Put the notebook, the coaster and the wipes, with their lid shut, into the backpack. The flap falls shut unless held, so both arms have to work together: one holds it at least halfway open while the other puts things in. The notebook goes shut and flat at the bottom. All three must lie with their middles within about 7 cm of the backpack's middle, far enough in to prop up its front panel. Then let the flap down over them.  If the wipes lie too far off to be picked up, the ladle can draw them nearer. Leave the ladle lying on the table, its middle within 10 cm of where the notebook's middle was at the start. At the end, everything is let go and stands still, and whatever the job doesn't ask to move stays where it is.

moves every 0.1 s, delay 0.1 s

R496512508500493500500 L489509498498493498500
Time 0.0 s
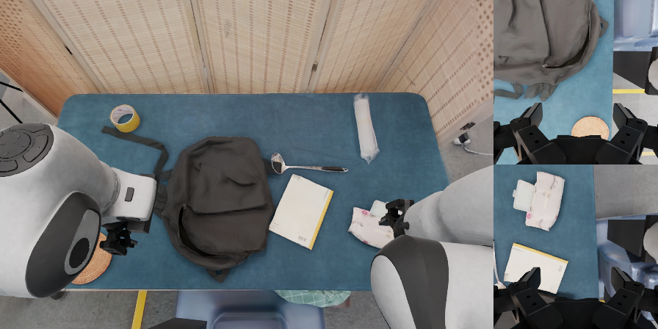C566 R569646268501600498491498400085e556559153 L441645282499600500493499400085e433559164

R492523517500486500500 L479517497497485497500
R491525517500485500500 L478518497497485497500
R489534520499482500500 L473525496496482496500
R488539522498479500500 L472528497496479495500
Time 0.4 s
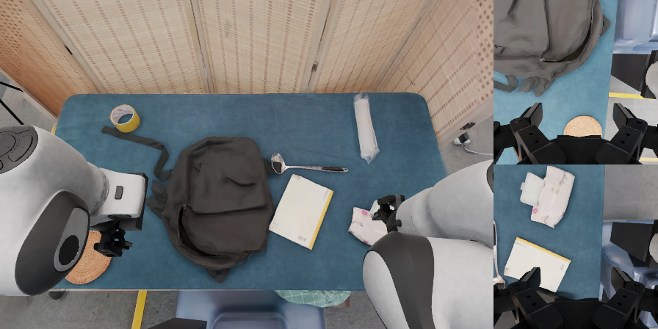C566 R567649272501600500500500400085e557558156 L436647281501600498504497400085e433559165

R490533518498483500500 L478525498496482496500
R490536520498481500500 L477527498496481495500
R490538523499479500500 L475529498496479495500
R493531520499482500500 L480524499497482495500
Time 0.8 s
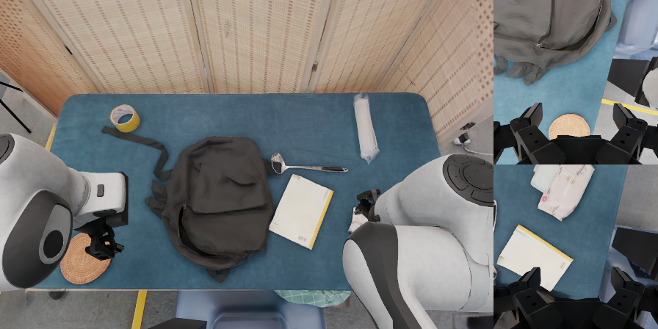C566 R564658278501600499518499402085e559554165 L428653279505600494521493403085e435558168

R492534521499481500500 L477527498496480495500
R491537524499479500500 L475528498496478494500
R493530521499482500500 L480524499496482495500
R492533523498481500500 L477527499496481495500
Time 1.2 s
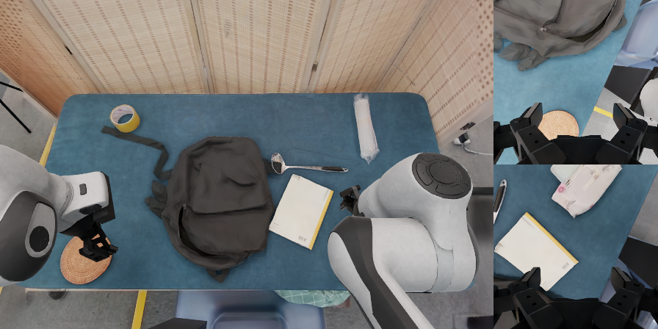C566 R561667283500600500536500407085e560552176 L421659278510599492539489409085e436556172

R491536526498479500500 L475529499495478495500
R493530523499483500500 L480525500496482495500
R492534525498481500500 L476527499496480495500
R491537527499479500500 L474528499496478495500
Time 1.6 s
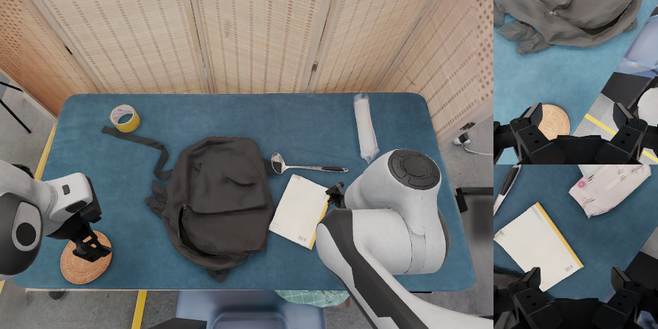C566 R558675289500600500551500414085e561551188 L413665277516598491554484418085e435554178

R492531523499482500500 L478523500496482496500
R491535525499481500500 L475526499496481495500
R490538527499479500500 L473527500495478495500
R492532523499483500500 L477523501496482496500
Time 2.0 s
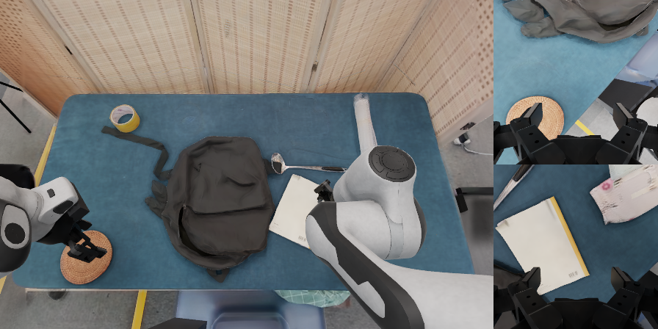C566 R555683295500600501566500425085e560551199 L406672276521597491568479429085e434552185

R491535525498482500500 L473525501495480495500
R489538527499480500500 L471527502495478495500
R491532523499483500500 L475523503495482496500
R489536525499482501500 L472526502495481496500
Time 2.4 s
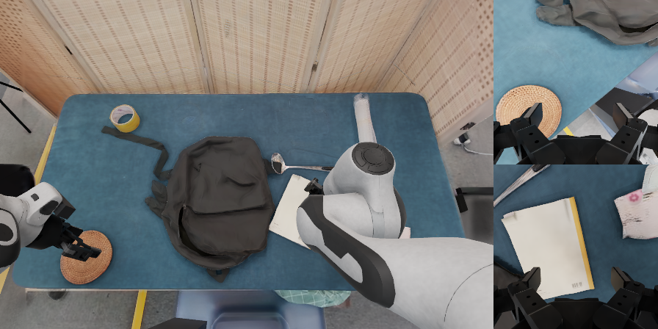C566 R553691301501600501579500438085e558554211 L399678275527596493579473444085e431551192

R487539527499480501500 L470528501494479495500
R488533523499483501500 L474524502495482496500
R491525516499489501500 L470527500495480496500
R494516510499494501500 L467530501494477496500
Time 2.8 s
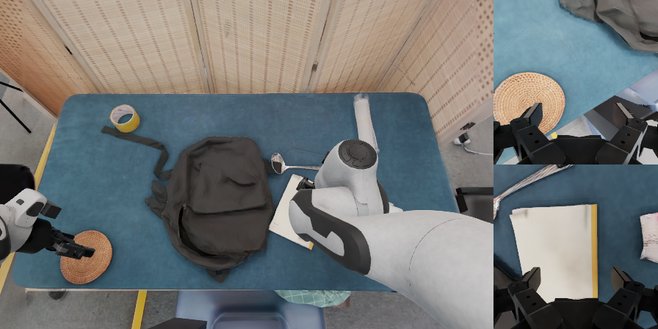C566 R550700307501600500588499453085e557557221 L392684274533594495586468460085e427551201

R496509506500497501500 L465531500494476495500
R497505504 L465531500494478495500
R497504503 L468529500494481496500
R497505502 L477522502495487498500
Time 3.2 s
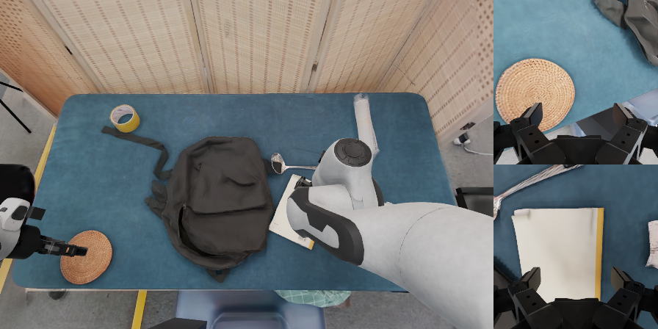C566 R550702308501600500589499455085e557559225 L383690273538592499591462481085e423552211

R497505502 L481519502496489498500
R498504501 L484516503497489498500
R498503501 L485515502497490498500
L486514501497491499500
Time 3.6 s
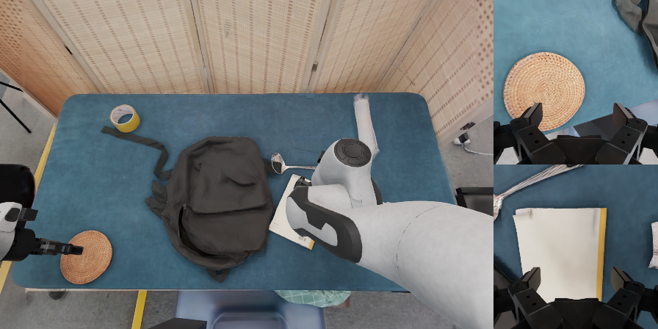C566 R549703309500600500590500456085e556559225 L379695273540591500591460492085e420554218

L487513501497492499500
L488512501498492499500
L488512501498492499500
L488512500498492498500
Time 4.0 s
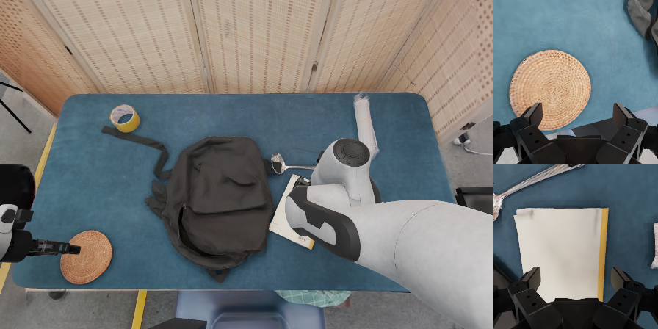C566 R549703309500600500590500456085e556560226 L376697272541591501591459499085e418555221

L490510500498494499500
L493508501498496499500
L495506502498497499500
L497505502499497499500
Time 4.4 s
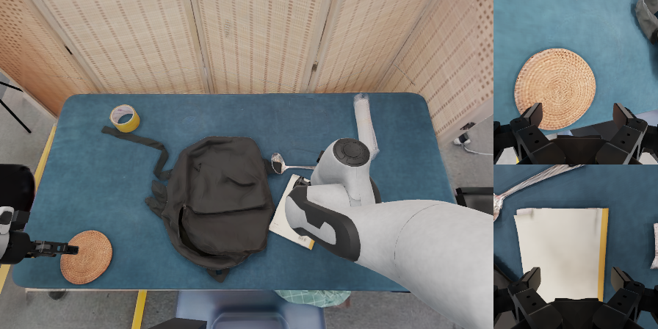C566 R549703309500600500590500456085e556560226 L374698272542591502591458503085e417556223

L498505502
L498505501
L498504501
L498503500
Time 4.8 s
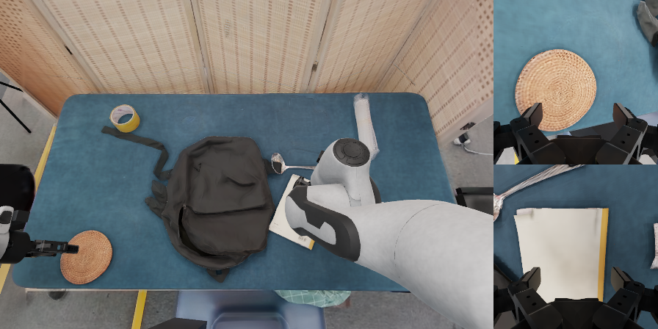C566 R549703309500600500590500456085e556560226 L374699272542591503591458504085e416556224

hold
hold
hold
hold
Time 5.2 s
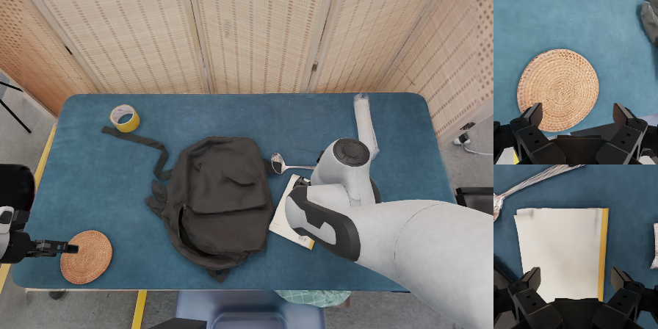C566 R549703309500600500590500456085e556560226 L373700272542591502591458505085e415557225

L502499500
L502499500
L502499500
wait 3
R500508511 L508503513500502496500
R499517522 L515506526500503491500
R499523529 L517510533500504489500
R499535532 L517516538500506488500
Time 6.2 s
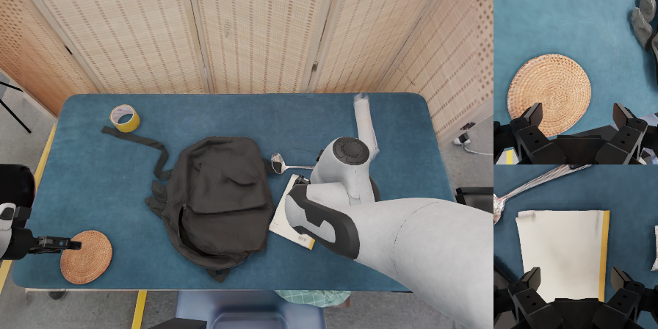C566 R549703311500600501590500456085e556561228 L376699276547588503588453506085e415558227

R499544530 L517521540500507487500
R499546527 L515522537500507487500
R500541520 L514524537500507486500
R500534515 L513525538500507485500
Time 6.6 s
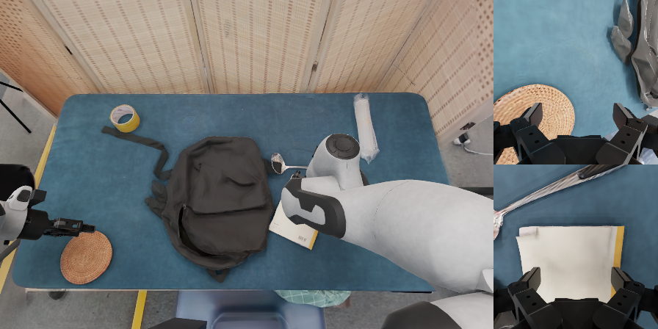C566 R548712317500600500590500456085e555566237 L384702288559581501581441502085e412563237

R500523511 L508522530500506488500
R500520509 L502523520501505493500
R500519508 L499523511501503497500
R500516507 L497522503501502498500
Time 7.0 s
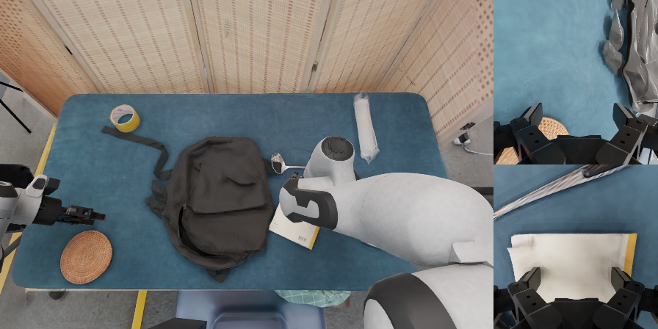C566 R548718319500600500590500456085e555570242 L388707296567574498574433499085e408571247

R500513506 L497522500
R500512490498496500500 L495517486
R500511475497493501500 L495512473
R500511460495490501500 L494508462
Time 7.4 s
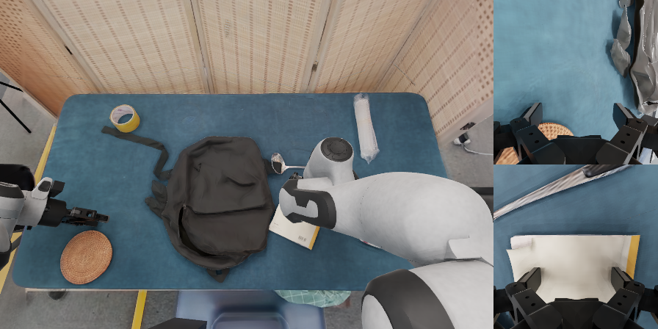C566 R548719319500600500590500457085e555571242 L388712295569572497572431499085e406574250

R501510461495491501500 L496505467
R501507451494490501500 L497503462501502502500
R501505445494489501500 L498502457501502503500
R501503438494488501500 L499502449501503503500
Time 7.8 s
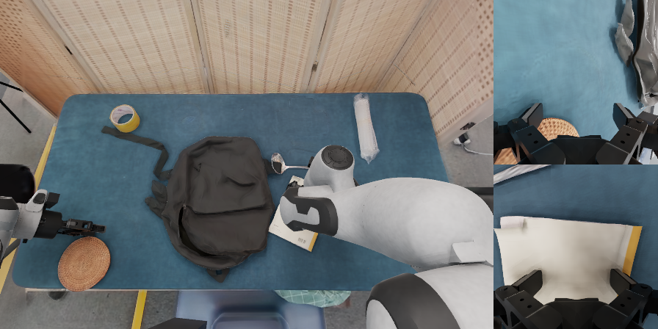C566 R548721312500600497593499464085e555570241 L386713288570571499571430499085e404574248

R501502449495490501500 L499503457500503503500
R501501447495490501500 L500503467500503503500
R502500446495489501500 L500503479500504504500
R502501440494487501500 L501503485499504504500
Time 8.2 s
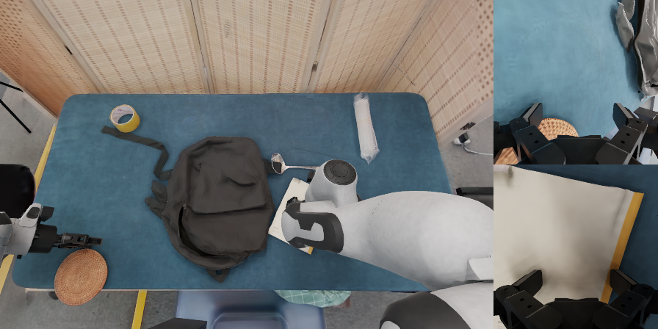C566 R548722300499600494596499472085e556567237 L386713279571571500571429499085e404572245

R502501451495490500500 L501504487499504504500
R502501448495489500500 L501496490499504504500
R502501446495488501500 L501488494499504503500
R502500444495487501500 L501481500500503502500
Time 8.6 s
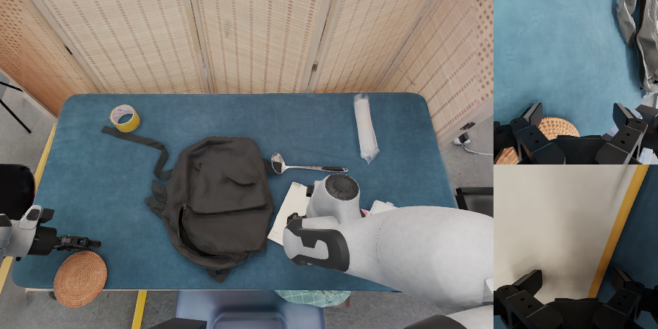C566 R548722288499599489598499481085e557564233 L386713277570572499572430498085e405570244

R503499453496490501500 L500482503
R503500456496491500500 L501480504
R503500459496491500500 L502481504
R502500463497492500500 L502482503
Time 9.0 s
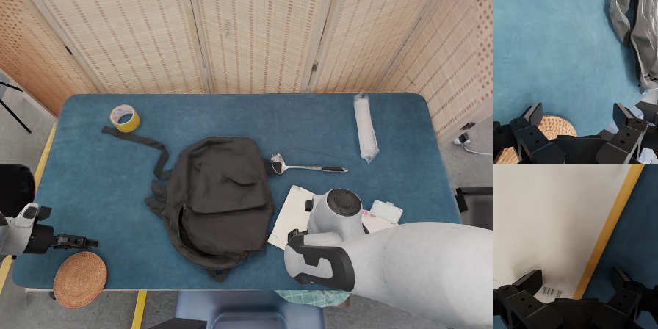C566 R548722277499599486599500489085e558561229 L386709278568573498573432495085e406568242

R502500467497492500500 L503483502
R503500470497493500500 L502485501
R503500474498494500500 L502486501
R503500476498495500500 L502487500
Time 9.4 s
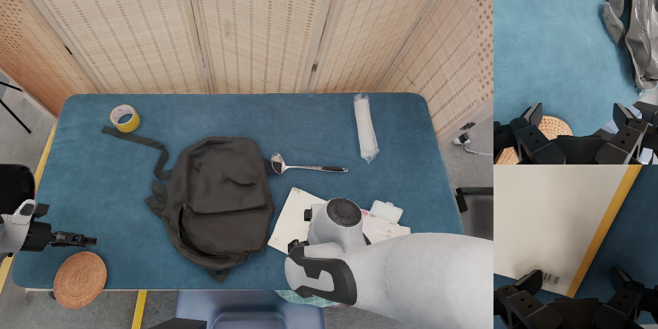C566 R548721271500599484600500494085e557560227 L386706279568573498573432495085e407566240

R503500477498495500500 L502488500
R503500478498495500500 L502488500
R502500479498495500500 L502488500
R502500482498495500500 L502490500
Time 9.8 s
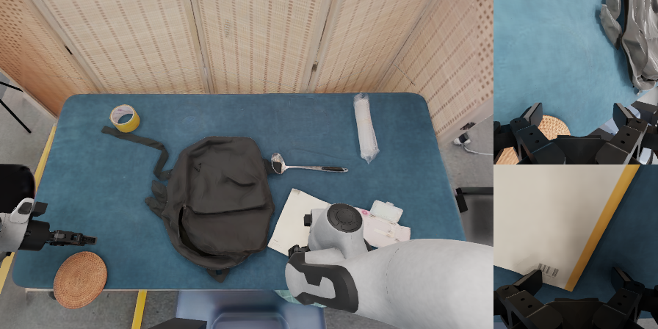C566 R548721268500599483600500496085e557559226 L386704280568573498573432495085e408566239

R502500485498496500500 L502491500
R503500487498496500500 L502492499
R503500488499497500500 L502493499
R503500488499497500500 L502493499
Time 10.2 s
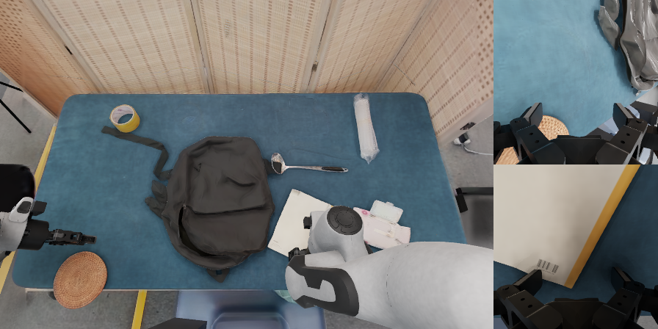C566 R548721266500599483600500498085e558559225 L386704280568573498573432495085e408565238

R503500489499497500500 L502493499
R502500490 L501494499
R502500493 L500496500
R501500495 L500498500
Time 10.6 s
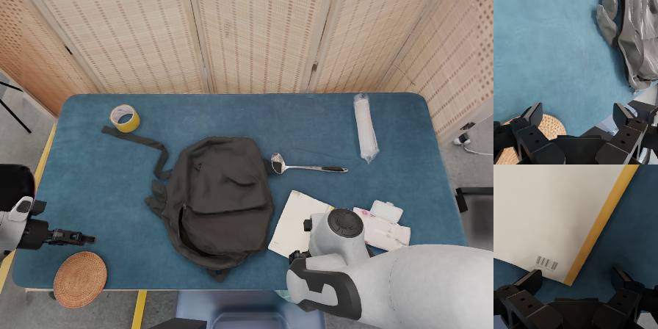C566 R548721264500598482600500500085e558559224 L386702280568573497573432496085e409565238

R501500497
hold
hold
hold
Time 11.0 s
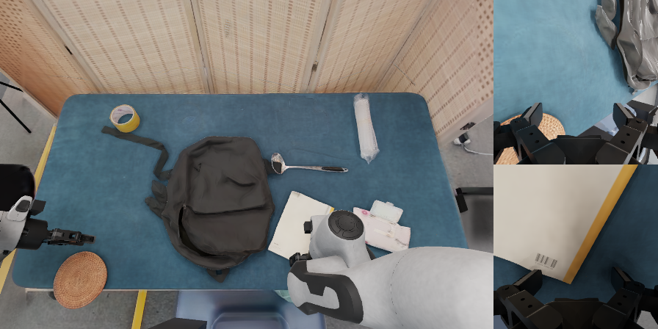C566 R548721263500598482600500501085e558558224 L386702280568573497573432497085e409565238

hold
R500479503
R500457504
R501456519502504500500
R502460535505508499500
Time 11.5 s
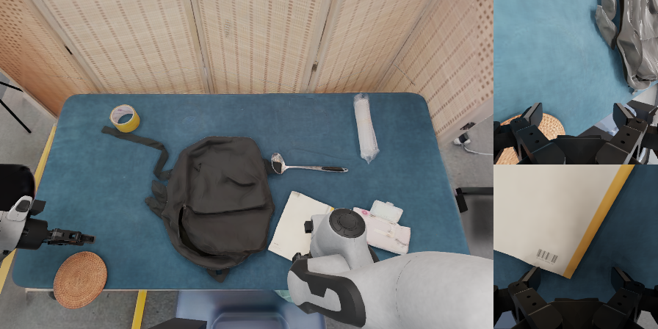C566 R549718263500598481600500501085e558557220 L386702280568573497573432497085e409565238

R502471542506510499500
R501483547505512499500
R500492551504514499500
R500498552504514499500
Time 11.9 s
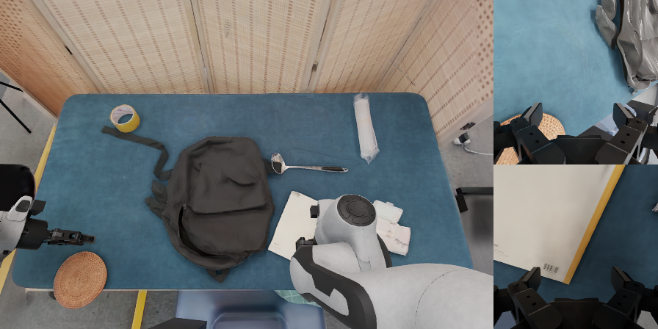C566 R550709274500599489600499494085e558554213 L386702280568573497573432497085e409565238

R501502555504514499500
R502505557504514499500
R503506558504514499500
R503506560505514499500
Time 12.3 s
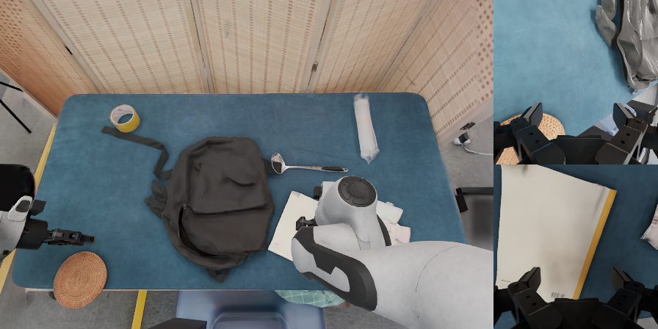C566 R551708287500600494599499483085e559556218 L386702280568573497573432497085e409565238

R502506561505514499500
R501506561505514499500
R500506561506514498500
R499507562506514498500
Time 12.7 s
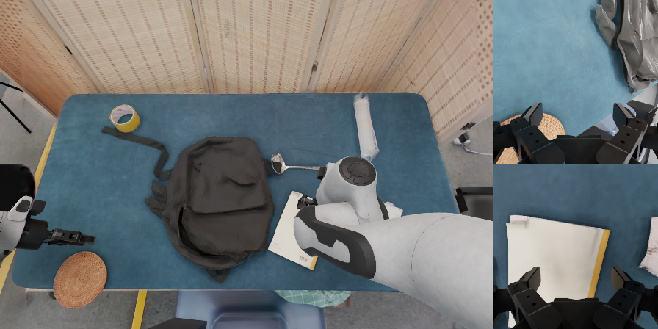C566 R553708301500600499596499472085e560560226 L386702279568573497573431497085e409565238

R498507561506513498500
R498520553505512499500
R498533545505510499500
R497537535503508499500
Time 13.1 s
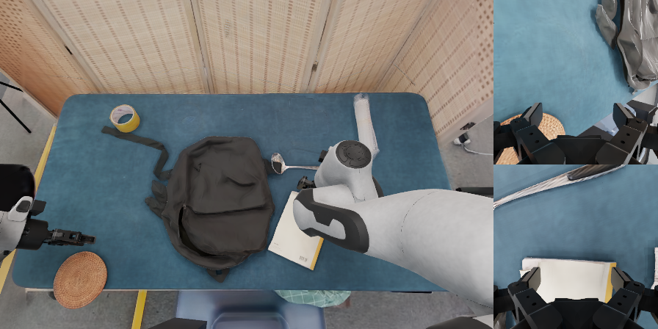C566 R553710315502600504593500463085e560564233 L386702279569573497573431497085e409565238

R497534525502506499500
R496526519502505499500
R496518516502504498500
R496513514502503498500
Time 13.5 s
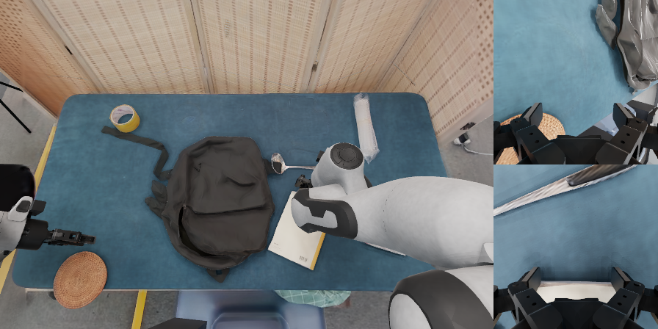C566 R553719318501600505591501459085e560570241 L386702279569573497573431497085e409565238

R494508499502501498500
R492505484502500499500
R492503481
R492500471501499499500
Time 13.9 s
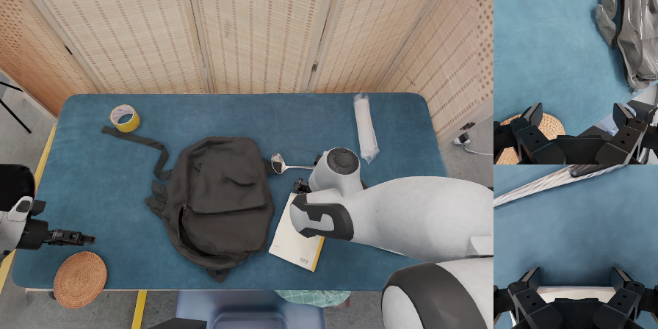C566 R552722317502600506592501461085e560571243 L386702279569573497573431497085e409565238

R490500460500498499500
R491500462
R491500458499499499500
R500500500500500500500
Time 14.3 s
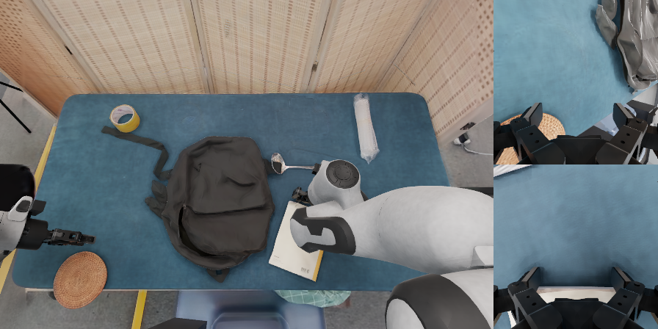C566 R551722310502600507593501464085e559569240 L386702279568573497573431497085e409565238

R500500500
R501500508
R501500509
R501500509
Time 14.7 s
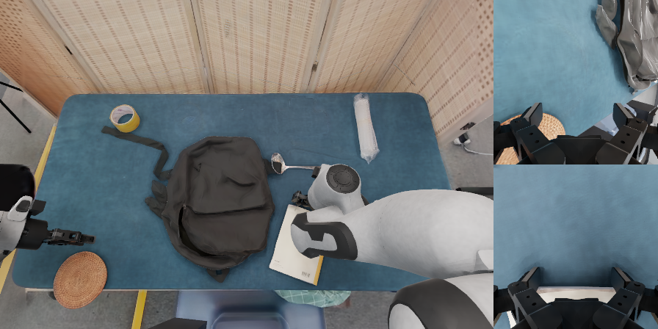C566 R551722308501600507594501466085e559568239 L386702279568573497573432497085e409565238

R501498508
R501496507500501499500
R500496497
R500497487500500499500
R499497478
R498497471500500499500
R498496469
R498497471500501499500
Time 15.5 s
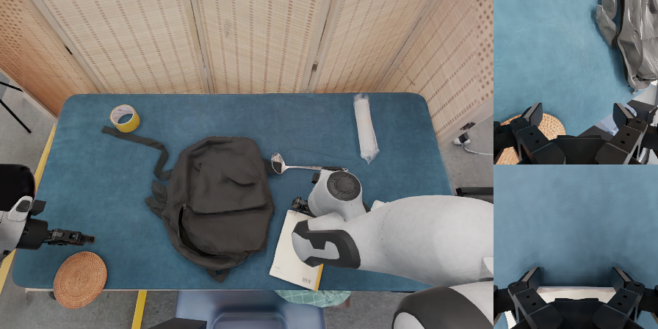C566 R551722302501600506595501468085e559567238 L386702279568573497573432497085e409565238

R498496476
R498496485
R497496489
R497496492501502499500
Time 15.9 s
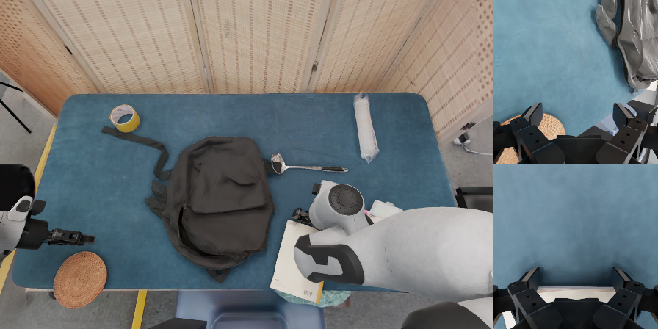C566 R551722295501600505595500469085e559565235 L386702280568573497573431497085e409565238

R497496493
R498496493
R498496493
R498496493
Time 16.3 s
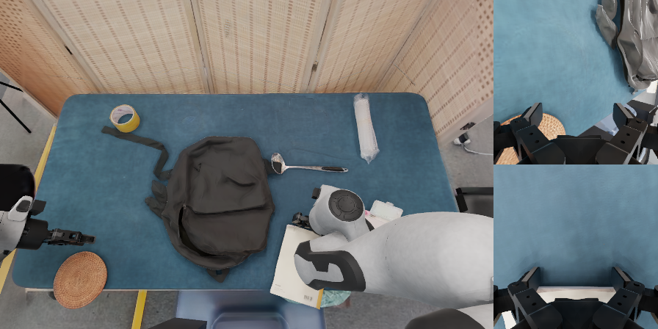C566 R550722292501600505595500470085e559564234 L386702280568573497573431497085e409565238

R498496496
R498496499
R498496502
R498496503502502499500
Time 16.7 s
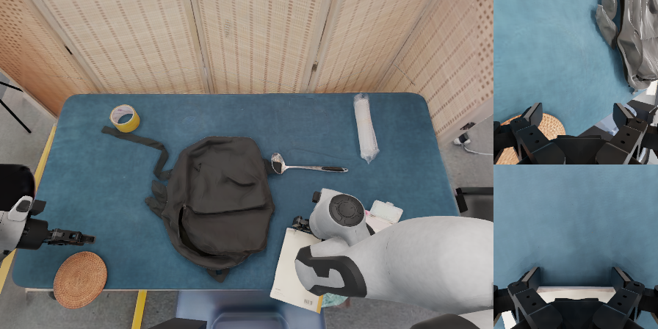C566 R550722289502600505595500470085e558563233 L386702280568573497573431497085e409565238

R498496504
R498497504
R499498503
hold
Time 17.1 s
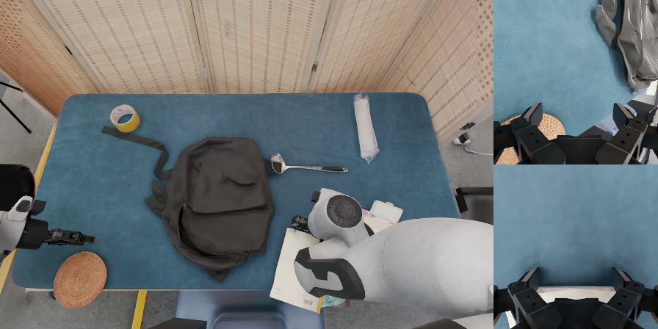C566 R550721290502600506595500469085e557563232 L386702280568573497573431497085e409565238

hold
hold
hold
hold
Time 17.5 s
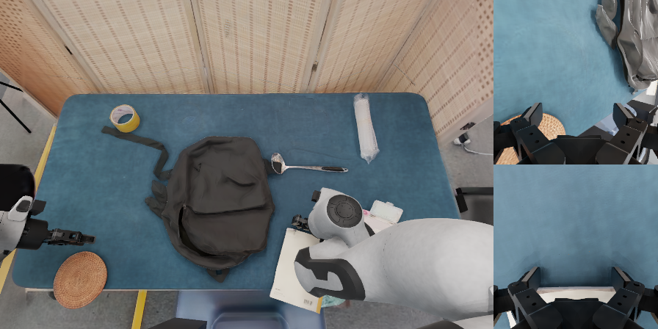C566 R550720290503600507595500468085e557563231 L386702280568573497573431497085e409565238

hold
R502487506 L506500501502504501500
R503474512 L512499501505508501500
R505461517 L518498501507512501500
R505465514 L516498499506510501500
R506467518498505500500 L521496497508513502500
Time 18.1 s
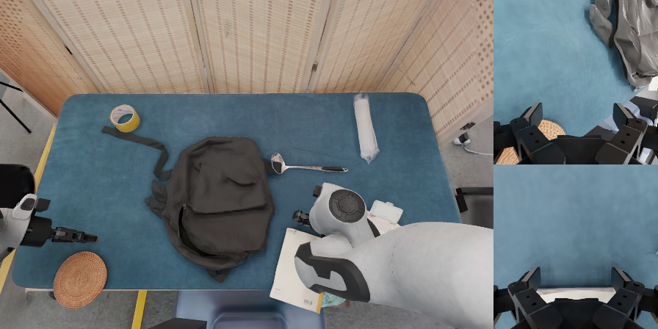C566 R550715294503600508595500467085e558561228 L389702281568573496572432488085e409565238

R506471520498510501500 L525495496510517502500
R505478525497516502500 L530493496512521503500
R505482528497521502500 L534491496514523503500
R504487530497524502500 L535490495514523503500
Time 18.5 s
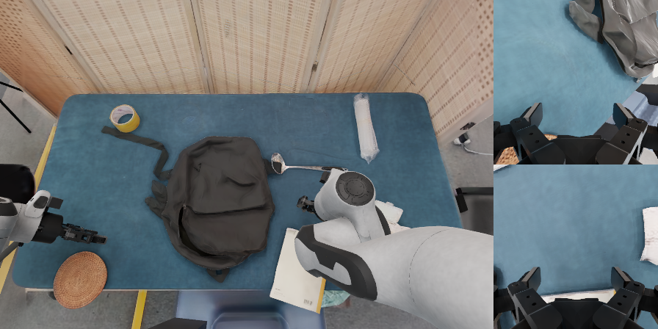C566 R552706300503600508590501457085e559558222 L395703282567574492569434470085e412564238

R503490531496526503500 L535490494514523503500
R503493532496526503500 L534490493514523503500
R504497534496527503500 L533491493515523503500
R504500535496527503500 L532491493515523503500
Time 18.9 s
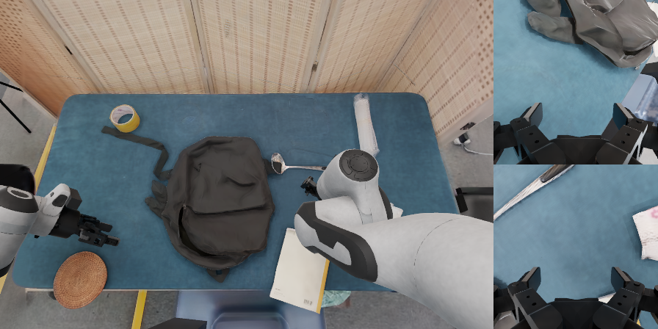C566 R554701309503600507577502436085e559558223 L405702284563576487560441446085e416561235

R503503535496527503500 L532491493515524503500
R501505535496527503485 L532492493515524503500
R500506536496527503485 L532492493515524503500
R500508536496526503489 L532492493514523503500
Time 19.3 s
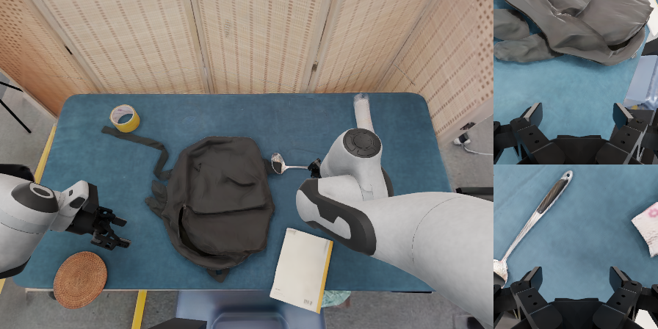C566 R556699318503600506557503418077e559560228 L414701285559579485545452425085e421558232

R500510537496526503500 L532492492514523503500
R500512537496527503500 L531492493515523503500
R500513537496527503500 L531492493515523503500
R500514537496527503500 L531492493515523503500
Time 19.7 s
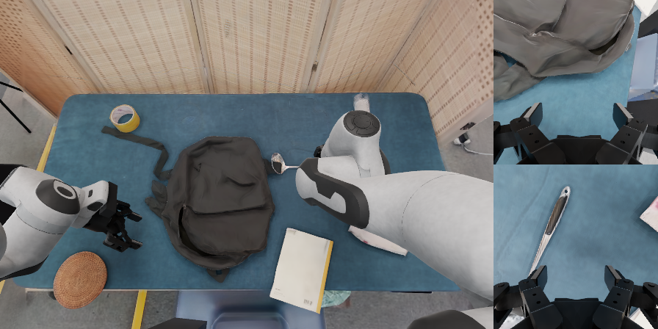C566 R558700328503600504533503406070e559564234 L424700285554582483526464410085e425556229

R500514538496526503500 L531492493515523503500
R500515538496526504500 L531493494515523503500
R500515538496527504500 L531493494515522502500
R499513528496519503500 L531493495516522502500
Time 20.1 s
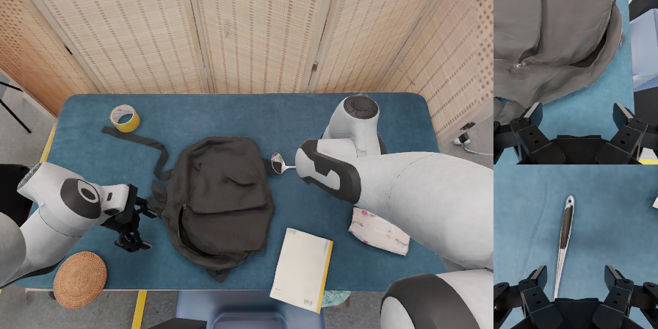C566 R559702338502600503506503400070e558569241 L433699286548586482503478403085e429555225

R497511519497511502500 L532493495516522502500
R495508510497505502500 L532493496516522501500
R494506505497503502500 L533493495516521501500
R494504503497502503500 L532493496515521501500
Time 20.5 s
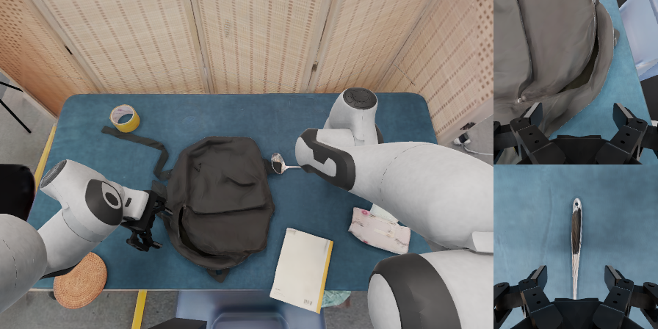C566 R560704343502600502495502400070e557573245 L442699287542589484479492402085e433553221

R495504502497502503500 L531493495515521501500
R496504503 L531493496515521501500
R498504502 L530494496516521501500
R499503501 L529495496516521501500
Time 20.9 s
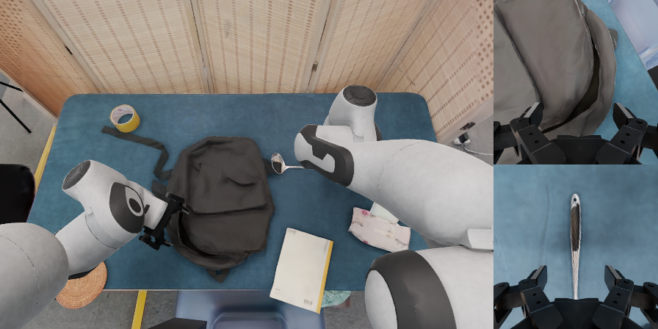C566 R559704343500600500492500400070e557574246 L452698288538592487457505410085e436552218

L526496495515521501500
L517496494511515500500
L510502494508509500500
R500498499 L505507494506505500500
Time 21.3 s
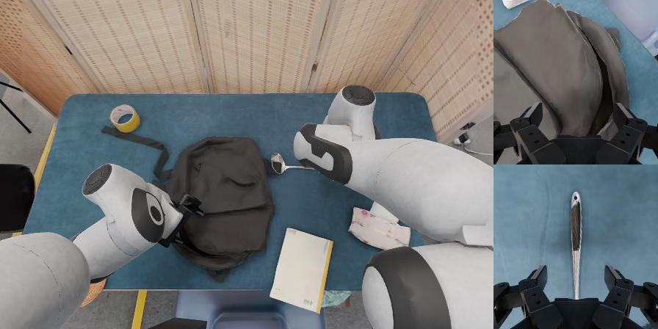C566 R559705344500600499492499400070e557575247 L460697288535593491440515422085e438552216

R500498499 L503510494504503500500
L503512494503502500500
L503513495
L503513496502501501500
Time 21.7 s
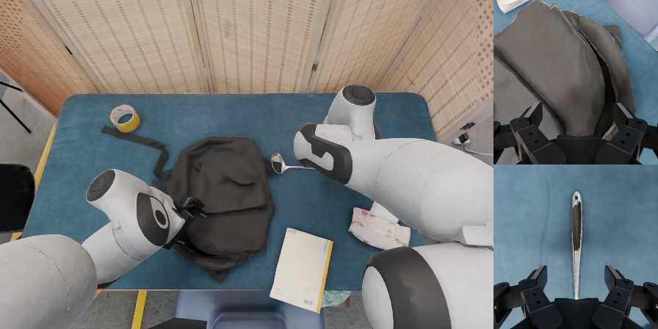C566 R559705344500600499493499400070e557575247 L461699288535593494437519425085e439552217

L504513496
L504512497501501500500
L503509497
L501506498
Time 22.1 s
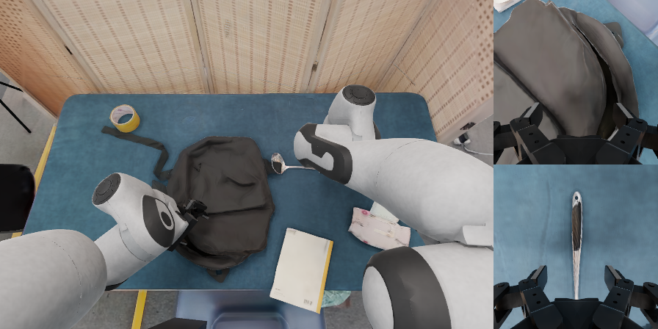C566 R559705344500600499493499400070e557575247 L462702287535594494435519426085e439553219

L501504499
L501502500
hold
hold
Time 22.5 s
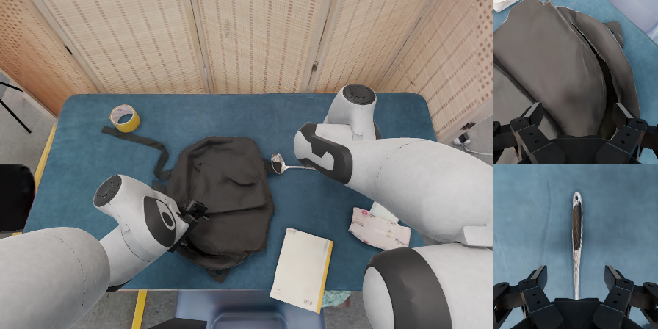C566 R559705344500600499493499400070e557575247 L462703287535594494435520426085e440553221

hold
hold
hold
hold
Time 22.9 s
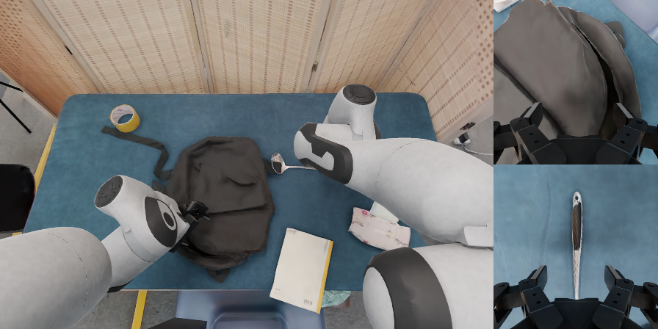C566 R559705343500600499493499400070e557575247 L462703287535594494435520426085e440553221

hold
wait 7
R500515501501500500470 L502505500
R499530500501499500470 L504511499
R499536501501499500474 L505517498
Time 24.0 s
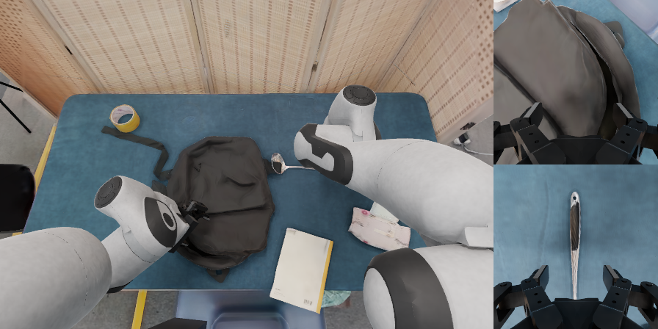C566 R559705343499600499493499400062e557575247 L462704287535594495436520426085e440553221

R498537503501499500483 L506521498
R498534506501500500492 L507523499
R497530508 L509523500
R497521509 L510522502
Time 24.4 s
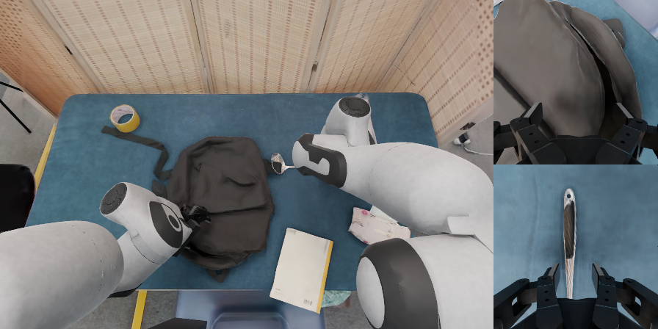C566 R559714341500600498493498400040e557578250 L463709285535594495436520426085e441555226

R496514510 L511522504
R496509511 L510516506
R496506511 L508513505
R496506511502499500460 L506509504
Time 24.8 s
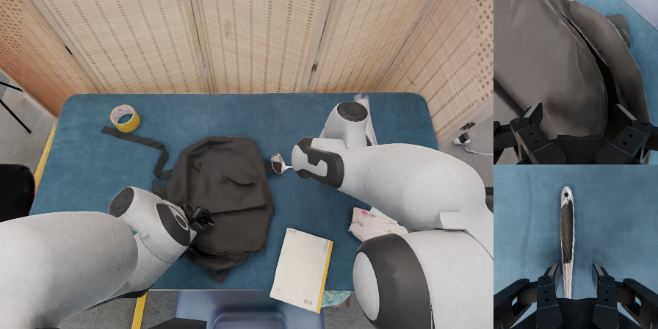C566 R559717341500600498493498400040e557580251 L465713285534594495436520426085e442557231

R496506509501499500460 L505506504
R498506507501500500464 L504505504
R500504504500500500473 L504504504
R501502502500500500481 L504504503
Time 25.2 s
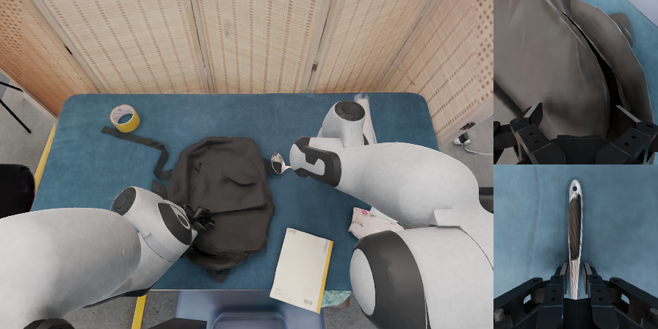C566 R558718343500600500494500400016e557581252 L465714285535594495435520426085e442557233

R501501500500500500487 L503503502
R501501499500500500487 L501502501
R501501498500500500487
R501501498
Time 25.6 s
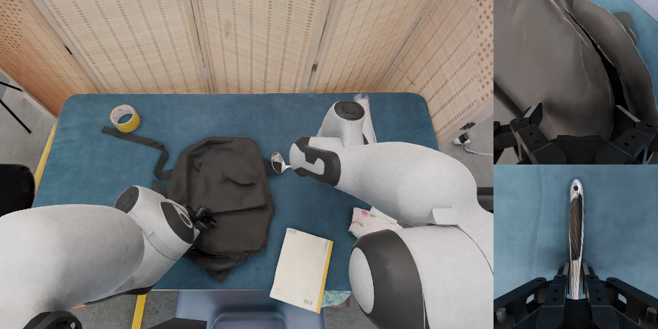C566 R558718344500600500494500400013e557582253 L466715286535594494435520426085e443558234

R501501498
R501501498
R501501498
hold
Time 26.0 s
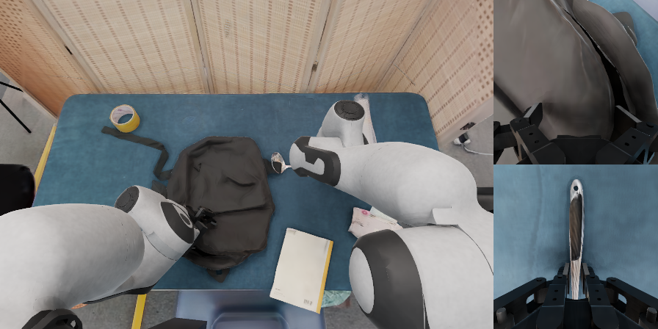C566 R558718344500600500494500400013e557582253 L466715286535594494435519426085e443558234

hold
R501493498
R501486499
R501481498
R501477498
R500474498
R499473497
R499474495
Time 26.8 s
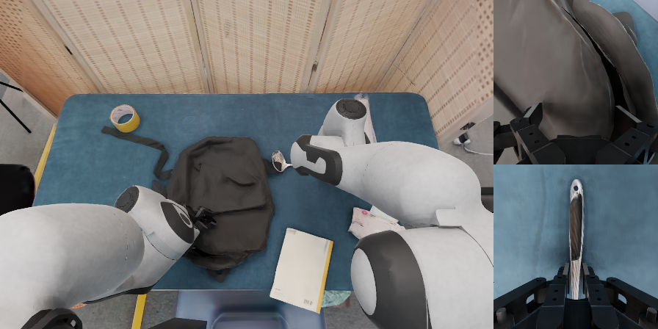C566 R559716345500600501493501400013e557581252 L466715286535594494435519426085e443558234

R499475494
R499475493
R499477492
R499480492
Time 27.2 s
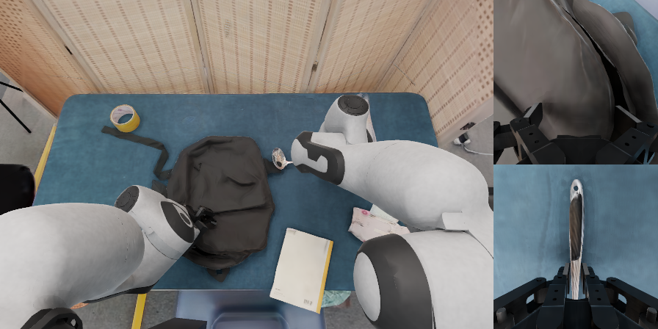C566 R558713345500600502493502400013e557579251 L466715286535594494435520426085e443558234

R500482492
R500484492
R500485492
R500485492
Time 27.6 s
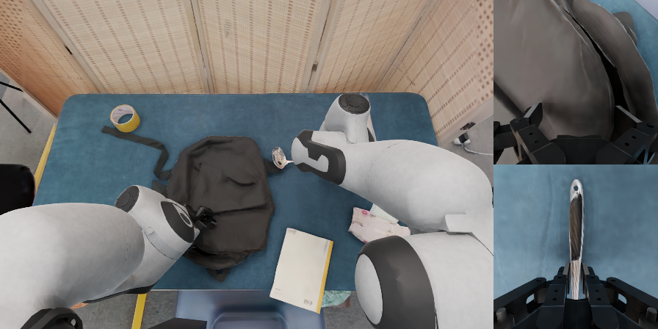C566 R558712345499600501493501400013e557579250 L466715286535594494435520426085e442558234

R500487493
R500490495
R500495497
hold
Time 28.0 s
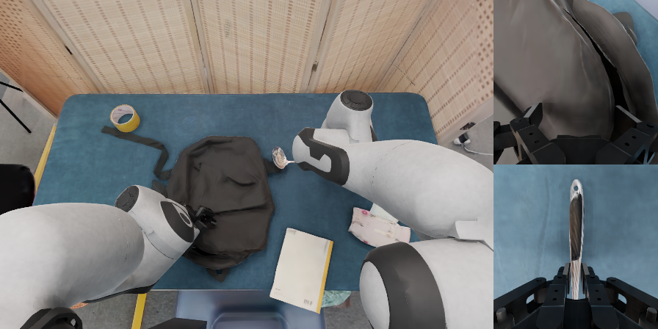C566 R558708343499600500494500400013e557576248 L466715286535594494435520426085e442558234

R500503500
R500503501
R500503502
R500502503
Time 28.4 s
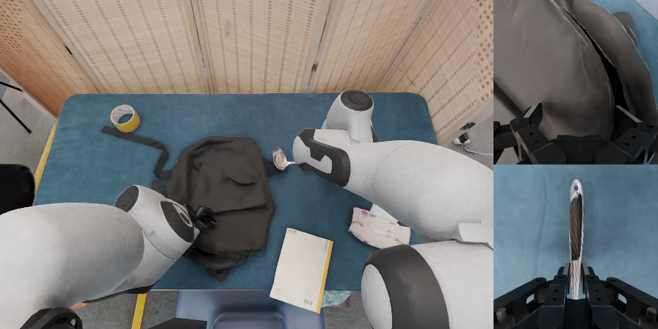C566 R558708343500600500494500400013e557576248 L466715286535594494435520426085e442558234

R500502503
R500502503
R500502503
R500502503
R500502503
R500487501 L500499500501499498500
R501472499 L500499500503498496500
R501457496 L500498501503497495500
R502459494 L500498501503498496500
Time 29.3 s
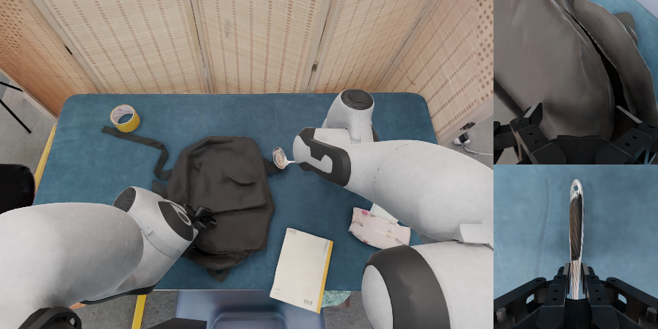C566 R558706343500600500494500400013e557575247 L466715286537593496437522426085e442558234

R505467478499498500490 L500498500502498496500
R508479462499496500490 L500498500503497495500
R511488448498494500490 L500497500503497494500
R510492452499493500490 L500498499503498496500
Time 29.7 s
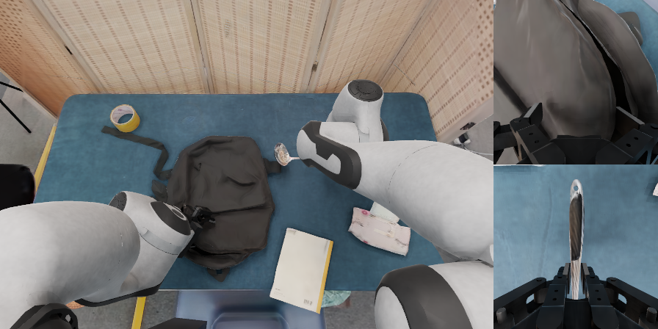C566 R559698340500600500495500400013e558570241 L466715287542591500441528424085e441558235

R511491451500492501490 L500498499502498496500
R512491450501492501490 L501498498503497495500
R513491446502491501490 L501497498503497494500
R511491454502492501490 L501498498502498496500
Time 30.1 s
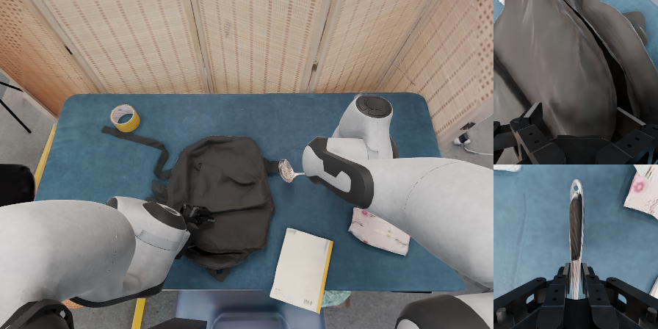C566 R562697328500600498501498400013e559565235 L466714288547588504444533424085e440558235

R508500462502494501490 L500496498501496495500
R506509471502495501490 L500495499501494493500
R504518480502496500490 L500493499501493491500
R503524486501496500490 L499492499502492490500
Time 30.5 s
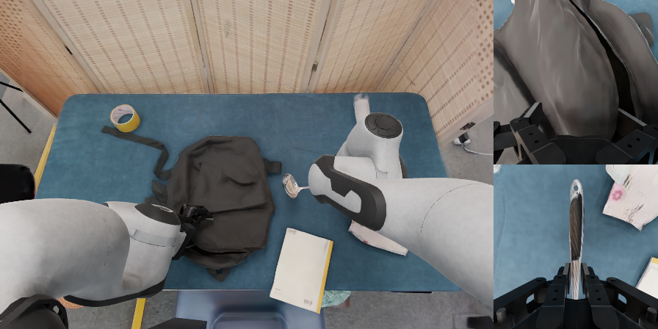C566 R564699319500600499505499400013e560562230 L466714289552585508450538422085e439558235

R502527492501497500490 L498492499501492490500
R502529496501497501490 L498492498501491491500
R502531498501497501490 L497492497500491491500
R501531499 L497492497499491491500
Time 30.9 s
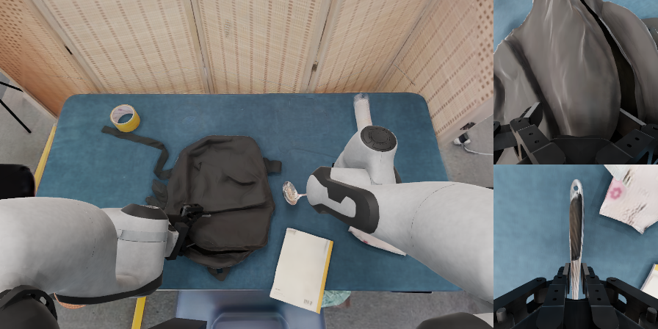C566 R565706316501600499506499400013e560563233 L465712291559579514461544419085e437558235

R501531499 L497492496498491491500
R500531500 L497492496498491491500
R500522501 L499494494498494493500
R499513503 L500496493499496496500
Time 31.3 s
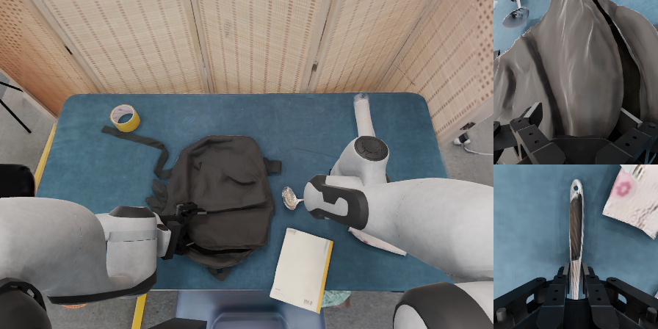C566 R565715315502600498506498400013e560567238 L464710292565574520473546416085e435558235

R499505504501499502527 L500492494499495496500
R499500505502499502527 L500487495498493495500
R499499504502499502526 L499482497498491493500
R499499502501499502518 L497477498497490492500
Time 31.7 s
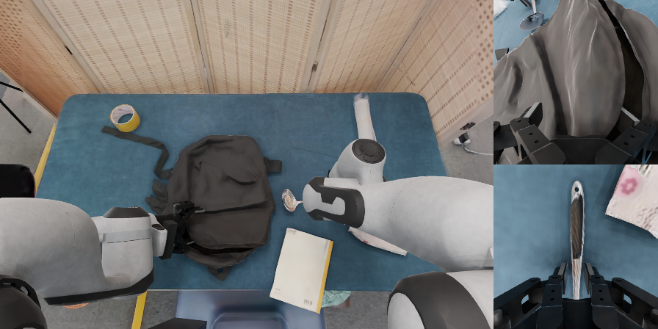C566 R565717316502600499507499400026e560569240 L463709293567570523479548415085e433558235

R499486500501499502509 L497475498497489492500
R500475500 L498476497496489492500
R499471499 L500480494496491494500
R499467496 L501483493495493495500
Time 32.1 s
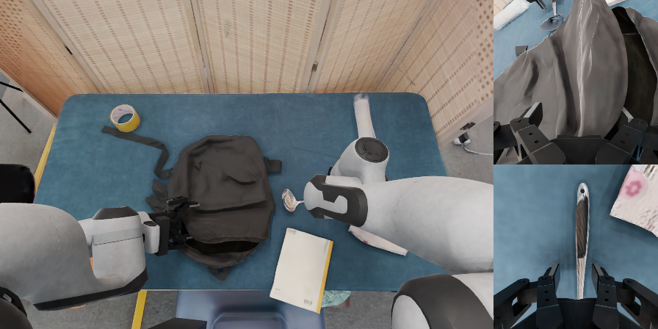C566 R566715317501600501507501400040e560568239 L462704296570565529491549413085e432557232

R498468493 L501485492495494496500
R498472491 L501487492494494496500
R499476490 L501488491494495496500
R499480489 L502489490495495497500
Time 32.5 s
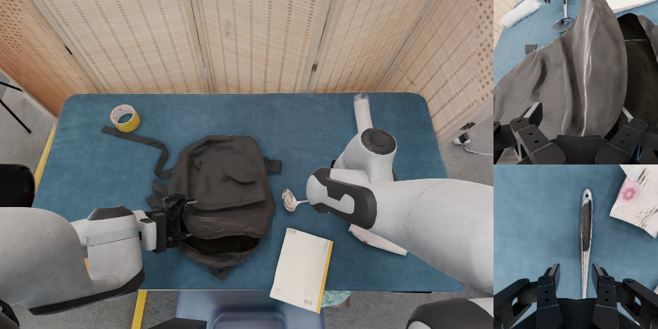C566 R565707319500600502507502400040e560564234 L461702298571563531497547412085e432556230

R500484488 L502490490495496497500
R500489488 L502490491495496497500
R500493488 L501488492494495496500
R500495488 L501487493493494496500
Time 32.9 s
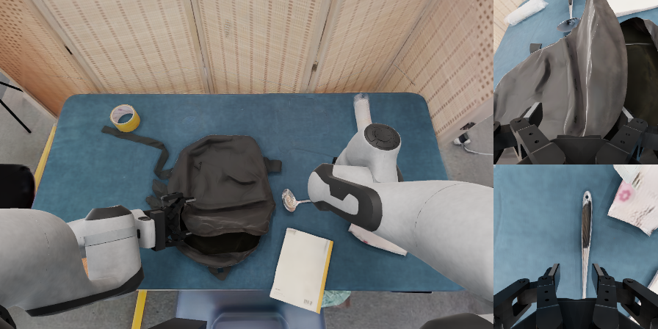C566 R565703319500600502507502400040e560563232 L461700299571562533501545411085e432556229

R500496488 L501487494493494496500
R500496490 L502489492495496497500
R501496493 L502491491496498498500
R501497496 L502493489496499498500
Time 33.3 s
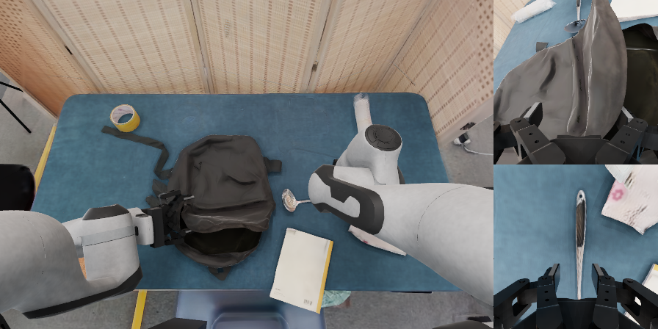C566 R565702317499600500507500400040e560562230 L460699300571561534506543410085e432556228

L503494489496499498500
L503495488496499499500
R501502501 L503495488496499499500
R501502502 L503495489497500499500
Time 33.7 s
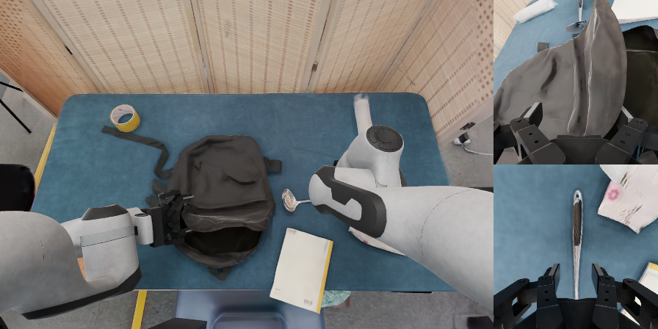C566 R565702316499600500507500400040e561561229 L460698300571561534508542410085e432555228

R501502502 L503496490
R501502502 L502497493
R501502502 L501499496
R501502502
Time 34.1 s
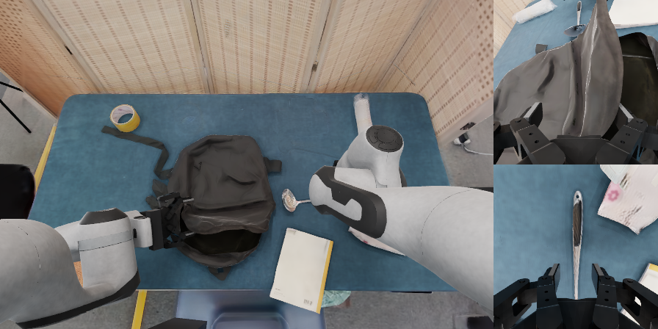C566 R565702316500600500508500400040e561561229 L461697297572561533508540409085e433554225

R500502502
R500502502 L501502501
R499502502 L501502501
R499502502 L500502501
R499501502 L500502501
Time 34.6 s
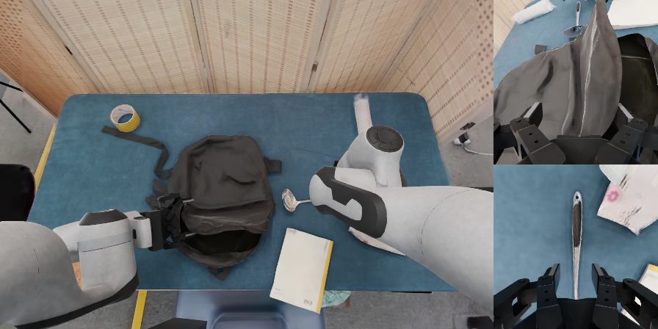C566 R565702315500600500508500400040e561561229 L461697297572561533508540409085e433554224

R499500503 L501502501
R499500503 L500502502
R499500502 L500502502
L500502502
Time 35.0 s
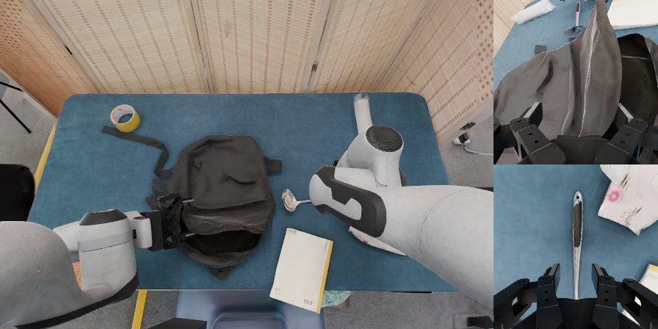C566 R565702316500600500508500400040e561561229 L461697297572561533508540409085e433554225

L500502502
L500502502
L500501502
hold
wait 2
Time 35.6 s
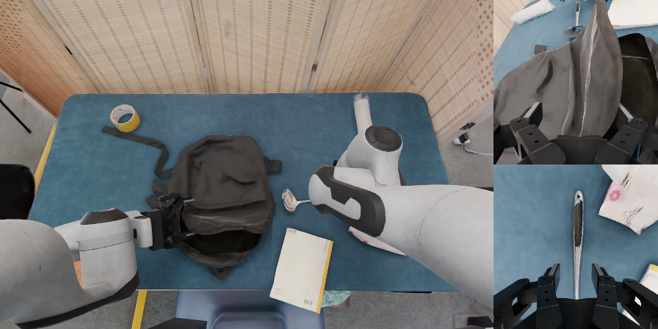C566 R565702316500600500508500400040e560561229 L461697297572561533508540409085e433554225

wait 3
R499498488504495503500 L500496503504498502500
R498496476508489507500 L501492507509495504500
R497494463511484510500 L501489511513493506500
R498490452513482512500 L501486511515492508500
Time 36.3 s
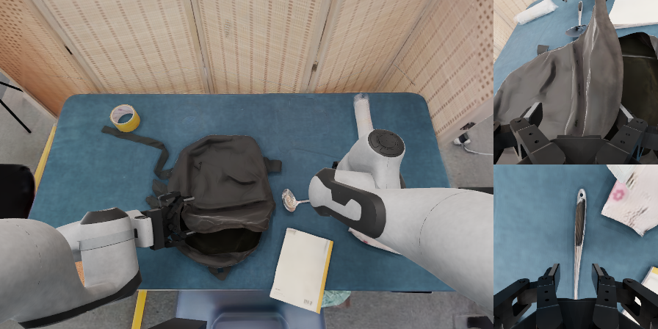C566 R564703315496600503513504401040e561561228 L462696299571560536509543410085e433554225

R499486447514481511500 L501485509514492509500
R500484446515480511500 L499485507514491509500
R500484447515479510500 L497487505506490505500
R500484448516479509500 L495491502499489502500
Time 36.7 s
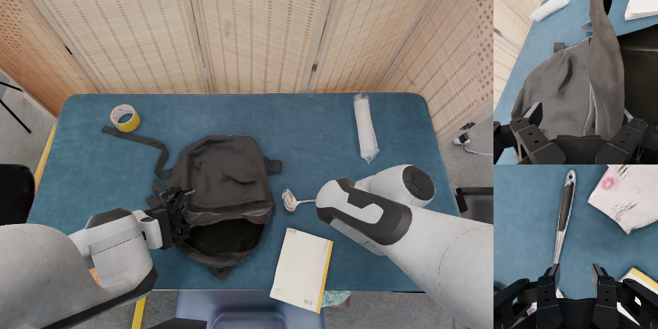C566 R563702303481597513529519406040e562557220 L463694304565559549513554417085e435554222

R501486452516479509515 L493494502493489499500
R500487456516479510515 L492496503490487497500
R503489466516479511512 L493497505489487496500
R507490475516479512500 L493497506488487496500
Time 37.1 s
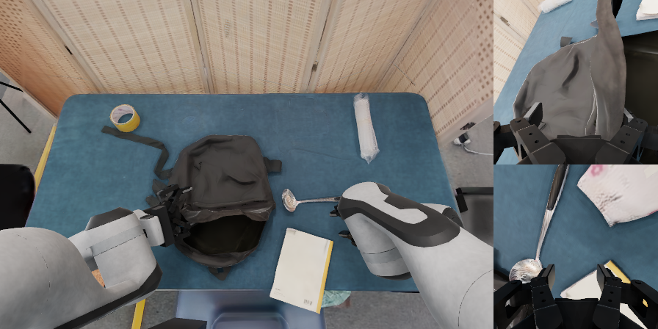C566 R563700290468592522544535417053e562554211 L461693305562560551522549416085e436553221

R511492478516480512500 L494497507487487496500
R513494477516480512500 L495498506487487496500
R512495472516481512500 L497498505486489496465
R510496468516481512500 L498498503485490497465
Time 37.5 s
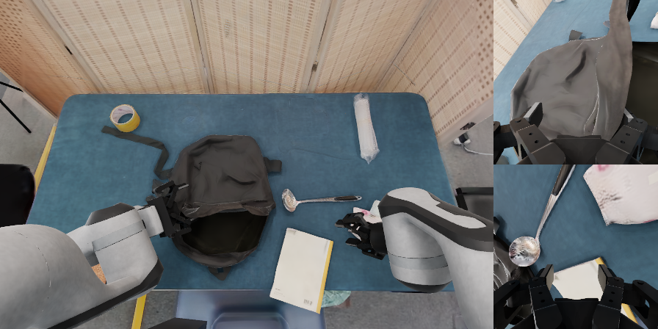C566 R567699284452584525554551434055e565553208 L460692308559562551535537414083e436553221

R508497462516481512500 L500497502484492499468
R506498457516480512500 L502496501483493500477
R504499452516480512500 L504494500483494501487
R501500449515480513500 L505493500483494502500
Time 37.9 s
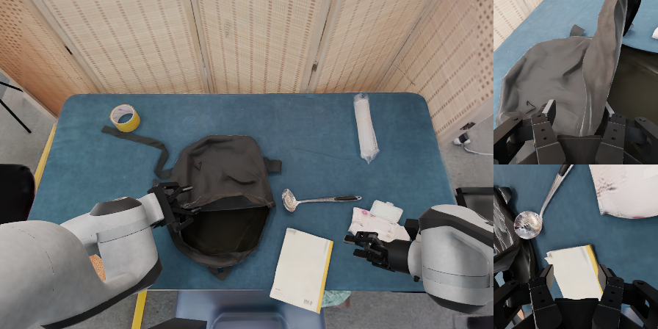C566 R570698274438574526558566453055e570553207 L460692308558568545542522412052e437553221

R495501448515481512500 L503493499488495502460
R490501449514482512500 L500494499493496502460
R488501459512486509500 L498495498497497502460
R483506462511489510500 L496496497499498502462
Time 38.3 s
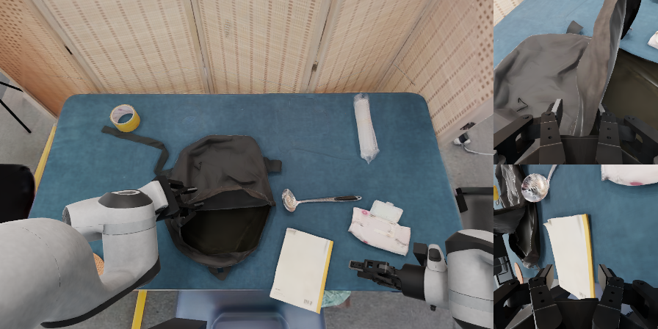C566 R570699259425563522557577473055e575554208 L462691309557573538544511411033e437553220

R478510463510490511500 L496497497499498502472
R476514461510491512500 L496497497499498502481
R476521465508494514500 L496487502494500502484
R477527471507497515500 L495478507488502501485
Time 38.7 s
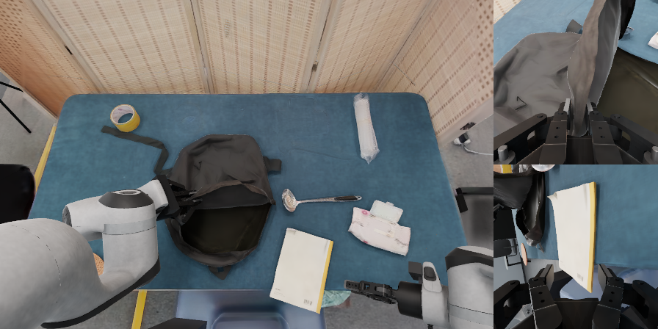C566 R565702249418554519552584484055e581557212 L462691309557574537545509411015e437553220

R477531477506499515500 L494471513484503500485
R478534482507500515500 L494468517483503499490
R484526492506501512500 L494470519481502497490
R490516500505501509500 L494473521480501497490
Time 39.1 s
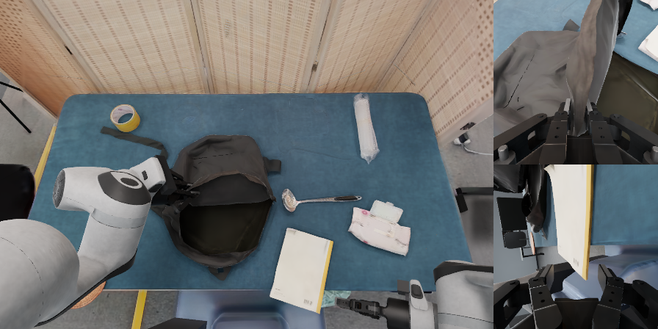C566 R559710239412543518542590488055e591565223 L461683313556580523542496409015e437552216

R494507506505502506500 L495477523479501497490
R496500510505502503500 L496481525478501497490
R496496511505502502500 L496487526478501496490
R496495510505502502500 L497492525480502496490
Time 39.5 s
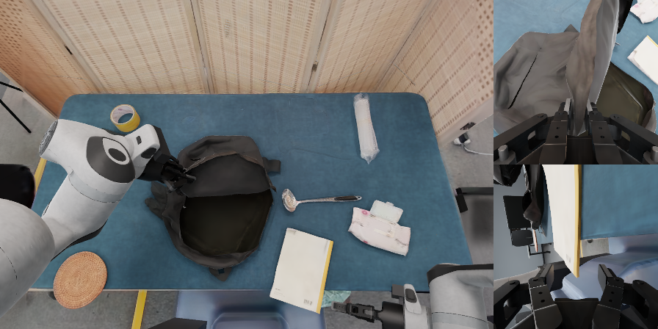C566 R558715238410539518538592489055e596571229 L460673319556582508542479412014e436553218

R497496507504502502500 L497497523482502496490
R498497504502502501500 L498501516487502496490
R499499501 L499502514488502497490
L499501512490501497490
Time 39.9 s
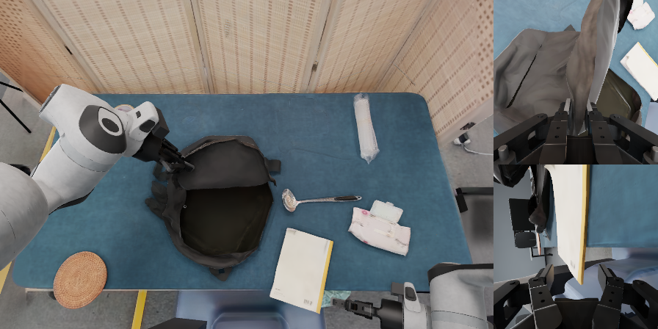C566 R558714240410537521536593491055e597571229 L459670325557582496542467415014e434555226

L499499512490501497490
R498500499 L498498511491501497490
R498500499 L498499511491502497490
R499500499 L498499510491502497490
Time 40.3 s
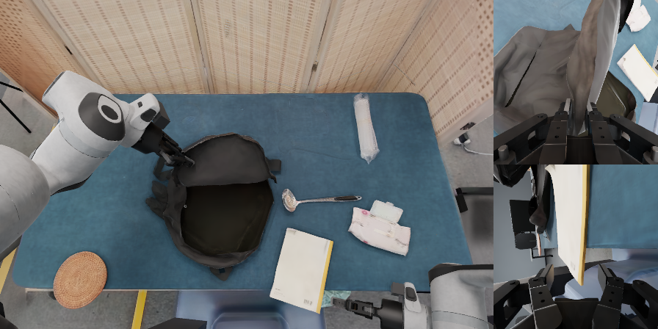C566 R558713240410537521536593491055e597571229 L459669328558581491542461418014e433556231

L498499510491502497490
L498501507493501497490
L498502504495501497490
L498503502496501497490
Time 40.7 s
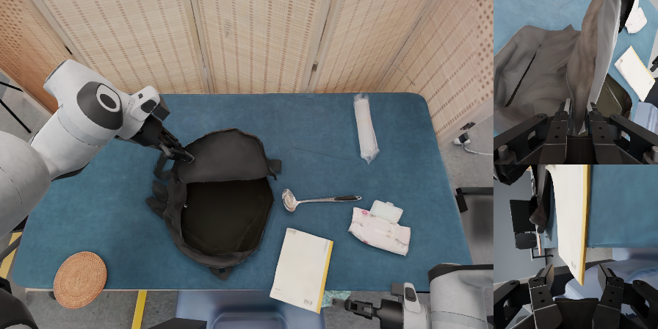C566 R557713240410537521536593491055e597571229 L459667330558580487541457420014e432558234

L498503501497501497490
L498503500497501497490
L499503500497502497490
L499503500497501497490
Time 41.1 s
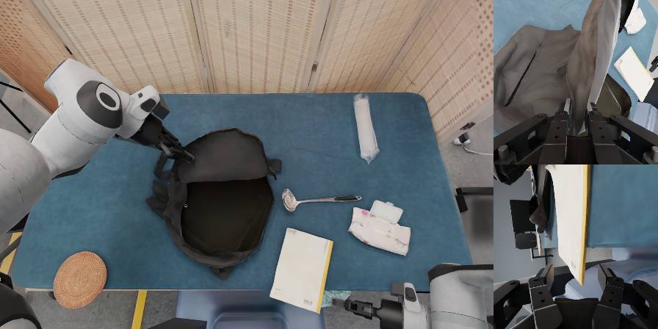C566 R557713240410537521536593491055e597571229 L459668331558580486541456420014e432558235

L499502500498501498490
hold
hold
hold
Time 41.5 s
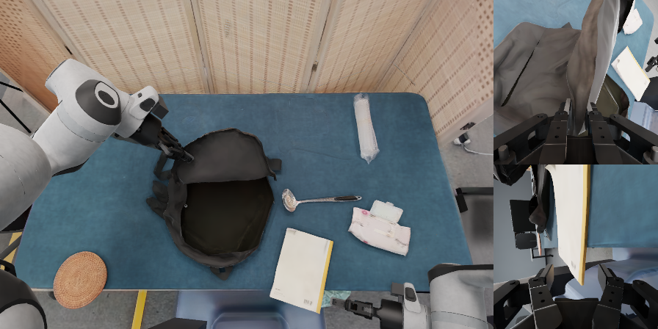C566 R557713240410537521536593491055e597571229 L459669331560578483540453422014e431559237

hold
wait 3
R487506502
R473511506
R468513506
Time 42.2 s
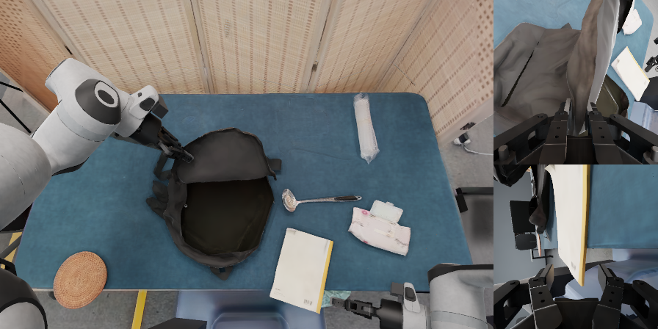C566 R556714241410537522536593490055e597572229 L459668331560578483540453421014e431560237

R465515504
R467516503
R478513502
R488509500
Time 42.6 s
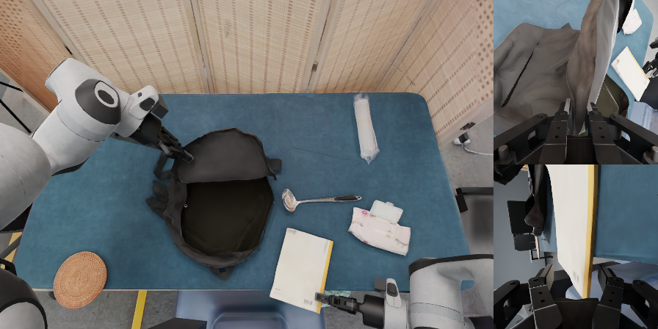C566 R547717243410538521536593490055e595573233 L459668331560578483540453421014e431560237

R495506499502499500460
R499505500502500500460
R500504501502500500460
R500504501501500500460
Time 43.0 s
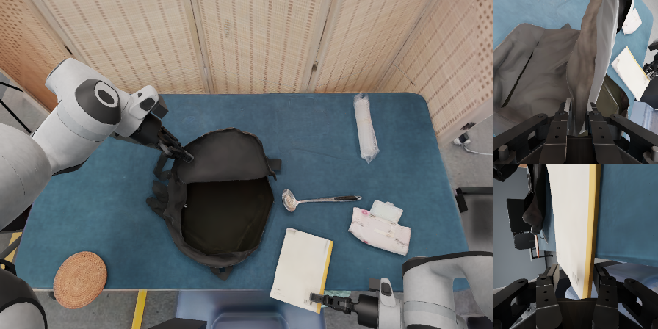C566 R545718242410538520536593490038e595575235 L459668331560578483539453421014e431559237

R500503501501500500467
R500503502501500500476
R500502502501500501485
R501503501500500500488
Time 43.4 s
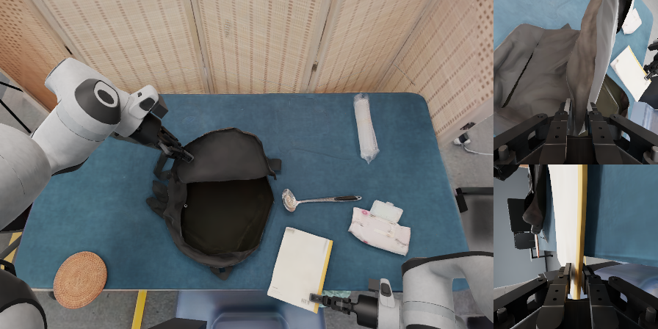C566 R544718242409537521536593492011e595575235 L459668331560578483539453421014e431559237

R502505500499500499490
R502505500499500499490
R502505500499500499490
R502505500
R502504500
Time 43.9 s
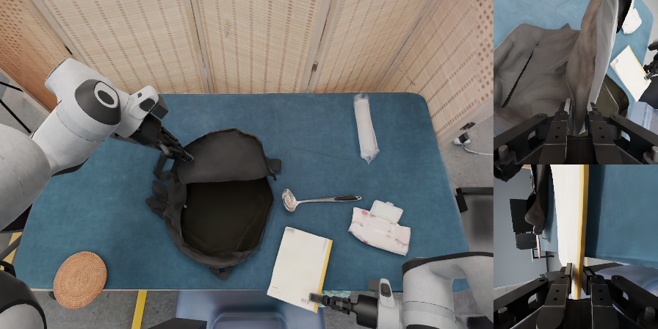C566 R544717243409536521535593492009e595575235 L459668331560578483539453421014e431559237

R502504500
R502504500
R502504500
R502504500
R503489501
R503473502
R503458503
R503444504
R501449502
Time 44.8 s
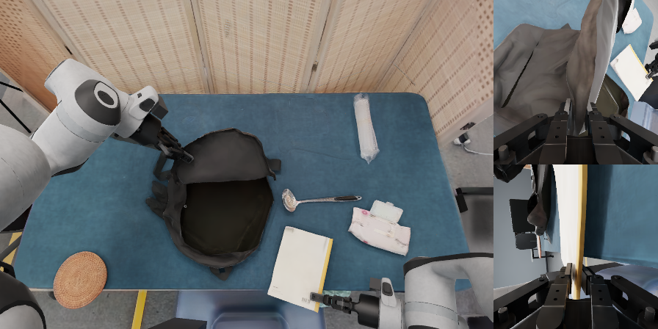C566 R545715243409537521536593492009e594572232 L459668330560578483539453421014e431559237

R499459500500500500492
R498473496499500500494
R497482493499500501495
R496486492498499501495
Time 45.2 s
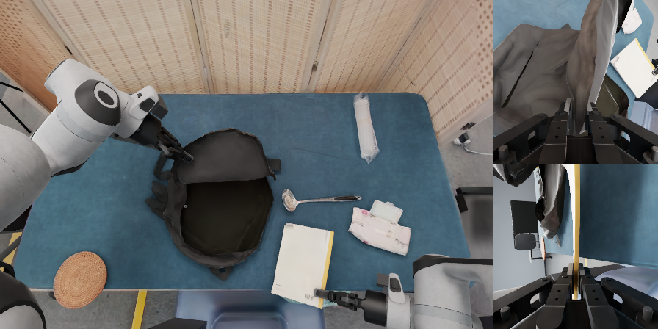C566 R546706246410538522537592492005e587564224 L459668330560578483539453421014e431559237

R496487492498499502495
R497488495
R498489498
R498492501
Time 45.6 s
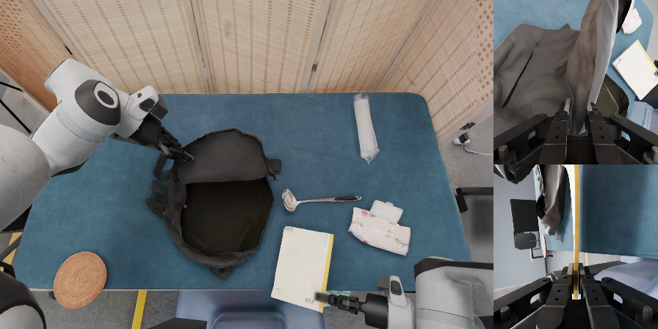C566 R545705243410538521537592491005e586562222 L459668330560578483539453421014e431559237

R498495501
R498498501
hold
hold
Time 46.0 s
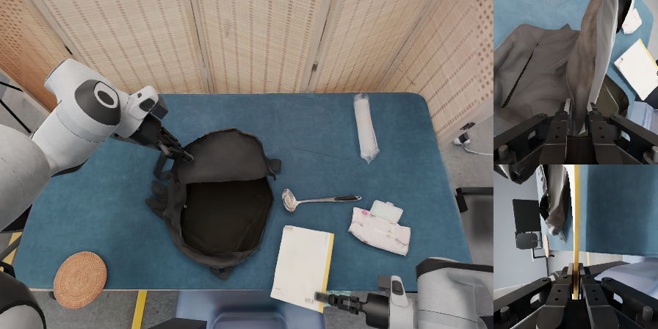C566 R545703244410537521536593491005e585561220 L459668331560578483539453421014e431559237

R501502500
R501502500
R501502500
hold
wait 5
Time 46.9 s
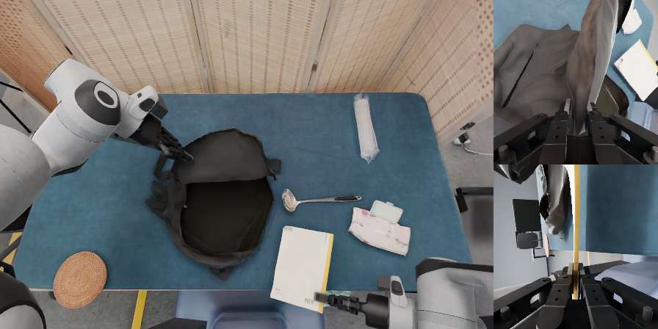C566 R545703243409537521536593491005e585561220 L459668331560578484540453421014e431559237

hold
hold
hold
hold
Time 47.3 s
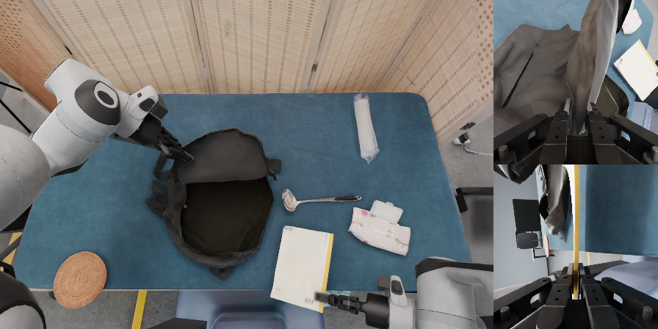C566 R545703244409537520536593491005e585561221 L459668331560578484540453421014e431559237

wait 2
R494484512503500507495
R489469523504500515495
R485472535504500513495
R484482541501500508495
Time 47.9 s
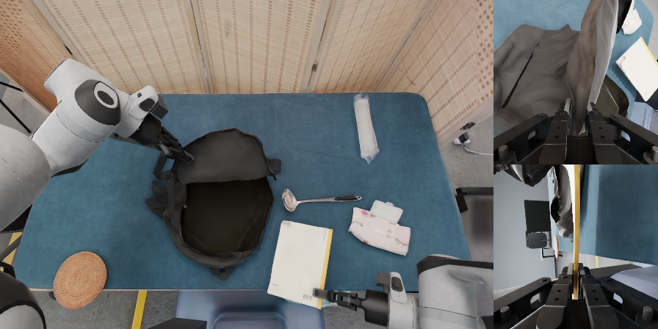C566 R543698247407529522528596494005e585562221 L459668331560578484540453421014e431559237

R481492546499501503495
R483497536
R481500536
R480502539
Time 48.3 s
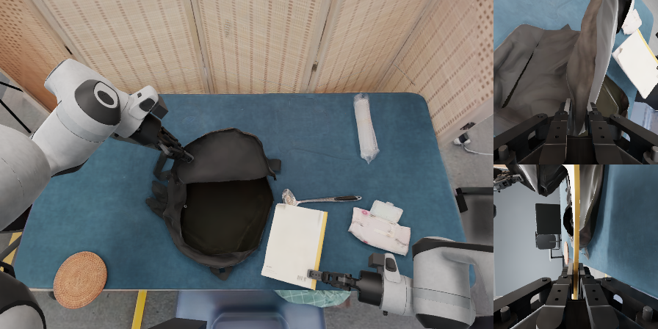C566 R539694258405524522524597496005e583562223 L459668331560578484540453421014e431559237

R479503545498502500495
R482504536
R479506535497502499495
R476508536497502499495
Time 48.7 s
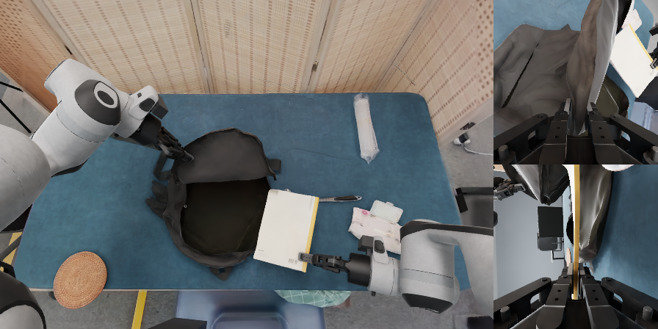C566 R534693269405522522522597497005e581563227 L459668331560578484540453421014e431559237

R473508540497503498495
R478508531497502498495
R471508526496502497495
R466509523495503496495
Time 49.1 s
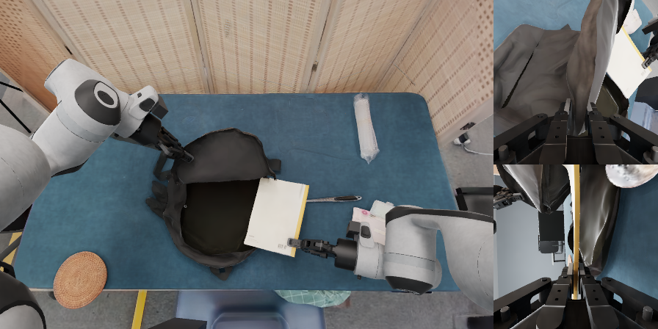C566 R527694278405522523522598496005e578565231 L459668331560578484540453421014e431559237

R459509523494504496495
R466507517494503496495
R464507515494503496495
R462507515494504495495
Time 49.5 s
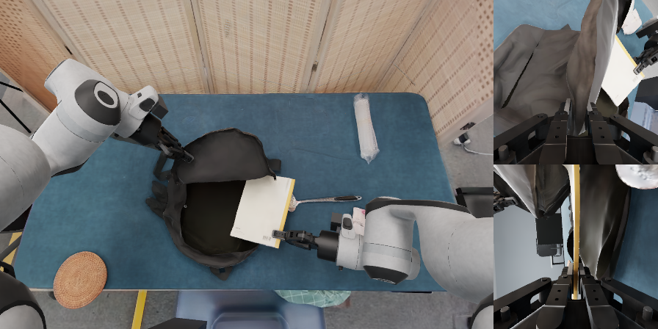C566 R516695283406524524523597493005e574565234 L459668331560578484540453421014e431559237

R458508516494505495495
R466507512495504495495
R464508512495503495495
R463509514494504495495
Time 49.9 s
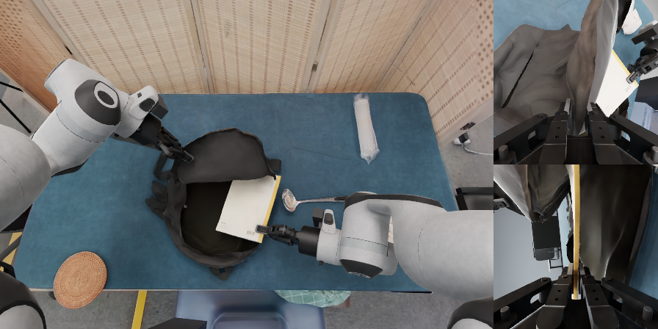C566 R505696287407527526525596490005e569565235 L459668331560578484540453421014e431559237

R460509516494505495495
R457511518494505495495
R456513519495505494495
R457515522495506494495
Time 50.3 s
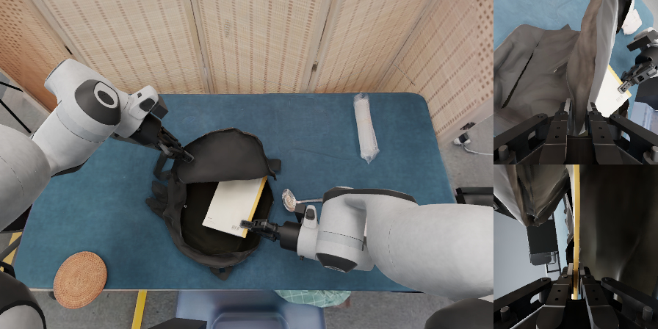C566 R494698291409531528528595486005e564566237 L459668331560578484540453421014e431559237

R457516524496506494495
R470512518496505495495
R483509512497504496495
R494509507498503497514
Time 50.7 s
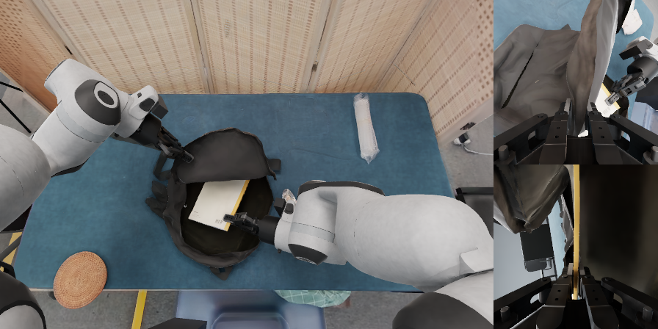C566 R482701296411535530531594483005e559569240 L459668331560578484540453421014e431559237

R500510505498503498507
R501515504497502491524
R502519503496502484516
R501521502495501479514
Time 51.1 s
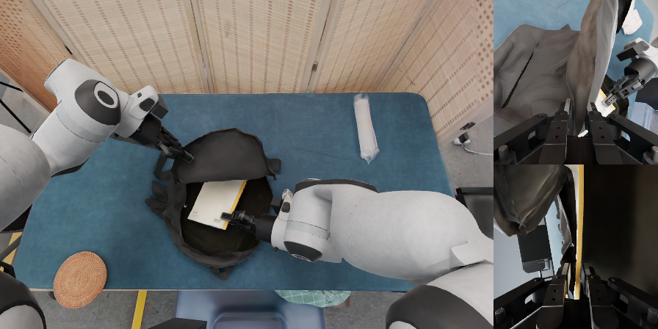C566 R482703297412538530534592482020e557570242 L459668331560578484540453421014e431559237

R498518501495500477506
R496516499494500476500
R497514499494500476500
R511501494495501482500
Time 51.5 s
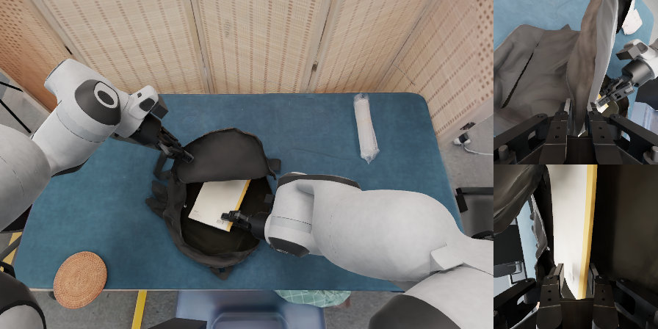C566 R482710297422557526553582480030e553570241 L459668331560578484540453421014e431559237

R525490490497502489500
R534484487498503494500
R543471484498503496500
R547459481498503497500
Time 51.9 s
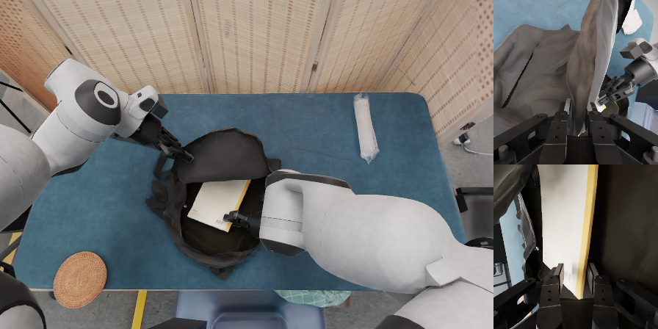C566 R486710296428565525561576479030e551567237 L459668331560578484540453421014e431559237

R547447479498503498500
R547440476499503498500
R535453478499503498500
R523469480499503498500
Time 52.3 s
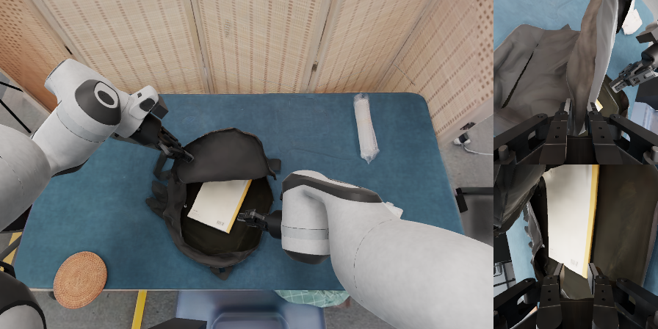C566 R497699294428565525562576479030e554559225 L459668331560578484540453421014e431559237

R513484483498502498500
R508494487498502499500
R506499490498502499500
R506500492498502499500
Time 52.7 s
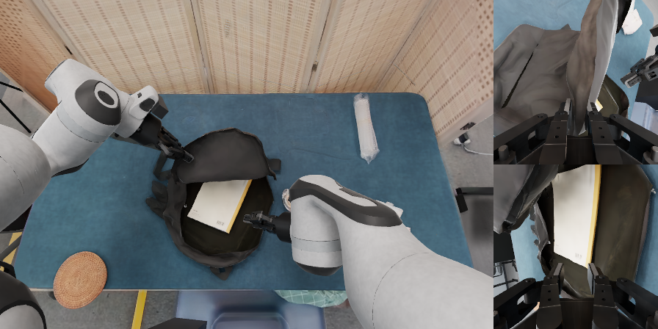C566 R501693292429566525562575479030e554555215 L459668331560578484540453421014e431559237

R505498494
R504497497
R503497499
R502498500
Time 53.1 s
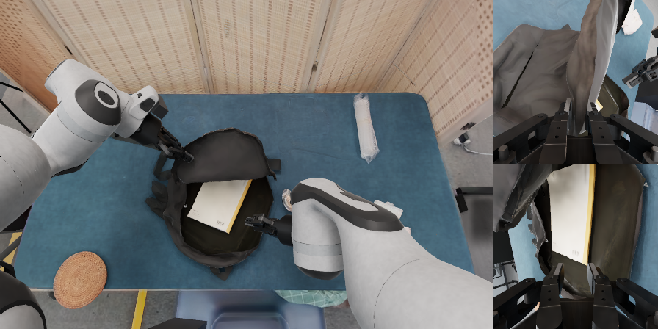C566 R502693290430566525562575477030e554555214 L459668331560578484540453421014e431559237

hold
hold
hold
hold
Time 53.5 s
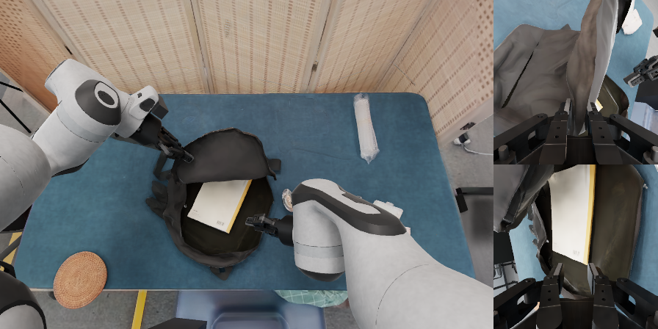C566 R502692290430566526562575477030e554554213 L459668331560578484540453421014e431559237

hold
R499502500
R499502500
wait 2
R500502501
R500502501
R515502503500494496500
R530502504501488492500
R530501506501489493500
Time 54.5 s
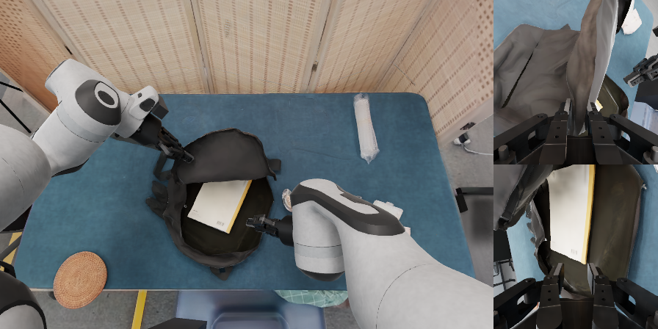C566 R504693289431568523565573479030e554554213 L459668331560578483540453421014e431559237

R536498509502488492500
R538497509503486492500
R529496507502488494500
R532495507502487494500
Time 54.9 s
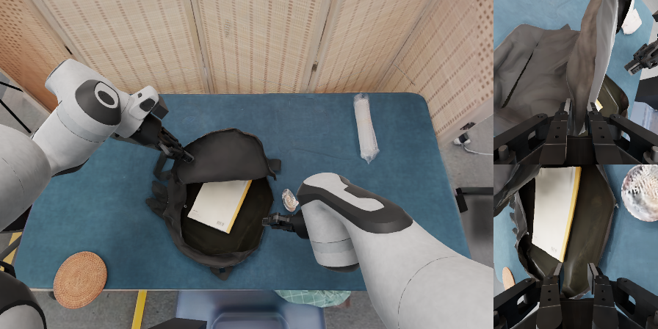C566 R515695291436575515575566491030e556554213 L459668331560578483540453421014e431559237

R535495505502485493500
R528494504501487495500
R531494505501487494500
R535494505501485493500
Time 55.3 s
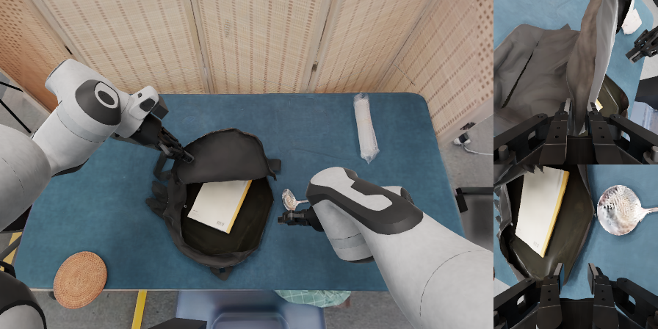C566 R526695292442581508581558503030e559555214 L459668331560578483540453421014e431559237

R528495504500487495500
R531495504500486494500
R535496504500484493500
R528497503500487495500
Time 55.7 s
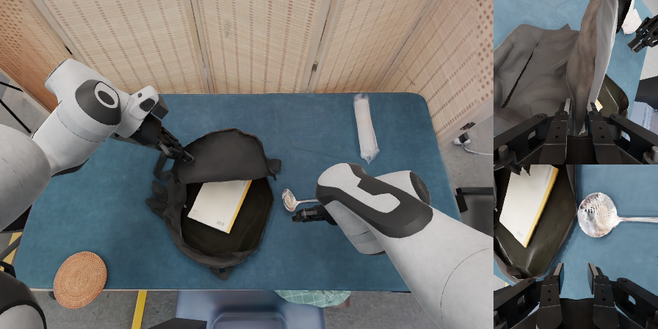C566 R537694294449586501585550517030e561555214 L459668331560578483540453421014e431559237

R532497504500486494500
R536499504500484493500
R530500503500487495500
R533501504500486494540
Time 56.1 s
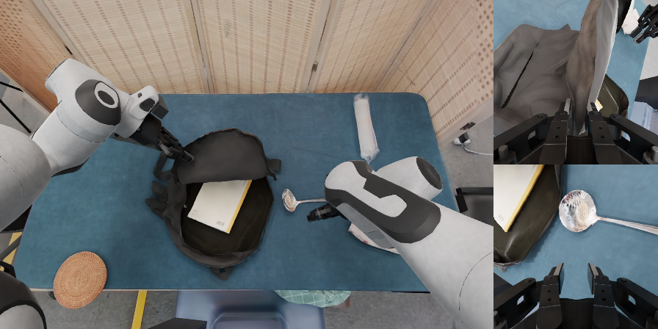C566 R547694295458591496586541530030e562555214 L459668331560578483540453421014e431559237

R538502504500483493540
R531501503500485495536
R534501504500483494528
R539502504500481493519
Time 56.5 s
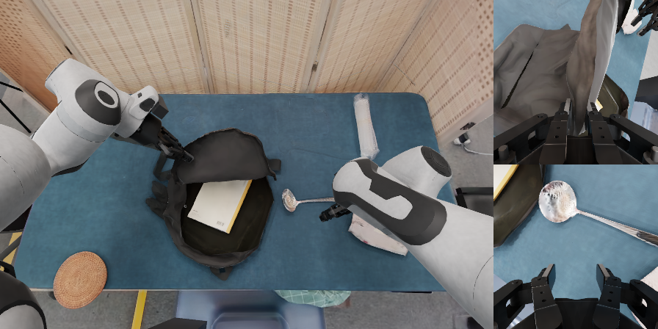C566 R558694296467594493585533542055e564555215 L459668331560578483540453421014e431559237

R532502503499484495511
R535503504499484494500
R540503504500482493500
R533503503499485494500
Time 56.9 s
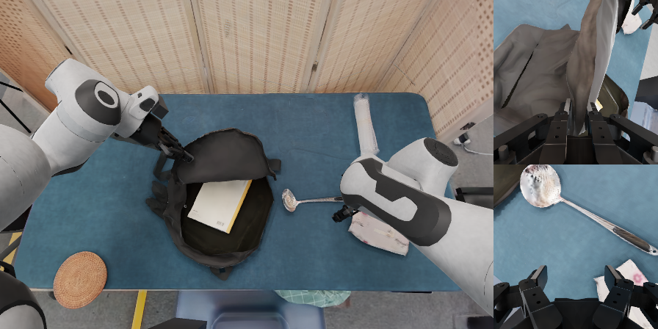C566 R568695298477597490580524555070e566556217 L459668331560578483540453421014e431559237

R537503503500484493500
R541504504500482492500
R534503504500484494500
R538504505501484493500
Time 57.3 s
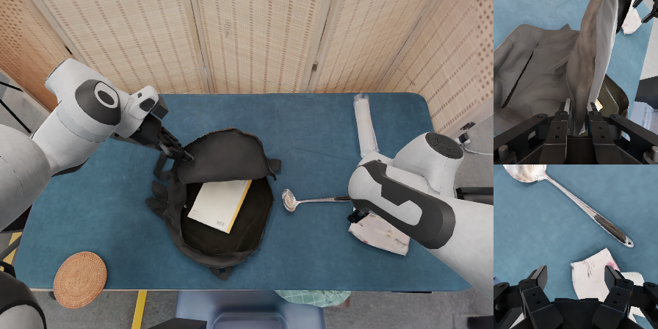C566 R579695299488599488573517566070e567557218 L459668331560578483540453421014e431559237

R543505506501482491500
R536505505501485493500
R536505505500485493500
R536504505500485493500
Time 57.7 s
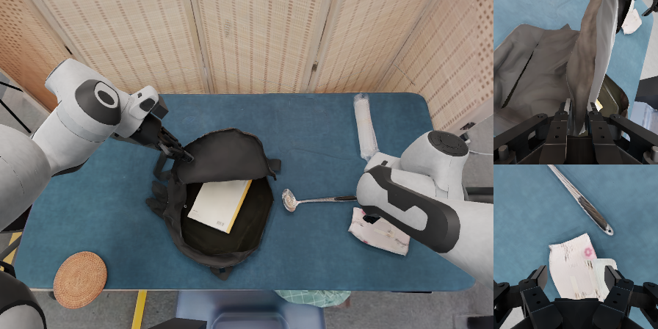C566 R589696300498599489563510577070e569557220 L459668331560578483540453421014e431559237

R536504506501485492500
R527503504500489495500
R523503503500490496500
R521503503500491496500
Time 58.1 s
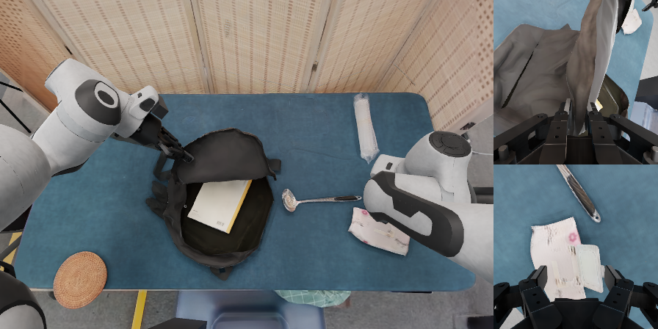C566 R598696301507599490555505584070e570558221 L459668331560578483540453421014e431559237

R521503503500491496500
R520503502500492497500
R519503502499493497500
R518502502499493497500
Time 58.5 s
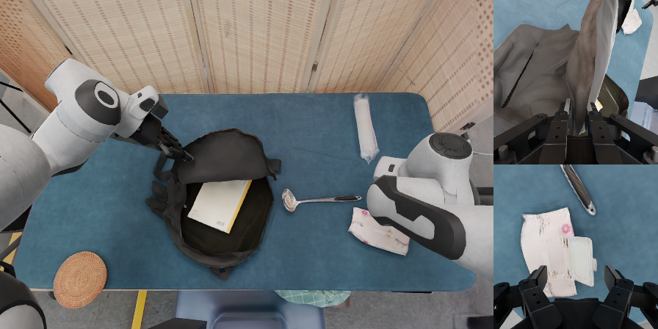C566 R602697302511599492549502587070e571558222 L459668331560578483540453421014e431559237

R517502502499493497500
R516502502499494497500
R515502501499495498500
R512502501499496499500
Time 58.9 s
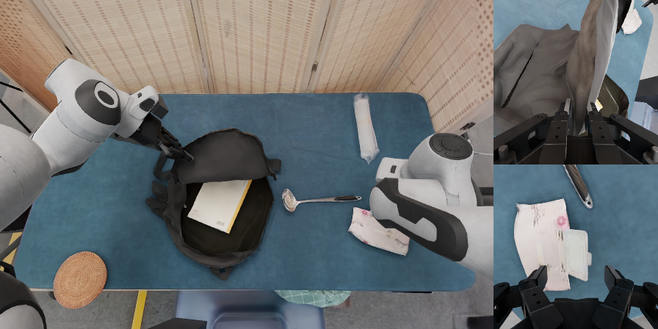C566 R605697303514599492545500589070e572559222 L459668331560578483540453421014e431559237

R510502501499497499500
R508502500499497500500
R507501500
R507501500
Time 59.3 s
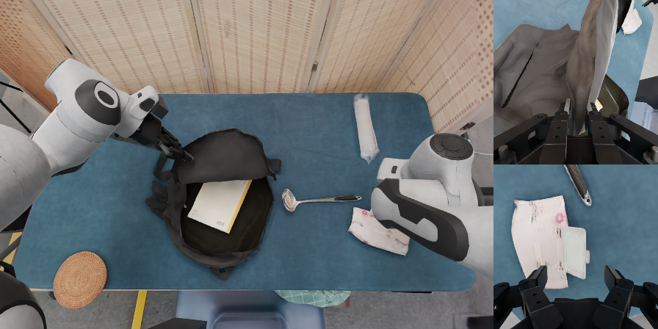C566 R606697303515599493544500590070e572559223 L459668331560578483540453421014e431559237

R507501500
R506501500
R504501500
hold
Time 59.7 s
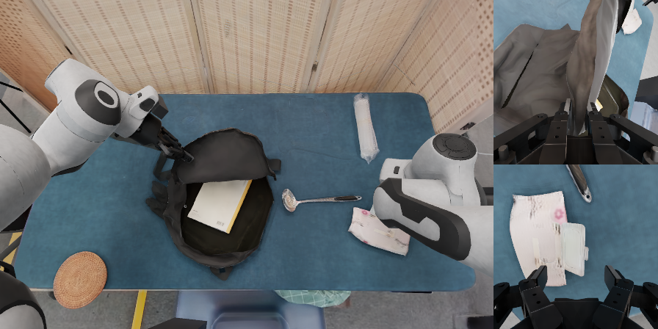C566 R608697303515599492542501591070e572559223 L459668331560578483540453421014e431559237

hold
R498500501
R498500500
R498500500
R498500500
hold
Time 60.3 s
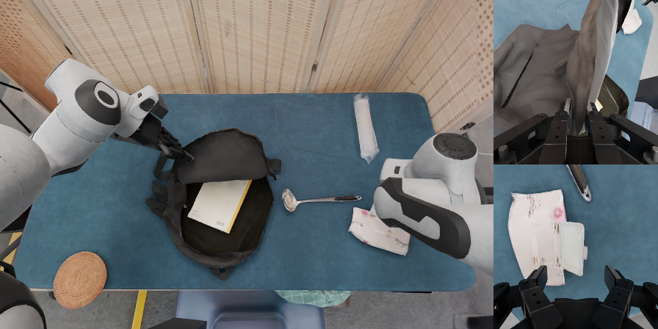C566 R608698303515599492541501591070e572559223 L459668331560578483540453421014e431559237

hold
hold
hold
R496502503494501503480
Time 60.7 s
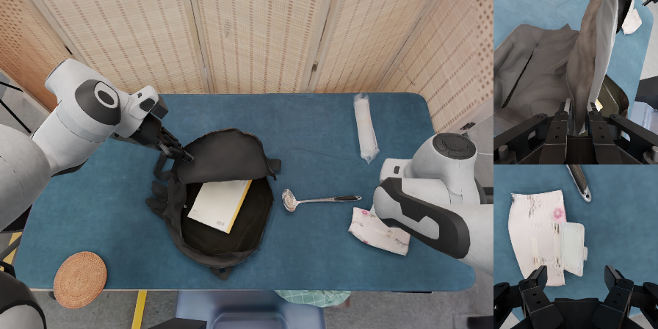C566 R608698303515599492541501591070e572559224 L459668331560578483540453421014e431559237

R493503507487501506480
R491505512481500509484
R490507517479499510493
R492516518482499509500
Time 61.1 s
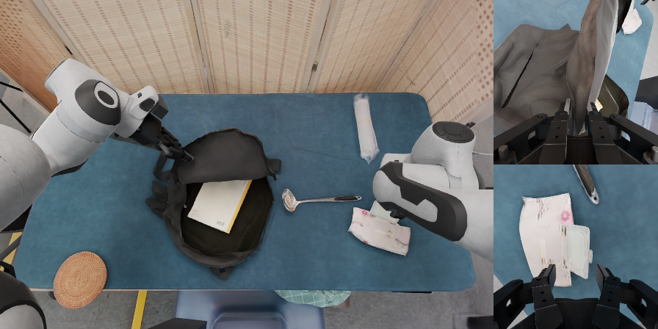C566 R606698303510597480542514589050e573562228 L459668331560578483540453421014e431559237

R493524517485499507500
R496533511490499505500
R498538506494499503500
R499527503497499502500
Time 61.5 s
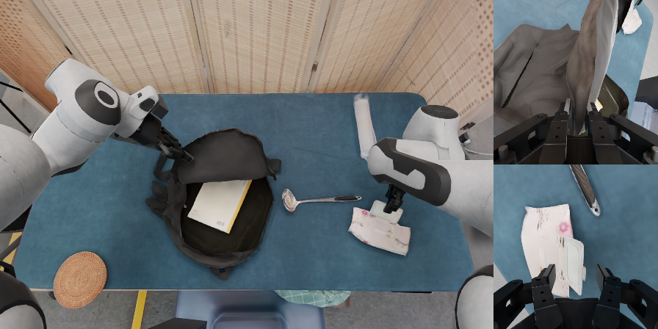C566 R604704306504594466541529587050e576569238 L459668331560578483540453421014e431559237

R497515497
R495504494
R494494491506499499500
R493489488511499496500
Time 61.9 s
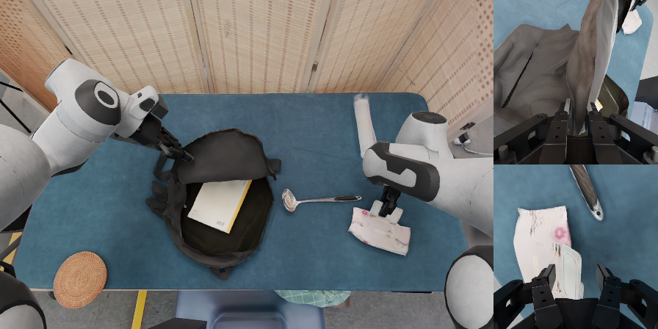C566 R603710305503593464540532586050e577572241 L459668331560578483540453421014e431559237

R492484484515500494500
R492480480517500492500
R493480479518501490500
R493483479518501490500
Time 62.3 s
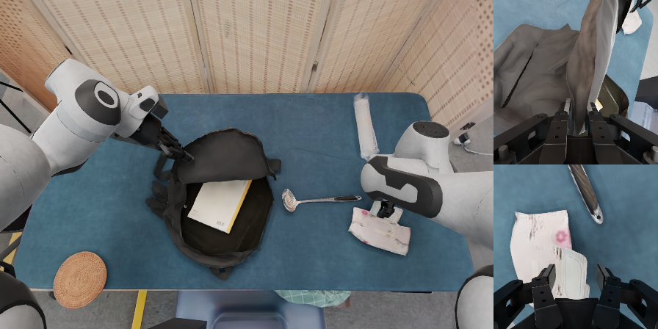C566 R602709305507597476540519590050e575567236 L459668331560578483540453421014e431559237

R493486480516501491500
R494489484511501494460
R496490489507501496460
R498492493504501498460
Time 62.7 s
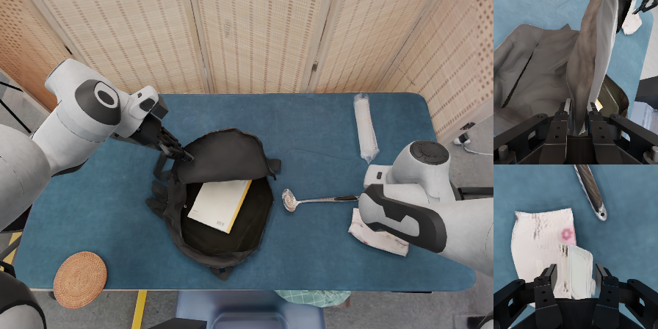C566 R601707301514598489541504591042e572562229 L459668331560578483540453421014e431559237

R499493495503501498463
R499495495502501498471
R499495495502501498481
R499495495502501498489
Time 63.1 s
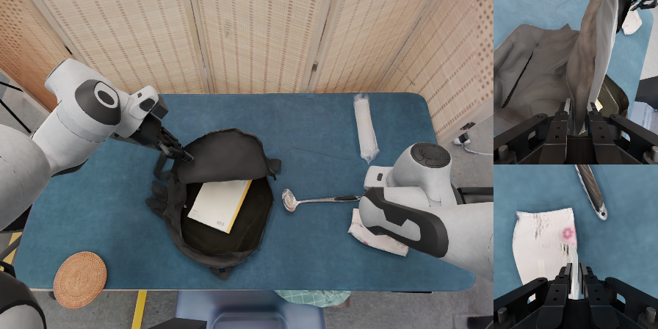C566 R601706301514599491541503591007e572561227 L459668331560578483540453421014e431559237

R499496496
R499496497
R499497498
hold
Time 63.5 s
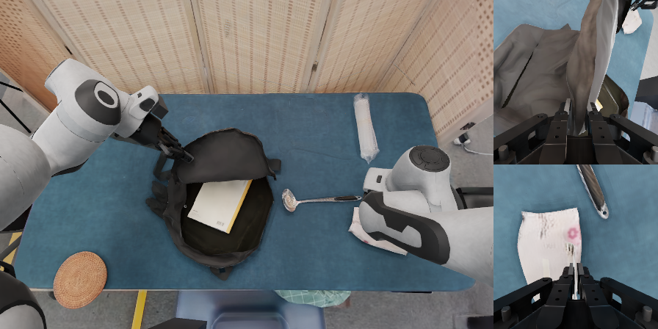C566 R600705300515598492542501591003e571560226 L459668331560578483540453421014e431559237

hold
hold
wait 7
R499501489500507500497
R497502477500514500497
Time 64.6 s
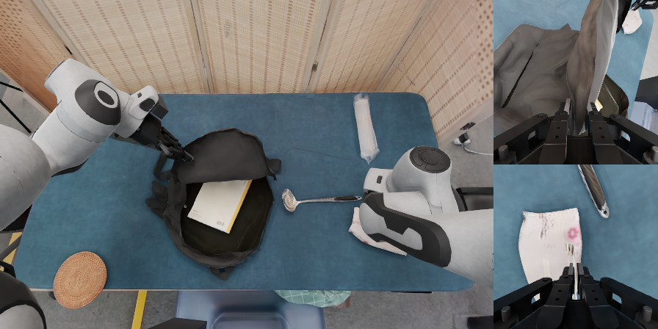C566 R600705300516598492543500590003e571560225 L459668331560578483540453421014e431559237

R496501466500520500497
R495499459500523500497
R494497457500524500497
R492497454500525501497
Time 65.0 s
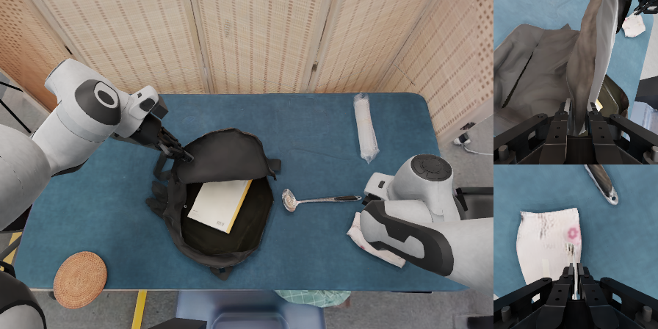C566 R600706292515598489559500581003e571559223 L459668331560578483540453421014e431559237

R491497454500525501497
R491497454501526501497
R490497455501526501497
R490497455501526502497
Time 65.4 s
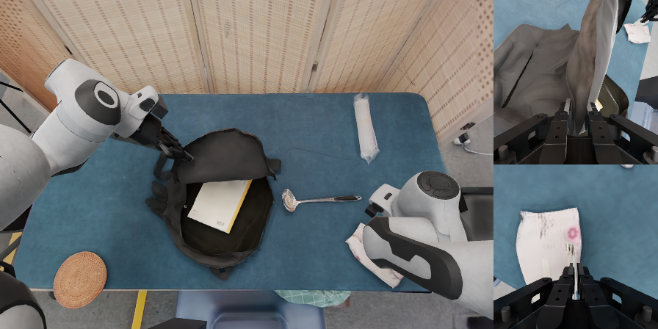C566 R599706280512598486577500564003e570556217 L459668331560578483540453421014e431559237

R490497456501526502497
R491497456501526502497
R493497468501519501497
R495497479501512501497
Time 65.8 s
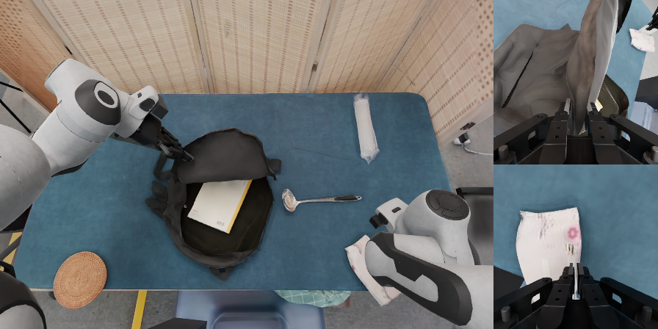C566 R597706269508598483590500543003e569554211 L459668331560578483540453421014e431559237

R496497489501506501497
R498498495501504501497
R496500495501503501540
R494502494501502501540
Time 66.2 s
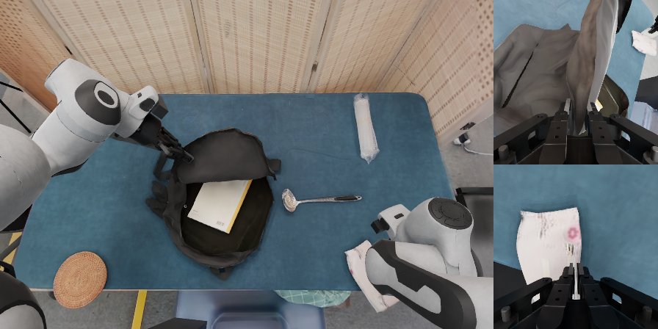C566 R596706265508598483593500538004e568553208 L459668331560578483540453421014e431559237

R486499491501502501540
R478496489501501501540
R470495488501501501540
R465495488501500501539
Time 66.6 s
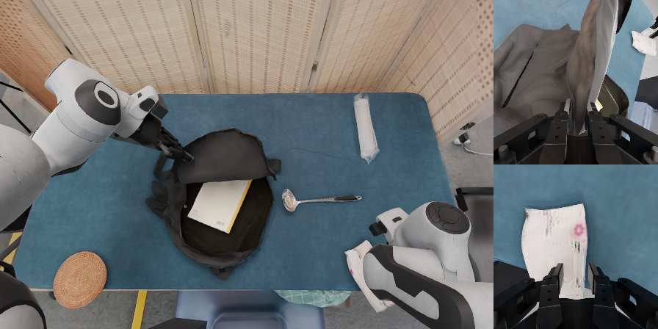C566 R593706263507598482593500537036e567553206 L459668331560578483540453421014e431559237

R464500488501500501530
R466505488501501501521
R472513489501501501513
R477519491501501501505
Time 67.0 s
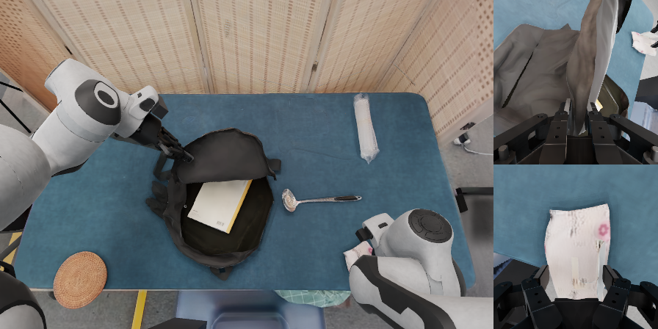C566 R584706260507598483593500537067e565552203 L459668331560578483540453421014e431559237

R483524494
R487528496
R492523498
R494517499
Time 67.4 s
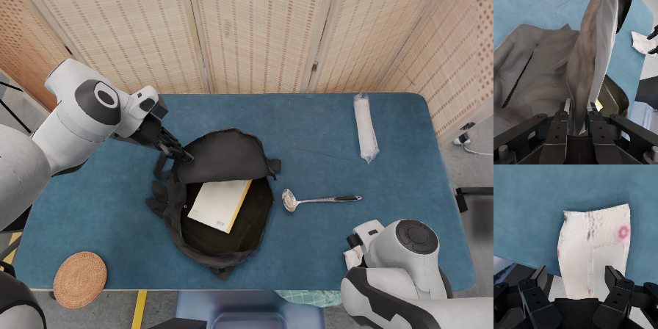C566 R580711258506599485593500536070e565553206 L459668331560578483540453421014e431559237

R496486501
R498457503
R498457503
R498464503
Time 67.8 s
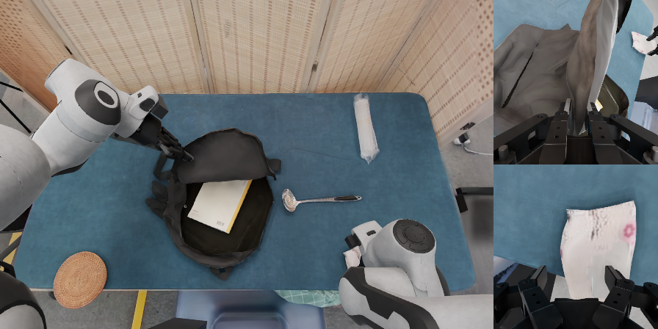C566 R579709257506598483594500534070e565553206 L459668331560578483540453421014e431559237

R497479500
R496491495499497501500
R495498493498497502500
R495500494497497502500
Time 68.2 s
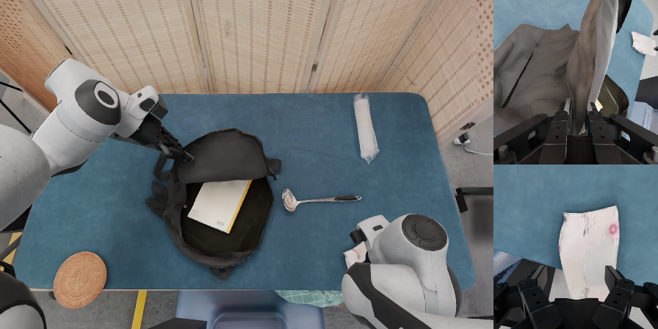C566 R580702259507599486594498534070e562551195 L459668331560578483540453421014e431559237

R496499497498498501500
R498499499
R499498501
hold
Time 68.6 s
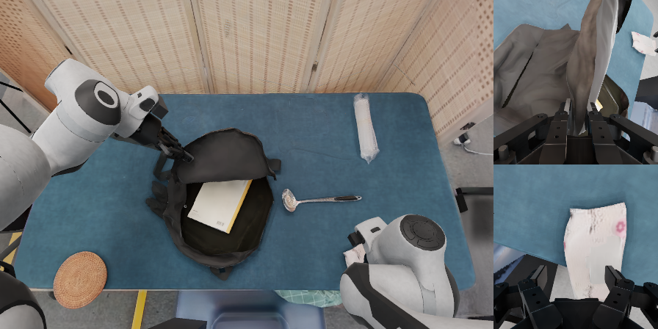C566 R579703257506598484593500536070e562551195 L459668331560578483540453421014e431559237

hold
hold
hold
hold
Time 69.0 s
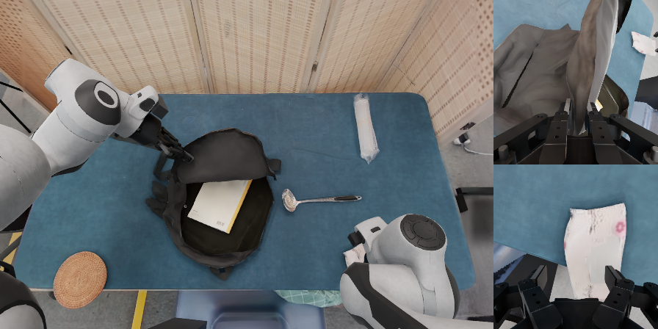C566 R579702258506598484593500536070e562551195 L459668331560578483540453421014e431559237

hold
R509500507501505506482
R517499513502510513482
R524499508503514517485
R529500500503515519494
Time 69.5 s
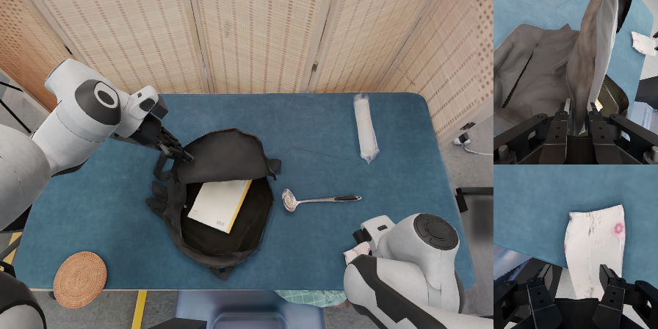C566 R580701259498599485595507531055e563551194 L459668331560578483540453421014e431559237

R527502490503516519500
R525503484503516519500
R523502480503516519500
R522502478503516519500
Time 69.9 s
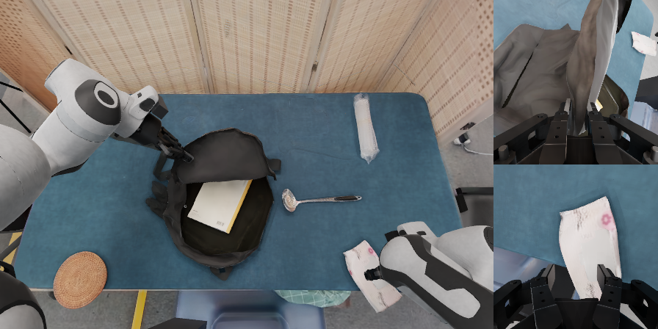C566 R585700257475596492595526515052e566551194 L459668331560578483540453421014e431559237

R520501476503516519500
R519501474503516519500
R519501476503517519500
R520502477502517519500
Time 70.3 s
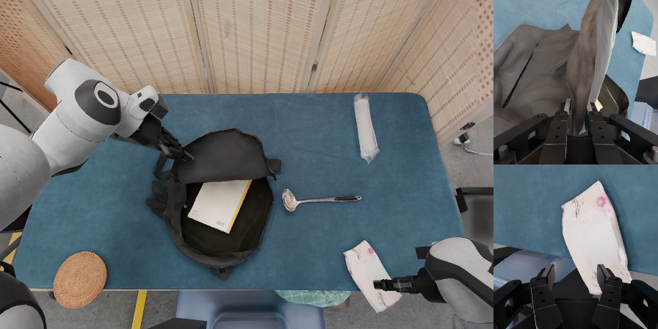C566 R588699250454589502589546502052e570551192 L459668331560578483540453421014e431559237

R523503480502517519500
R526504481502516519500
R528506481501516519500
R529507480501516519500
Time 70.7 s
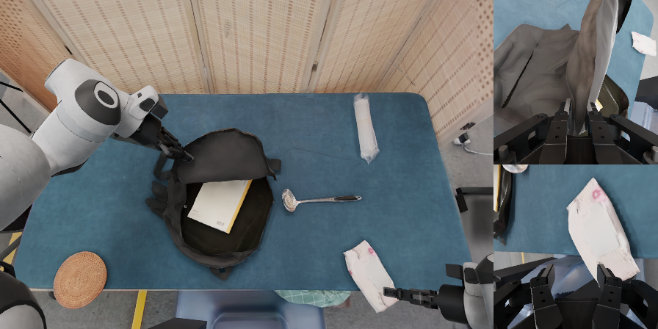C566 R592697246437576516576565490052e574552195 L459668331560578483540453421014e431559237

R527511480500516519500
R525513480500516519500
R522522478500513520500
R520530476501510521500
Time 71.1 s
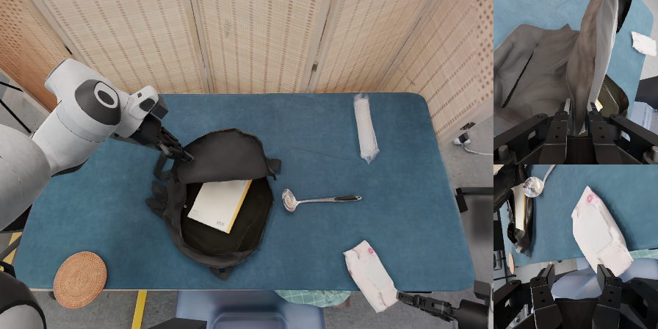C566 R597695243427561531558579483052e583556205 L459668331560578483540453421014e431559237

R516538477501506518500
R511542479500502515500
R506541482499500511500
R502536486499498509500
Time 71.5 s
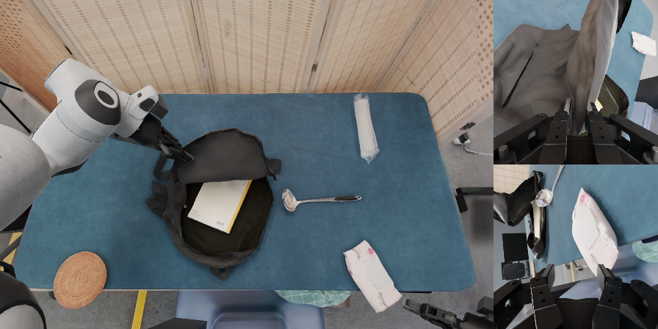C566 R600701240421546540543589483052e595565218 L459668331560578483540453421014e431559237

R502530488499498507500
R503524489499499506500
R503521488499500505500
R503520488499500505500
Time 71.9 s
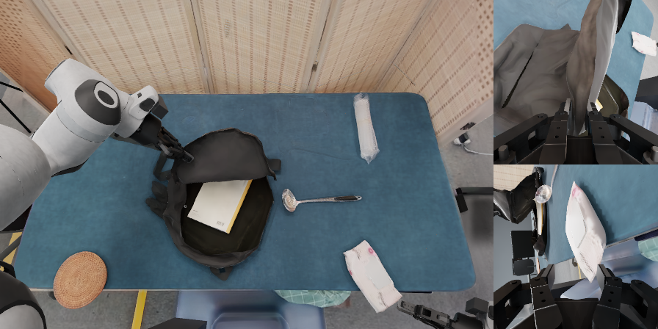C566 R599707239417540539537592485052e603573225 L459668331560578483540453421014e431559237

R503520488499500505500
R503519488499500504500
R503517488499500503500
R502514489498500502500
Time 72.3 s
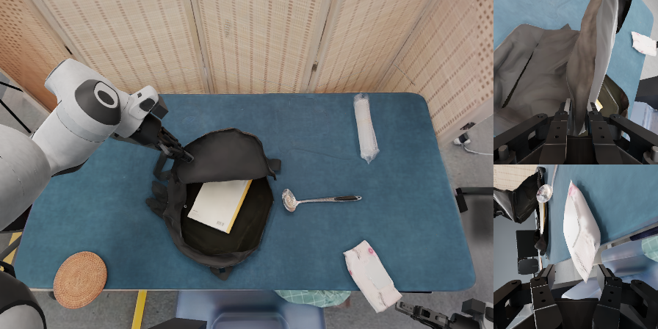C566 R599709238416536540534593486052e606577227 L459668331560578483540453421014e431559237

R502511489
R502510490
R502509490
R502509490
R501509491
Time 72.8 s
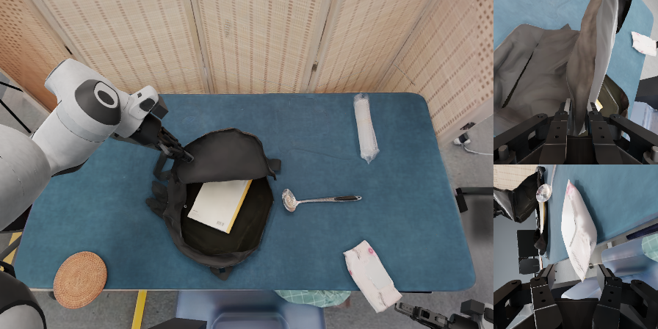C566 R600711238415536540533593486052e607579228 L459668331560578483540453421014e431559237

R501507492
R500504495
R500502497
hold
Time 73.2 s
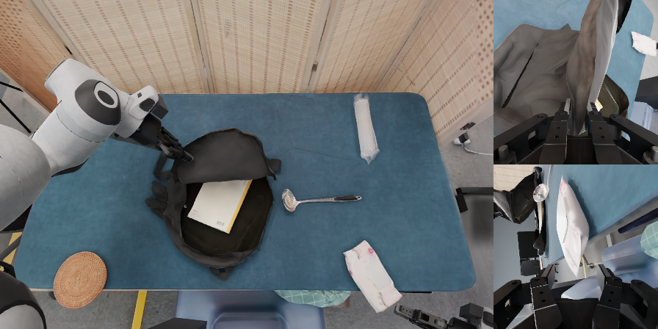C566 R600713236416535540532594484052e609581228 L459668331560578483540453421014e431559237

hold
hold
hold
hold
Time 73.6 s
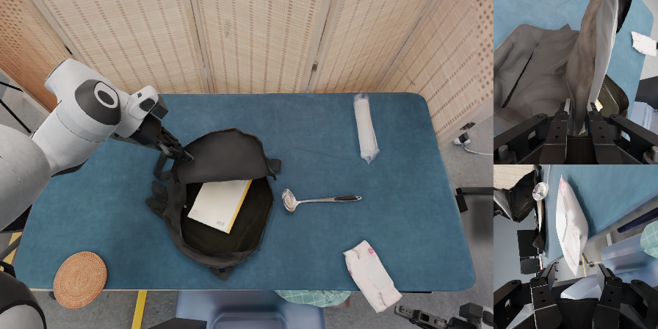C566 R600713236415535539532594485052e609581229 L459668331560578483540453421014e431559237

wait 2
R487504506
R475510512
R470511515
R468512516
R470512515
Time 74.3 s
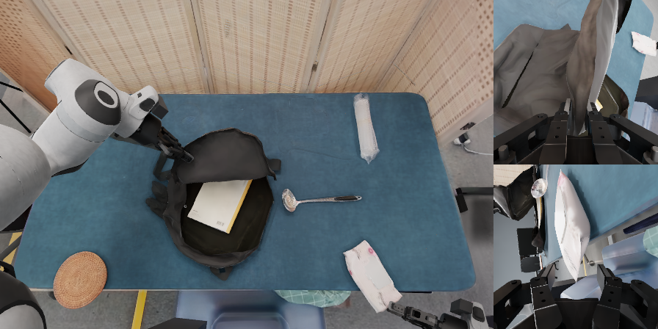C566 R595715238414535538532594485052e609581230 L459668331560578483540453421014e431559237

R479509511
R488506507
R495504504500503499460
R498503503500503499460
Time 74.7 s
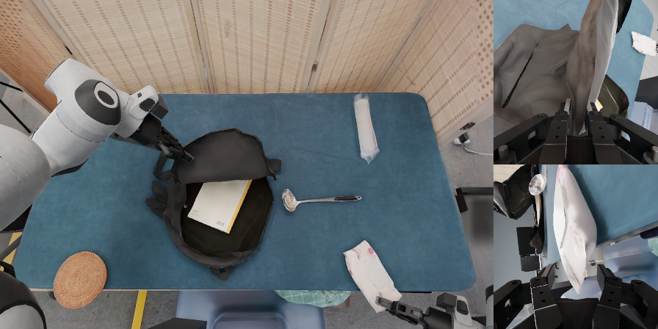C566 R589717240414535537532594485050e608581231 L459668331560578483540453421014e431559237

R499503502500503499460
R498503502500503499460
R498502501500502499469
R499502501500502499478
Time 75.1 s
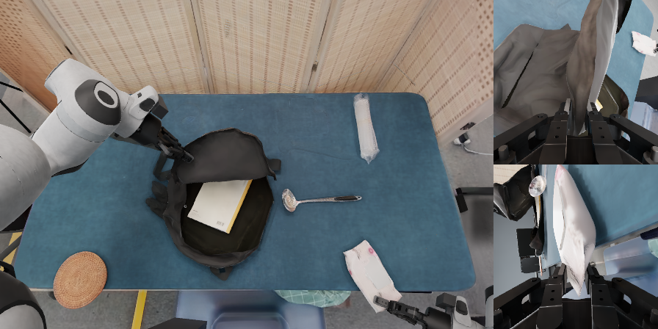C566 R589717241414535538531594485021e608581231 L459668331560578483540453421014e431559237

R500502501499501499481
R500502501499500499481
R501502501499500499481
R501503501
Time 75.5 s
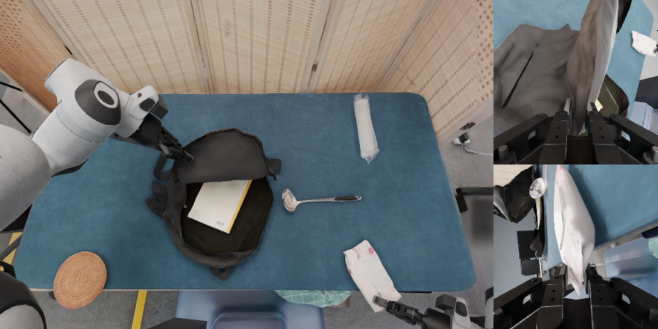C566 R588717241415535540531594485019e607581231 L459668331560578483540453421014e431559237

R501503501
R501503500
R501503500
R501503500
R501503500
R501487501
R501472503
R501457504
R501444504
R500452502
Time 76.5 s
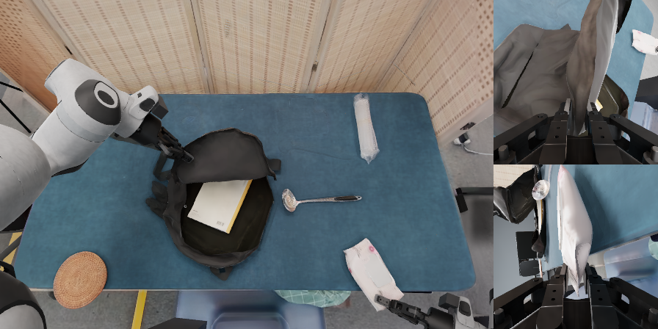C566 R589713242416536540533593485018e604577229 L459668331560578483540453421014e431559237

R498463500
R496475497
R495485494498498503490
R496490493498498503490
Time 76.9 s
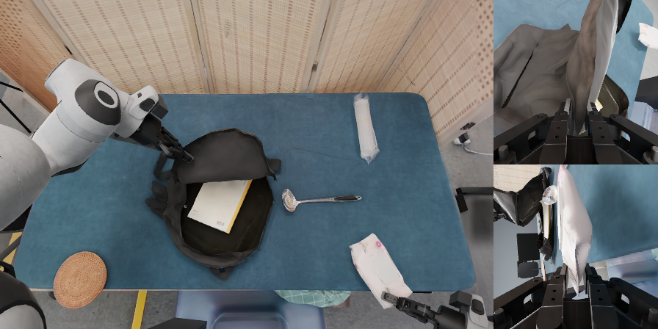C566 R589704243417537541534593485018e599569223 L459668331560578483540453421014e431559237

R498492496499498503490
R500493499
R501493500
R501495501
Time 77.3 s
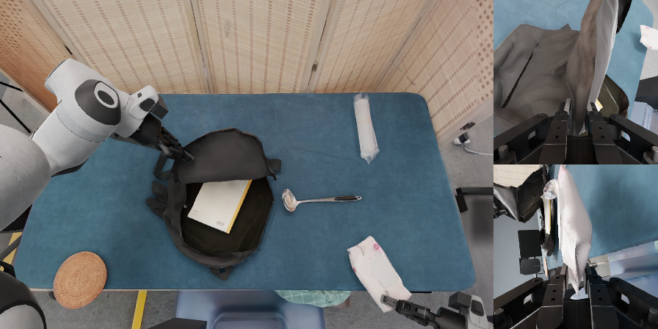C566 R588703242415536539533593484018e598568222 L459668331560578483540453421014e431559237

R502497501
R502499501
hold
R502501500
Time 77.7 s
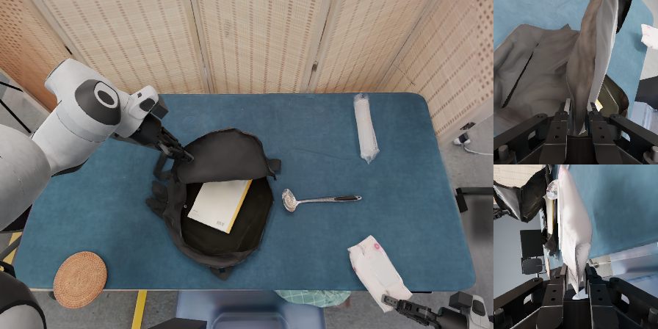C566 R588702242415535539532594485018e598568222 L459668331560578483540453421014e431559237

R502501500
hold
hold
hold
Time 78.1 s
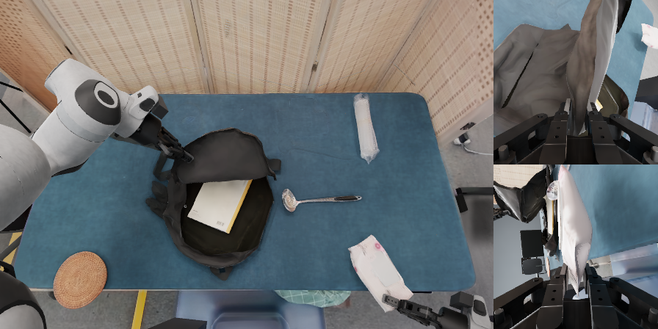C566 R589702242415535539532594485018e598568222 L459668331560578483540453421014e431559237

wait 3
R488498509
R476495518500498501490
R466492527500497501490
R469492525
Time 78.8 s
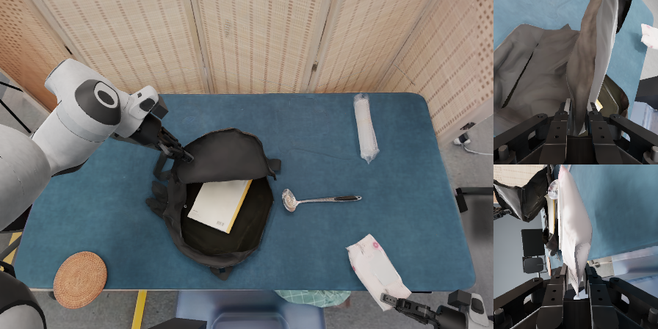C566 R586701244414534538531594486018e598568222 L459668331560578483540453421014e431559237

R466491528500498500490
R465490529500498499490
R462489531500499499490
R470492524
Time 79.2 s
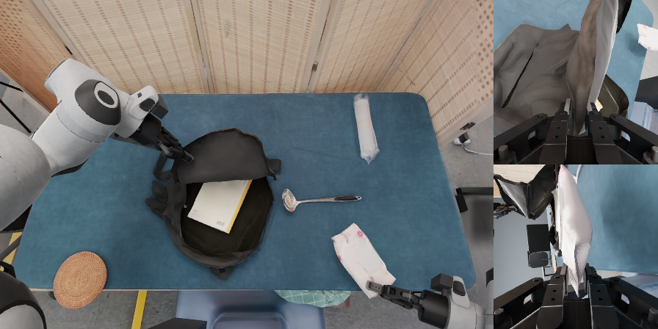C566 R577699251411531534528595488018e594566224 L459668331560578483540453421014e431559237

R468493523500499497490
R466493524500499497490
R462492528500499498490
R469494522
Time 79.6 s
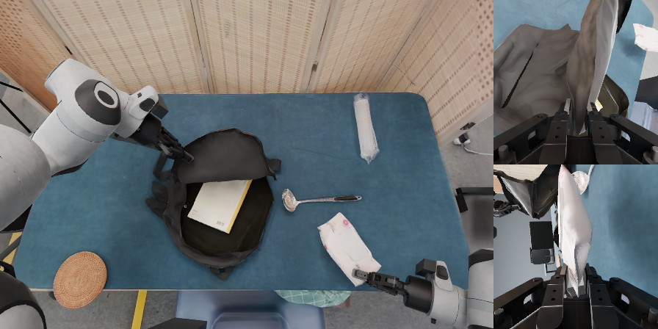C566 R568696258410529532527596490018e589565224 L459668331560578483540453421014e431559237

R466496520
R464497520499500497490
R459496521499500497490
R466497516499499497490
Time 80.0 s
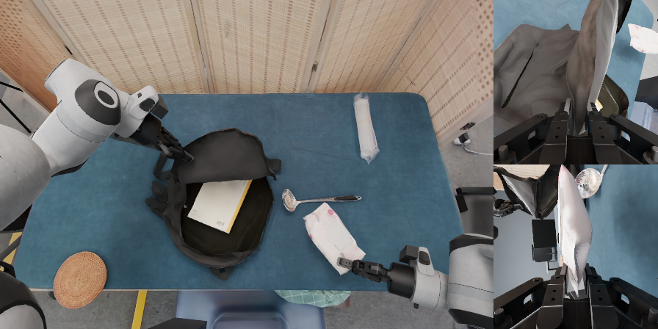C566 R559694265409527530526596491018e585563225 L459668331560578483540453421014e431559237

R464498515499499497490
R462499515499500497490
R457500517499500497490
R466501511499500496490
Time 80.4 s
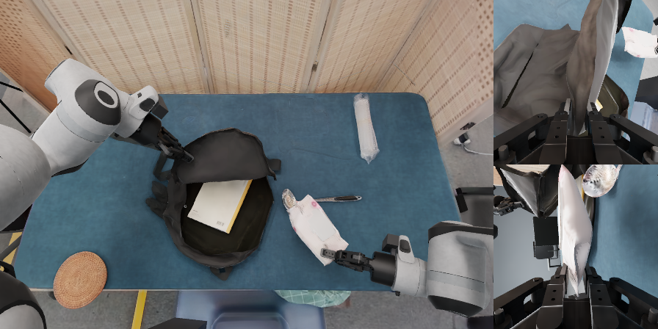C566 R548693271407526527525596492018e580562226 L459668331560578483540453421014e431559237

R464501511499500496490
R463501512499500496490
R458501515499500496490
R466502510499500496490
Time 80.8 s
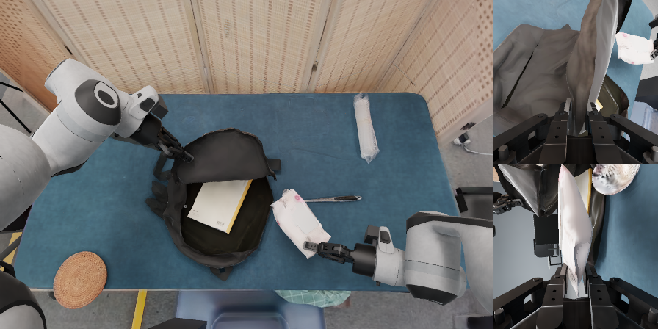C566 R537693275407526525525597493018e576562228 L459668331560578483540453421014e431559237

R464504510499500496490
R463505511499501496490
R459507513499502495490
R468507509498501495490
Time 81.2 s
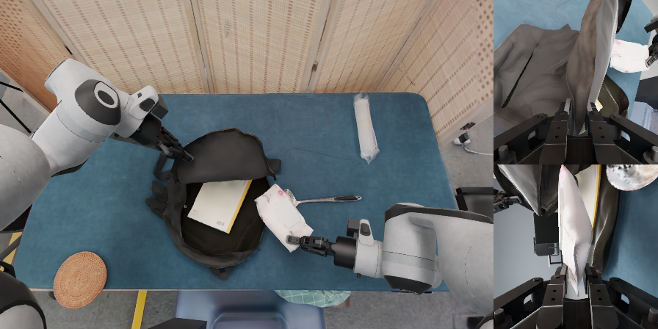C566 R526693279407526524525597493018e571562229 L459668331560578483540453421014e431559237

R466510508498501494490
R465512509498502494490
R460515512498503494490
R468514508498502494490
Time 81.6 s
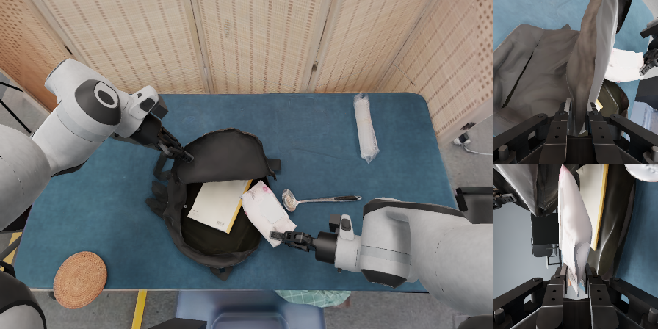C566 R515693282407528525527596493018e567562230 L459668331560578483540453421014e431559237

R466516508498502494490
R465518509498503494490
R460520511498503493490
R468518507498502494490
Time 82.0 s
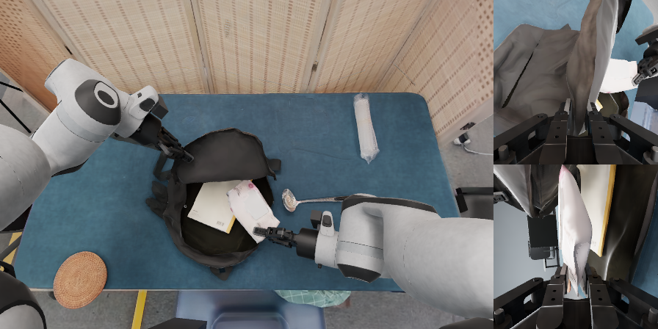C566 R504695285408530526529595491018e562563232 L459668331560578483540453421014e431559237

R467519509498502494490
R467520513498503493490
R473520513498503493490
R469520515498502493490
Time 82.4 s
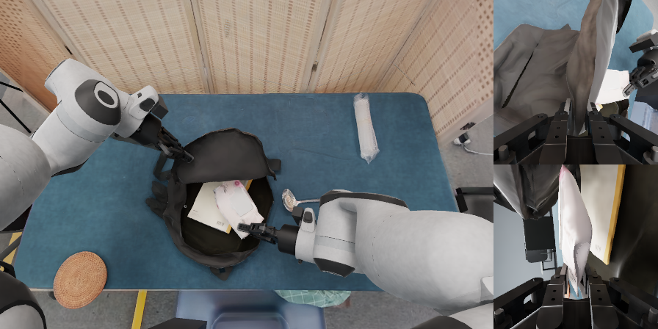C566 R493698288409532527531595490018e557565234 L459668331560578483540453421014e431559237

R467521517498503493490
R464522520498504493490
R461522522498504493490
R472518516498503494490
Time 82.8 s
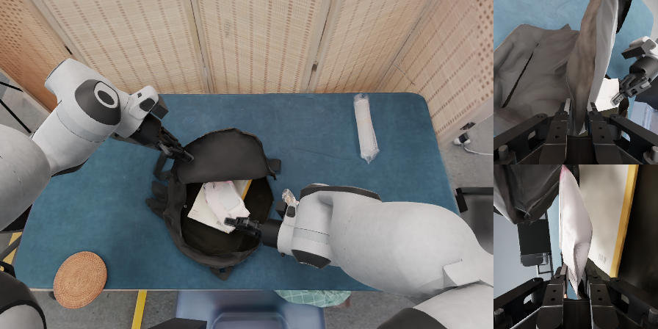C566 R483701293411536528534593488018e553567238 L459668331560578484540453421014e431559237

R484515509499502494490
R496516503498502495514
R503518501498502495506
R504517499497502490524
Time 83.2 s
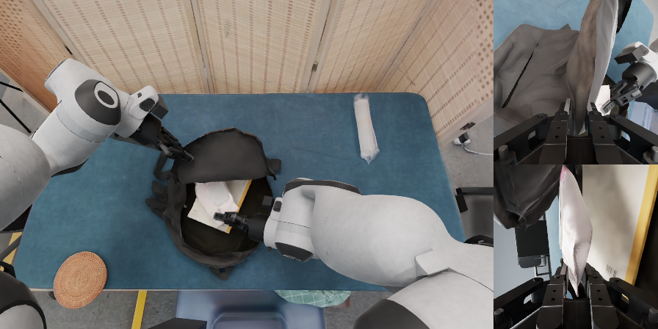C566 R477703297411537528535593488022e550570240 L459668331560578484540453421014e431559237

R505516499495502484517
R503514498493502480515
R500509497492501478506
R499504496492501477500
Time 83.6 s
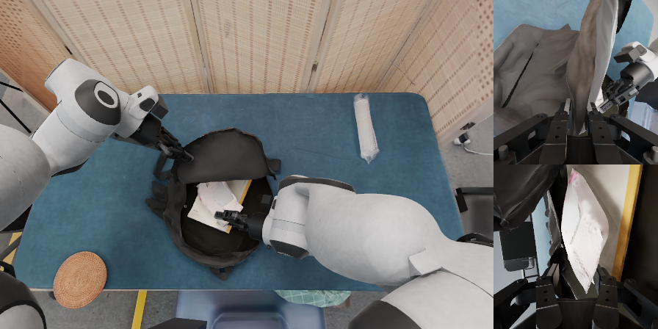C566 R478707297416548527545588484042e548570240 L459668331560578484540453421014e431559237

R501502495493501477500
R516495490495501483500
R531489485497501488500
R539488483498501492500
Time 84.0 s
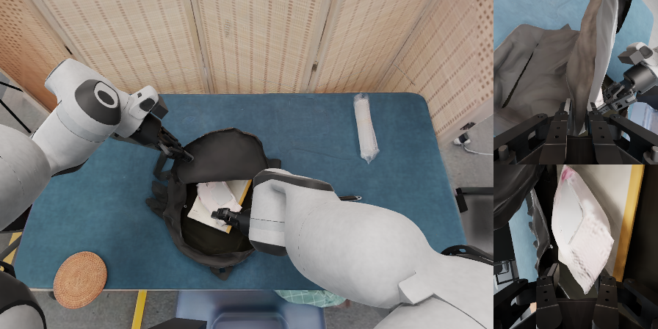C566 R477707297425562524559578480042e545567235 L459668331560578484540453421014e431559237

R547477480498502494500
R550465478498502495500
R551453477499502496500
R550446475
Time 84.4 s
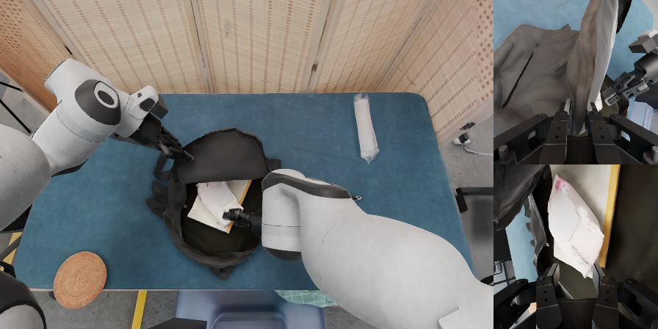C566 R487701295428565523562576479042e548562228 L459668331560578484540453421014e431559237

R538458477
R525474479
R515489481
R509499484
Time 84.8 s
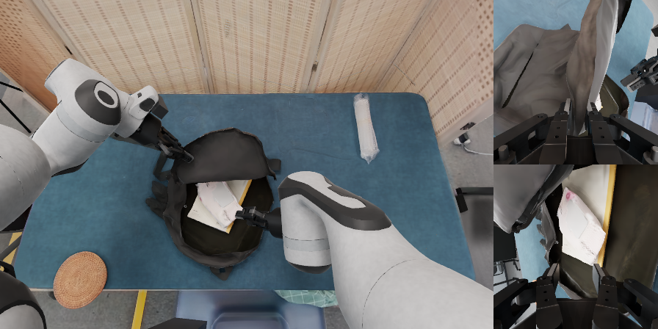C566 R496689293428565525562576480042e552555213 L459668331560578484540453421014e431559237

R508504487
R507504489
R506502492
R505500495
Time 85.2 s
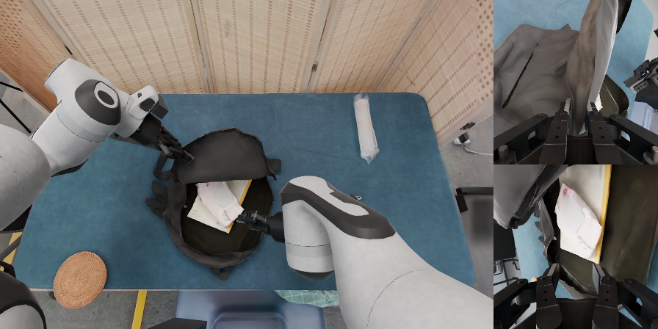C566 R497689290429566524562575478042e552554211 L459668331560578484540453421014e431559237

R503498498
R502499500
hold
hold
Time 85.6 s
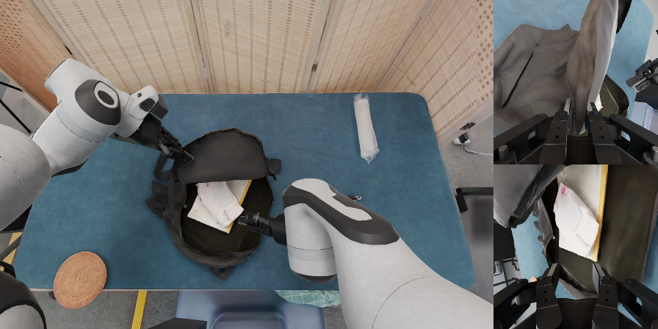C566 R498689289429566524563575478042e552554210 L459668331560578484540453421014e431559237

hold
hold
hold
hold
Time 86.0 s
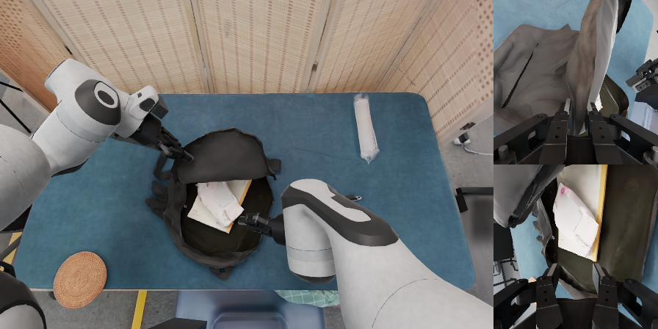C566 R498689289430567524563574478042e552554209 L459668331560578484540453421014e431559237

hold
R506497505492503502500
R512492509485506503500
R517488513480509505500
R518483517478510507500
R519481517477511507500
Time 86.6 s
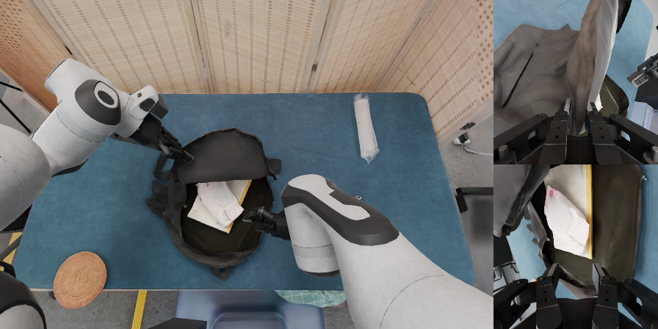C566 R502688291431570518561570464042e553554209 L459668331560578484540453421014e431559237

R519481516476511507500
R519482515475511508500
R518482514475511508500
R518483515475511508500
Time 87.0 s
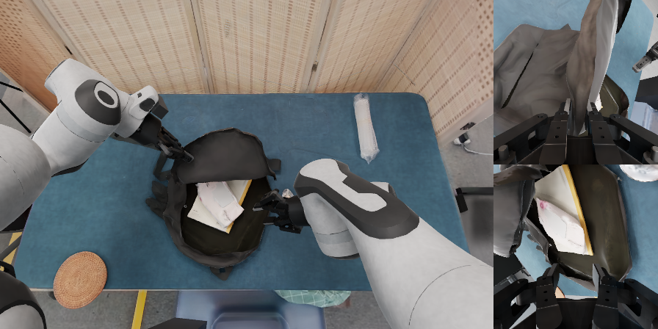C566 R508683295429570509553561441042e556553210 L459668331560578484540453421014e431559237

R518484515475511507500
R518486516475510507500
R518487516474510507500
R518488517474510508500
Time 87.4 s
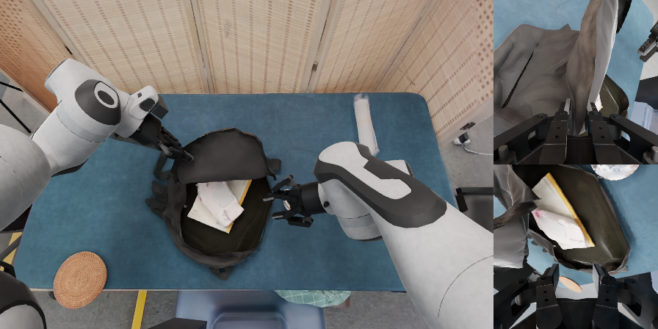C566 R514678298427568501541546421042e558554211 L459668331560578484540453421014e431559237

R519489517474510508500
R518489518474510508500
R517489519474509508500
R514490521474509508500
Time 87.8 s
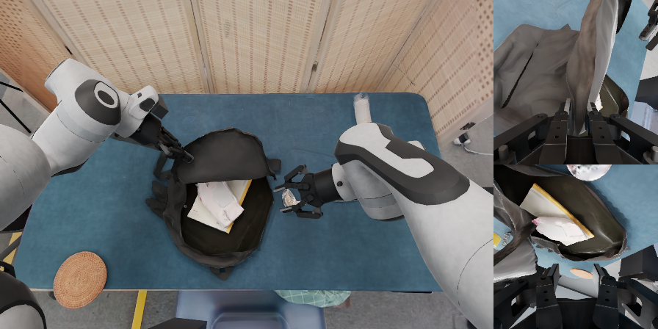C566 R520674302423563493529526408042e561555216 L459668331560578484540453421014e431559237

R512490522474509508500
R509491524474509508518
R507492525474509508518
R504493526474509508515
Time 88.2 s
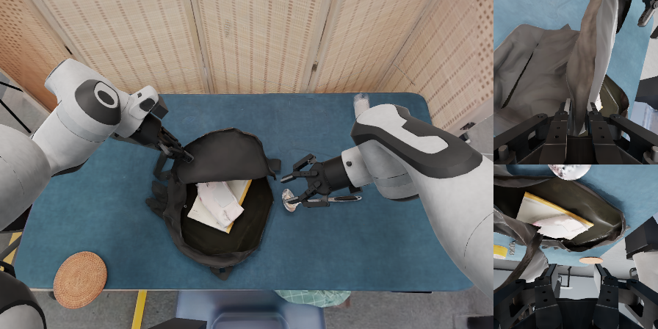C566 R524670307418556488517502401049e563558223 L459668331560578484540453421014e431559237

R503494528474509508506
R500495529474509508500
R498495531474509508500
R495495533475509509500
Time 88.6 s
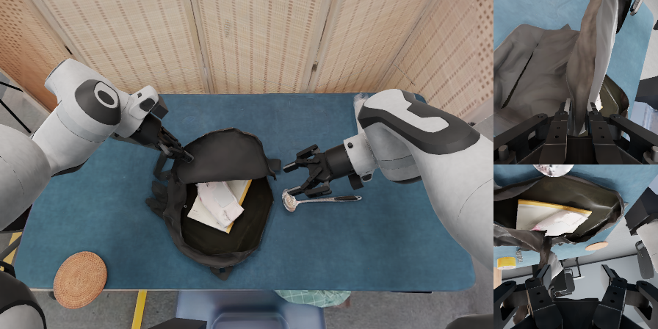C566 R524669314415550483506477403060e565563231 L459668331560578484540453421014e431559237

R494494535475510510500
R493494536475511510500
R493494536475511511500
R491494533476511511500
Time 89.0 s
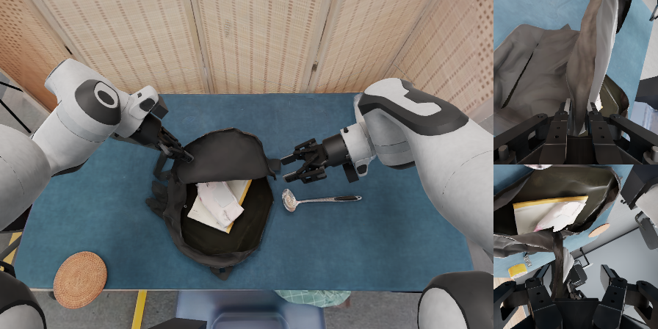C566 R522668321411542481497453412060e566568239 L459668331560578484540453421014e431559237

R489495530476510511500
R481498522483507509500
R475500516491504508500
R471500511496502507500
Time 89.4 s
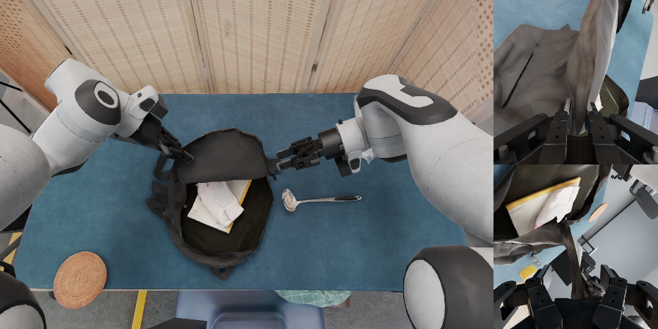C566 R518669327408533482491435425060e567573245 L459668331560578484540453421014e431559237

R478498509499501505500
R481499509500501504500
R484499508501502504500
R486500508501502504500
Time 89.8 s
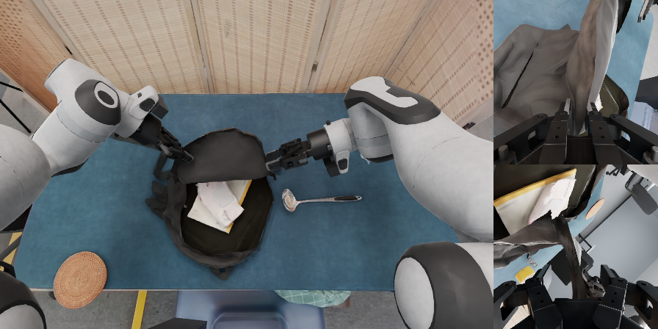C566 R512670327407531480493432427060e565575247 L459668331560578484540453421014e431559237

R487501507501502504500
R487501506501502504500
R488501506501502504500
R488500505501502504500
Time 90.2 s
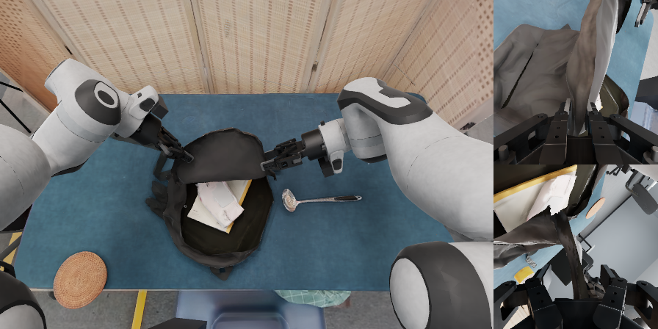C566 R509671327407531480493432427060e564575247 L459668331560578484540453421014e431559237

R488500505501502504500
R490500505501502504500
R493499505501502504500
R496498505501503504500
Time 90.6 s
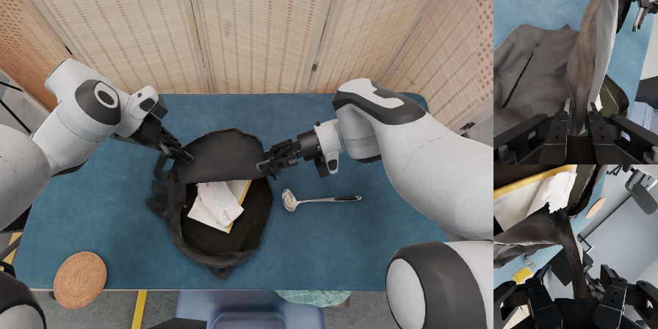C566 R506672327407531480493432427060e564575247 L459668331560578484540453421014e431559237

R497498505501503504460
R497498505501503504460
R497497505501502504460
R498498504501502503460
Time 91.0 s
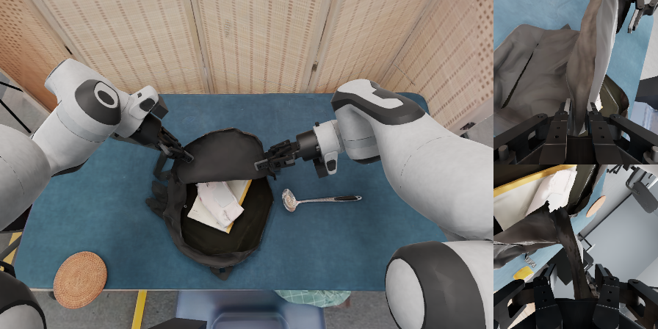C566 R505672328407530481493432427043e563576247 L459668331560578484540453421014e431559237

R500499503501501502461
R501499502501500502470
R502500503502500501479
R504499502501500501488
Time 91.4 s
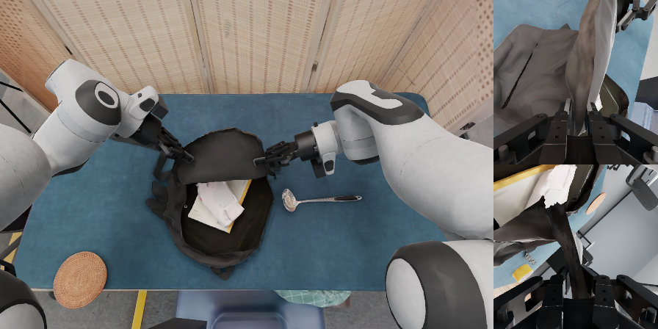C566 R504671328406529482494432427012e564576248 L459669331560578483540453421014e431559237

R504499502500501501489
R503499502499501500489
R503499502499501500490
R503499502
R503499502
R503499502
R503499502
R502500502
R502500502
R502500501
R502500501
R502500501
R502500501
R502500501
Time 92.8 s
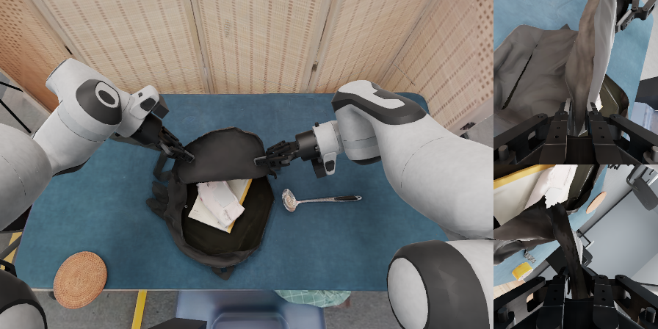C566 R505671328406528482494433426010e564576248 L459668331560578484539453421014e431559237

R502500501
R502500501
R502500501
R502500501
R502500501
R502500501
R502500501 L498500499500500500536
R502500501 L498500499500500500536
R502500501 L498500499500500500535
L501500498500501500526
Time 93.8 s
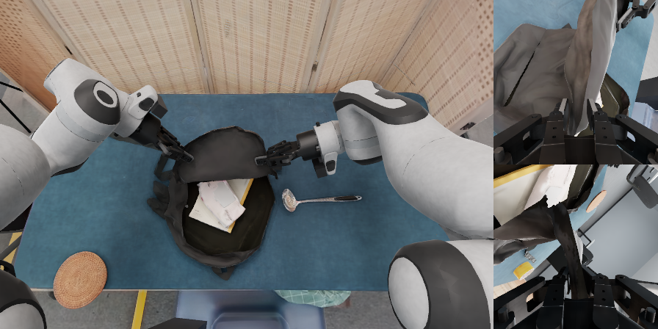C566 R506671329405528483493432427010e564576248 L458668331560578484540453421028e431559237

R495501497 L505501499500501500517
R492501496501497500490 L507501500500501500508
R492501496501497500490 L506502501
R492502496501497500490 L505502501
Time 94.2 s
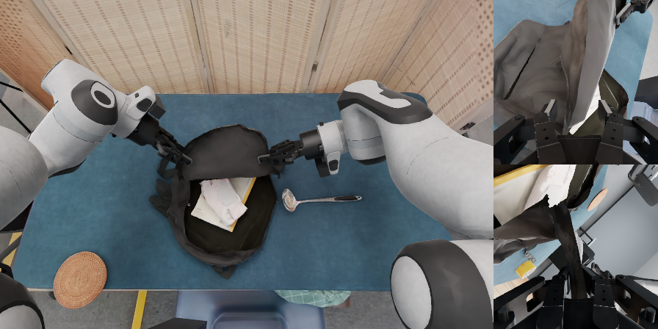C566 R507671330405528484492432427010e565576248 L458668330560578484539453421050e431559237

R493502496501497500490 L502502502
R494502496 L500502502
R496501496 L499502503
R499501497 L499502503
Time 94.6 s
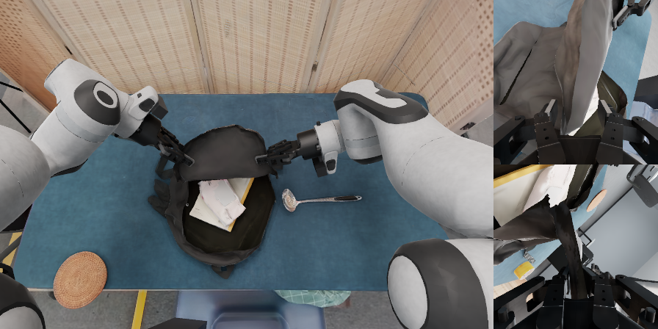C566 R505671329405528483493432427010e564576248 L459668330560578483539453421049e431559237

R501500497 L499502503
R502500498 L499502503
R502499498 L499502503
R502499498 L484483506
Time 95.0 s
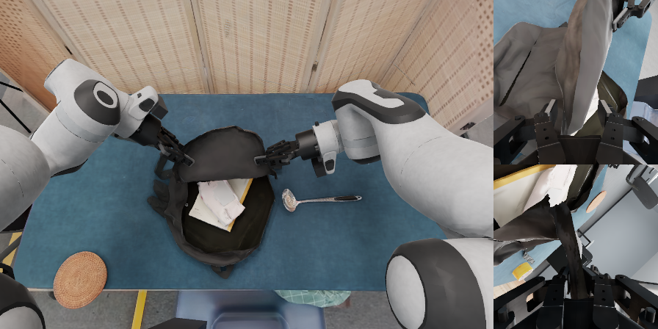C566 R505671329406528482494432427010e564576248 L459668330560578483539453421049e431559237

R502499499 L469465508
R502499499 L459466499498497499500
R502499499 L454473487496493498500
R502499499 L455485475494491497500
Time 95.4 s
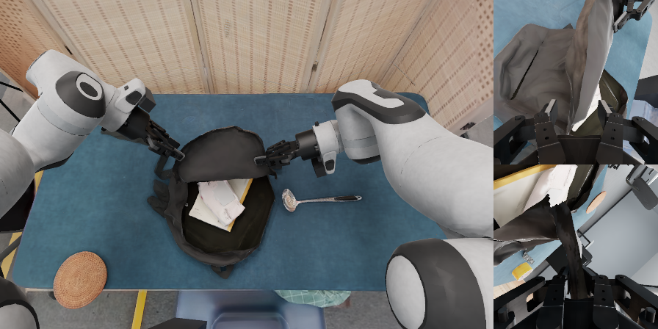C566 R505671329406528482494433426010e564576248 L451663332560578485540454421049e430559236

R502499499 L471493476494493497500
L477500470494493497500
L479504467494492496500
L476506463493490495500
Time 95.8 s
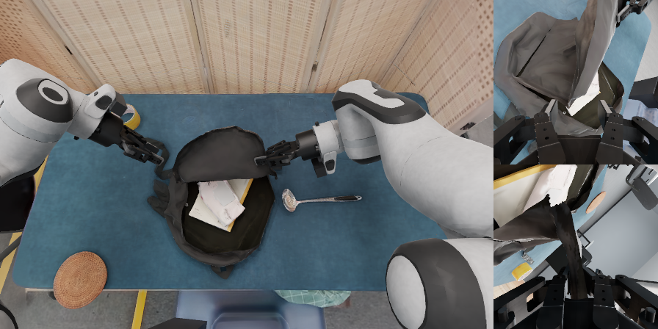C566 R505671329406528482494432427010e564576248 L440662327563577487546450427049e427558233

L480503468495491495500
L479502467495490495500
L479501467496490494500
L477502465496489494500
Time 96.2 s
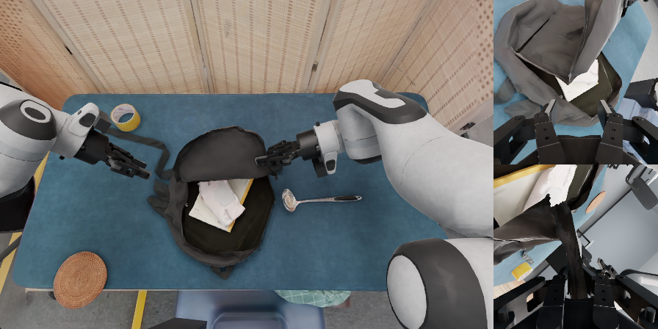C566 R505671329406528482494432427010e564576248 L431667318565575488551444435049e426557230

L483499471497490494500
L482500471497490493500
L481501470497490493500
L478503468497489492500
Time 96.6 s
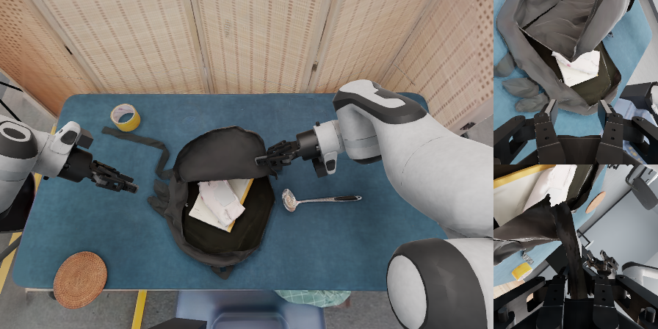C566 R505671329406528482494432427010e564576248 L423670310568573490556440443049e424556227

L483500474498491493500
L482500473499490493500
L481501472498490493500
L478502470498489493500
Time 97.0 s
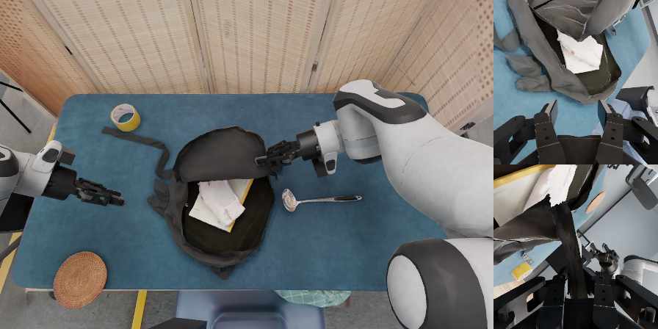C566 R505671329406528482494432427010e564576248 L415674302571570494560436452049e421556226

L483500475499491493500
L482501474499490493500
L480503473498490493500
L477505471497489493500
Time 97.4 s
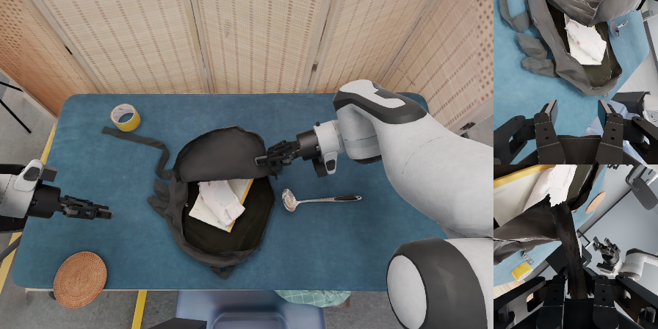C566 R505671329406528482494432427010e564576248 L407677293573568498562432461049e419556224

L481504476498491494500
L479506475498492494500
L477508474497492494500
L474510471496491493500
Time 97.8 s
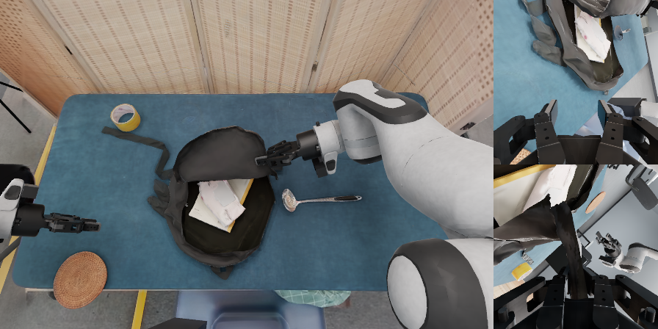C566 R505671328406528482494432427010e564576248 L399679286575566504564429470049e416556223

L479508475497493494500
L477509473497493494500
L475509472497492494500
L471510470496491494500
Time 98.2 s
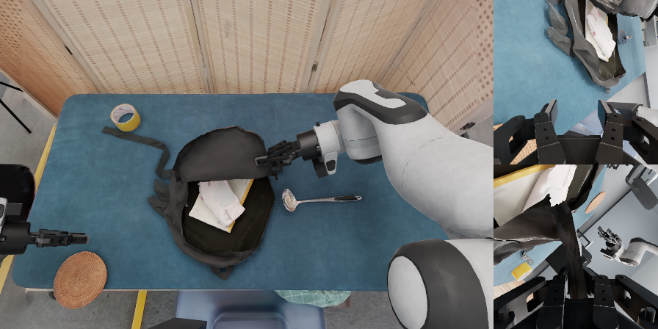C566 R505671328406528482494432427010e564576248 L392683278577563510564426479049e412558224

L476507475497494494500
L474507475497494494500
L472508475496493494500
L468510472496492494500
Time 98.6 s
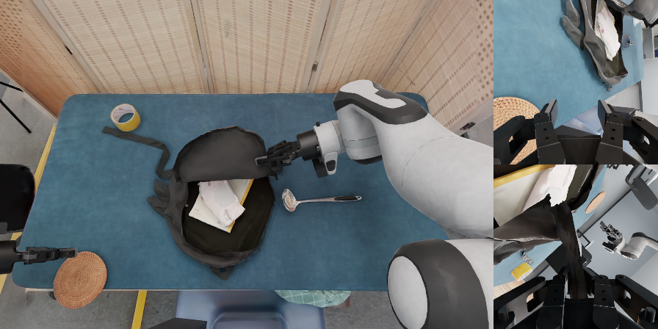C566 R505671328406528482494432427010e564576248 L384687270578561515563423489049e408560225

L474507477497494495500
L473508476497493494500
L472508475497493494500
L468510472496492494500
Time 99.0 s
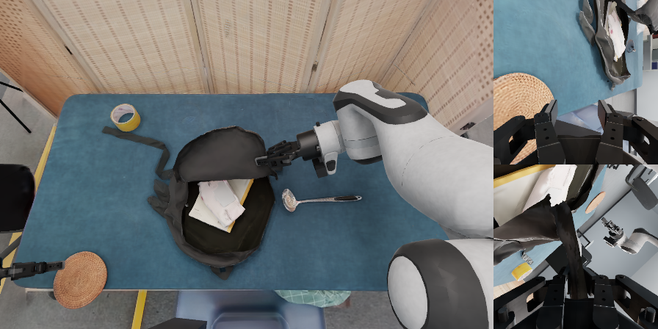C566 R505671328406528482494432427010e564576248 L376690262578560519561421498049e402562226

L473508477497493494500
L472508476497493494500
L470509475497492494500
L467510473496491494500
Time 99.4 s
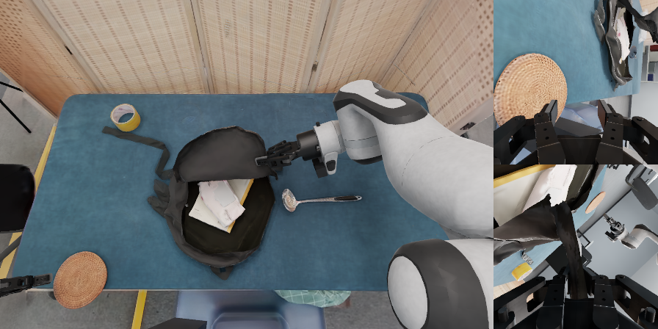C566 R505671328406528482494432427010e564576248 L368694254578558524559419507049e396566227

L472508478497493494500
L474513479498493492500
L476519480499493490500
L476523480499492490500
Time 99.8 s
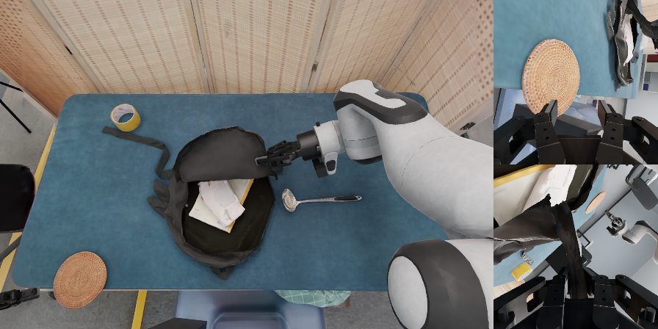C566 R505671328406528482494432427010e564576248 L360698246578557528555418515049e389571228

L481519486500494491500
L487521493503495491500
L493519500505497490500
L496519504506498490500
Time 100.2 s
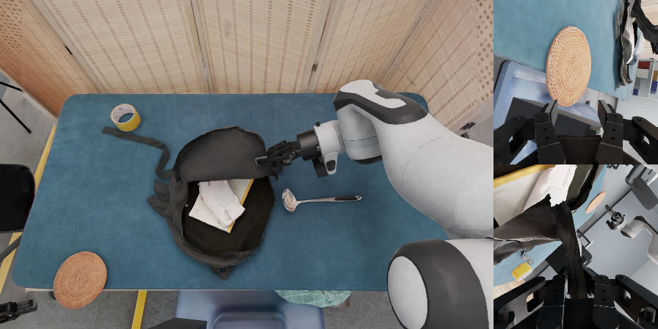C566 R505671328406528482494432427010e564576248 L356705239580552530548415521049e380579229

L497518505506499491500
L496515505506499492500
L495511505506499493500
L495508506506498494500
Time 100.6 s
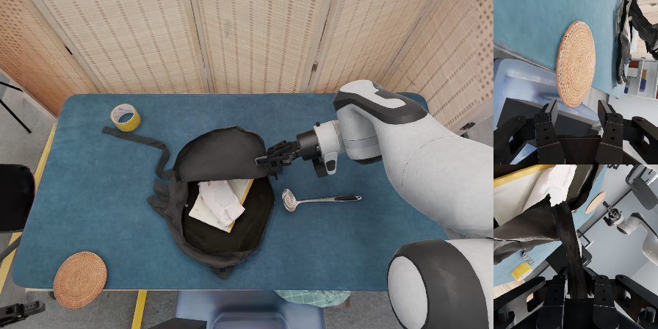C566 R505671328406528482494432427010e564576248 L357711238584545531541411519049e375586230

L494506506506498495500
L495506505506497495500
L495506505506497495500
L495503506506498496500
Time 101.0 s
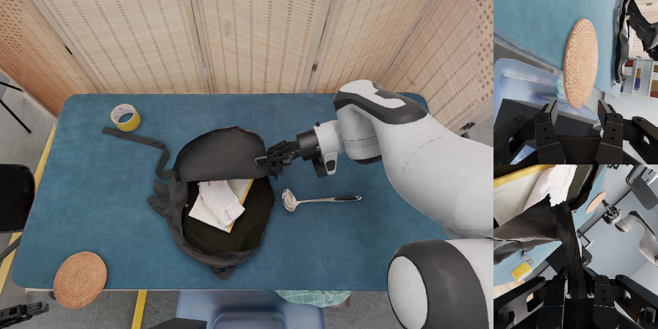C566 R505671328406528482494432427010e564576248 L357714237585542531538409518049e372591230

L495501506506498497500
L494498507505498497500
L494497508505498498500
L494496508504497498500
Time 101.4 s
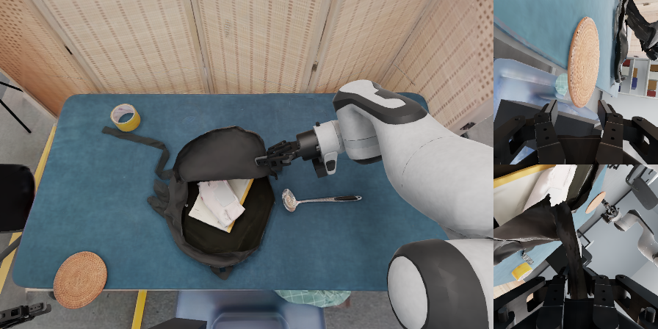C566 R505671328406528482494432427010e564576248 L358715237586540531536408517049e370593230

L495496508504497498500
L496497505504498498500
L497499503503499499500
hold
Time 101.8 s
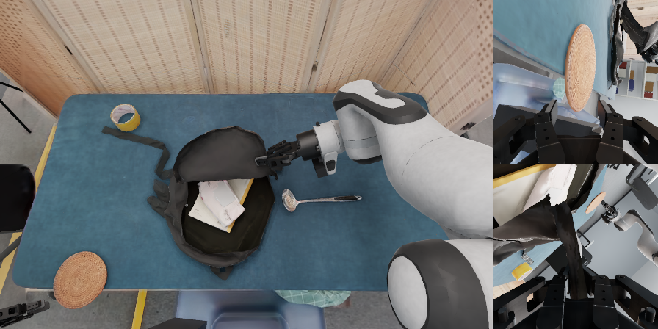C566 R505671328406528482494432427010e564576248 L356714239586538534535407515049e370594229

hold
hold
hold
hold
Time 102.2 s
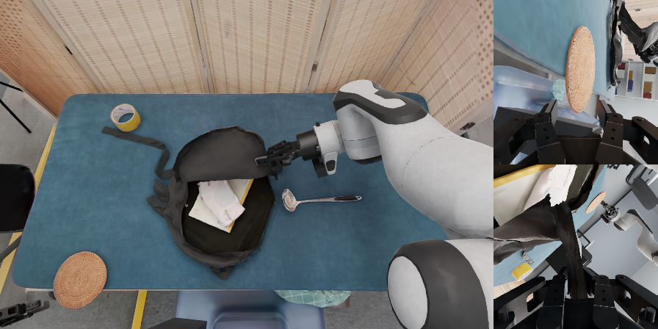C566 R505671328406528482494432427010e564576248 L356714239586537535534407513049e369595229

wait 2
L513505505
L526510509
L532513512
L534515511
L525511507
L515506503498500503500
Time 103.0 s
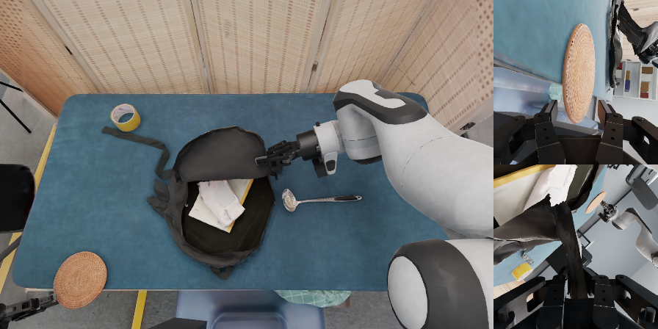C566 R505671328406528482494432427010e564576248 L363717242587535535532406513049e370595231

L507502500498500503460
L503501499498499503460
L503500499499499503460
L503500499499499503463
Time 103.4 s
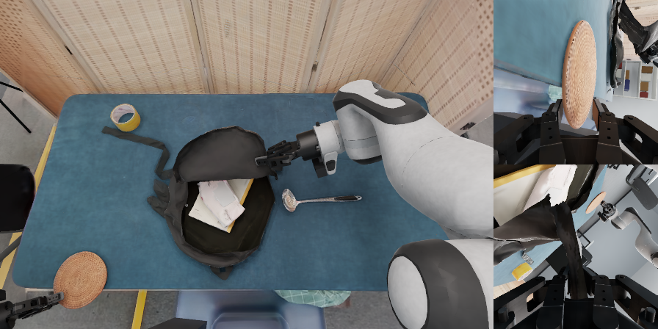C566 R505671328406528482494432427010e564576248 L365718243587535535532406513032e370594232

L503499499499500503472
L503498500499500502482
L502500500499500502486
L501504499499501502487
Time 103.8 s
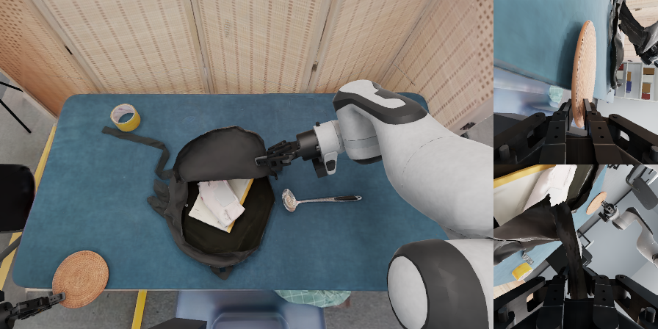C566 R505671328406528482494432427010e564576248 L366717243586536536533407513012e371593231

L500508498498501501488
L499510498498501501489
L500510498498501501489
L500510498
L500510498
L500510498
L500510498
L500510498
L500510498
L500495499
L500479500
L500464501
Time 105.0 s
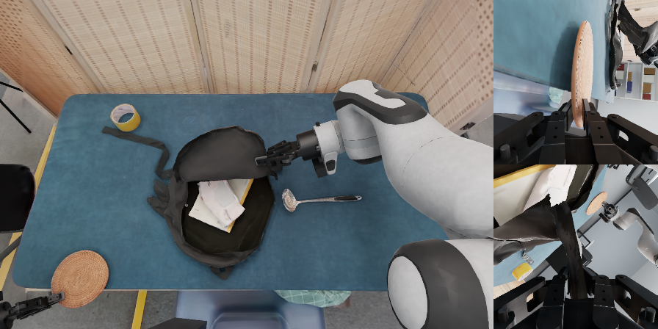C566 R505671328406528482494432427010e564576248 L366715243586536536534407513011e373590231

L499451501
L500457500
L501467497499501498491
L501480495498501497492
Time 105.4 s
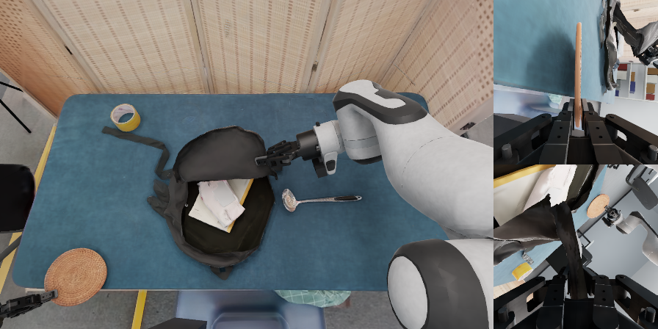C566 R505671328406528482494432427010e564576248 L365707245585539536537408513007e377584231

L503488493498501496493
L503491493498501496493
L503491494498502496493
L501491495499501497493
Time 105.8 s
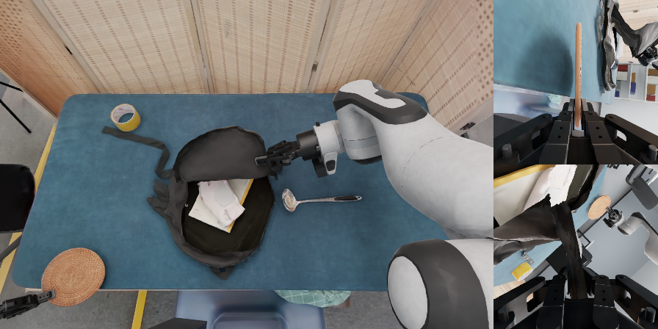C566 R505671328406528482494432427010e564576248 L366705245585539536537408514007e379582230

L500491497500501497493
L499493499
L497495500
L497497500
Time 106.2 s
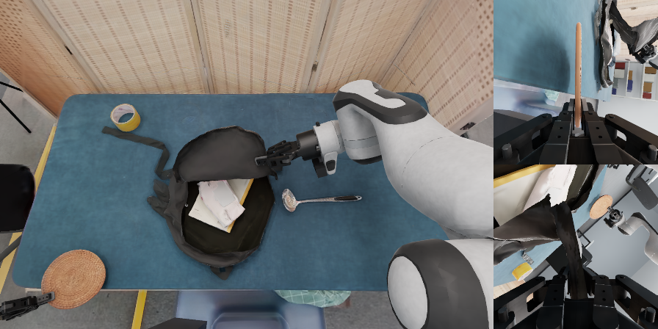C566 R505671328406528482494432427010e564576248 L367703244586538535535407514007e379581230

L497499500
hold
hold
L501502501
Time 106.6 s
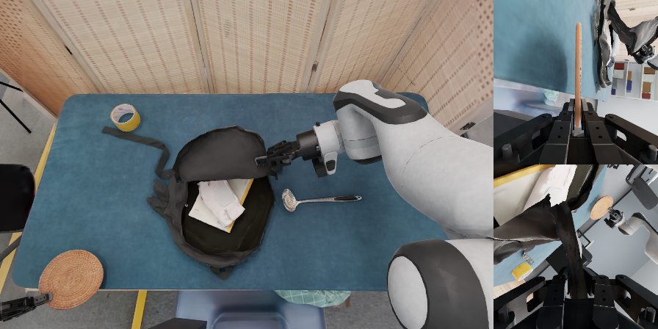C566 R505671328406528482494432427010e564576248 L366702243586537535535407514007e378581229

L501502501
L501502501
hold
hold
hold
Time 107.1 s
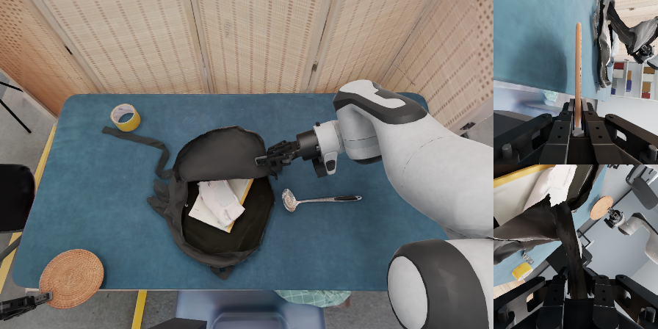C566 R505671328406528482494432427010e564576248 L366702244586537535535407514007e379581229

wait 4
L513499507
L526497514500499499493
L538494520
L533494519
L535491523500497501493
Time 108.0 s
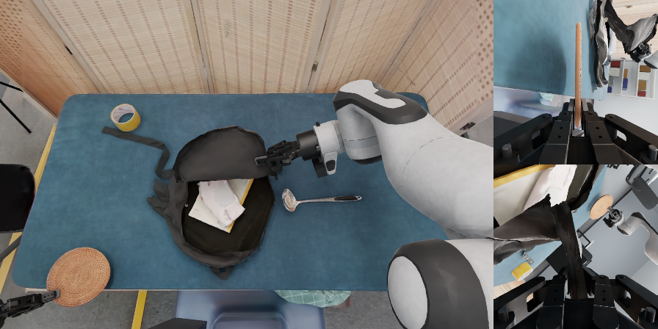C566 R505671328406528482494432427010e564576248 L372703246588534533532406513007e380581230

L537489526501496501493
L541488528501496501493
L533491522501496502493
L535491523501496502493
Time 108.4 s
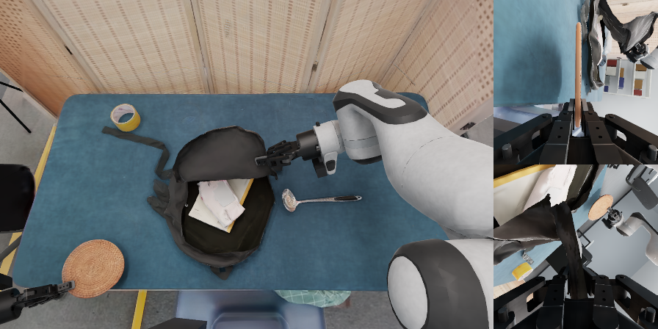C566 R505671328406528482494432427010e564576248 L382701251589532533530405512007e384577231

L537491524501495502493
L542490527501495501493
L533491522501495502493
L535491522500496502493
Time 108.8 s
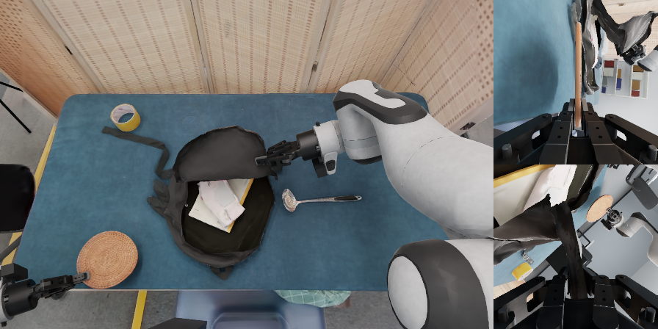C566 R505671328406528482494432427010e564576248 L391699257589530534528405512007e389573232

L537490523500495502493
L542490526501495501493
L534491521501496501493
L535492521500496501493
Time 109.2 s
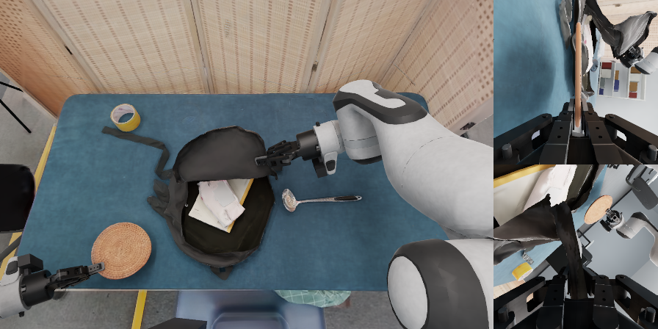C566 R505671328406528482494432427010e564576248 L401697263589529535526404511007e393570232

L536492522500495501493
L541491525500495501493
L533492519500496502493
L535492519500496502493
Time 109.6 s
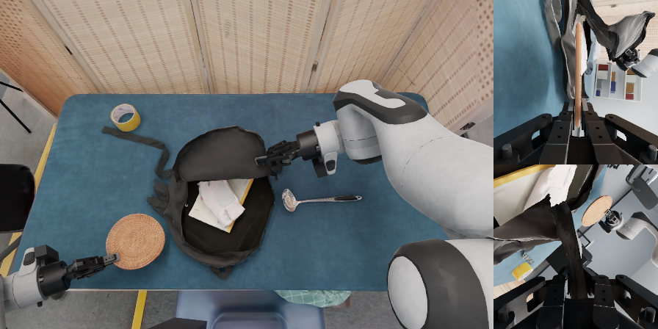C566 R505671328406528482494432427010e564576248 L411695269589526536524404511007e398567232

L537492521500496502493
L542491524500495501493
L534493518500496501493
L536495517500496502493
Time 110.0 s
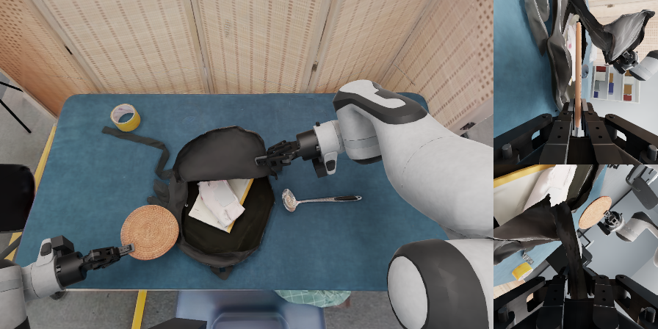C566 R505671328406528482494432427010e564576248 L421693274589525537523403510007e402565232

L537496518499496502493
L542497520499495503493
L533497515499496503493
L536499514499496504493
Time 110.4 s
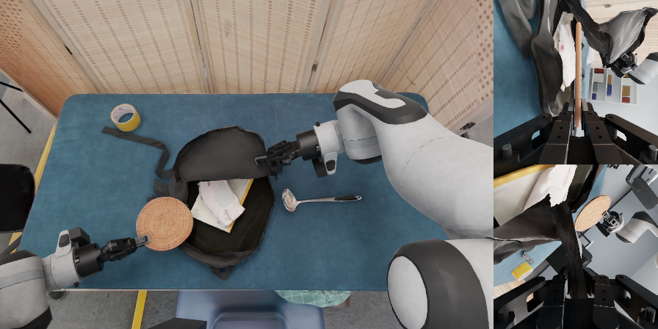C566 R505671328406528482494432427010e564576248 L432692280589524538522403510007e407563233

L537501514499496504493
L542503516498495505493
L533503511498496504493
L535504511498497505493
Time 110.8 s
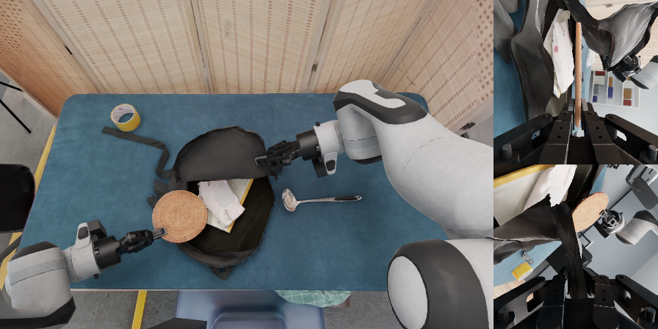C566 R505671328406528482494432427010e564576248 L442692285588525539523403511007e411562234

L535505513498496505493
L540506516498495506493
L531505511499496505493
L530507513498496506493
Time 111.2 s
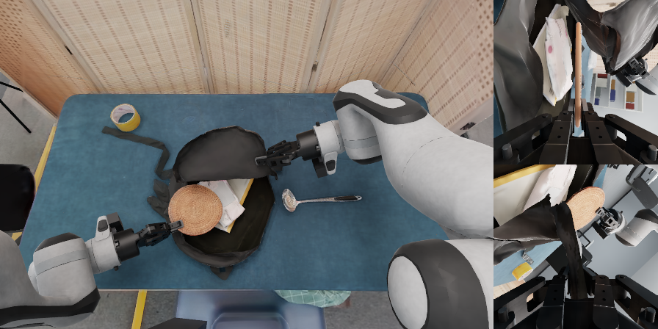C566 R505671328406528482494432427010e564576248 L453694290587527540524404513007e416561236

L528510518498495508493
L528513524497494509493
L530514528497495509493
L520511520497496508493
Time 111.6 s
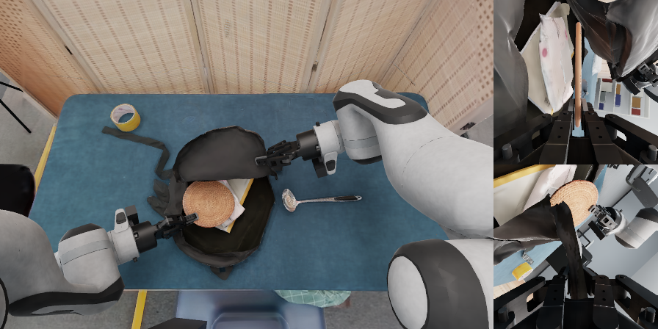C566 R505671328406528482494432427010e564576248 L462696296585532543528405515007e421561238

L509508512498497506493
L500510505498497504514
L495512502498497503507
L495515500495497509525
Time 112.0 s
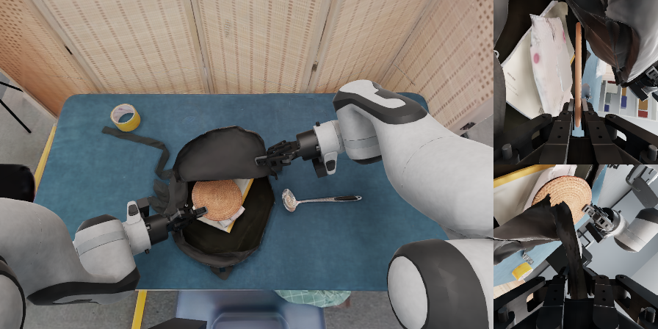C566 R505671328406528482494432427010e564576248 L467697300584535542531406515011e425561239

L495517500492497514516
L497516500490497519515
L500512500489497521506
L500507500489497522500
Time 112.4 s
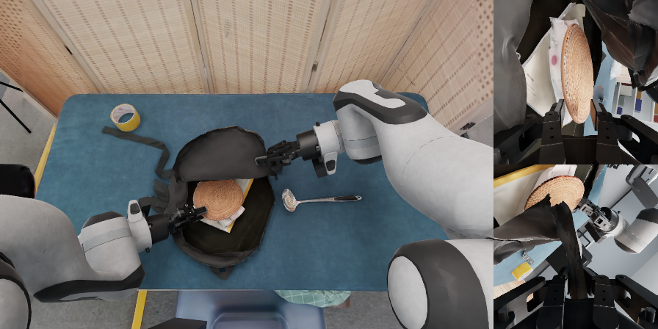C566 R505671328406528482494432427010e564576248 L466702300579547540542412522032e427561239

L499505499489497522500
L486496492493497516500
L473488485496497510500
L466486480498497506500
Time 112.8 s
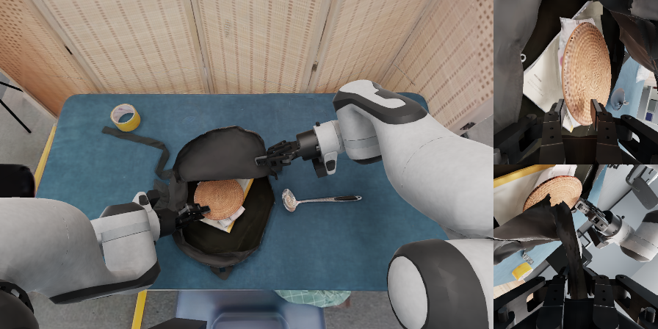C566 R505671328406528482494432427010e564576248 L466704301569564535556423529032e433557233

L459474474498497504500
L458463471499498503500
L459452470
L462444469
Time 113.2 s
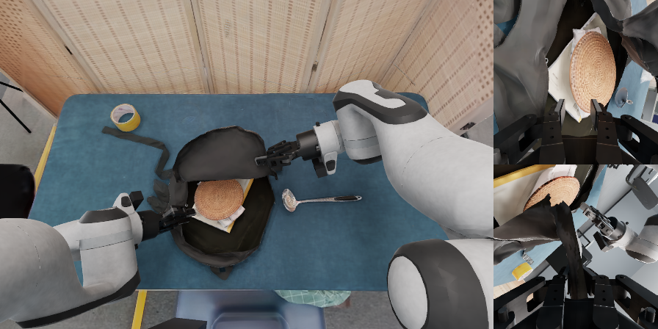C566 R505671328406528482494432427010e564576248 L455698297566567534560426531032e433554223

L475456474
L488471479501497499500
L499486483
L503496485
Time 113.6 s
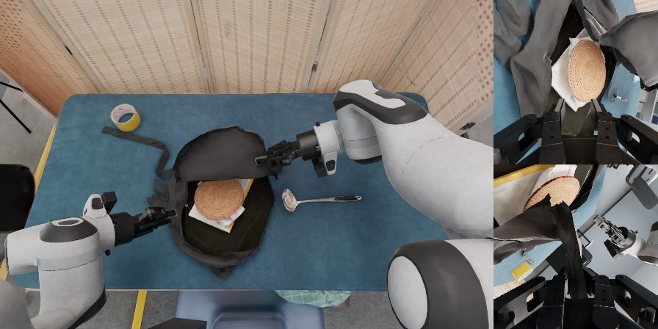C566 R505671328406528482494432427010e564576248 L446686293565567536560426531032e435551206

L502500488
L502500490
L501499493
L501498495
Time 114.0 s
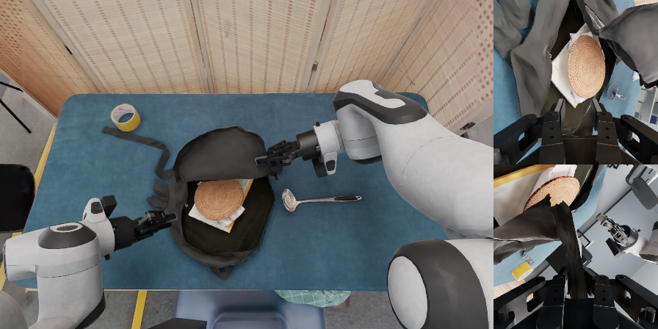C566 R505671328406528482494432427010e564576248 L447686291566567535559426532032e436551204

L501498498
hold
hold
hold
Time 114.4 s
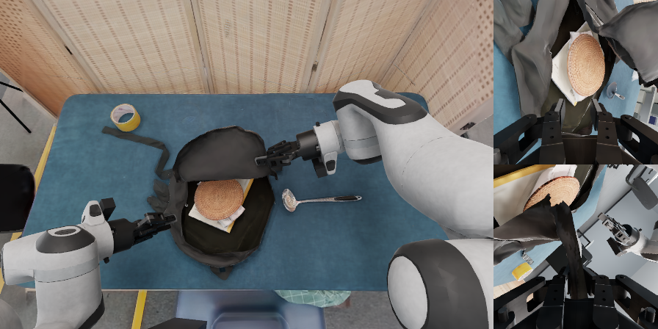C566 R505671328406528482494432427010e564576248 L447685290566566536558425532032e436551202

hold
hold
hold
L499501501
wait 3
R500501496506500500490 L485496499
R500501492511500500490 L471490498
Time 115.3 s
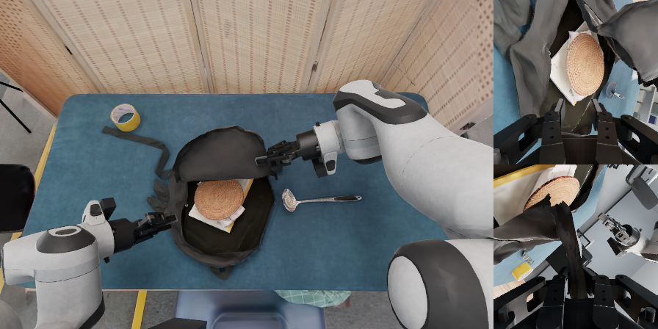C566 R505671328406528482494433426010e564576248 L447685290566567536559425532032e436551202

R501501488515500500490 L459483497
R501501489513501499490 L465482499
R501500488514502499490 L465480499
R501499487516503499490 L465479498
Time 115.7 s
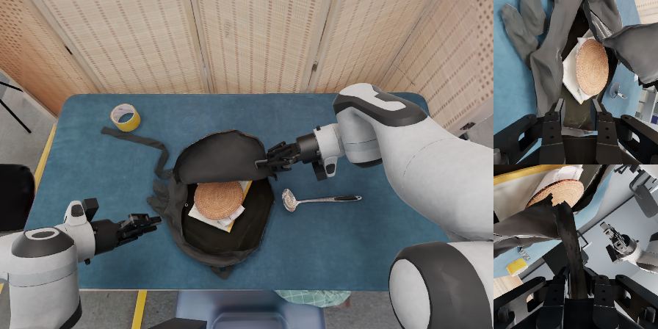C566 R505672326406528483497441419010e564575247 L437683288565568535559426532032e435551200

R501499485518503499490 L460478497
R501499487514504499490 L467481499
R501499487514504499490 L466481499
R500499486515504499490 L465480498
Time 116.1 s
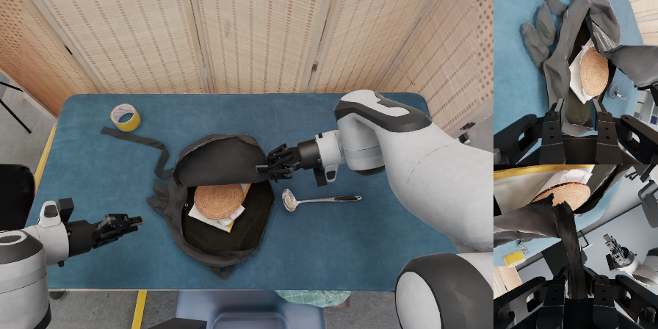C566 R505672323405529487498453412010e564572244 L426678287565567535559426532032e435551197

R500499485517503499490 L460478497
R500498487514503499490 L467482498
R500499485517503499490 L478488499
R499500482521503500490 L491494500
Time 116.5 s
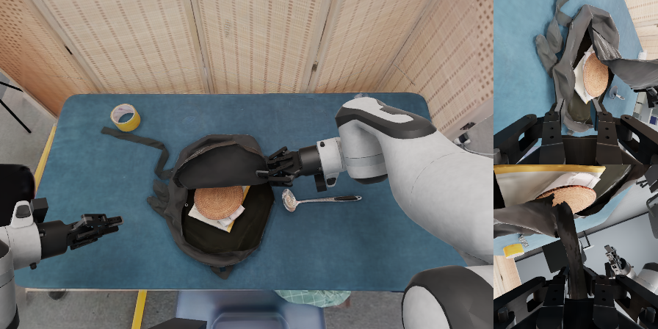C566 R506673320405530491499467406010e564569241 L416673286564567536559426532032e434551196

R499502478525503500490 L498497500
R498503476527503500490 L500498500
R498504476528502500490 L499498501
R498504476528502499490 L498499501
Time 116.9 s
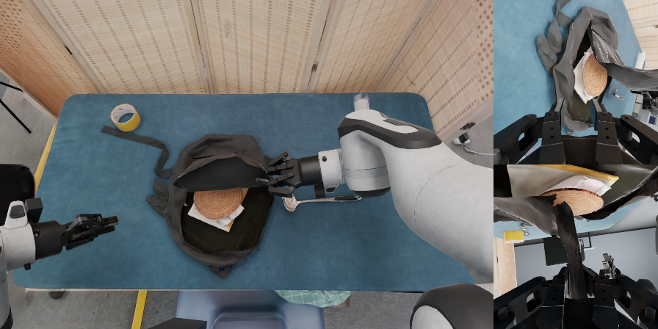C566 R505674316404529498499490401010e563566237 L415672286565567536559426532032e434551196

R498505476528502499490 L498499501
R498505476528502499490
R498507476528501500490
R498508477528501500490
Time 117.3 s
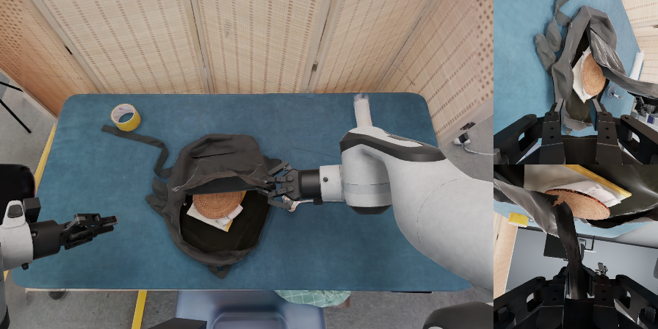C566 R505676311404527506500518402010e563564234 L414671286566566536558425532032e434551197

R499509478528501500490
R499510478528501500490
R499511478527501500490
R499511479527500500490
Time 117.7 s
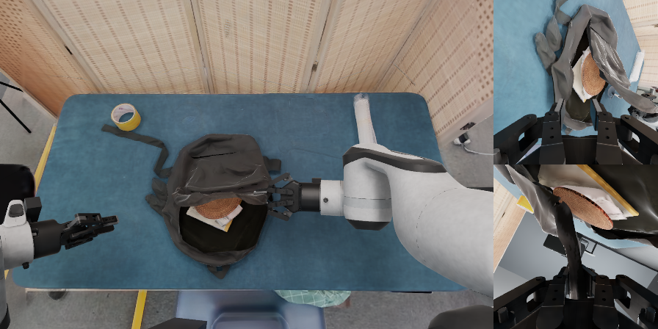C566 R505680306404524512500546411010e564564233 L414672286566567535558425532032e434551197

R500508483519500500490
R500505488511501500490
R500507489508501500540
R500509489508501501540
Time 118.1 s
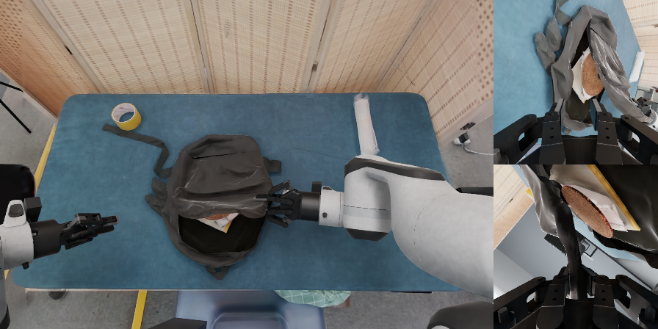C566 R505682303404521516500562421011e564564234 L414672286566567535558425532032e434551197

R501512487509501501540
R501515487509501501540
R502516487509501501536
R502517488509501501528
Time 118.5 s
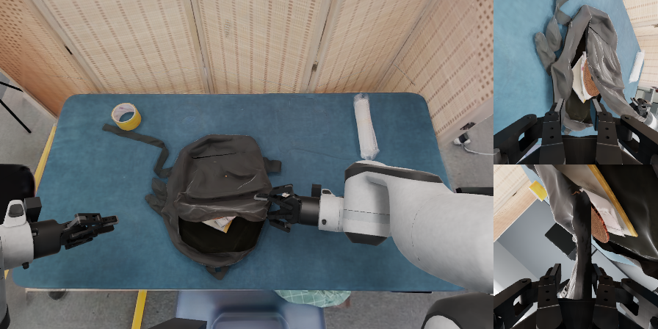C566 R505685301403519518500569427041e565566236 L414672286566567535558425532032e434551197

R516510487507501501519
R530503486504501501511
R543497485
R539495486
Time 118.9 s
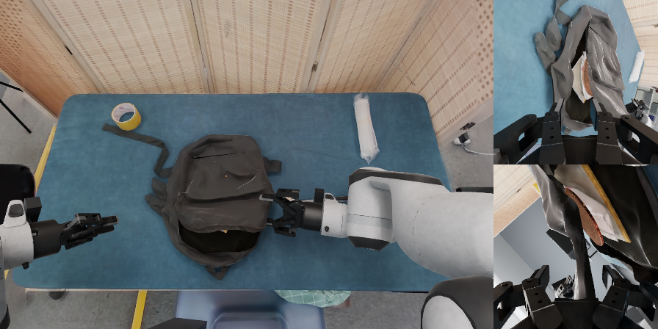C566 R509687299403516519499573432065e567567238 L414672286566567535558425532032e434551197

R538487485
R534479483
R533472481
R526474483
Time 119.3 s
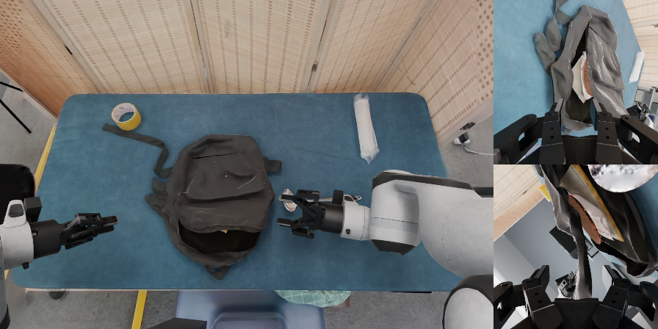C566 R521685298403515520498574433065e571566236 L414672286566567535558425532032e434551197

R521472484
R514473485497500499500
R510474485497499499500
R508477485497499499500
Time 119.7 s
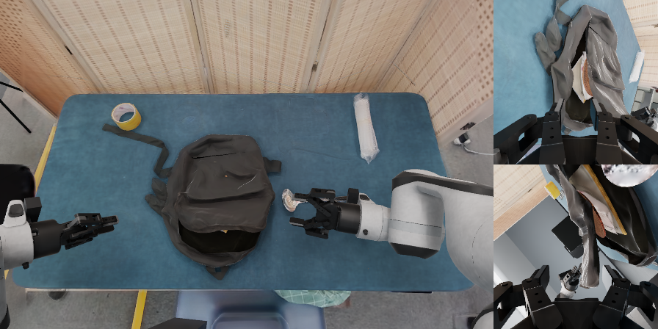C566 R528678297403515520498575434065e572563230 L414672286566567535558425532032e434551197

R508481486497500498500
R507484487497500499500
R506486487497500499500
R506488487497500499500
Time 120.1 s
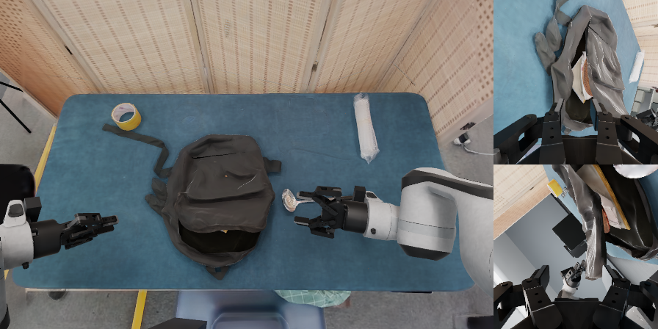C566 R530673296403515520498575434065e572560225 L414672286566567536558425532032e434551197

R505489487497500499500
R505489487497500499500
R504490487497500499500
R503493488497500499500
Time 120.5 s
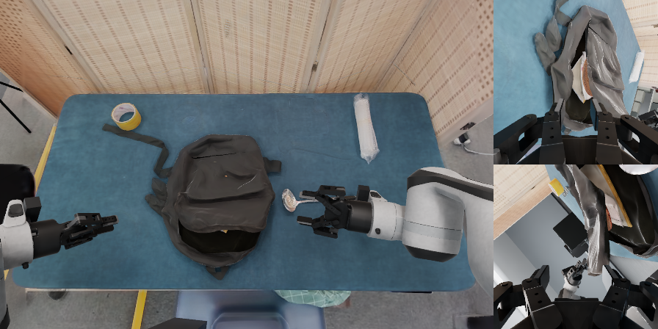C566 R531670296403515520498575434065e572559223 L414671286566567536559425532032e434551197

R502495488496500499500
R502497488496500499500
R501498489497500499500
R501498489497500499500
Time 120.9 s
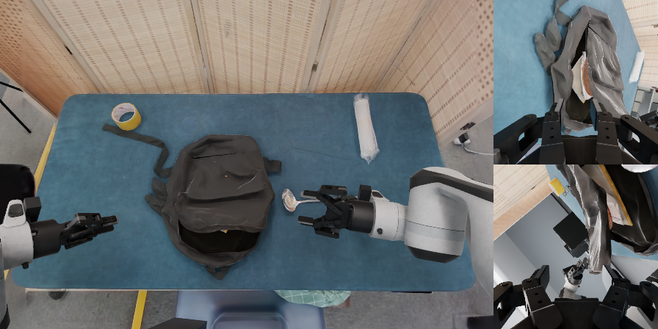C566 R531669295403516520498575434065e571558221 L414671286566567536559425532032e434551197

R501498491
R501498494
R501499497
hold
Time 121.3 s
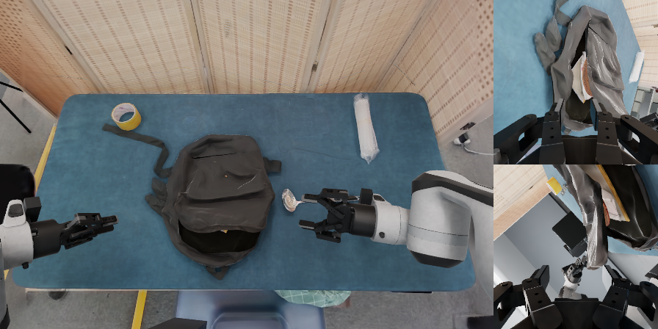C566 R532668293403516520498574432065e571557219 L414671286566567536559425532032e434551197

R500502501
R500503501
R500504502
R500503501
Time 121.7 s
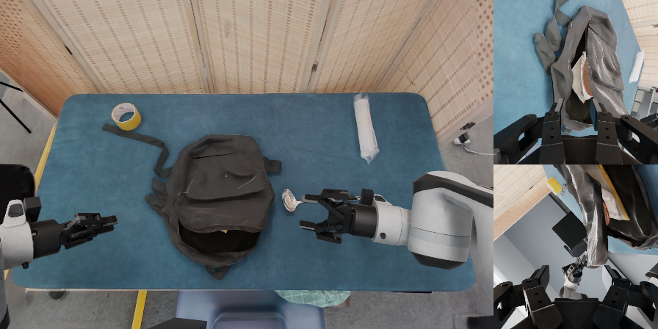C566 R532668292403516520498573432065e571557218 L414671286566567536559425532032e434551197

R499503501
R499502501
R499502501
R499502501
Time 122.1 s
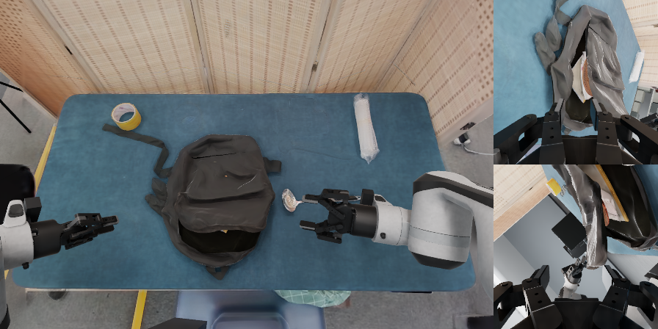C566 R532668293404517520499573432065e571557218 L414672286566567536558425532032e434551197

R499502501
R499502501
R499501501
hold
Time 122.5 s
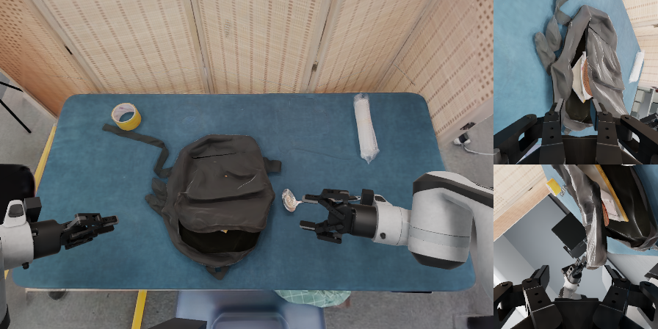C566 R532668293404517520499573432065e571557218 L414672286566567536558425532032e434551197

hold
hold
hold
hold
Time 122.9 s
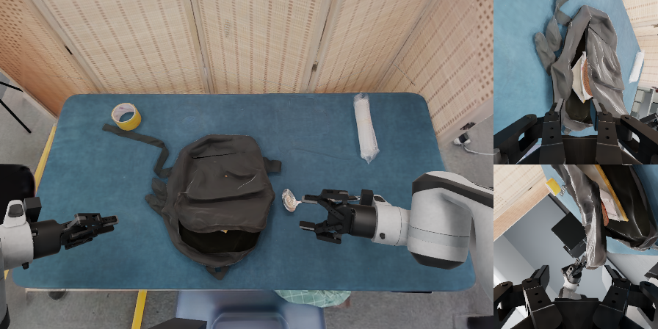C566 R532668292403517520499573432065e571557219 L414672286566567536558425532032e434551197

hold
hold
hold
hold
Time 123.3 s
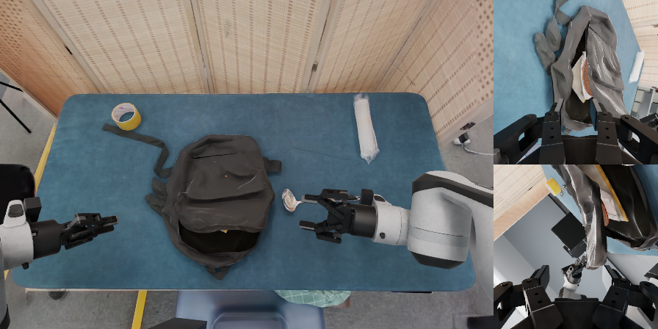C566 R532668293403517520499573432065e571557219 L414672286566567536558425532032e434551197

done
